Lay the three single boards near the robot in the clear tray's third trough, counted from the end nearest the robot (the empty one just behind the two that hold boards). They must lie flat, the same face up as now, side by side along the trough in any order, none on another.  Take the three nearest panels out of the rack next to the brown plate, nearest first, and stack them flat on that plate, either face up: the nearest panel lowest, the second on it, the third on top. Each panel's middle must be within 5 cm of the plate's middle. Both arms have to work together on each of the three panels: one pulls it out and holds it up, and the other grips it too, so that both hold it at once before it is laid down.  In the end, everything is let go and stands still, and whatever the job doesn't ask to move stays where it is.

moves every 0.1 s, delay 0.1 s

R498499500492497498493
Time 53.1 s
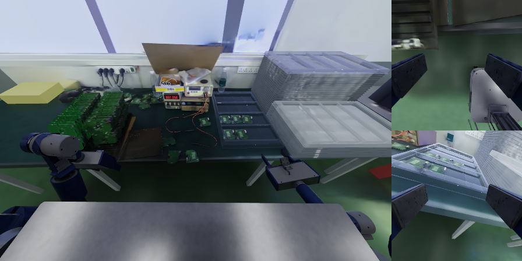C547 R592633339500534594596472510086e607619198 L394638321499597526600501500087e404626272 E500547

R494499499484494497493 L502499501
R492496500484494496500 L502499501
R493497500484494495500e521513562
R493497501483493496500
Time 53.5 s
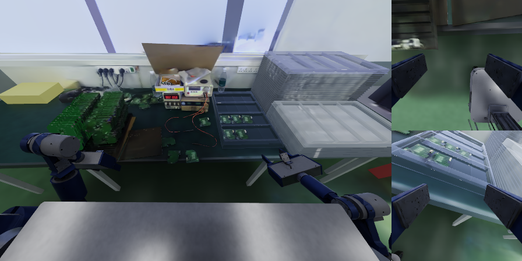C547 R591632339497554584593471522081e616623214 L394638321499597526600501500087e404626272 E500547

R492496501483493496500
R493495501483493496500
R493496500483494496500
R492496500484494496500
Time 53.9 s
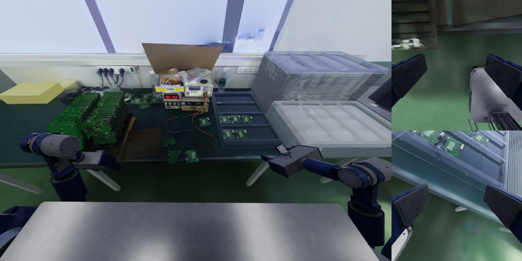C547 R588631339493574567588473539081e623623246 L394638321499597526600501500087e404626272 E500547

R492496500483493496500
R492496500483493496500e499476556
R492496500483493496500
R493497499483493496500
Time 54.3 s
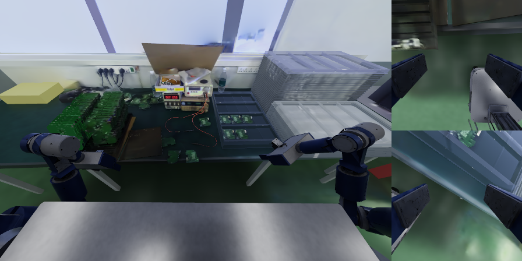C547 R586630339493589545582480553081e624614272 L394638321499597526600501500087e404626272 E500547

R492496500483493496500
R492496499483493496500
R492496499483493496500
R492497499483493496500
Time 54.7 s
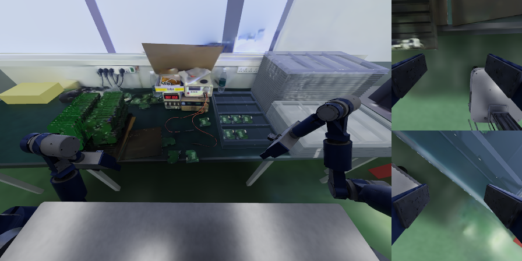C547 R584628339496598520576490564081e620604288 L394638321499597526600501500087e404626272 E500547

R492496499483493496500
R494498499490496497500
R496500500e500494504
R497501499e503498500
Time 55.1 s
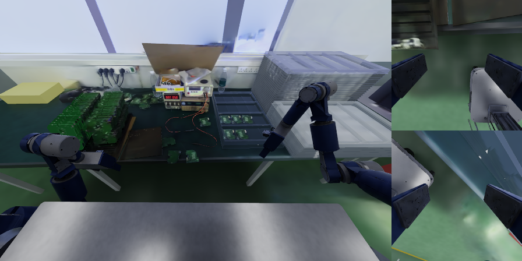C547 R582627339500600501571499570081e615597297 L394638321499597526600501500087e404626272 E500547

R496500498
R498501498
R498501499
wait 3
L501499503500502500500e499499502
L505497510500507502500e497497507
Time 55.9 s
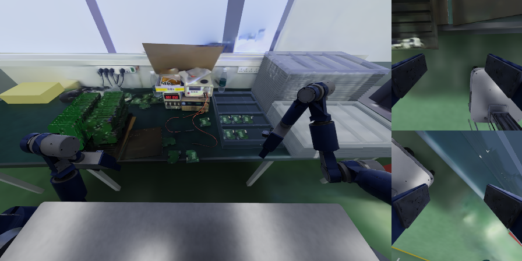C547 R582627339501600501571499570081e615596298 L394638321499597526600501499087e404626273 E500547

L509493518500515504500e493493515
L512490525499522505500e490489522
L515487531498526506500e487484528
L517484533498530508500e485479532
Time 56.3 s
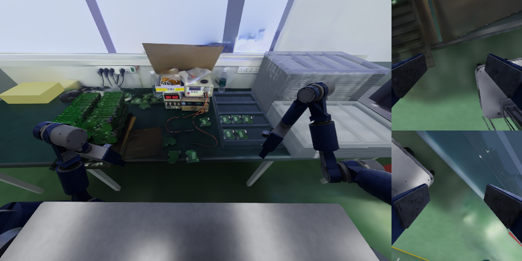C547 R582627339501600501571499571081e615596298 L399635330500597524596506473087e401622280 E500547

L517482533497533509500e483474535
L515482530494534509500e481469536
L511481526492535510500e480464537
L506479522491534510500e479459535
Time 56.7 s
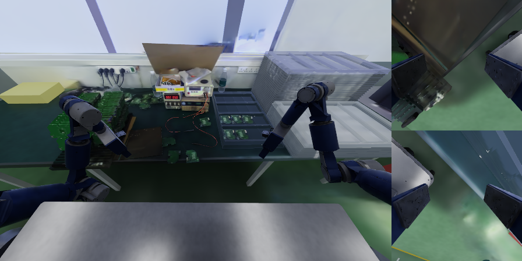C547 R582627339501600501571499571081e615596298 L407628343498599517568514428087e393610295 E500547

L501478517489531508500e478455533
L496477512487528507500e478452529
L491475507486525505500e479450525
L487472502485522503500e480449520
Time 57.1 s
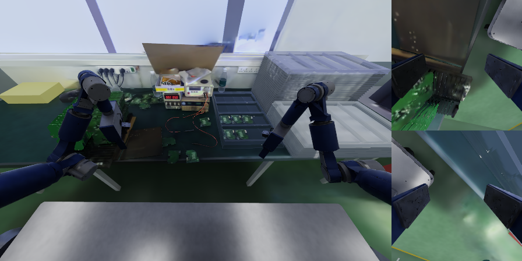C547 R582627339501600501571499571081e615596298 L407619349491600501526503404087e384591308 E500547

L485471499486518501500e480450515
L486470496487514498500e481452510
L487470494488511496500e484456506
L489471494490507495500e486460503
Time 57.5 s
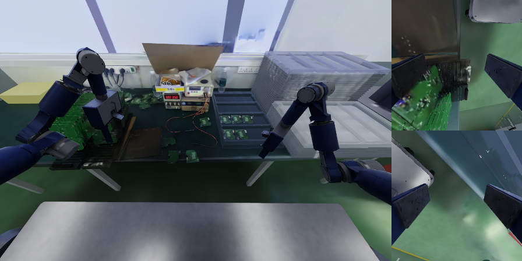C547 R582627339501600501571499571081e615596298 L401607348489598482499482402087e376571314 E500547

L491474494492505494500e488466501
L493478494494504494500e490472499
L495484496496502496500e493480499
L497491498497501498500e497488499
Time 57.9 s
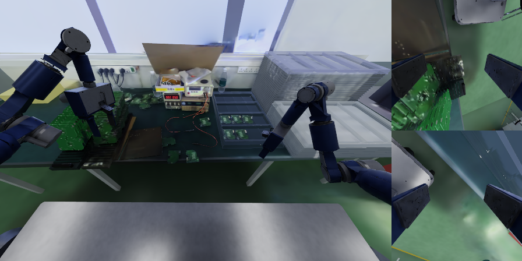C547 R582627339501600501571499571081e615596298 L398597346495596472490471405087e371558315 E500547

L499496499e499495500
hold
hold
hold
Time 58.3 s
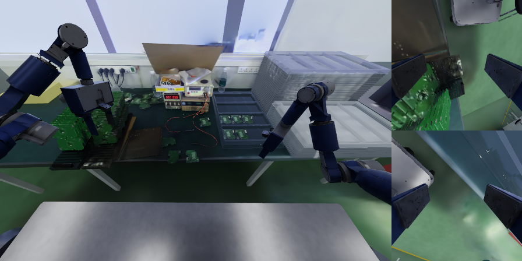C547 R582627339501600501571499571081e615596298 L397595345496595470489470405087e371555315 E500547

hold
B505500503
B510499505
B515499507
B518499508
B519499509
B519499509
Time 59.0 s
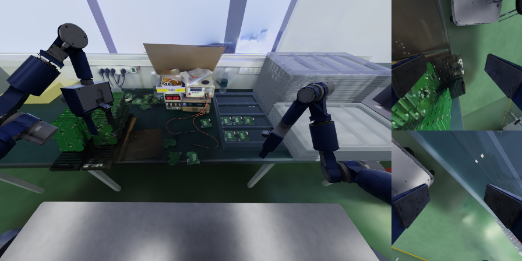C547 R586632337501600501570499571081e620601296 L402600342497595470489470405087e376560311 E500547

B519499509
B519499509
B519499509
B518499509
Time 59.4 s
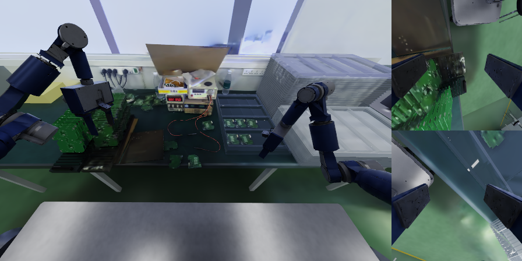C547 R587630337501600501570499571081e620599296 L402598342496595470489470405087e376558311 E500547

B518499509
B518498509
B519498509
B519498509
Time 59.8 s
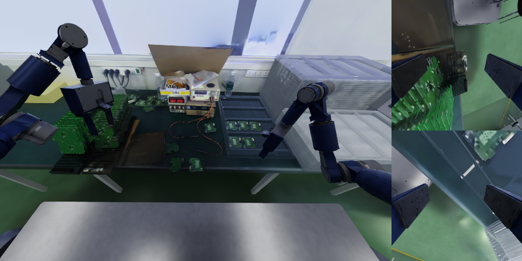C547 R587631338501600501571499570081e620600297 L403599345496595470489470405087e376559314 E500547

B519499509
B519499509
B519499509
B519499509
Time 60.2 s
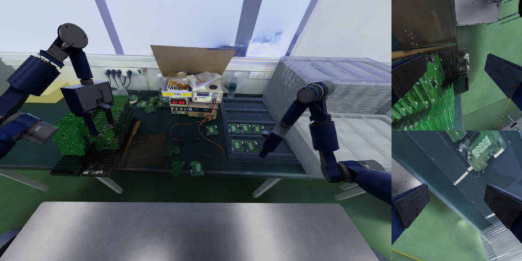C547 R590628340501600501570499572081e624597299 L405596344497595470490470405087e379555313 E500547

B519499509
B519499509
B518499509
B518500509
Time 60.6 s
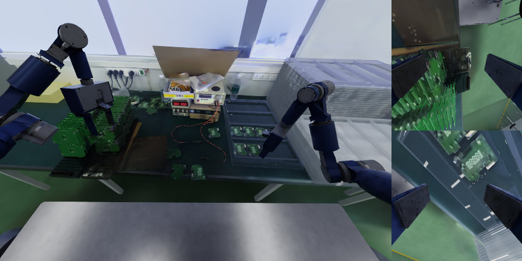C547 R586628340501600501570499571081e620597299 L402596344497595470490470405087e375556313 E500547

B518500509
B519500509
B519500509
B519500509
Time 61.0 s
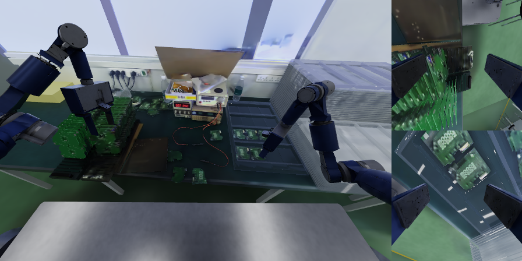C547 R587628338501600501570499571081e621597297 L403596343497595470490470405087e376556312 E500547

B519500509
B519500509
B519500509
B519500509
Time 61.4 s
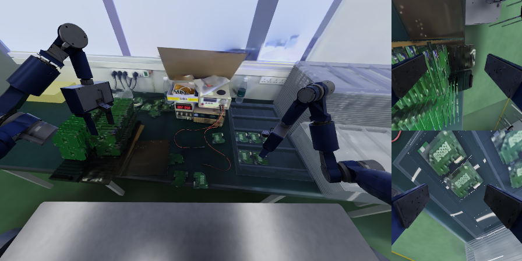C547 R588629335501600501571499570081e621599294 L403598342496595470489470405087e377557311 E500547

B519500509
B519500509
B519500509
B519500509
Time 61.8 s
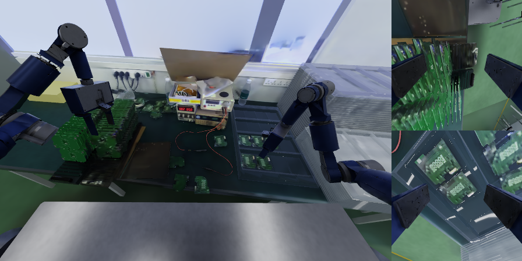C547 R589632334501600501570499571080e622601293 L404600339497595470490470405087e378560308 E500547

B518500509
B518499509
B518499509
B519500509
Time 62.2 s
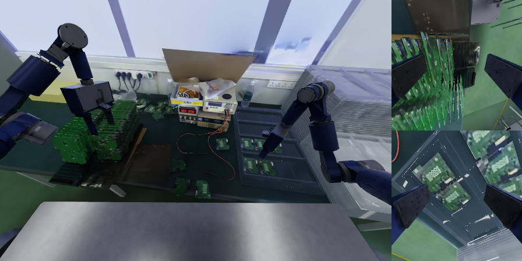C547 R589629337501600501571499571080e622598296 L404597343496595470489470405087e378557312 E500547

B519500509
B519500509
B519500508
B519500509
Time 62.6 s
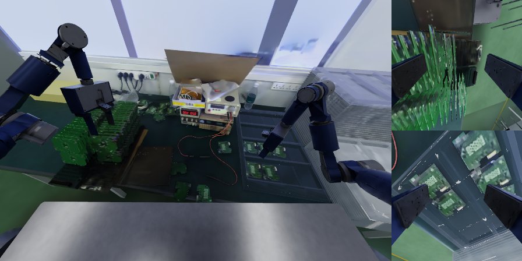C547 R589631338501600501570499571080e623600297 L404600343497595470490470405087e378559312 E500547

B519500509
B519500509
B519500509
B519500509
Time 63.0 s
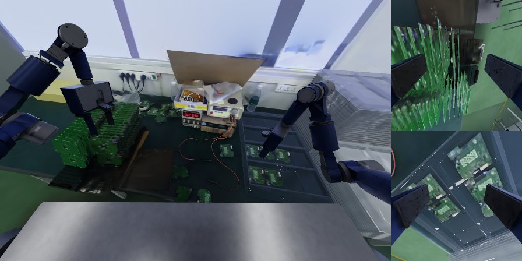C546 R587630339501600501570499571080e620599298 L402598344497595470490470405087e376558313 E500547

B519500509
B519500509
B514500506
B509500504
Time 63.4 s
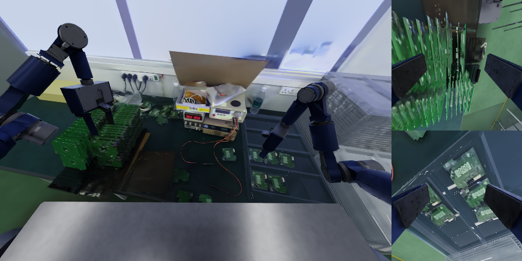C548 R587633338501600501569499572080e621602297 L402601341497595470491470405087e376561310 E500547

hold
hold
hold
hold
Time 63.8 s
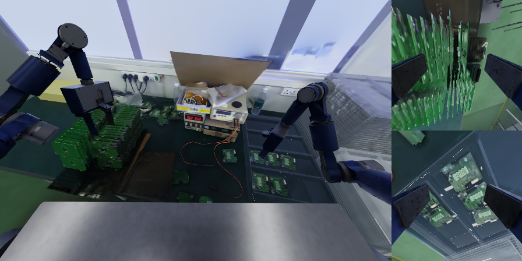C548 R587633337501600501570499572080e619603297 L402601341497595470490470405087e376561310 E500547

hold
R484503499500495501500e490503502
R449509496499484501500e467506508
R426510493500476500500e449506512
R439505493501480500500e457503509
R473501496501492500500e481501504
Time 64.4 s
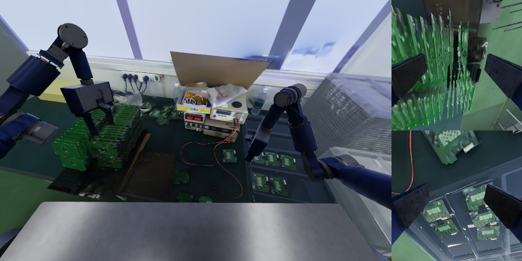C548 R565637335500600500550500587080e608604300 L402601341497595470490470405087e376561309 E500547

R496499500
R500500500
hold
hold
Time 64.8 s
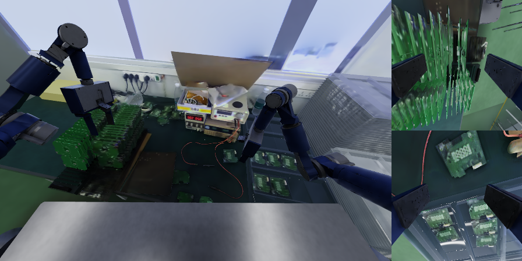C548 R561637334499600501546500589080e603605300 L402601341497595470490470405087e376561310 E500547

R494501501499499501500e495499501
R477506501498497502500e484500502
R454512501497495503500e468501503
R434516498496491504500e454500502
R420517492496488504500e444498500
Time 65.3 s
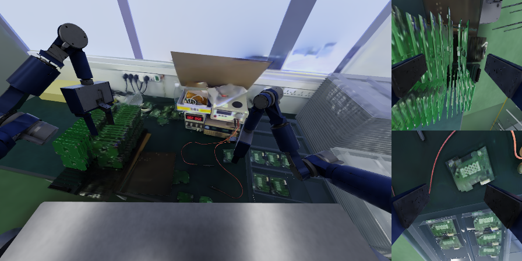C548 R548641334497600497541504591080e594605301 L402601341497595470490470405087e376561310 E500547

R412517485497487502500e437494496
R409516479499485501500e434489492
R411513473501483500500e436485487
R419510469503484499500e440482484
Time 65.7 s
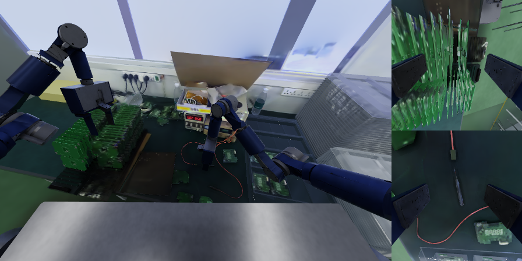C548 R510649327496600492521508597080e568602298 L402601341497595470490470405087e376561309 E500547

R430506469504485498500e447481482
R444502473505486498500e456481482
R459500479505489499500e469485485
R477500487503493499500e483491491
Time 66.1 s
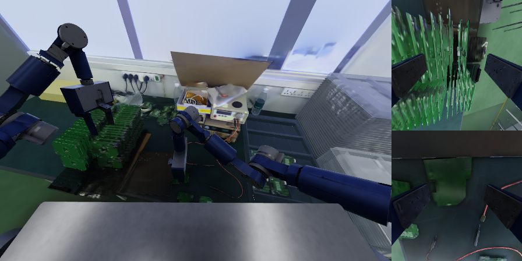C548 R483651315499600498500502600080e547595292 L402601341497595470490470405087e376561309 E500547

R492499495e494496497
hold
hold
hold
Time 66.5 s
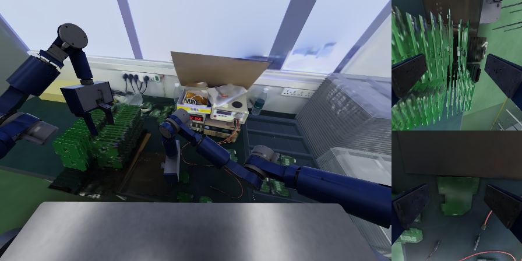C548 R478651312499600500495500600080e543592289 L402601341497595470490470405087e376561309 E500547

hold
R501502501
R502503501
R502503501
R502503501
R501502500
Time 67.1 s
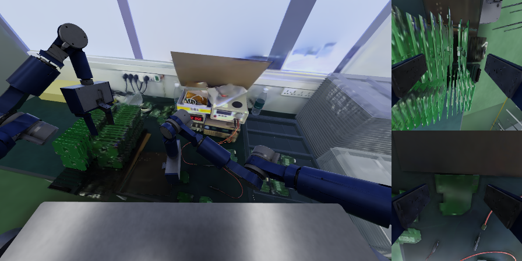C548 R479652313500600500495500600080e544593290 L402601341497595470490470405087e376561309 E500547

R501503500
R501504500
R501504500
R500504501
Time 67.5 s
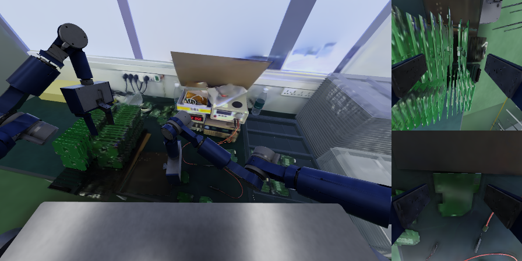C548 R480653313500600500495500600080e544594289 L402601341497595470490470405087e376561309 E500547

R500503501
R500502500
R500503500
R500504500
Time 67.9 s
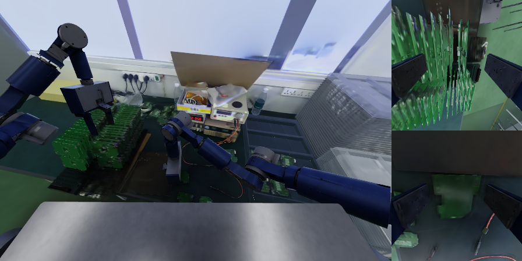C548 R479654313499600500495500600080e545594289 L402601341497595470490470405087e376561309 E500547

R500504500
R500504500
R500503500
R501503500
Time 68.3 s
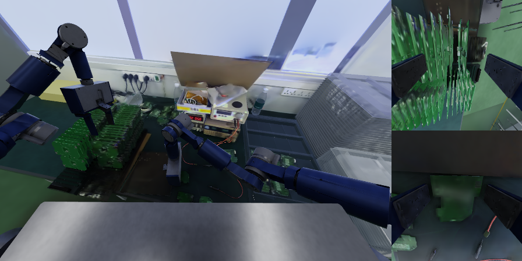C548 R479656313499600500495500600080e545595289 L402601341497595470490470405087e376561309 E500547

R500502500500500500495
R500500500500500500495
R500500500500500500492
R500500500500500500492
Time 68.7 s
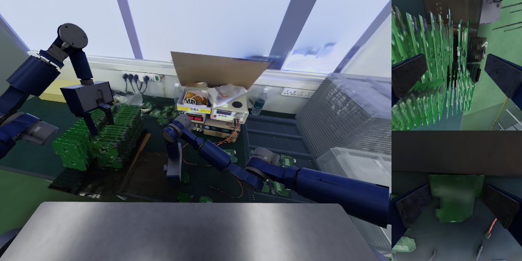C548 R480657313500600500495500600075e545595289 L402601341497595470490470405087e376561309 E500547

R500500500500500500492
R500500500500500500492
R500500500500500500492
R500500500500500500495
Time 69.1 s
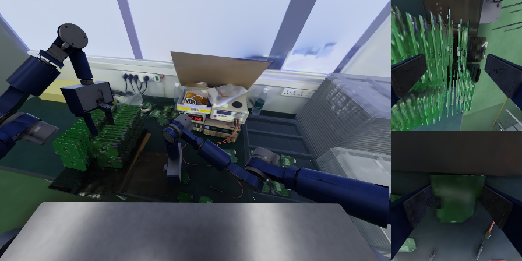C548 R480657313500600500495500600067e545595289 L402601341497595470490470405087e376561309 E500547

R500500500500500500495
R500500500500500500506
hold
hold
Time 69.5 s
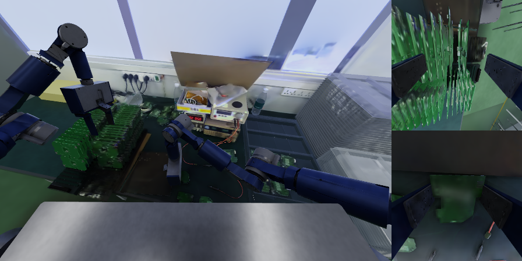C548 R480657313500600500495500600067e545595289 L402601341497595470490470405087e376561309 E500547

hold
R500488500
R500478500
R499473500
R500470501
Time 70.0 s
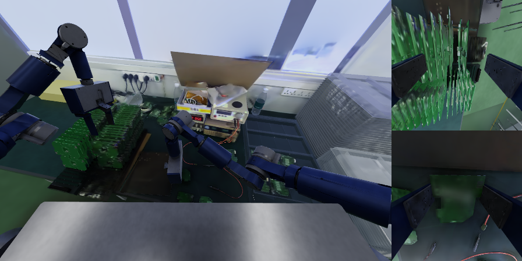C548 R481652314501600500495500600067e545593290 L402601341497595470490470405087e376561309 E500547

R500482500
R500496500
hold
hold
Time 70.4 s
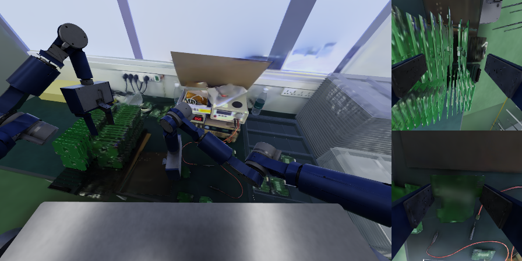C548 R481645315500600501495499600067e544591291 L402601341497595470490470405087e376561309 E500547

R503501502499501501500e504502502
R512502507498504501500e511507506
R526503513496508501500e521512510
R539504519495511502500e533517513
R552504524495513503500e543520515
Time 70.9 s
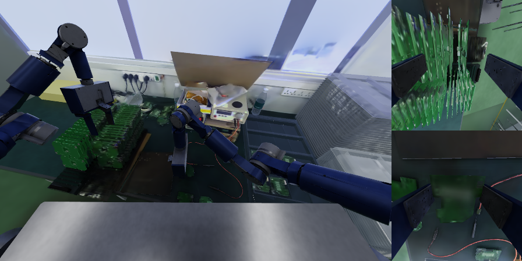C548 R488646318498600497503504600067e551594294 L402601341497595470490470405087e376561309 E500547

R563502525495515503500e551521514
R573500525496517502500e557520512
R580498524498517501500e563517509
R586495520500516500500e565513505
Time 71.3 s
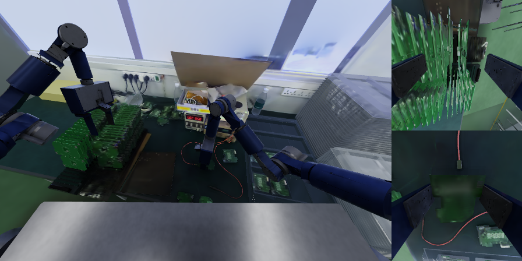C548 R516646329492599491526511596067e573602299 L402601341497595470490470405087e376561309 E500547

R588492513501515498500e566510500
R586490507502513497500e563505496
R580488502504511496500e559501493
R571488498504509495500e551498492
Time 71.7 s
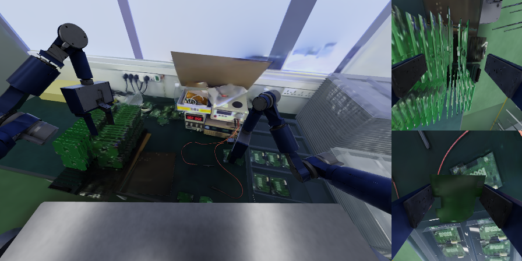C548 R552642334493600495546507588067e599606300 L402601341497595470490470405087e376561310 E500547

R558489495503507495500e541496492
R543491494503505495500e530496493
R525495496502502497500e517497495
R509498499e506499498
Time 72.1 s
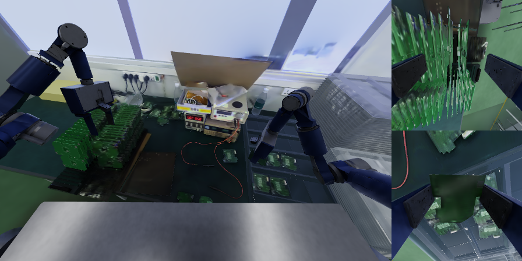C548 R575638332500600500555500584067e616605297 L402601341497595470490470405087e376561310 E500547

hold
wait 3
R502500503500502500500e501499500
R508501512500507500500e503497501
R517502524500514501500e506494502
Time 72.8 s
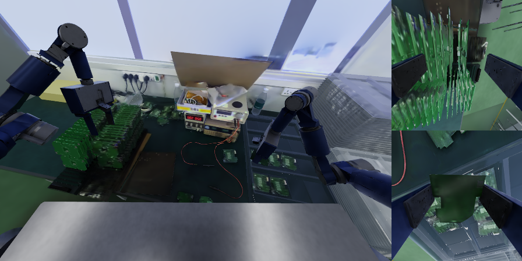C548 R577637333500600500556500583067e618604297 L402601341497595470490470405087e376561310 E500547

R527503534500520501500e509491503
R537504540500524500500e511488503
R547505543500528500500e513486503
R556506542501530501500e515485502
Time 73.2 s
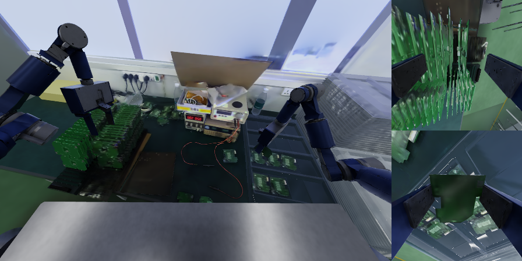C548 R590639348499600500580501560067e621600298 L402601341497595470490470405087e376561310 E500547

R563507537501530500500e516485502
R567508531500530499500e515484502
R567509523500529500500e514484501
R564509515500526500500e513486500
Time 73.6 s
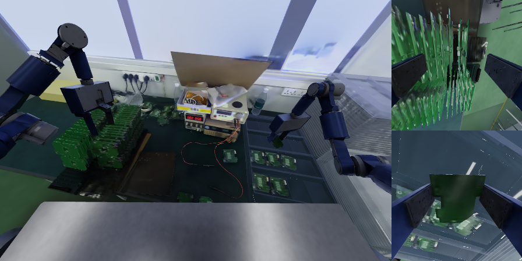C548 R617643364499600501598501518067e628594299 L402601341497595470490470405087e376561310 E500547

R557509507499522499500e511487500
R546508502499518500500e509489500
R534507500499513500500e507491500
R520504499499507500500e504495500
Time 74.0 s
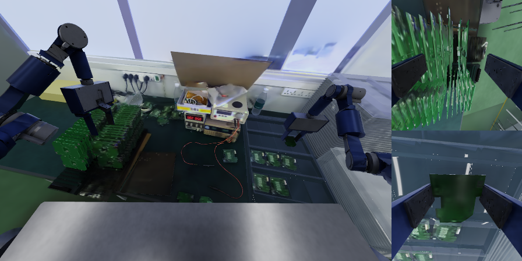C548 R640647367499600501599501487067e632589299 L402601341497595470490470405087e376561310 E500547

R507501500e502498499
hold
hold
hold
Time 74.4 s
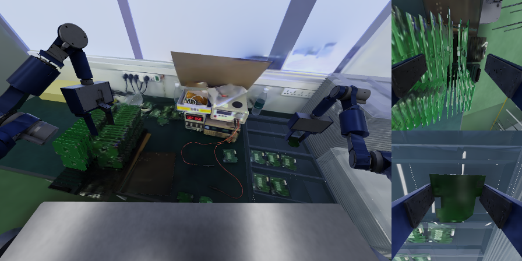C548 R643647367500600500598500482067e633587299 L402601341497595470490470405087e376561310 E500547

hold
R500503500
R500506500
R500506500
R500505500
R500504500
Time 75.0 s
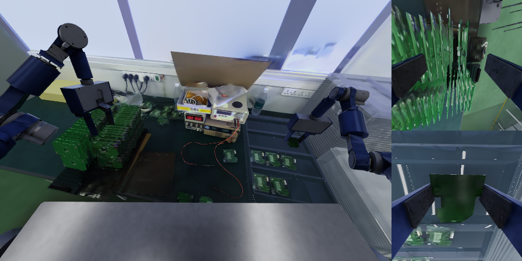C548 R644649367500600500598500482067e633588299 L402601341497595470490470405087e376561310 E500547

R500505500
R500505500
R500504500
R500503499
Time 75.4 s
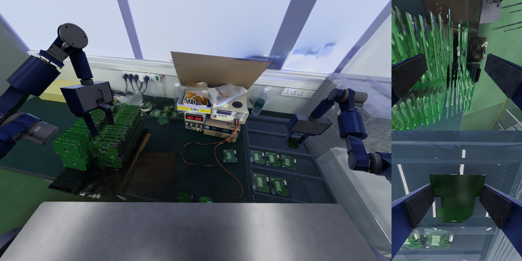C548 R644651367500600500598500482067e633589298 L402601341497595470490470405087e376561310 E500547

R500503499
R500504500
R500504500
R500504500
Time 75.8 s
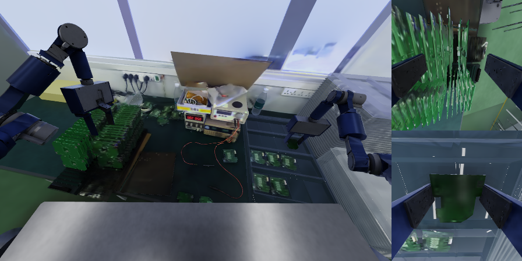C548 R645652367501600500598499482067e633589298 L402601341497595470490470405087e376561310 E500547

R500504500
R499504500
R499504500
R500504500
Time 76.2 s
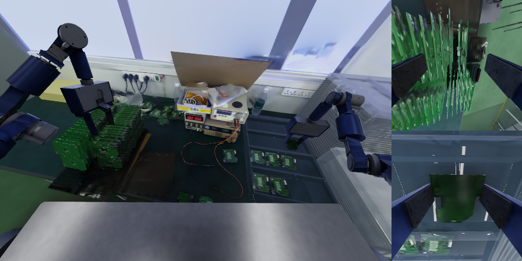C548 R645654367501600500598499482067e633590298 L402601341497595470490470405087e376561310 E500547

R500503500
hold
hold
hold
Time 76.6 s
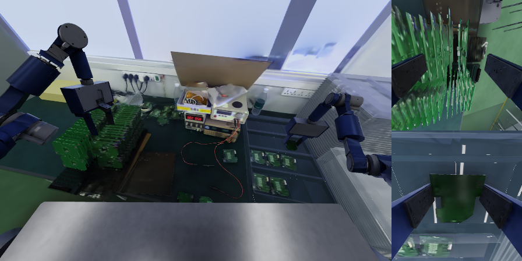C548 R645655367501600500598499482067e633590298 L402601341497595470490470405087e376561310 E500547

hold
R500500500500500500514
R500500500500500500513
hold
hold
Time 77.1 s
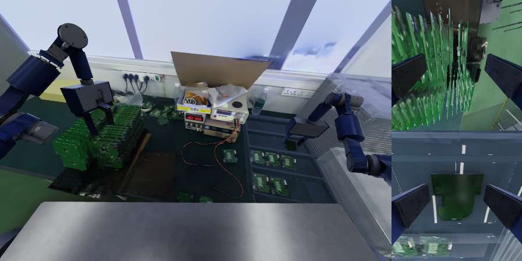C548 R645655367501600500598499482080e633590298 L402601341497595470490470405087e376561310 E500547

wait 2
R495479498501500500500
R489458496503500500500
R476461492506500500500
R466470487508501500500
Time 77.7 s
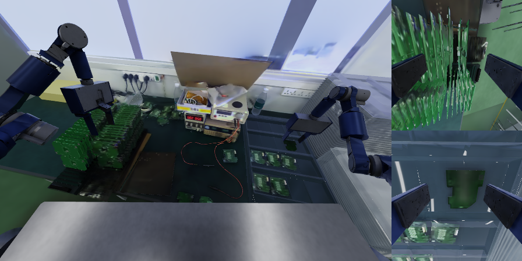C548 R640645366500600504598501482080e634591297 L402601341497595470490470405087e376561310 E500547

R461474484508500501500
R460474484508499501500
R460474485508500501500
R460474485508500501500
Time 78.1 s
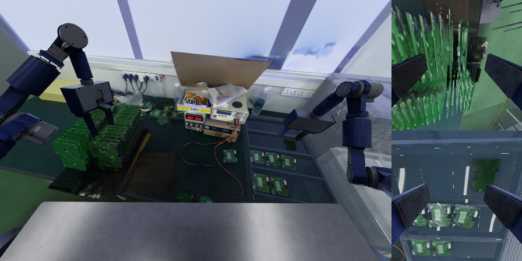C548 R623632359499599516598504481080e634599292 L402601341497595470490470405087e376561310 E500547

R460474485509499501500
R460474485509499501500
R460473485508500501500
R459473485508500501500
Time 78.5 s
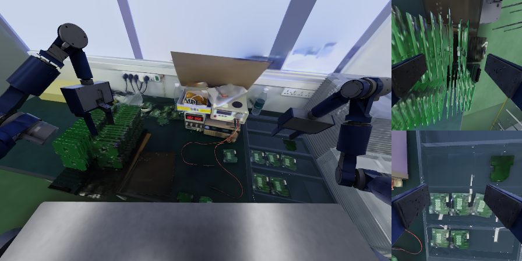C548 R606621353497596529598508482080e629603293 L402601341497595470490470405087e376561310 E500547

R477485492505500500500
R495497499
hold
hold
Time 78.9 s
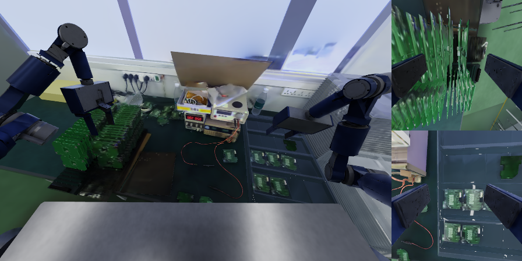C548 R596615349496594534598510483080e623603296 L402601341497595470490470405087e376561310 E500547

hold
R496502500499500501500e498501500
R483509499497500503500e492504501
R466517497494500505500e483507503
R450524493491499506500e474509504
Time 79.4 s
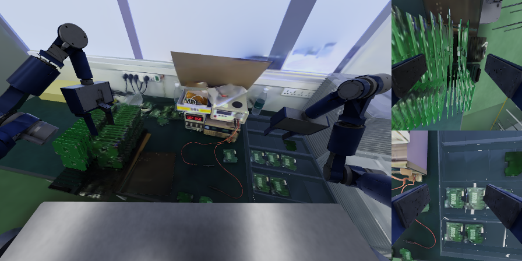C548 R592618349494595531598512482080e621604296 L402601341497595470490470405087e376561310 E500547

R436529489489499506500e466511504
R424532482488499506500e459511504
R416532474487499505500e454510502
R412531466486498502500e450507501
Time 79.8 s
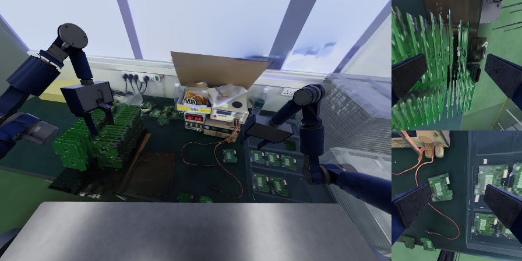C548 R563631342485598514596518479080e605608297 L402601341497595470490470405087e376561310 E500547

R411528458487498500500e448504499
R414524451490498498500e448502496
R419521446492497496500e448499494
R427518444495497495500e449496492
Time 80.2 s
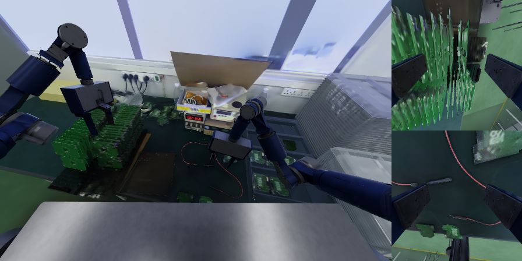C548 R526644323486599495597512478080e584610296 L402601341497595470490470405087e376561309 E500547

R437514446499498494500e453494490
R446511450501498494500e456491490
R455508455503498495500e461490489
R465505462504499496500e468491490
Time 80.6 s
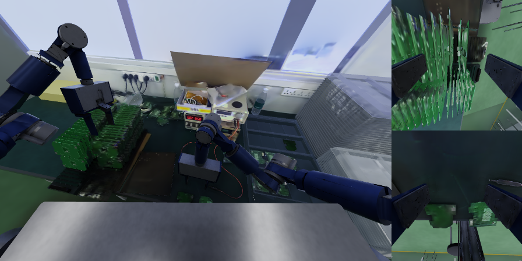C548 R500650300495600494598503480080e564608292 L402601341497595470490470405087e376561309 E500547

R473503471504499497500e474491491
R481502480504499498500e481493493
R489501489e490496496
R496500496e496498499
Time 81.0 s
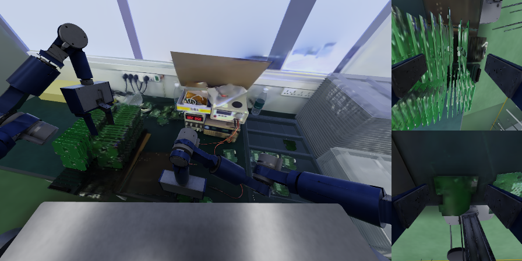C548 R490652288499600499598500481080e554605289 L402601341497595470490470405087e376561309 E500547

hold
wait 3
R501502500
R502503500
R502503501
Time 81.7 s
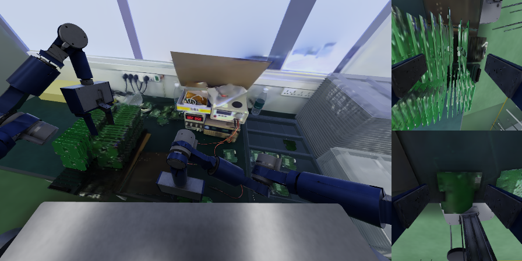C548 R489652288499600499598501481080e553604288 L402601341497595470490470405087e376561309 E500547

R502503501
R501503500
R501504500
R500504501
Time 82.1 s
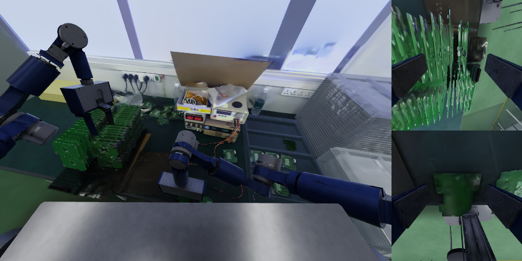C548 R489653288500600499598500481080e554605288 L402601341497595470490470405087e376561309 E500547

R500503500
R500503500
R500503500
R500503500
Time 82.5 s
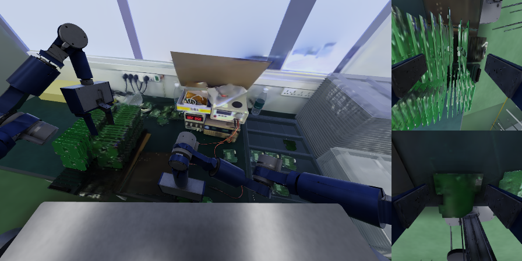C548 R489654288499600499598501481080e555606288 L402601341497595470490470405087e376561309 E500547

R500504500
R501504500
R501504500
R500503501
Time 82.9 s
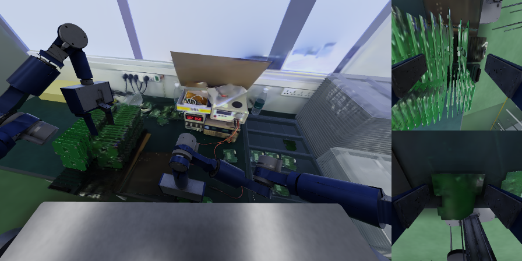C548 R489656288499600499598501481080e555606288 L402601341497595470490470405087e376561309 E500547

R500501500500500500495
R500501500500500500495
R500500500500500500492
R500500500500500500492
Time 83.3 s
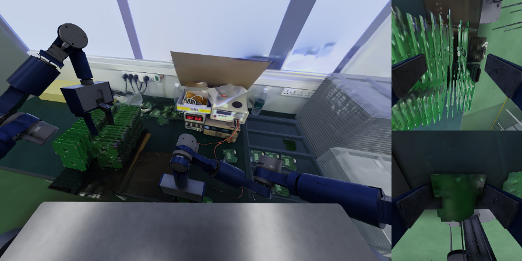C548 R489656288499600499598501481074e555606288 L402601341497595470490470405087e376561309 E500547

R500500500500500500492
R500500500500500500492
R500500500500500500492
R500500500500500500495
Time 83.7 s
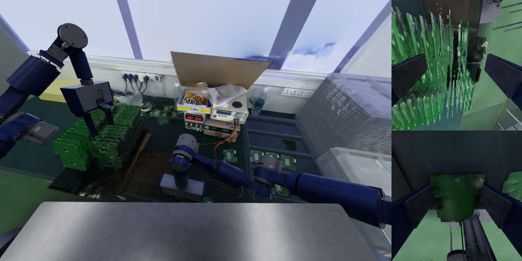C548 R489656288499600499598501481067e555606288 L402601341497595470490470405087e376561309 E500547

R500500500500500500495
R500500500500500500506
hold
hold
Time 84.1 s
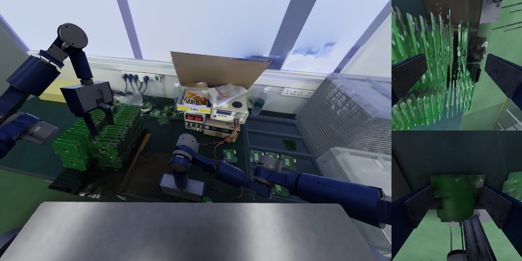C548 R489656288499600499598501481067e555606288 L402601341497595470490470405087e376561309 E500547

hold
R500489500
R500478500
R500472500
R499470500
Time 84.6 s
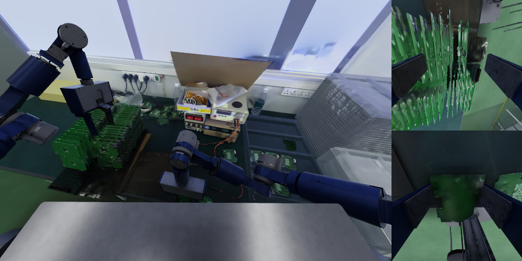C548 R490652289500600500598500480067e554605289 L402601341497595470490470405087e376561309 E500547

R499483500
R500496500
hold
hold
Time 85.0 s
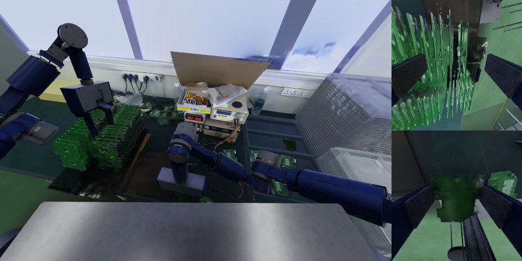C548 R489645289499600500598501480067e553602290 L402601341497595470490470405087e376561309 E500547

hold
R503501503e502500501
R514503511498500499500e511503505
R528506522495500498500e522507509
R541508532494500499500e534509513
R554508540494501499500e545510515
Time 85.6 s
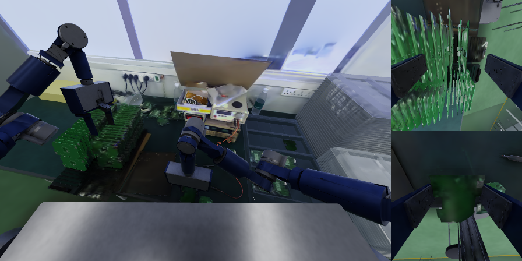C548 R498647295501600495598498481067e559604292 L402601341497595470490470405087e376561309 E500547

R566505546494502500500e553509514
R577500549495502501500e560506513
R585496549498502501500e565502511
R590490547500503502500e567498507
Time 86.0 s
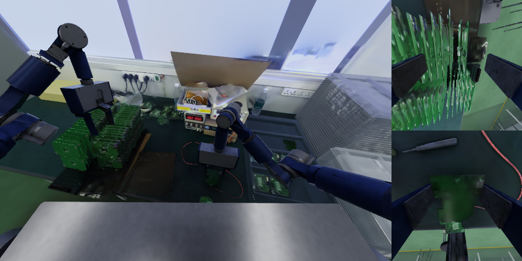C548 R527648315500599487598498481067e582607298 L402601341497595470490470405087e376561309 E500547

R594483543502502502500e567494502
R593478536505501501500e564489499
R587475528506501499500e558486496
R579474521506501498500e550485494
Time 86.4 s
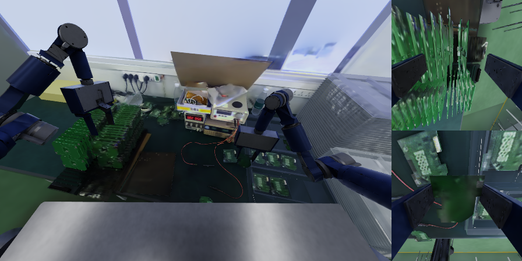C548 R567640333497600492598501479067e609604299 L402601341497595470490470405087e376561310 E500547

R565475515506500498500e541486493
R548480508505500498500e530488493
R528488504503500499500e518493495
R510496501e506497498
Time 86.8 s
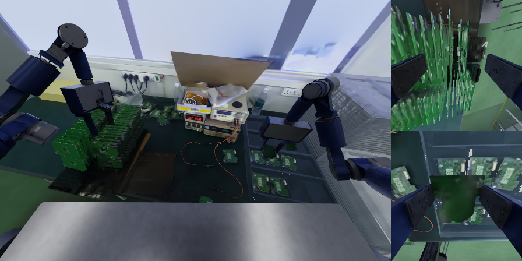C548 R591631339500600500598500480067e625598297 L402601341497595470490470405087e376561310 E500547

hold
hold
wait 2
R501500504e500499501
R504501515501501502500e499498502
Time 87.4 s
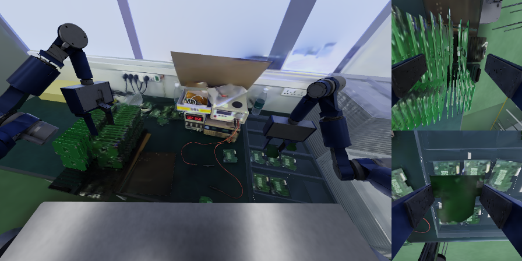C548 R593630339500600500598500480067e627597297 L402601341497595470490470405087e376561310 E500547

R510504528502502503500e498497503
R516507538502503502500e496495506
R523511543501503502500e495493507
R529515542e495492508
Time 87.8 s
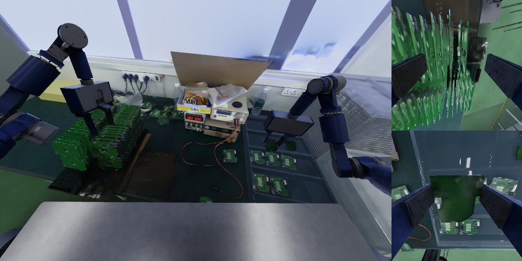C548 R599632352497600502598504478067e626596298 L402601341497595470490470405087e376561310 E500547

R533518538501501499500e495492507
R535521531e495493507
R535523523499499498500e495493506
R530521515497498498500e496492506
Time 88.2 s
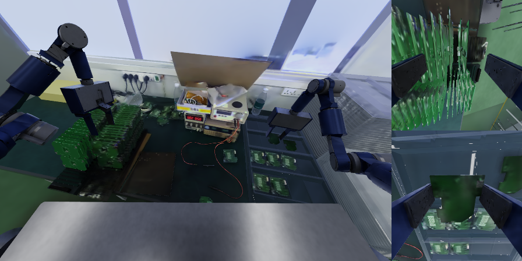C548 R613641367498600503597503478067e624593301 L402601341497595470490470405087e376561310 E500547

R522516509498499498500e497494505
R513510504499499499500e498498502
R505504501e499499501
hold
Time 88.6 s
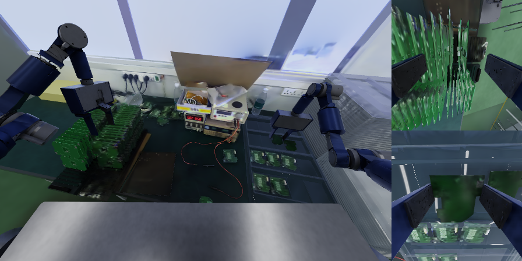C548 R621647371500600500598500480067e623591303 L402601341497595470490470405087e376561310 E500547

hold
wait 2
R500503500
R500506500
R500506500
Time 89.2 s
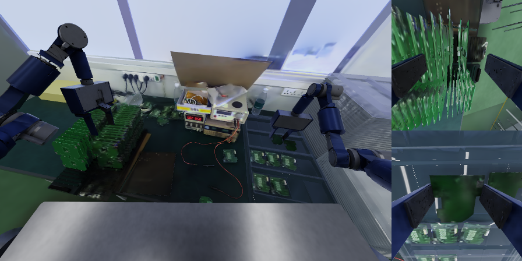C548 R622647371500600501598501480067e623591303 L402601341497595470490470405087e376561310 E500547

R500505500
R500504500
R500505500
R500505500
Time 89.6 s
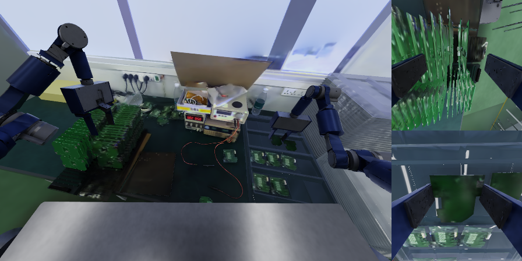C548 R622650371500600501598501480067e622592303 L402601341497595470490470405087e376561310 E500547

R499504500
R500503500
R500503500
R500504500
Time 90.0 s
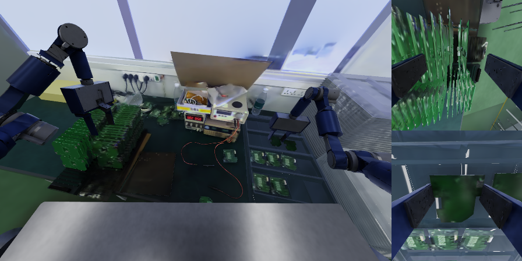C548 R622651371500600501598501480067e622593302 L402601341497595470490470405087e376561310 E500547

R500504500
R500504500
R500504500
R500504500
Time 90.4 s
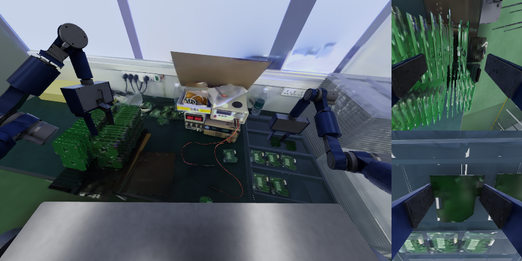C548 R622653371500600501598501480067e622593302 L402601341497595470490470405087e376561310 E500547

R500504500
R500503499
R499503500
R500502500
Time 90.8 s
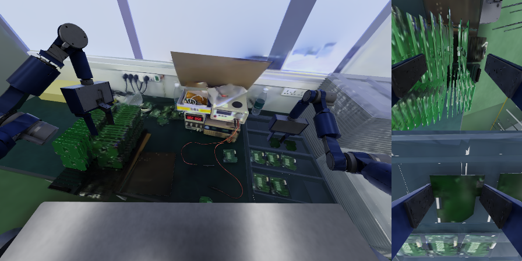C548 R622655371500600501598501480067e622594302 L402601341497595470490470405087e376561310 E500547

hold
hold
hold
hold
R500500500500500500514
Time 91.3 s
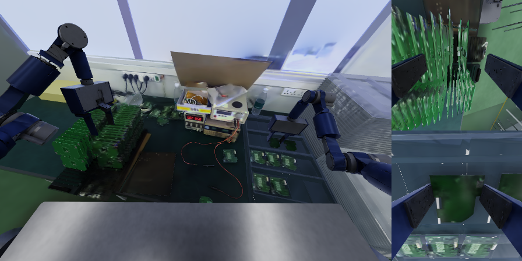C548 R622655371500600501598501480067e622594302 L402601341497595470490470405087e376561310 E500547

R500500500500500499513
hold
hold
hold
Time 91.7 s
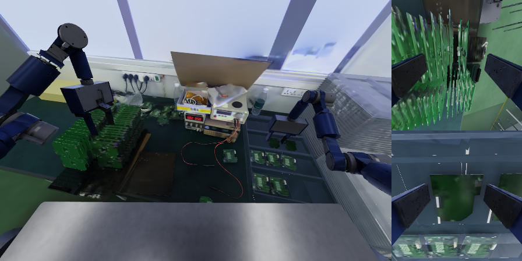C548 R622655371500600500598500480080e622594302 L402601341497595470490470405087e376561309 E500547

hold
R495479497501500500500
R491459494502500501500
R480462486507499501500
R470470478510499500500
R467475474510498500500
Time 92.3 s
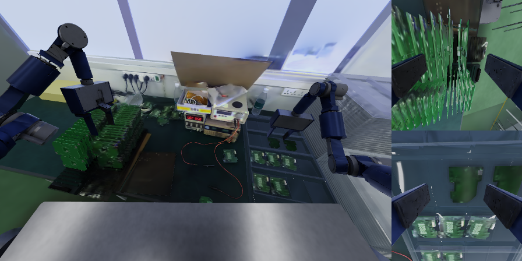C548 R615641367500600508598502480080e624597299 L402601341497595470490470405087e376561310 E500547

R466474475511498501500
R466475475510499501500
R466475476510499501500
R465474476511498501500
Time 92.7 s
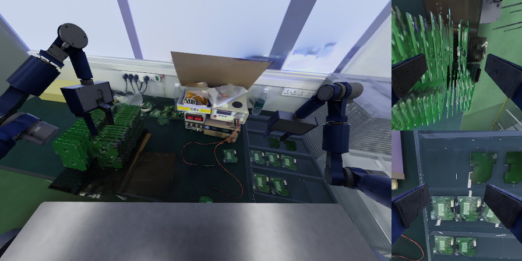C548 R601629356498597524598506482080e623605294 L402601341497595470490470405087e376561310 E500547

R465474475511498501500
R480486486506499500500
R496497497
hold
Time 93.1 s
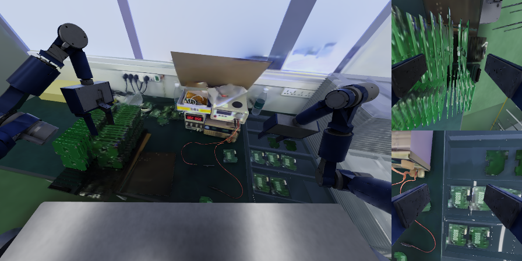C548 R588621348496594535599510486080e618609294 L402601341497595470490470405087e376561310 E500547

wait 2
R496501499499500501500e498500501
R485507496497500502500e493502501
R472514491495499502500e487505501
R459519485493499503500e482507500
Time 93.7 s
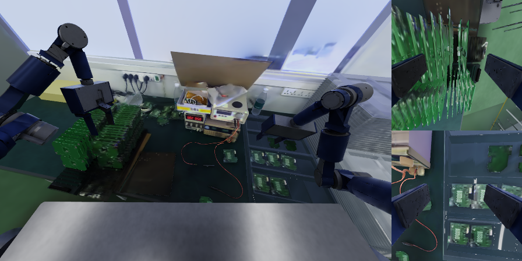C548 R585624346495595532598510485080e616609294 L402601341497595470490470405087e376561310 E500547

R448523478491499504500e477508500
R441526471490498503500e472509499
R437526464490498502500e469509498
R434525456490497501500e467508497
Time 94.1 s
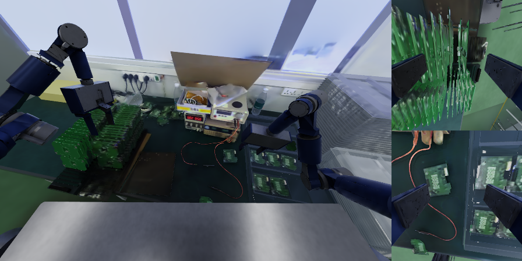C548 R562634335490598518598513485080e605612294 L402601341497595470490470405087e376561310 E500547

R435523450490497500500e465507497
R439520446491497499500e464505496
R445517444493497498500e465504495
R451514443495497497500e466502494
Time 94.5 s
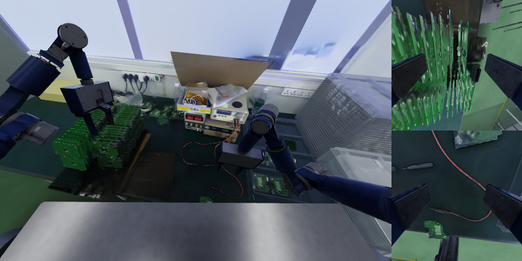C548 R535644313491599503598510486080e591615292 L402601341497595470490470405087e376561310 E500547

R459512444496497496500e467500494
R467510448498497496500e470499494
R473508454500498496500e473498494
R479506461501498497500e477498495
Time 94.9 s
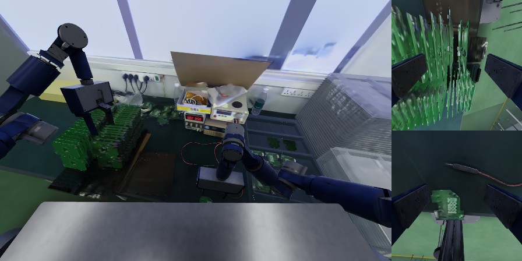C548 R519650290497600498599503488080e578615290 L402601341497595470490470405087e376561309 E500547

R485504469501498498500e482498495
R491503479e487498497
R495502488501500499500e493499498
R498501496e496499499
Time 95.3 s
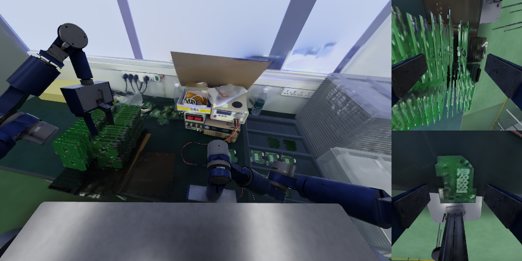C548 R513652278500600500599500490080e571615288 L402601341497595470490470405087e376561309 E500547

hold
hold
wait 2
R501501500500499500500
R501503500500498500500
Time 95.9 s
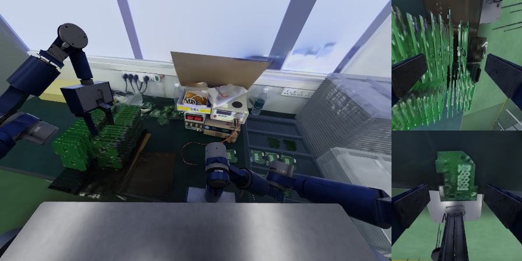C548 R513652277500600500599500490080e570615288 L402601341497595470490470405087e376561309 E500547

R501503500500498500500
R501504500
R501504500
R501504499
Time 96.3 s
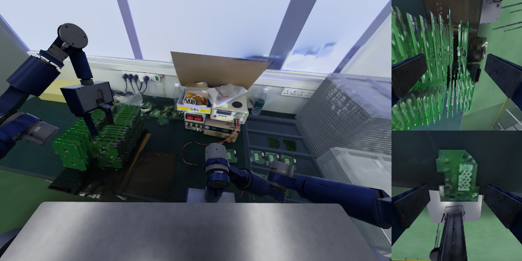C548 R513653277499600500600501492080e570615288 L402601341497595470490470405087e376561309 E500547

R501504500
R500504500
R500505500
R501504500
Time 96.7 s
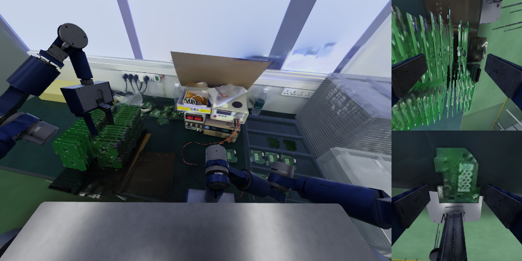C548 R513654277499600500600501492080e571616287 L402601341497595470490470405087e376561309 E500547

R500503500
R500504500
R500504500
R500503500
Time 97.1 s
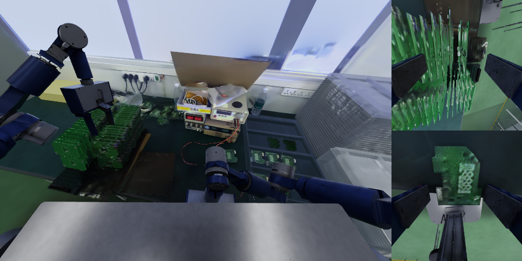C548 R513656277499600500600501492080e572616287 L402601341497595470490470405087e376561310 E500547

R501502500500499500495
R501501500500499500495
R500500500500500500492
R500500500500500500492
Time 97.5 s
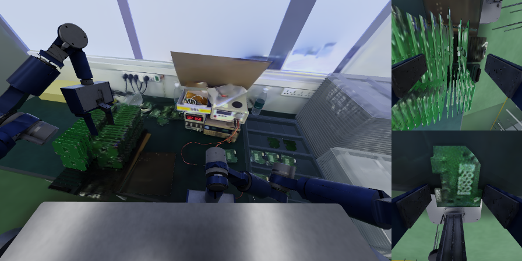C548 R513657277500600500600500492074e573616287 L402601341497595470490470405087e376561309 E500547

R500500500500500500492
R500500500500500500492
R500500499500500500492
R500500500500500500495
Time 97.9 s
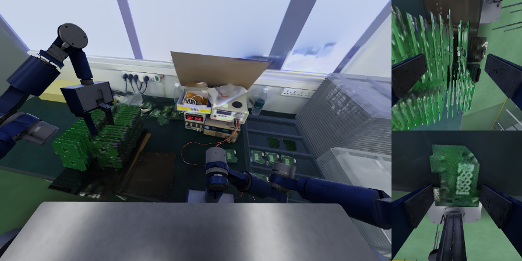C548 R513657277500600500600500492067e573616287 L402601341497595470490470405087e376561310 E500547

R500500500500500500495
R500500500500500500506
hold
hold
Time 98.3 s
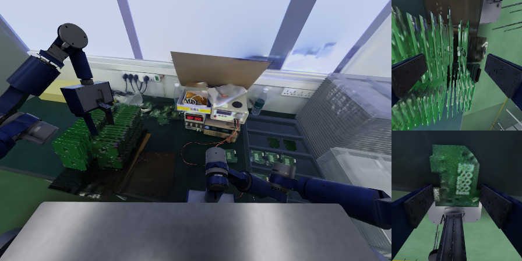C548 R513657277500600500600500492067e572616287 L402601341497595470490470405087e376561310 E500547

R500489500
R500478500
R500473500
R500471500
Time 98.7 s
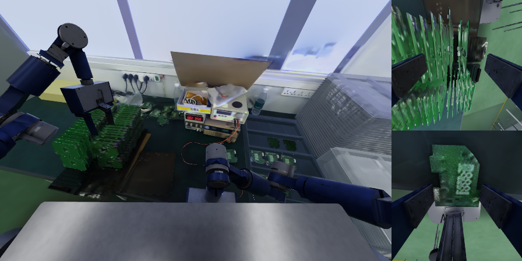C548 R514652278500600500600500491067e570615288 L402601341497595470490470405087e376561309 E500547

R499483500
R499496500
hold
hold
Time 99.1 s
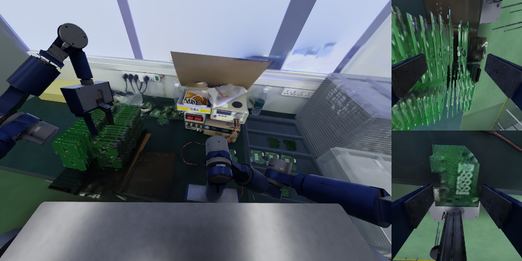C548 R513646278500600500600500492067e567612289 L402601341497595470490470405087e376561309 E500547

R502500503e502500501
R508502512499500498500e508499504
R516504523498500497500e515498508
R525505534498501496500e523498511
R533505543498501495500e529496513
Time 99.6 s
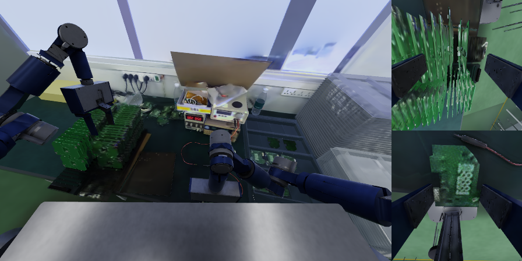C548 R517646284502600499600498492067e572612291 L402601341497595470490470405087e376561309 E500547

R540503550497501495500e534493515
R548500555497502496500e539491515
R555495558497503498500e544488515
R560489558498503499500e546485514
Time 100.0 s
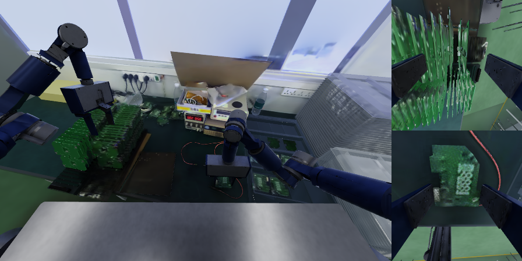C548 R536647307508600495599491492067e587608298 L402601341497595470490470405087e376561310 E500547

R564484557499503500500e546482511
R566479554500503502500e546480509
R567474549502503503500e544478506
R565470542503502503500e541477503
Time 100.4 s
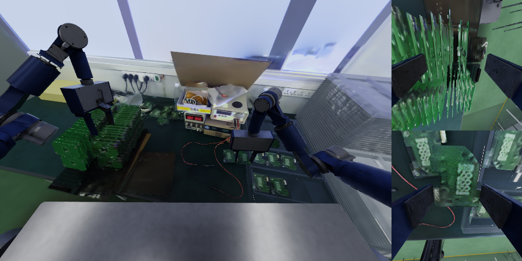C548 R563639331507600493599493489067e606600302 L402601341497595470490470405087e376561310 E500547

R560469535503502503500e536478501
R553471528504502503500e532480499
R544475521504501503500e526483498
R533480514503501503500e519488498
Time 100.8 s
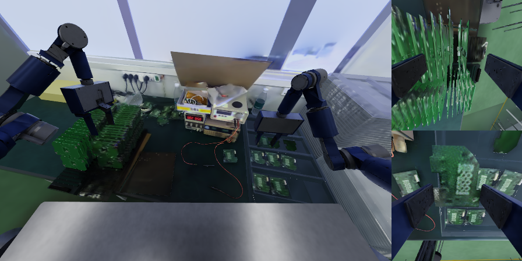C548 R587627346502600499599498487067e620592303 L402601341497595470490470405087e376561310 E500547

R519488507e511493498
R507495502e504497500
hold
hold
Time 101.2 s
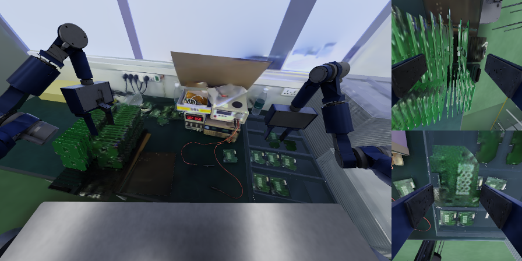C548 R595622349500600501599500486067e625589302 L402601341497595470490470405087e376561310 E500547

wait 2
R499506508501500501500e497503500
R498521527502502502500e488508502
R501540542501504502500e479513503
R505553542e475516503
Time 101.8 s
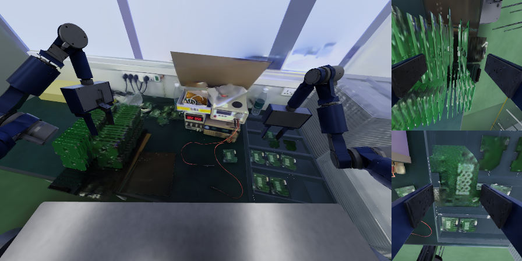C548 R595628357498600502599502485067e622591303 L402601341497595470490470405087e376561310 E500547

R508554530499501498500e476515502
R507538515498500497500e484509501
R502515505e493503501
R500502501
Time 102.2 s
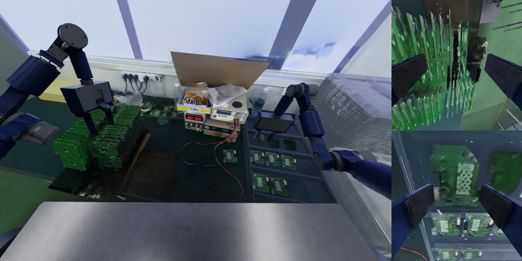C548 R598647367500600500599500483067e614596304 L402601341497595470490470405087e376561309 E500547

hold
hold
hold
R500505500 L499502498500500500460
R500510500 L499504496500500500460
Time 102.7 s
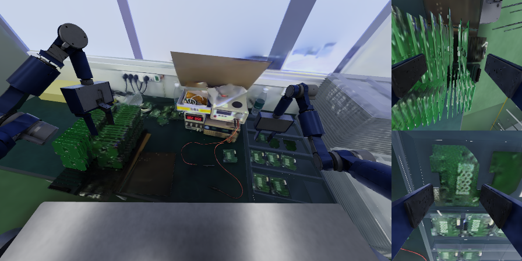C548 R598648368500600500599500483067e614596304 L402601340497595470490470405075e376561309 E500547

R500507500 L500503497500500500460
R500505500 L499504496500500500460
R500506500 L499505494500500500478e499514498
R500506500 L499506494500500500493e500515499
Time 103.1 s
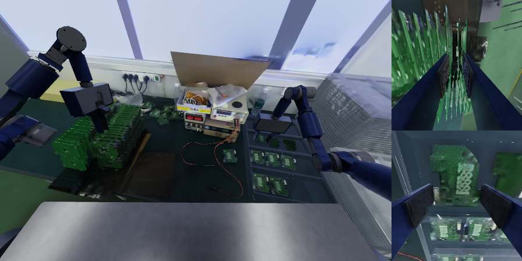C548 R598650368500600501599500483067e614597303 L401603339497595470490470405017e375563309 E500547

R500503500 L500504497
R500503500 L500503497
R500504500 L499503496
R500503499 L499504496
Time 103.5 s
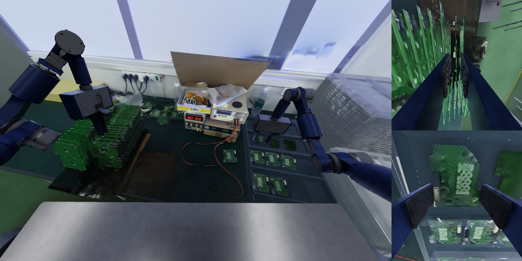C548 R598652368500600501599500483067e613598303 L401605337497595470490470405013e374567308 E500547

R500503500 L499504497
R500503500 L499503497
L500501498
R500501500 L500502498
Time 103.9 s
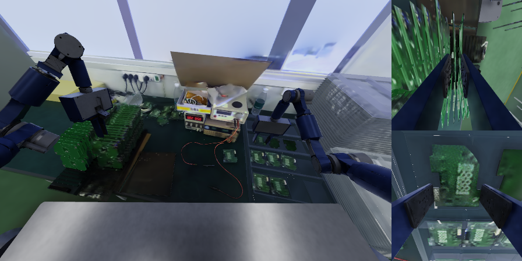C548 R598653368500600500599500483067e613599302 L401606336497595470490470405013e373569307 E500547

R500502500 L500502498
L499502498
R500501500 L499502498
R500501500 L500502498
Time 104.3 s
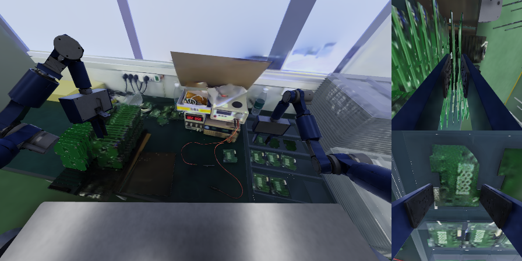C548 R598654368500600501599500483067e613599302 L401607335497595470490470405013e373569307 E500547

R500501500 L500502498
R500501500 L500501498
R500501500 L500501498
R500501500 L500501499500501499500
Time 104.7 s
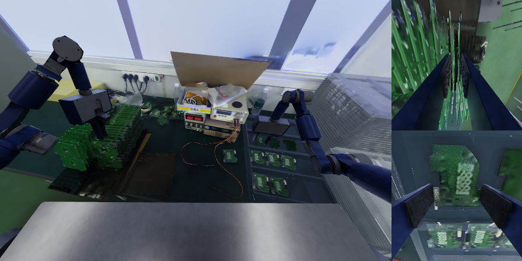C548 R598654368500600501599500483067e613599302 L401608334497595470490470405013e372570307 E500547

R500502500 L500501499
L500502498
L499502498
R500501500 L499501498
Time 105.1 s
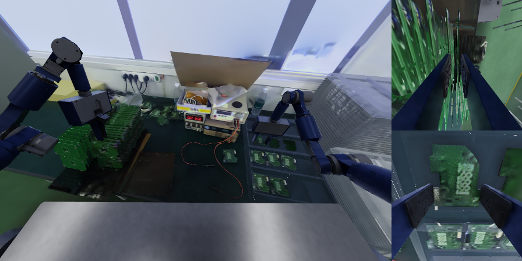C548 R598655368500600501599500483067e613599302 L401608333497595470489470405013e371571306 E500547

L500501499
R500501500 L500502499
L500501499
hold
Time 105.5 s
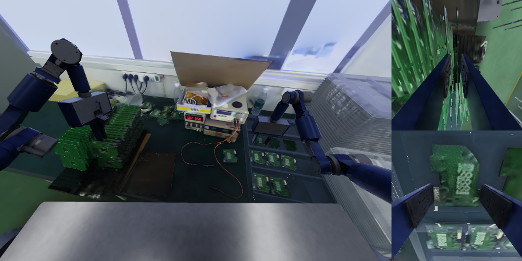C548 R598655368500600501599500483067e613599302 L400609333497595470489470405013e371572306 E500547

hold
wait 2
R500500500500500500514
R500501500500500500513
hold
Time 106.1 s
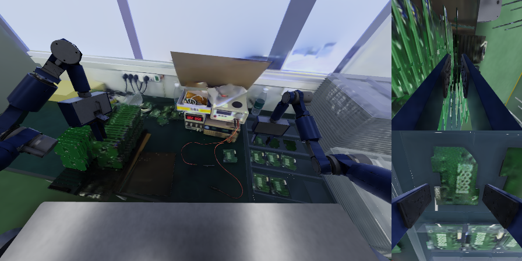C548 R598655368500600501599500483078e613600302 L400609333497595470489470405013e371572306 E500547

hold
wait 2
R497479496501499501500
R495459491502498502500
R487462480507495507460
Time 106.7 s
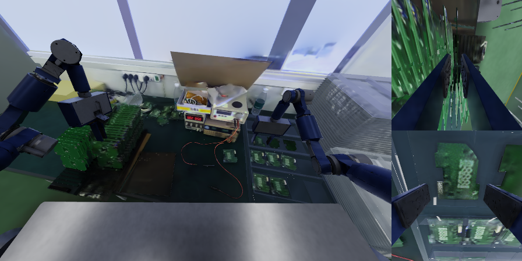C548 R596650366499600501599501485080e614600301 L400609333497595470489470405013e371572306 E500547

R481470469510492510460
R480475463510491510480
R479474463510491510491
R479475462510490511500
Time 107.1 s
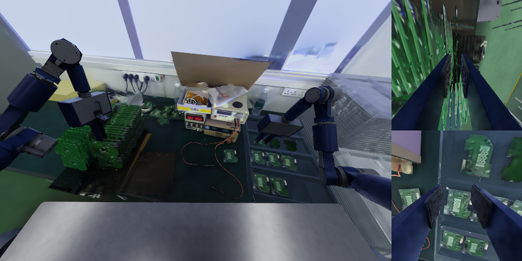C548 R588635354483598515599517498038e620607294 L400609333497595470489470405013e371572306 E500547

R479474463511490511500
R479474463510491510500
R478474463510491511500
R487486480506495506500
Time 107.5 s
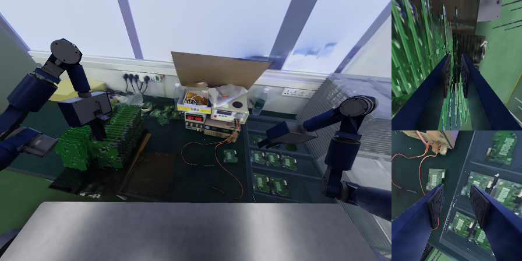C548 R579624337465590526594532516036e621615287 L400609333497595470489470405013e371572306 E500547

R497498496
hold
hold
R497500501500499501500e499501500
R487500503501495503500e495502500
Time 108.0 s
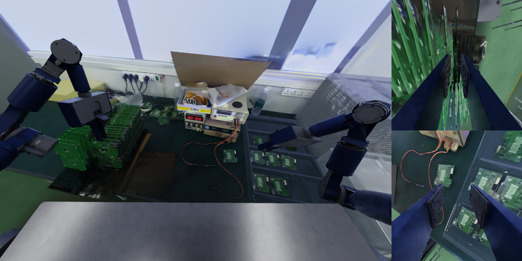C548 R577622333462588527592534520036e620617285 L400609333497595470489470405013e371572306 E500547

R473500506502490506500e490504500
R460499508503486510500e486506499
R448497509505484513500e481508499
R438496510506482516500e477509498
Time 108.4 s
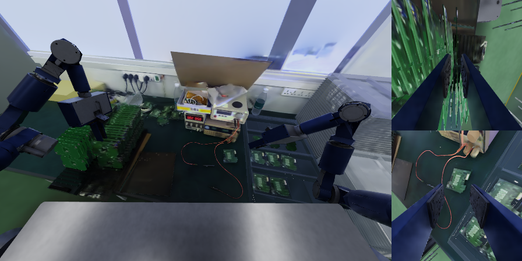C548 R564621337448582524583543536036e615619285 L400609333497595470489470405013e371572306 E500547

R430493509507480518500e473509498
R423490507508480520500e470508498
R417487505509482522500e467508496
R415485503510484523500e465507495
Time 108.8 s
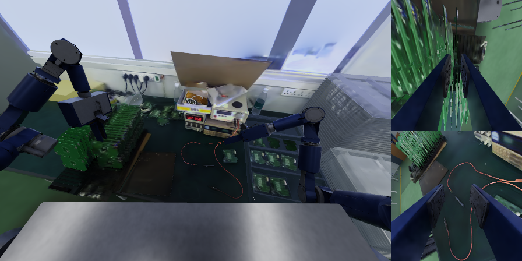C548 R532618341422561513553556563036e603622284 L400609333497595470489470405013e371572306 E500547

R415483502510486523500e464505495
R414483500510489522500e463503495
R415484498510493521500e463502493
R417486496509496519500e463500492
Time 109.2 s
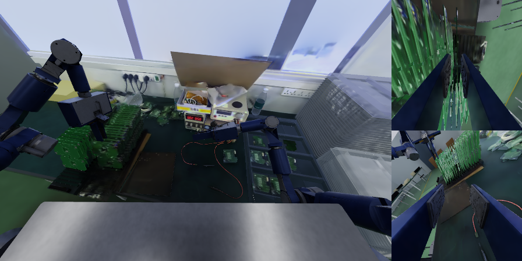C548 R494611341404529503520556581036e588625281 L400609333497595470489470405013e371572306 E500547

R420489493508497516500e463498492
R424493491508499513500e464496492
R429497489508502510500e467496491
R434500486507503507500e470495491
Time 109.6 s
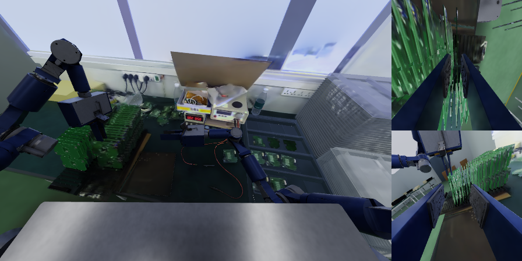C548 R460608338400507503506546588036e572624278 L400609333497595470489470405013e371572306 E500547

R440503484507503505500e472493492
R447506484507503503500e474493492
R454506485506503501500e477493493
R462506486506503500500e482493495
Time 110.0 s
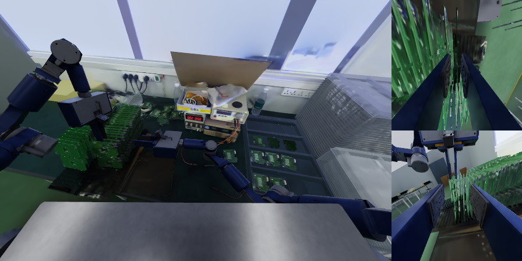C548 R435610332400500508507536593036e561622274 L400609333497595470489470405013e371572306 E500547

R471506488505502499500e486494495
R480505490503501499500e490496496
R489502494502501499500e495498498
R496501498e498499499
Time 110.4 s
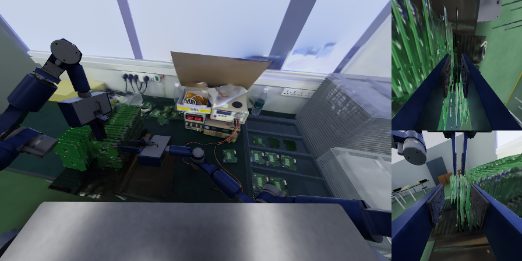C548 R424612327401500511510530595036e555620272 L400609333497595470489470405013e371572306 E500547

hold
hold
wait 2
L500501499
L500501498
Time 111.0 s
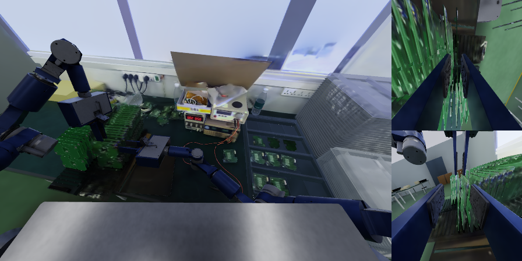C548 R424612327401500511510530595036e555620272 L400609333497595470489470405013e371572306 E500547

L500501498500499500500
L500501498
L499501497
L499501498
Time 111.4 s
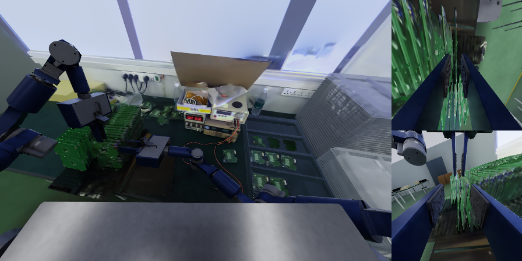C548 R424612327401500511510530595036e555620272 L400609332497595470490470405013e370572305 E500547

L500501499
L500502499
L500502499
L500500500
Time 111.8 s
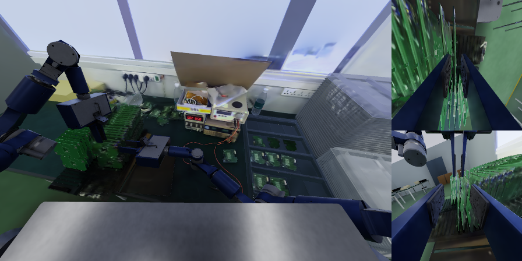C548 R424612327401500511510530595036e555620272 L400610331498596471490471405013e370573305 E500547

hold
hold
hold
L501498502
L501495504
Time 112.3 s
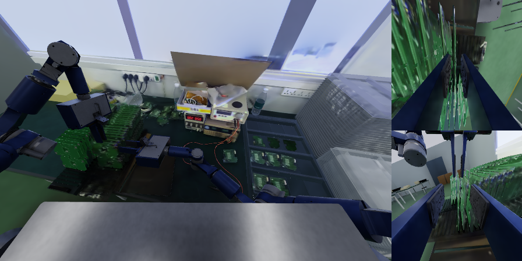C548 R424612327401500511510530595036e555620272 L400610331498595470490470405013e370573305 E500547

L501497503
hold
hold
hold
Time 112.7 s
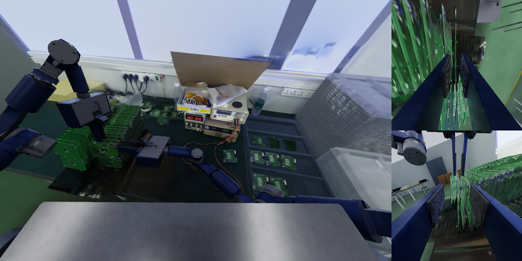C548 R424612327401500511510530595036e555620272 L400609332498595470490470405013e370572305 E500547

L500500499
L500501499
L500501498
L500501498
L499502499
L500502500
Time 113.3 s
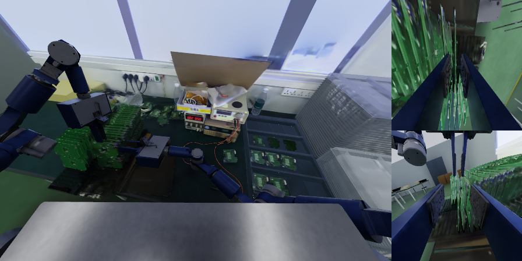C548 R424612327401500511510530595036e555620272 L400609331498595470490470405013e370573305 E500547

L500502499
L500500500
L500500500
hold
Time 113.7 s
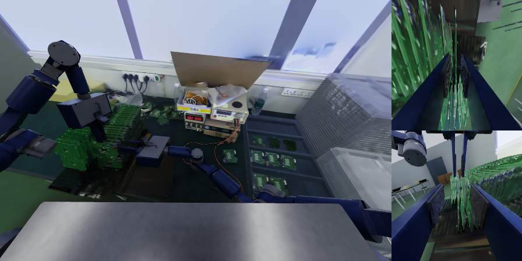C548 R424612327401500511510530595036e555620272 L400610332498596470490470405013e370573305 E500547

hold
L501498502
L501495504
L500496503
hold
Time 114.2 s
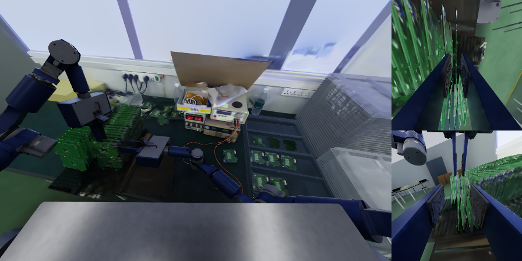C548 R424612327401500511510530595036e555620272 L400609332498595470490470405013e370572305 E500547

hold
hold
L500501499
L500501498
L500501498
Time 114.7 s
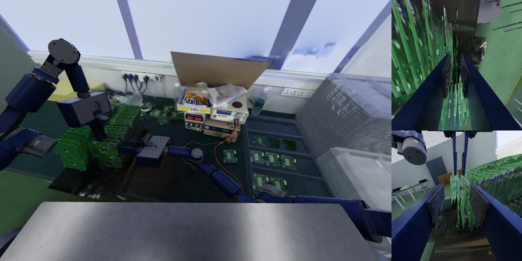C548 R424612327401500511510530595036e555620272 L400609332498595470490470405013e370572305 E500547

L500501498
L500501498
L500502498
L500502499
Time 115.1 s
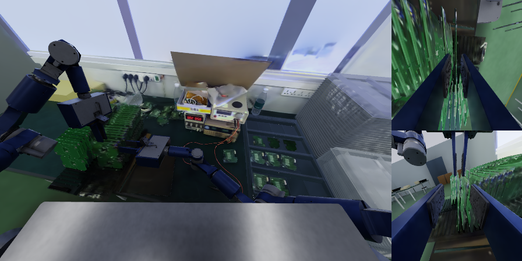C548 R424612327401500511510530595036e555620272 L401609332498596470490470405013e370573305 E500547

L500502499
L500503499
L500500500
L500500500
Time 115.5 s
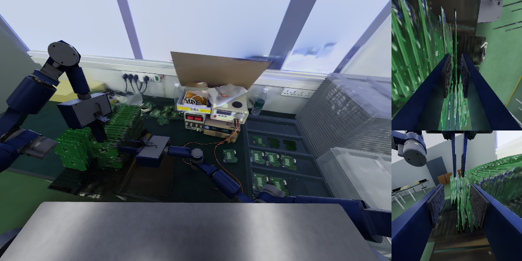C548 R424612327401500511511530595036e555620272 L401610332498596471489471405013e370573305 E500547

L500500500
L500499500
hold
L500497502
L500495504
L500497502
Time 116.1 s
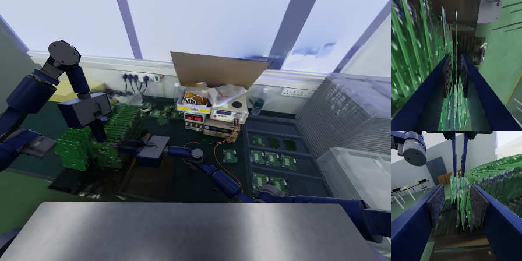C548 R424612327401500511510530595036e555620272 L401609332498595470490470405013e370573305 E500547

hold
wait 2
L500500499
L500500498
L500500498
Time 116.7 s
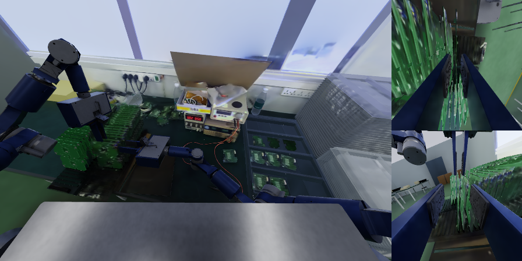C548 R424612327401500511510530595036e555620272 L401609332498595470490470405013e370572305 E500547

L500500498
L499500498
hold
hold
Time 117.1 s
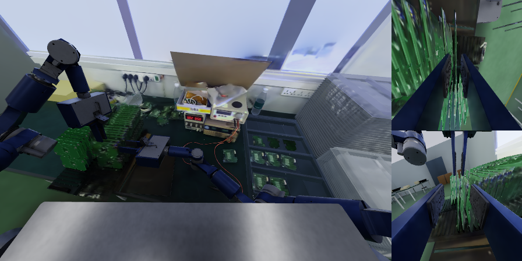C548 R424612327401500511510530595036e555620272 L401609332498595470490470405013e370572305 E500547

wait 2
L500501499
L500501498
L500501498
L500502499
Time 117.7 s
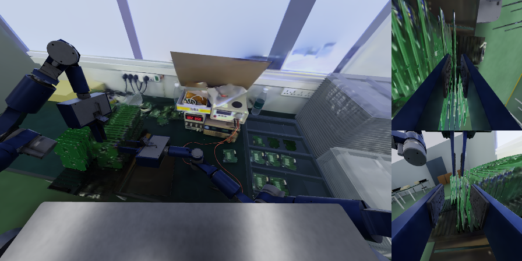C548 R424612327401500511510530595036e555620272 L401609331498595470490470405013e370573305 E500547

L500503499
L500503499
L500502500
L500502500
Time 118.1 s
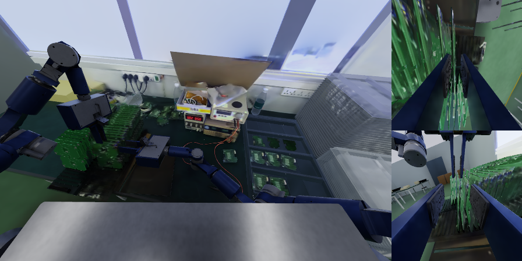C548 R424612327401500511510530595036e555620272 L401610330497595470489470405013e370573305 E500547

L500502499
L500502499
L500502499
L500502499
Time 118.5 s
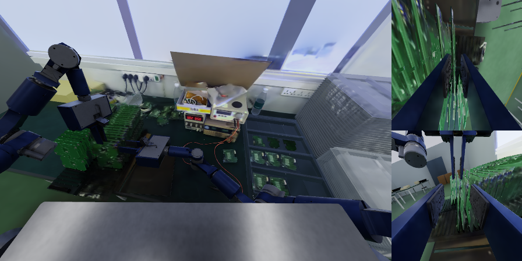C548 R424612327401500511510530595036e555620272 L401611330497595470489470405013e369574304 E500547

L500503499
L500503499
L500502499
L500502499e496498498
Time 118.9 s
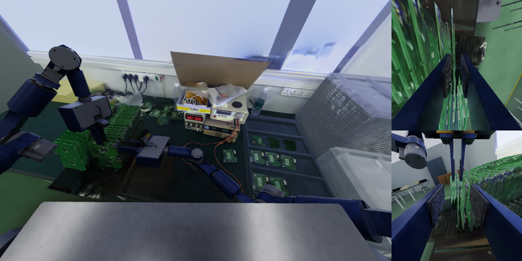C548 R424612327401500511510530595036e555620272 L401612330498595470489470405013e369575304 E500547

hold
hold
hold
hold
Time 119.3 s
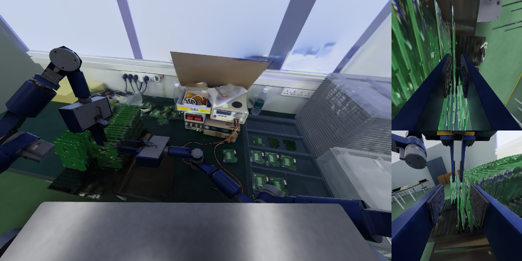C548 R424612327401500511510530595036e555620272 L400613330498595470490470405013e368575304 E500547

hold
L500504499
L500508498
L500509498
L500507498
L499504498500500500488
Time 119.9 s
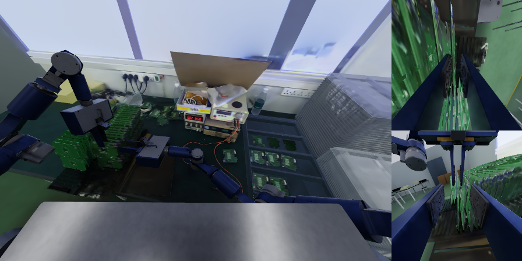C548 R424612327401500511510530595036e555620272 L401615329498595470489470405013e367576303 E500547

L499501499500500500488
hold
hold
hold
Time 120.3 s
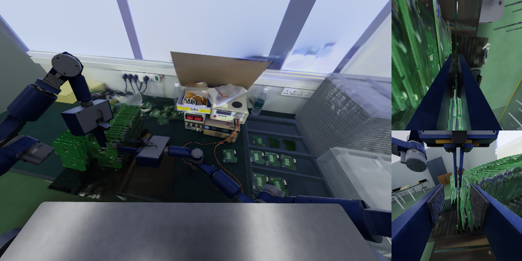C548 R424612327401500511510530595036e555620272 L401616329498596471490471405003e367576303 E500547

L500494502
L501488504
L507472507
L513458510
L526458507
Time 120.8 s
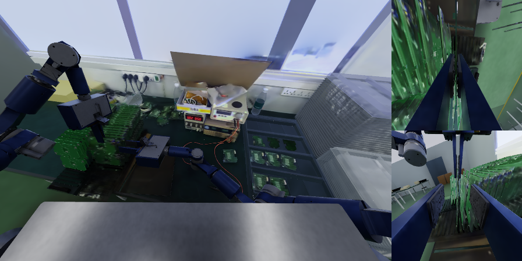C548 R424612327401500511510530595036e555620272 L402608331498595470491470405003e370571305 E500547

L537464502
L523481500
L506495500
hold
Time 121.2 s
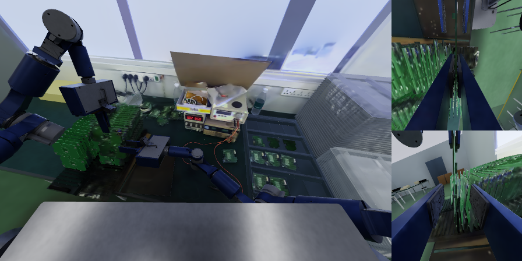C548 R424612327401500511511530595036e555620272 L413596332498595470489470405003e380563311 E500547

hold
R500500500500500500464
R500500500500500500464
R500500500500500500489
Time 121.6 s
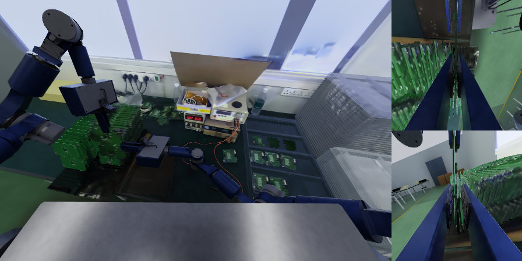C548 R424612326401500511510530595007e555620272 L413596332498595470490470405003e380563311 E500547

hold
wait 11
L500500500500501500514
L500500500500501500509
hold
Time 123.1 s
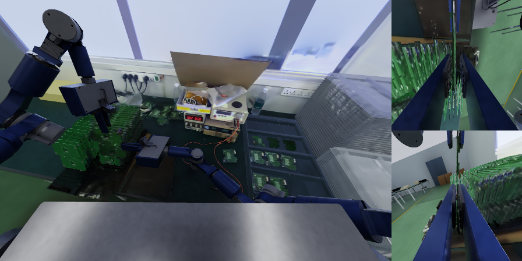C548 R424612327401500511510530595002e555620272 L413596332498596470489470405012e380563311 E500547

hold
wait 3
R505503498
R509507497
R510508497
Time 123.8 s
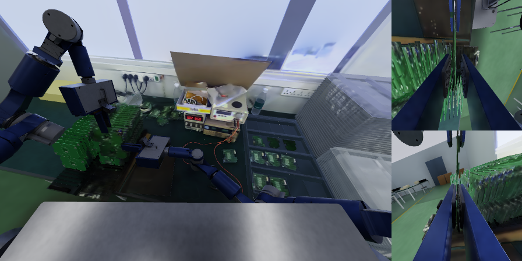C548 R424613326401500511511530595003e556620271 L413596332498596470489470405013e380563311 E500547

R511508496
R511508496
R510508496
R510508496
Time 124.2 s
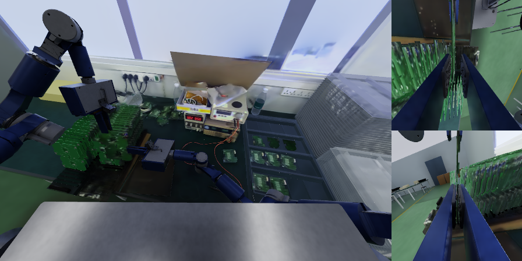C548 R429617325401501511511530595003e560624269 L413596332498596470489470405013e380563311 E500547

R508506497
R509504498496500499498
R512503499492501499498
R514503499491502498498
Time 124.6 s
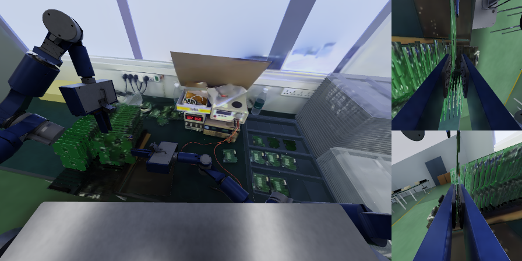C548 R433619324401501511511535593003e564626268 L413596332498596470489470405013e380563311 E500547

R513503498491501498498
R513503498492501498498
R513503499492501498498
R514503499492501498498
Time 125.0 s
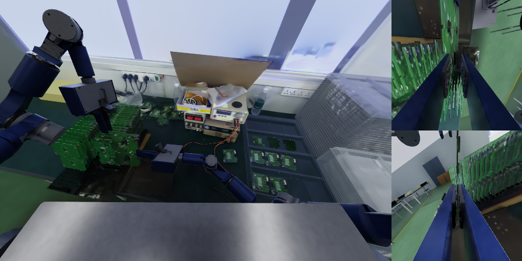C548 R439620323401506513514548587003e570628268 L413596332498596470489470405013e380563311 E500547

R513503499492501498498
R513504498491501498498
R513505498490501498498
R513506498491501498498
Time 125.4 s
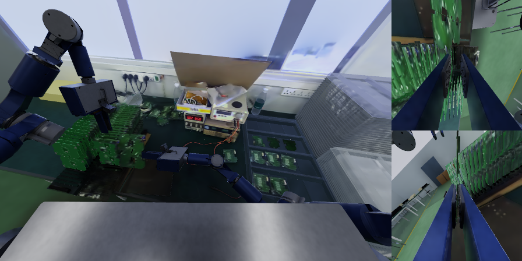C548 R445622322401511513517559579002e576629269 L413596332498596470489470405013e380563311 E500547

R510503498493501498498
R509505499491502498498 L498502501
R510508498487502497498 L496504502
R509506498489501497498 L497503501
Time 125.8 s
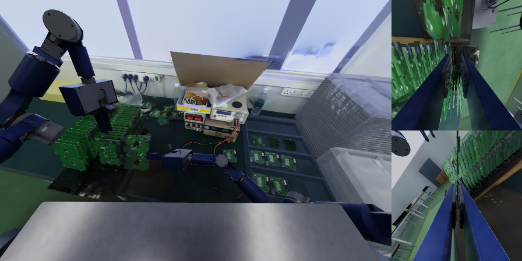C548 R449623322402515513520570568003e580630269 L412596332498595470489470405013e379563311 E500547

R507507498488501497498 L495506501
R507508497484502497498 L493509503
R506509498483503497498 L492510503
R504511498484502497498 L491510503
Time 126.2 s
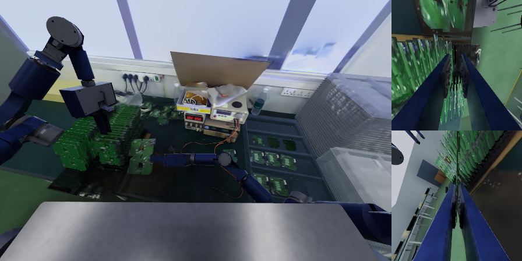C548 R452627320403523511525583550003e582630269 L410599333498595470488470405013e378565310 E500547

R502506498491501498498 L495506502
R501506498490501498498 L495506502
R502511497485502497498 L493509503
R501506498490501498498 L495506501
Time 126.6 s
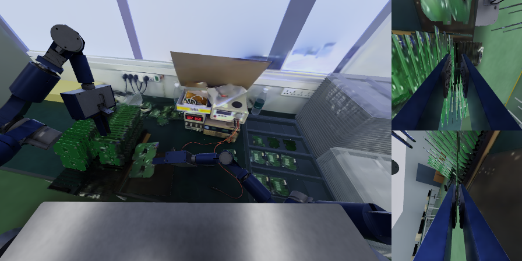C548 R454631319405529509530590533003e582630270 L407602334498595470488470405013e376566309 E500547

R501507498490501498498 L495506501
R501510498486502497498 L494508503
R501507499491501498498 L495505502
R501506499491501498498 L496504501
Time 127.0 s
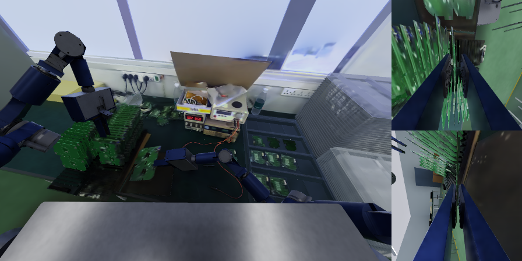C548 R455635318406534505534593516003e580630270 L405605335498595470489470405013e374568308 E500547

R500508498488502497498 L496505501
R500507498489501498498 L496505501e501506500
R500506499494500499498 L498503501e502505500
R500506500 L499501501
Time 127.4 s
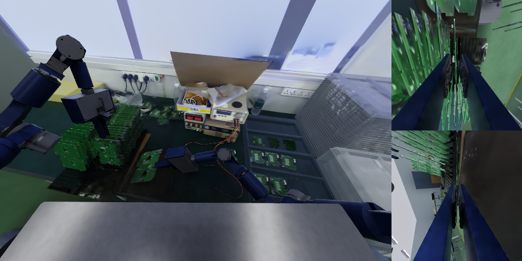C548 R455638318407538502538593502003e579629271 L402607335497595470489470405013e373569307 E500547

R500506500 L499501501
R500505499 L499501500500499501500
R501505499
R501504500 L500501500
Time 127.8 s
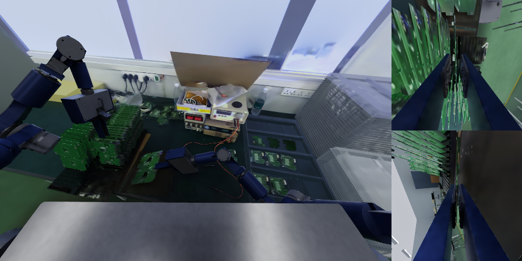C548 R455641318408538501538592501003e579629271 L402608336497595470490470405013e373570307 E500547

R500504500 L500501501
R500503500 L499501501
R500503500499500500498
R500503500
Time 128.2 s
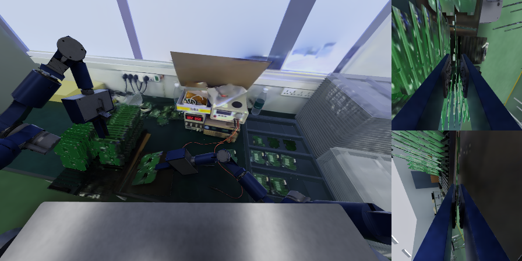C548 R455642317407538501538593501003e579629270 L402608336497595470490470405013e373570307 E500547

R500502500
R500502500
R500502500
R500502500 L499501500
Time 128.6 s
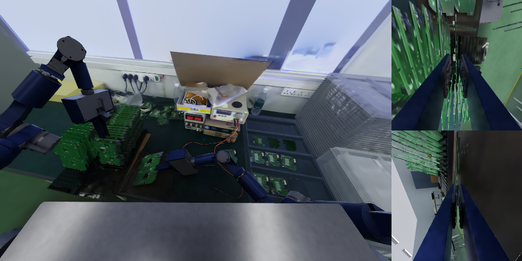C548 R455643317408538501538592500003e579629270 L402608336497595470490470405013e373570307 E500547

R500502500
R500502500
R500502500
R500502500
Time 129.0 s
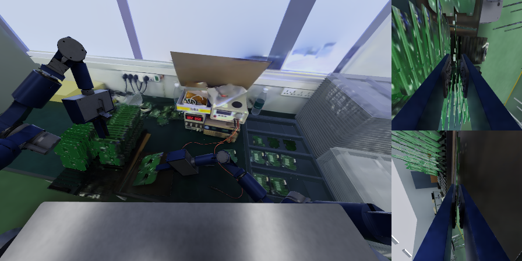C548 R455644317408538501538592500003e579630270 L402608336497595470490470405013e373570307 E500547

R500502500
R500502500
R500502500 L500501500
hold
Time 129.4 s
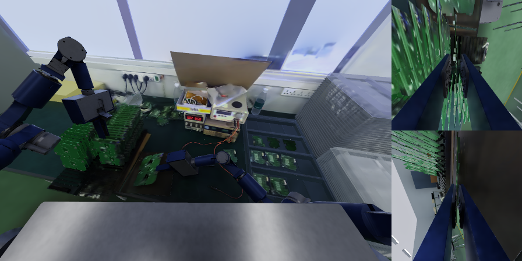C548 R455645317407538501538593500003e579630269 L402608336497595470490470405013e373570307 E500547

hold
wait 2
R500500500500500500540 L500501500
R500500500500500500540 L499501499
R500500500500501500540 L499501498500499500500
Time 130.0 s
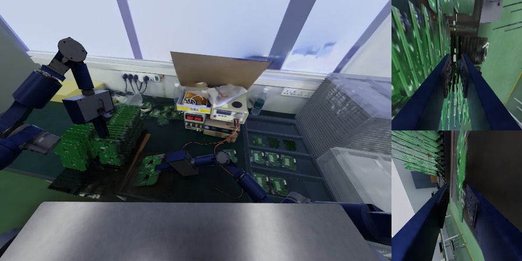C548 R455645317407538501538593500032e579630269 L402609336497595470490470405013e373570307 E500547

R500499500500501500533 L500502498
R500499500500500500516 L500501499500499500500
L500501499
L500502499
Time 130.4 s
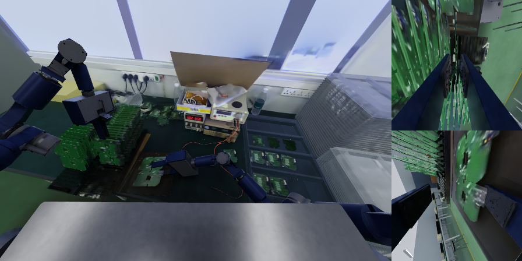C548 R455646317407538501538593499074e579630269 L402609335497595470491470405013e373571307 E500547

L500503499
L500503500
L500502500
L500502499
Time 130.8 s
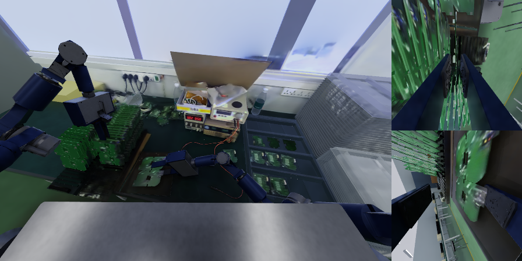C548 R455646317407538501538593499074e579630269 L402610335497595470491470405013e373572307 E500547

L500502499
L500502499
L500502499
L500502499
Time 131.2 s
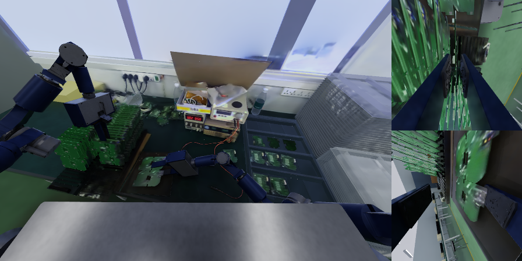C548 R455646317407538501538593499074e579630269 L402611335497595470491470405013e372572306 E500547

L500502499
L500503499
L500503500
L499502499
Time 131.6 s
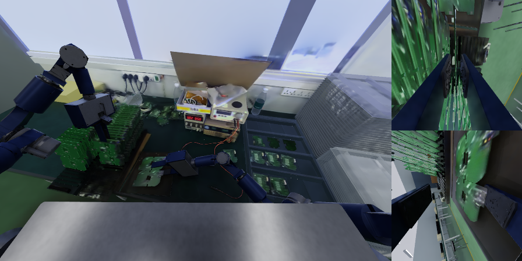C548 R455646317407538501538593499074e579630269 L402612334497595470491470405013e372573306 E500547

hold
hold
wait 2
R506500500
R512500500
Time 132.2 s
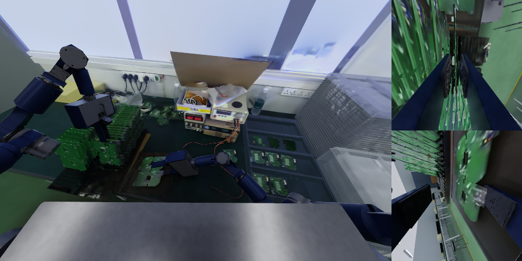C548 R455645317407538501538593500074e579630269 L402613334497595470491470405013e372573306 E500547

R514500500
R514500499
R509501500
R507493500
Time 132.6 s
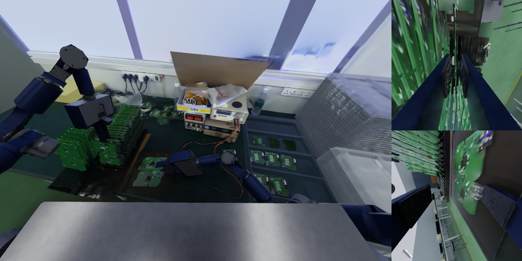C548 R460645318407538502538593500074e583631268 L401613334497595470491470405013e372573306 E500547

R509484500
R500483503507499501461
R489484506514498503461
R483484507517497504485
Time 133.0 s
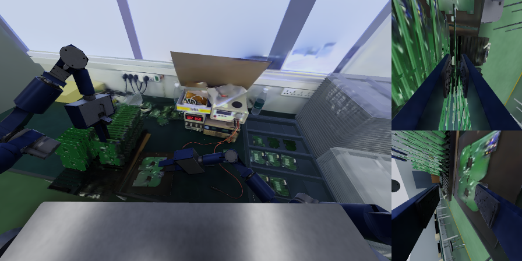C548 R462639318407536503536593507045e585631269 L401613334497595470491470405013e372574306 E500547

R480485507518497504500
R480486507518498504500
R480485507518498504500
R479485507518497504500
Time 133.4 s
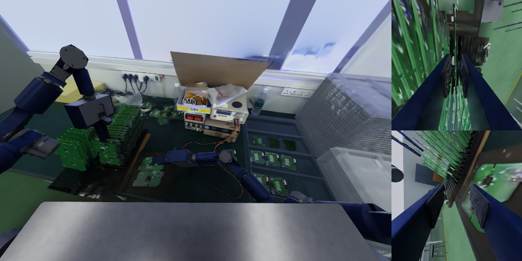C548 R454633322405529509530589535037e580630270 L401613334497595470491470405013e372574306 E500547

R479485507517497504500
R480485506517498504500
R479485506518498504500
R479485507518498504500
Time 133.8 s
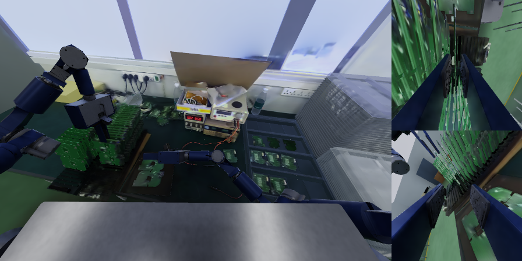C548 R445627325403520511523577559037e574628271 L401613334497595470491470405013e372574306 E500547

R479485507517498504500
R479485507517497504500
R480484507518497504500
R480484507518498504500
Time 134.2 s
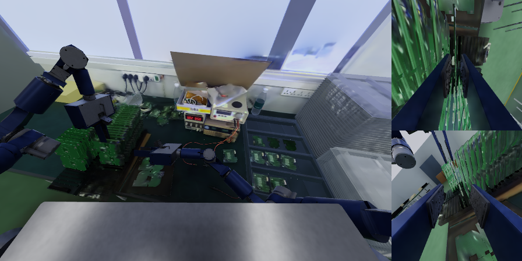C548 R435621327401511511516558580037e566624272 L401613334497595470491470405013e372574306 E500547

R479484507517498504500
R479484507517497504500
R479484506517497504500
R488490503509499503500
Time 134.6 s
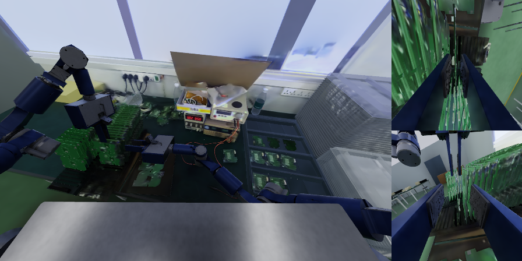C548 R426615331401503510510534594037e557619274 L401613334497595470491470405013e372574306 E500547

R497497500
hold
hold
L500505499
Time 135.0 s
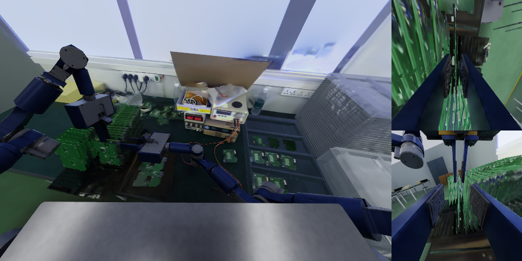C548 R424612331400500509509530595037e553617274 L401613334497595470491470405013e372574306 E500547

L500509498
L500508497
L500507498
L500504499500500500488
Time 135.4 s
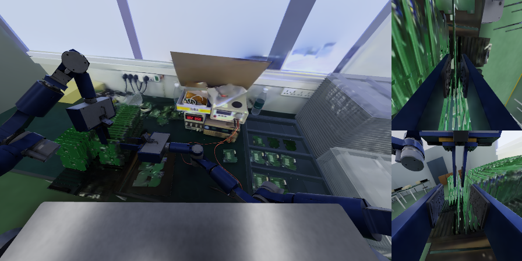C548 R424612331400500509509530595037e553617274 L402616333498595470491470405013e371576305 E500547

L500501500500500500488
hold
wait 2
L500494501
L500488503
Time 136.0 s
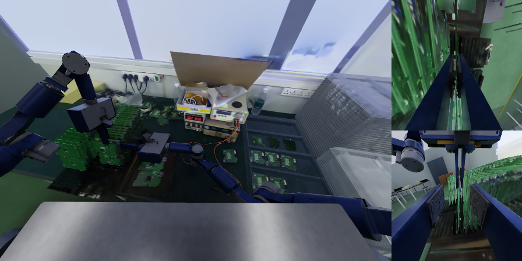C548 R424612331400500509509530595037e553617274 L402616333498595470491470405003e371575305 E500547

L506472507
L512457510
L526457506
L537463501
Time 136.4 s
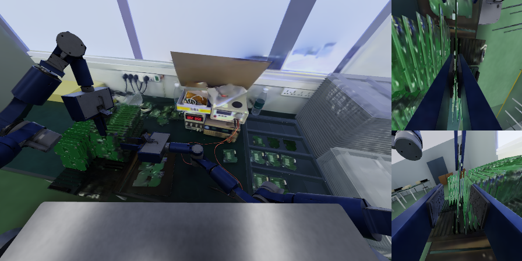C548 R424612331400500509509530595037e553617274 L405603336497595470492470405003e376567309 E500547

L523480499
L506495500
hold
hold
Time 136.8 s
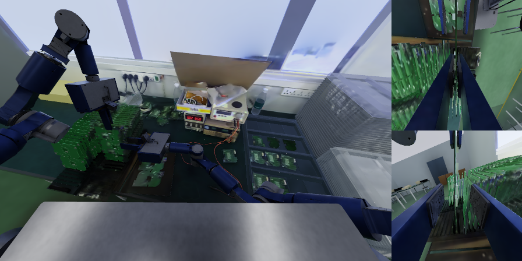C548 R424612331400500509509530595037e553617274 L414596336498595470491470405003e383562312 E500547

hold
R500499500500500500464
R500500500500500499464
R500500500500500499488
hold
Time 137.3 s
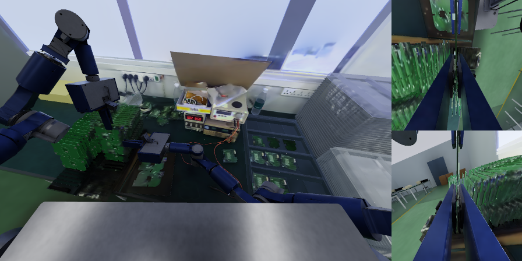C548 R424612330400500509508530595002e553617274 L414596336498595470492470405003e383562312 E500547

hold
hold
hold
hold
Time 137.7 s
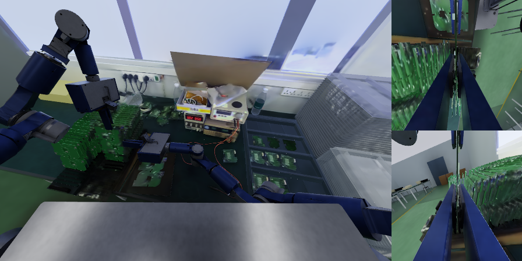C548 R424612330400500509508530595002e553617274 L414596336498595470492470405003e383562312 E500547

hold
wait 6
L500500500500500500514
L500500500500500500509
hold
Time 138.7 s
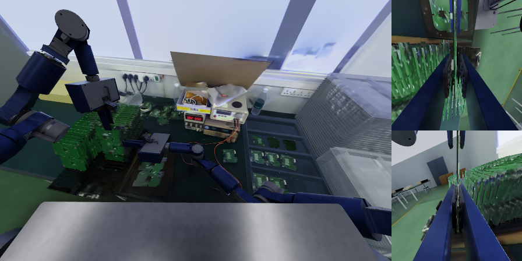C548 R424612330400500509508532595002e553617274 L414596336498595470491470405012e383562312 E500547

hold
hold
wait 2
R505504499
R509507497
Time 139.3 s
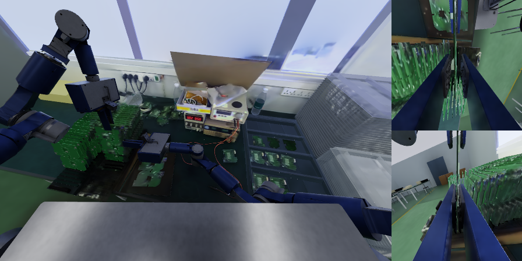C548 R424612330400500509509531595003e554617274 L414596336498595470491470405013e383562312 E500547

R511508496
R511508497
R511509497
R511509496
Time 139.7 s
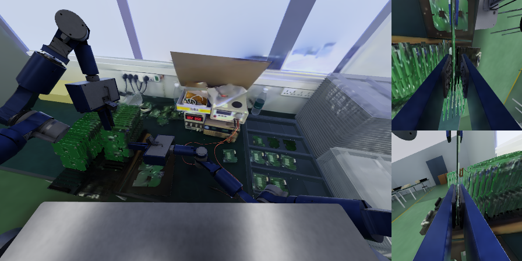C548 R429616330400501510509530595003e557621272 L414596336498595470491470405013e383562312 E500547

R510508496
R507506498
R509504499496500500498
R513503498491501499498
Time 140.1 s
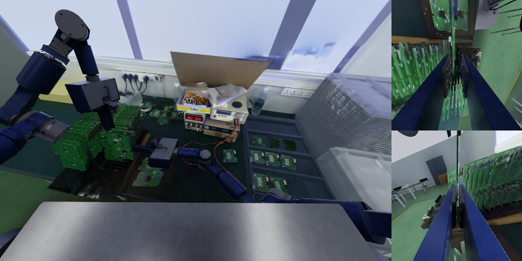C548 R433619329400501510509531595003e561623271 L414596336498595470491470405013e383562312 E500547

R514503499490501498498
R512503499493501498498
R512503499493501498498
R513502499491501498498
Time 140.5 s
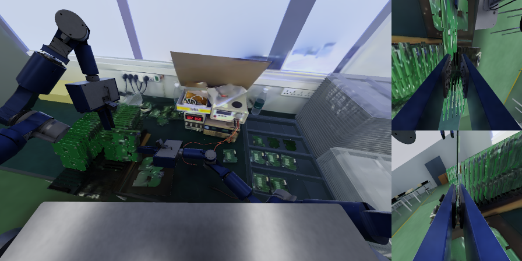C548 R438620328401504510511544589003e567626270 L414596336498595470491470405013e383562312 E500547

R513503499491501497498
R512503499492501498498
R512504499492502498498
R513505498490502497498
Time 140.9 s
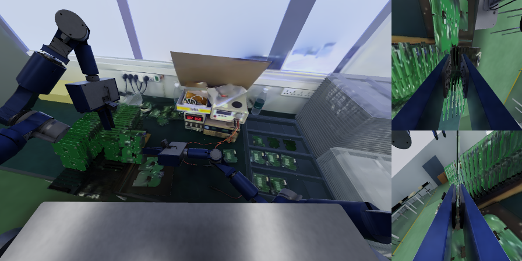C548 R444621327401509511514556582003e572627271 L414596336498595470491470405013e383562312 E500547

R513505498489501497498
R509504499493501499498
R508506499491502498499 L498502501
R510507496487502497498 L497504501
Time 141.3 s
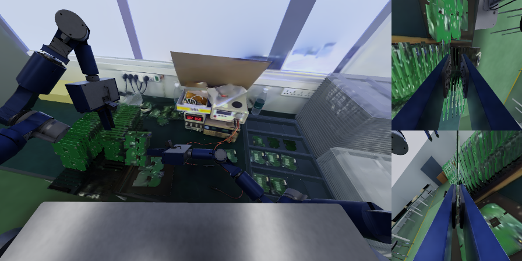C548 R448623326402514512518567572002e577628271 L413596336498595470491470405013e383562312 E500547

R508506497490501498498 L498503501
R506507496488501497498 L497505503
R506508495484502496498 L495509504
R506509495484503496498 L493510504
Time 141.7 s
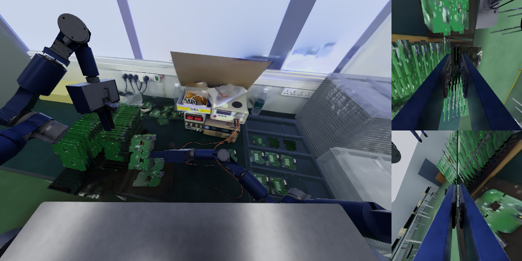C548 R452626325403520511523579556003e580629272 L412598337498595470491470405013e382563312 E500547

R504510495483503496498 L493510504
R503511494483502496498 L493511504
R502511493483502496498 L493511504
R501510494483502497498 L494510504e500509499
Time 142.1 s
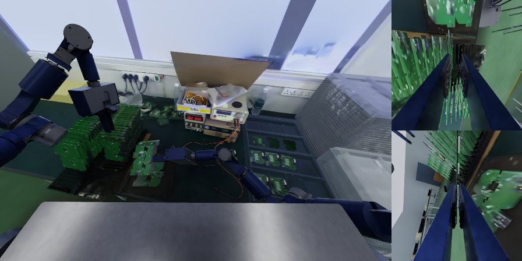C548 R454631322405529508530590532003e581629272 L409603339498595470491470405013e380565311 E500547

R501510494485502497498 L495509503e501509499
R501506496490502498498 L497506502
R500506498491501498498 L497504502
R500508497488501497498 L497504502
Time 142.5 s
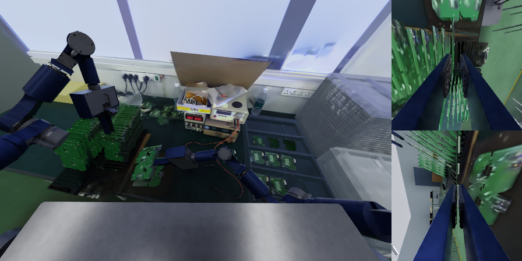C548 R454635320406535504535593513003e580628273 L407606340497595470491470405013e380567310 E500547

R501507497489502497498 L497505502
R500506498494501499498 L498503501
R500506499 L499501500
R500506499 L499501500
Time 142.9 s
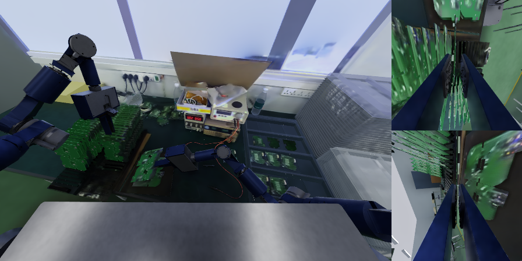C548 R455638319407538501538593501003e579628273 L406607341498595470491470405013e380568310 E500547

R500506499 L499501501
R500505499 L500501501
R500504499 L500501500e503505500
R500504500 Le503505500
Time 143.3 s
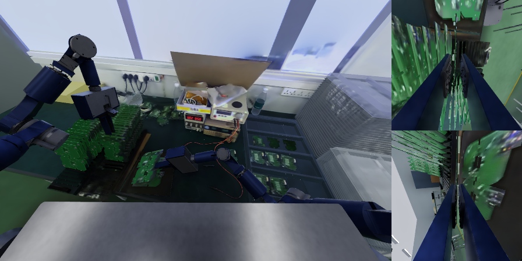C548 R455640319407538501538593501003e579628272 L406608341498595470492470405013e380568310 E500547

R500503500 L499501500
R500503499 L499501501
R500502499499500500498
R500502500
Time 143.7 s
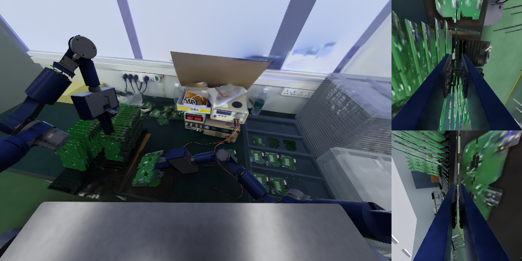C548 R455642318407538501538593501003e579629272 L405608341497595470492470405013e380569310 E500547

R500502500
R500502500
R500502500
R500502500 L500501500
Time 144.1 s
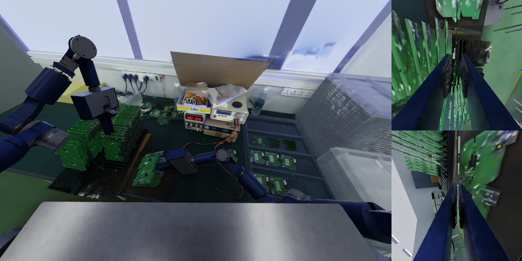C548 R455643318407538500538593501003e579629271 L405608341497595470492470405013e380569310 E500547

R500502500
R500502500
R500502501
R500502501 L500501500
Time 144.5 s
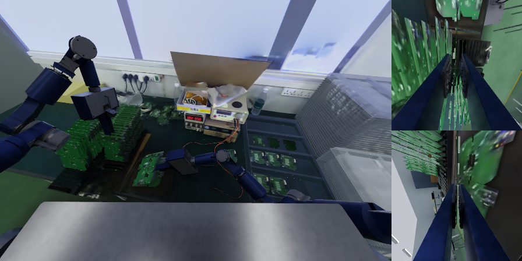C548 R455644318407538500538593501003e579629271 L405608341497595470492470405013e380569310 E500547

R500502500 L499501500
R500502500
hold
hold
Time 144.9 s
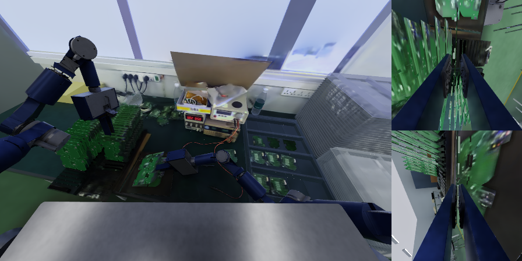C548 R455645318407538500538592500003e579629271 L405609341497595470492470405013e380570310 E500547

hold
hold
R500500500500500500540 L500500500500501500500
R500500500500500500540 L500501499500502500500
R500500500500500500540 L500501498500502500500
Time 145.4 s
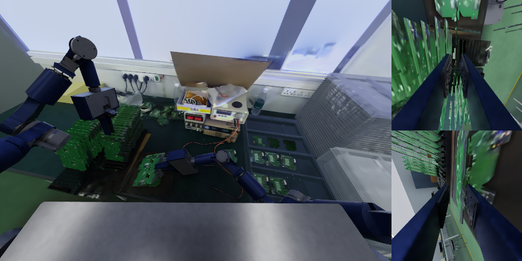C548 R455645318407538500538593500032e579629271 L405609341497595470491470405013e380570310 E500547

R500500500500500500533 L500501498500503500500
R500500500500500500517 L500501498
L500501498
L500502499
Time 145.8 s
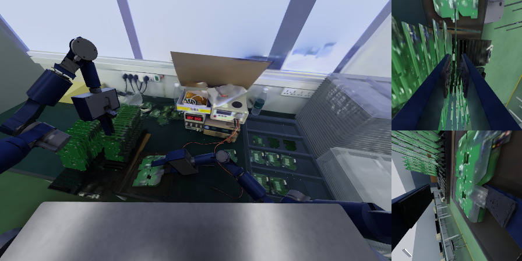C548 R455645318407538500538593500074e579629271 L405609341497596471488470405013e380570310 E500547

L500503499
L499502499
L500502499
L500502499
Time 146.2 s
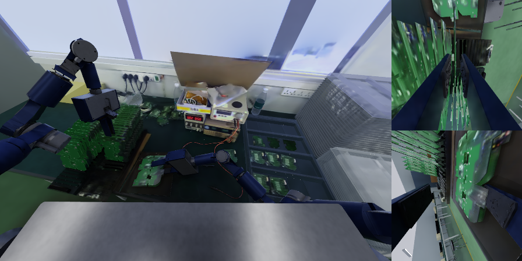C548 R455645318407538500538593500074e579629271 L405610340496595470488470405013e379571310 E500547

L500502499
L500503499
L500503499
L500502499
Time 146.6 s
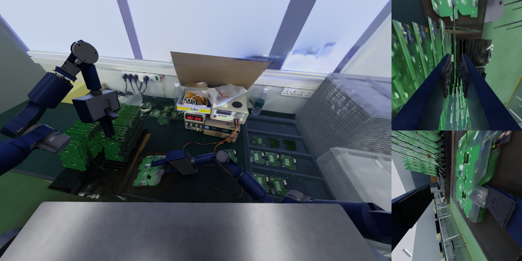C548 R455645318407538500538593500074e579629271 L405611340496595470487470405013e379572309 E500547

L499502499
L499502499
L500502499
L500503500
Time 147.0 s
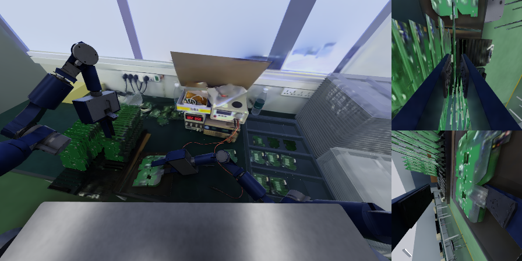C548 R455645318407538500538593500074e579629271 L405612339496595470487470405013e379573309 E500547

hold
hold
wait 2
R506499500
R512500500
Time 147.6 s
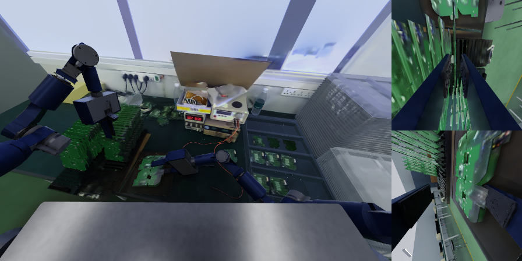C548 R455645318407538500538593500074e579629271 L405612339496595470488470405013e379573309 E500547

R514500500
R514500500
R509500499
R508493500
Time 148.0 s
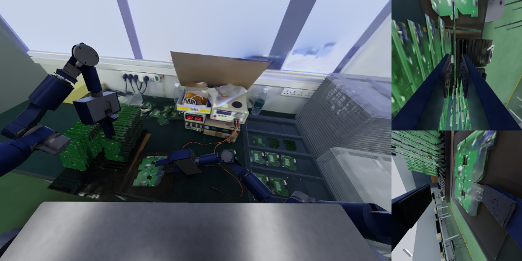C548 R460644319407537501537593500074e583630270 L405612339496595470488470405013e379573309 E500547

R510485500
R500483504507499501461
R490484507514499502461
R485484508517499503484
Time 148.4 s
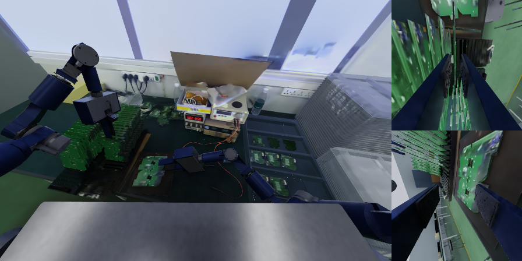C548 R462639320407536502536593507045e585630271 L405612339496595470488470405013e379573309 E500547

R483486508518498503500
R481486509518498504500
R481486509518498504500
R481485508517498503500
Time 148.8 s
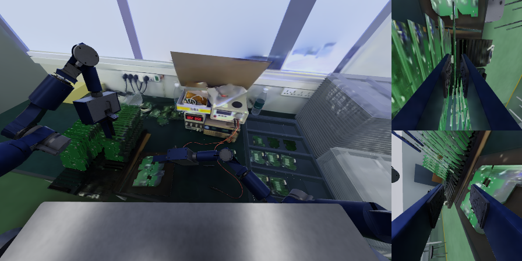C548 R454633324405530509531589535036e581629272 L405612339496595470488470405013e379573309 E500547

R481485508518498503500
R481485509518498504500
R482486509517498504500
R481486508517498504500
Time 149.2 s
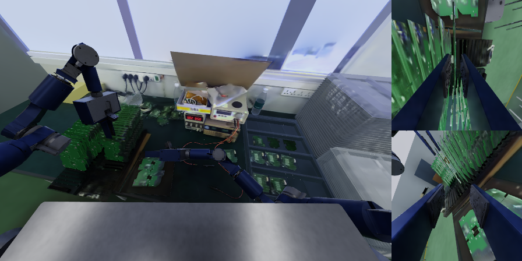C548 R446626327403521514525577559036e575627273 L405612339496595470488470405013e379573309 E500547

R481485508518498504500
R481485508518498504500
R481485508517498503500
R481485508517498503500
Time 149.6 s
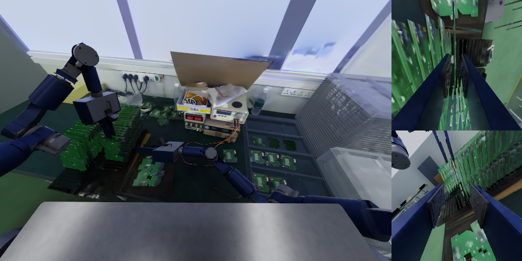C548 R438621331402512515519558580036e568624274 L405612339496595470488470405013e379573309 E500547

R482484509518498504500
R481484509517498504500
R481485508517498504500
R489491504509499503500
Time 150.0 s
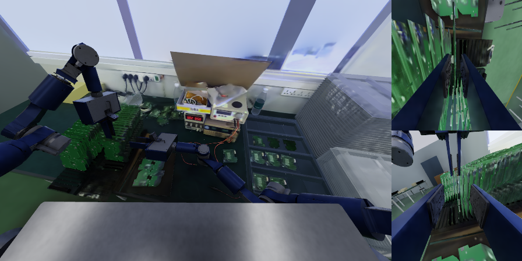C548 R430615335401503514514533593036e559620275 L405612339496595470488470405013e379573309 E500547

R497496500
hold
hold
L500504498
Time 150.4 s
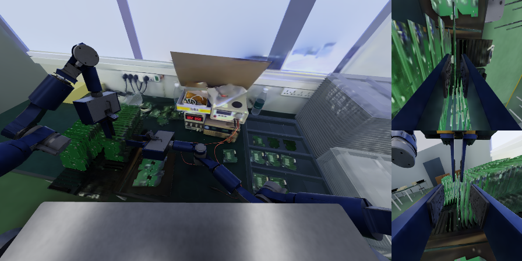C548 R428612336401500514513530595036e555618275 L405612339496595470488470405013e379573309 E500547

L500508497
L500508497
L500507498
L500504499500500500488
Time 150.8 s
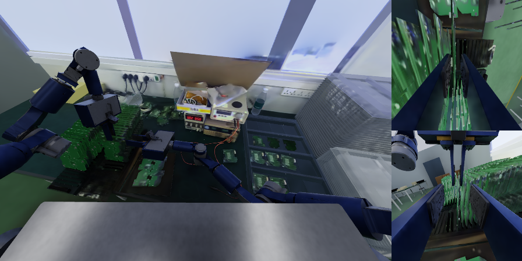C548 R428612336401500514513530595036e555618275 L405615338496595470487470406013e378575308 E500547

L500501500500500500488
hold
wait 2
L500494502
L500488503
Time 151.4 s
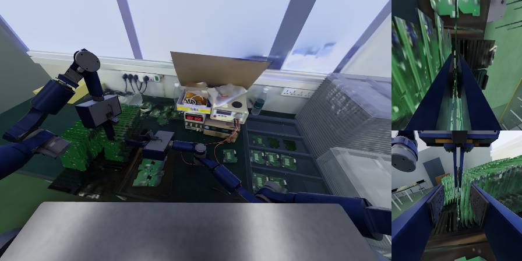C548 R428612336401500514513530595036e555618275 L405616339497595470487470405003e378575308 E500547

L506471507
L513457510
L527457506
L538463501
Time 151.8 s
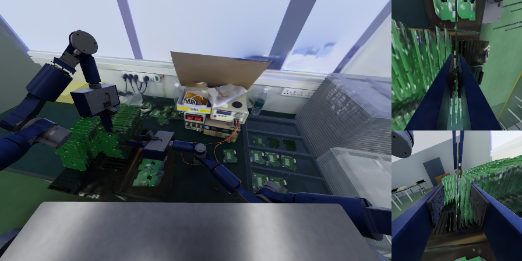C548 R428612336401500514513530595036e555618275 L408603341496595470489470405003e383566312 E500547

L523480500
L506495500
hold
hold
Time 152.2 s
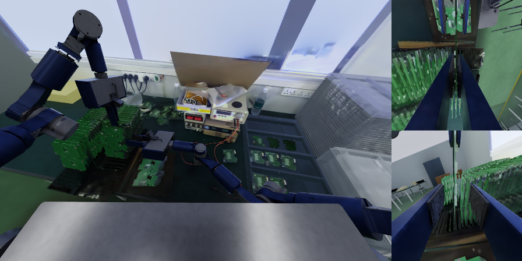C548 R428612336401500514513530595036e555618275 L417596341496595470487470406003e391560314 E500547

hold
R500500500500500500464
R500500500500500500464
R500500500500500500489
hold
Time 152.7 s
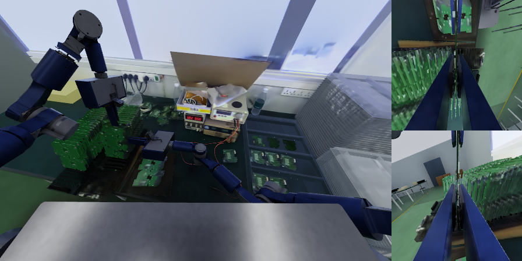C548 R427612335401500513512530595002e555618275 L417596341496595470488470405003e391560314 E500547

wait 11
L500500500500500500514
L500499500500500500509
hold
hold
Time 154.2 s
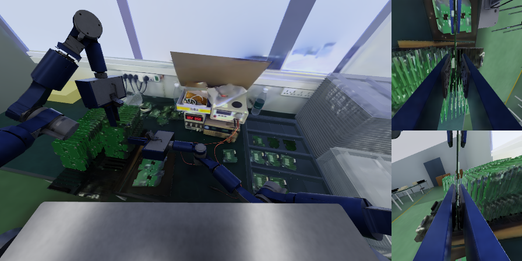C548 R427612335401500513512530595003e556618275 L417596341496595470487470405013e391560314 E500547

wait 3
R505504498
R509507497
R510508496
R510508496
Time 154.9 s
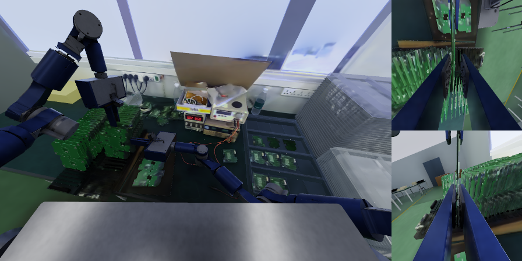C548 R430614335401500514513530595003e557620274 L417596341496595470487470405013e391560314 E500547

R511509496
R511508496
R511508496
R508507497
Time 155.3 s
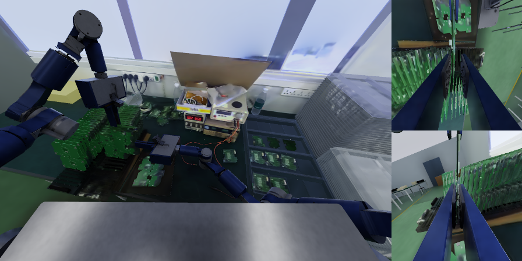C548 R435618333401500514513530595003e561623271 L417596341496595470487470405013e391560314 E500547

R509505498495500499498
R512503498490501498498
R513503498490501498498
R509503499494501498498
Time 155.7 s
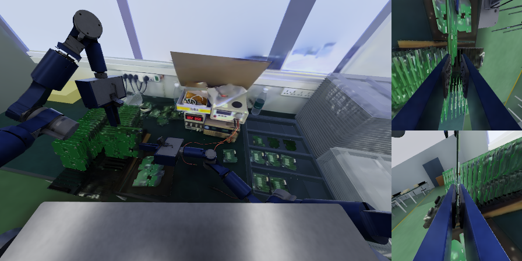C548 R439619332401503514514540591003e566626271 L417596341496595470487470405013e391560314 E500547

R510503499493501498498
R513503498490501498498
R514504498490501498498
R509503498493501498498
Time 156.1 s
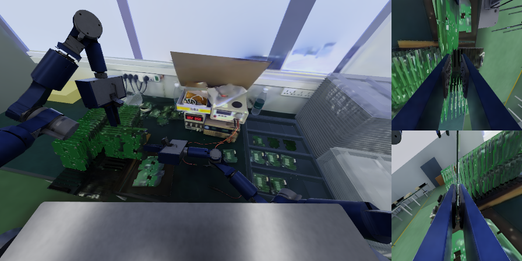C548 R444620331401507515516552584003e572627271 L417596341496595470487470405013e391560314 E500547

R509503498493501498498
R512504497489501498498
R512505497489501498498
R510507495488501497498
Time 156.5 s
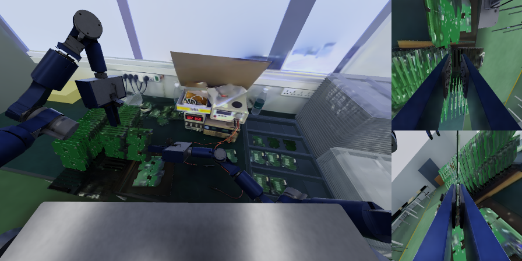C548 R449622331402512515520563575003e577628272 L417596341496595470487470405013e391560314 E500547

R510508494485501497498
R507505496490501498498
R505506495489501497498
R506508493484502497498
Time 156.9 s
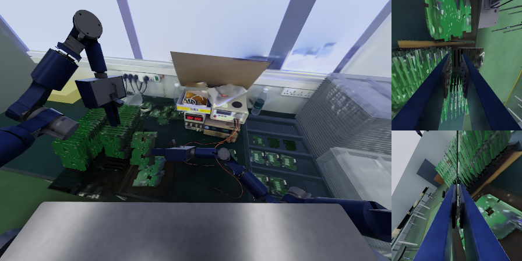C548 R452625328403519514523576561003e581628273 L417596341496595470487470405013e391560314 E500547

R505509492483502497498
R504510492483502496498
R502510491484502496498
R501510491484501497498 Le503504500
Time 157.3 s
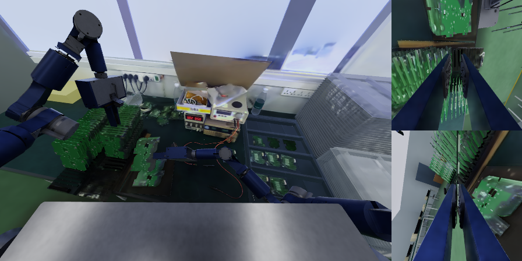C548 R454629324404527510529588538003e582628273 L417596341496595470487470405013e391560314 E500547

R500507494490500498498 Le503504500
R500506495491501498498
R500508493487502498498
R500506494490501498498
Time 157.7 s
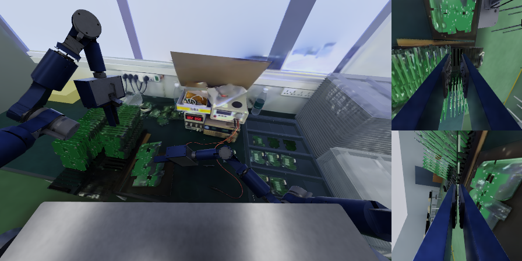C548 R455632322406533506533592521003e581628274 L416595341496595470488470405013e391561314 E500547

R500506495490501498498
R500507495489501498498
R500507496490501498498
R500504498494501499498
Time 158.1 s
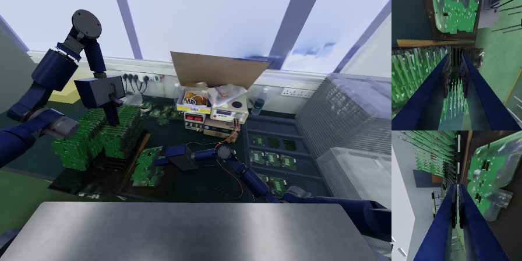C548 R455635319407536502536593505003e580628273 L416595341496595470488470405013e391561314 E500547

R500504499
R500506499
R501506499499500500498
R500505498
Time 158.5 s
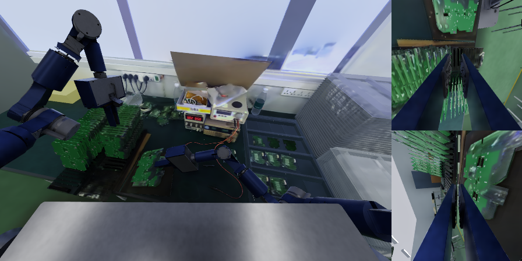C548 R455638319407538501538593502003e580628273 L416596341496595470488470405013e391561314 E500547

R500505499
R500505499
R500504499
R500503499499500499498
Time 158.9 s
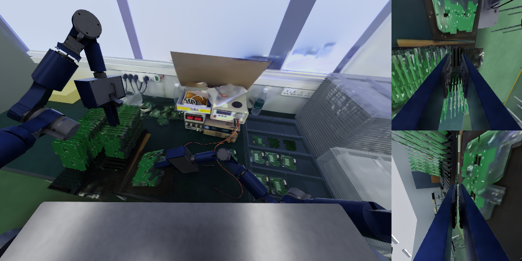C548 R455640318407537501537593501002e580629272 L416596341496595470488470405013e391561314 E500547

R500503499
R500502500
R500502500
R500502500
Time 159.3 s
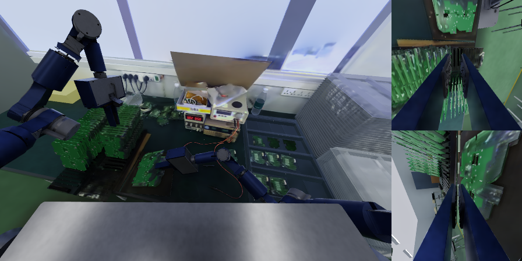C548 R455641318407538501538593500003e580629272 L416596341496595470488470405013e391561314 E500547

R500502500
R500503500
R500503500
R500502499
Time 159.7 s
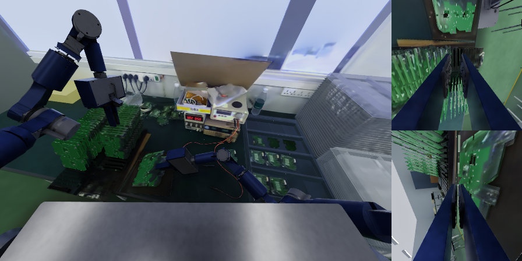C548 R455642318408538501538592501003e580629272 L417596341496595470488470405013e391561314 E500547

R500502499
R500502500
R500502500
R500502500
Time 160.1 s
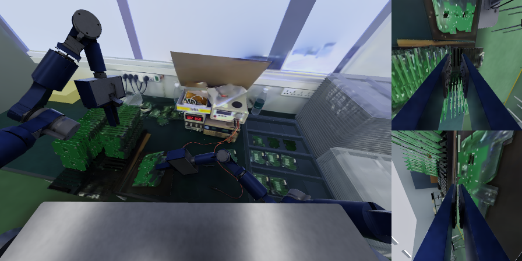C548 R455643318408538501538592500002e580629271 L416596341496595470488470405013e391561314 E500547

R500502500
hold
hold
hold
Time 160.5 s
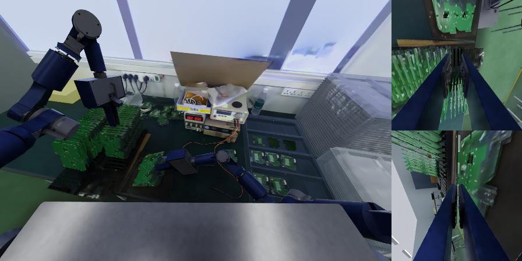C548 R455644318408538501538592500003e580629271 L416596341496595470488470405013e391561314 E500547

hold
R500500500500500500540
R500500500500500500540
R500500500500500500540
R500500500500500501533
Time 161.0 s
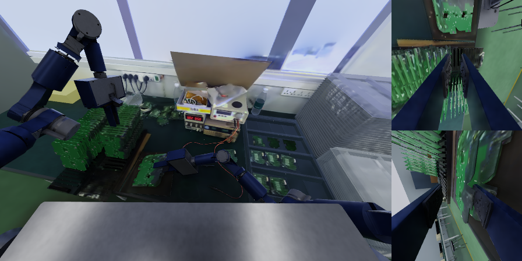C548 R455644318408538501538592500050e580629271 L416596341496595470488470405013e391561314 E500547

R500500500500500500516
hold
hold
hold
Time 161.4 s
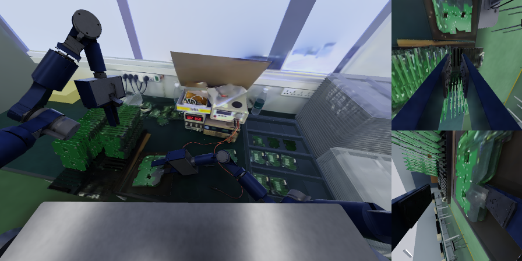C548 R455644318407538501538593500074e580629271 L416596341496595470488470405013e391561314 E500547

hold
R506500500
R512500500
R514500500
R513500500
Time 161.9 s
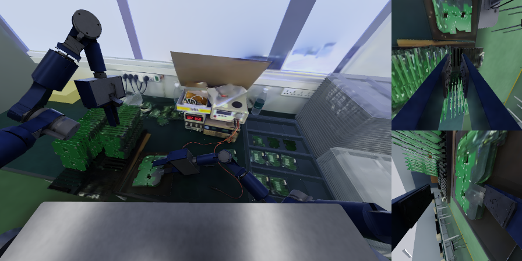C548 R457644318407538501538593501074e582630271 L417596341496595470488470405013e391561314 E500547

R513495500
R514491500
R515483500
R516476500
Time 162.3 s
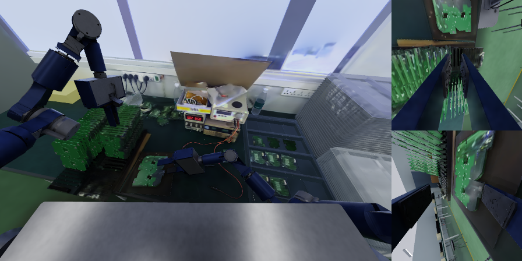C548 R463641318407538501538593500074e587630271 L416596341496595470488470405013e391561314 E500547

R519467500
R523460500
R514476501
R503495501
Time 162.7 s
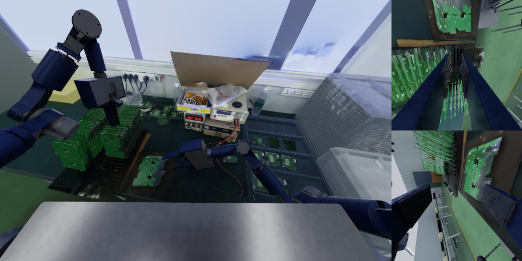C548 R471626318407537501537593500074e592628275 L417596341496595470488470405013e391561314 E500547

hold
hold
hold
hold
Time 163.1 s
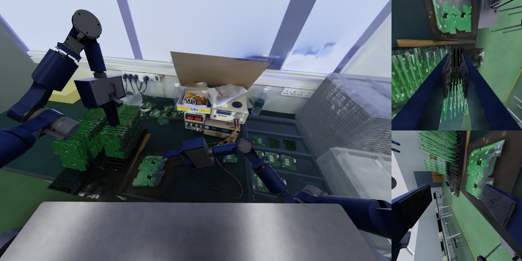C548 R472625318407537501537593500074e593628275 L416596341496595470488470405013e391561314 E500547

hold
hold
hold
hold
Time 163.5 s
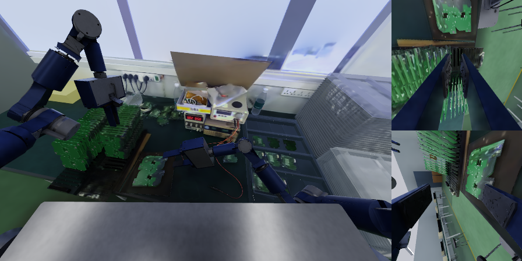C548 R472625318407537501537593500074e593628275 L416596341496595470488470405013e391561314 E500547

hold
hold
hold
hold
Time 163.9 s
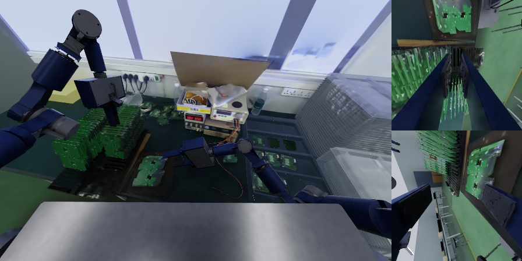C548 R472625318407537501537593500074e593628275 L416596341496595470488470405013e391561314 E500547

done
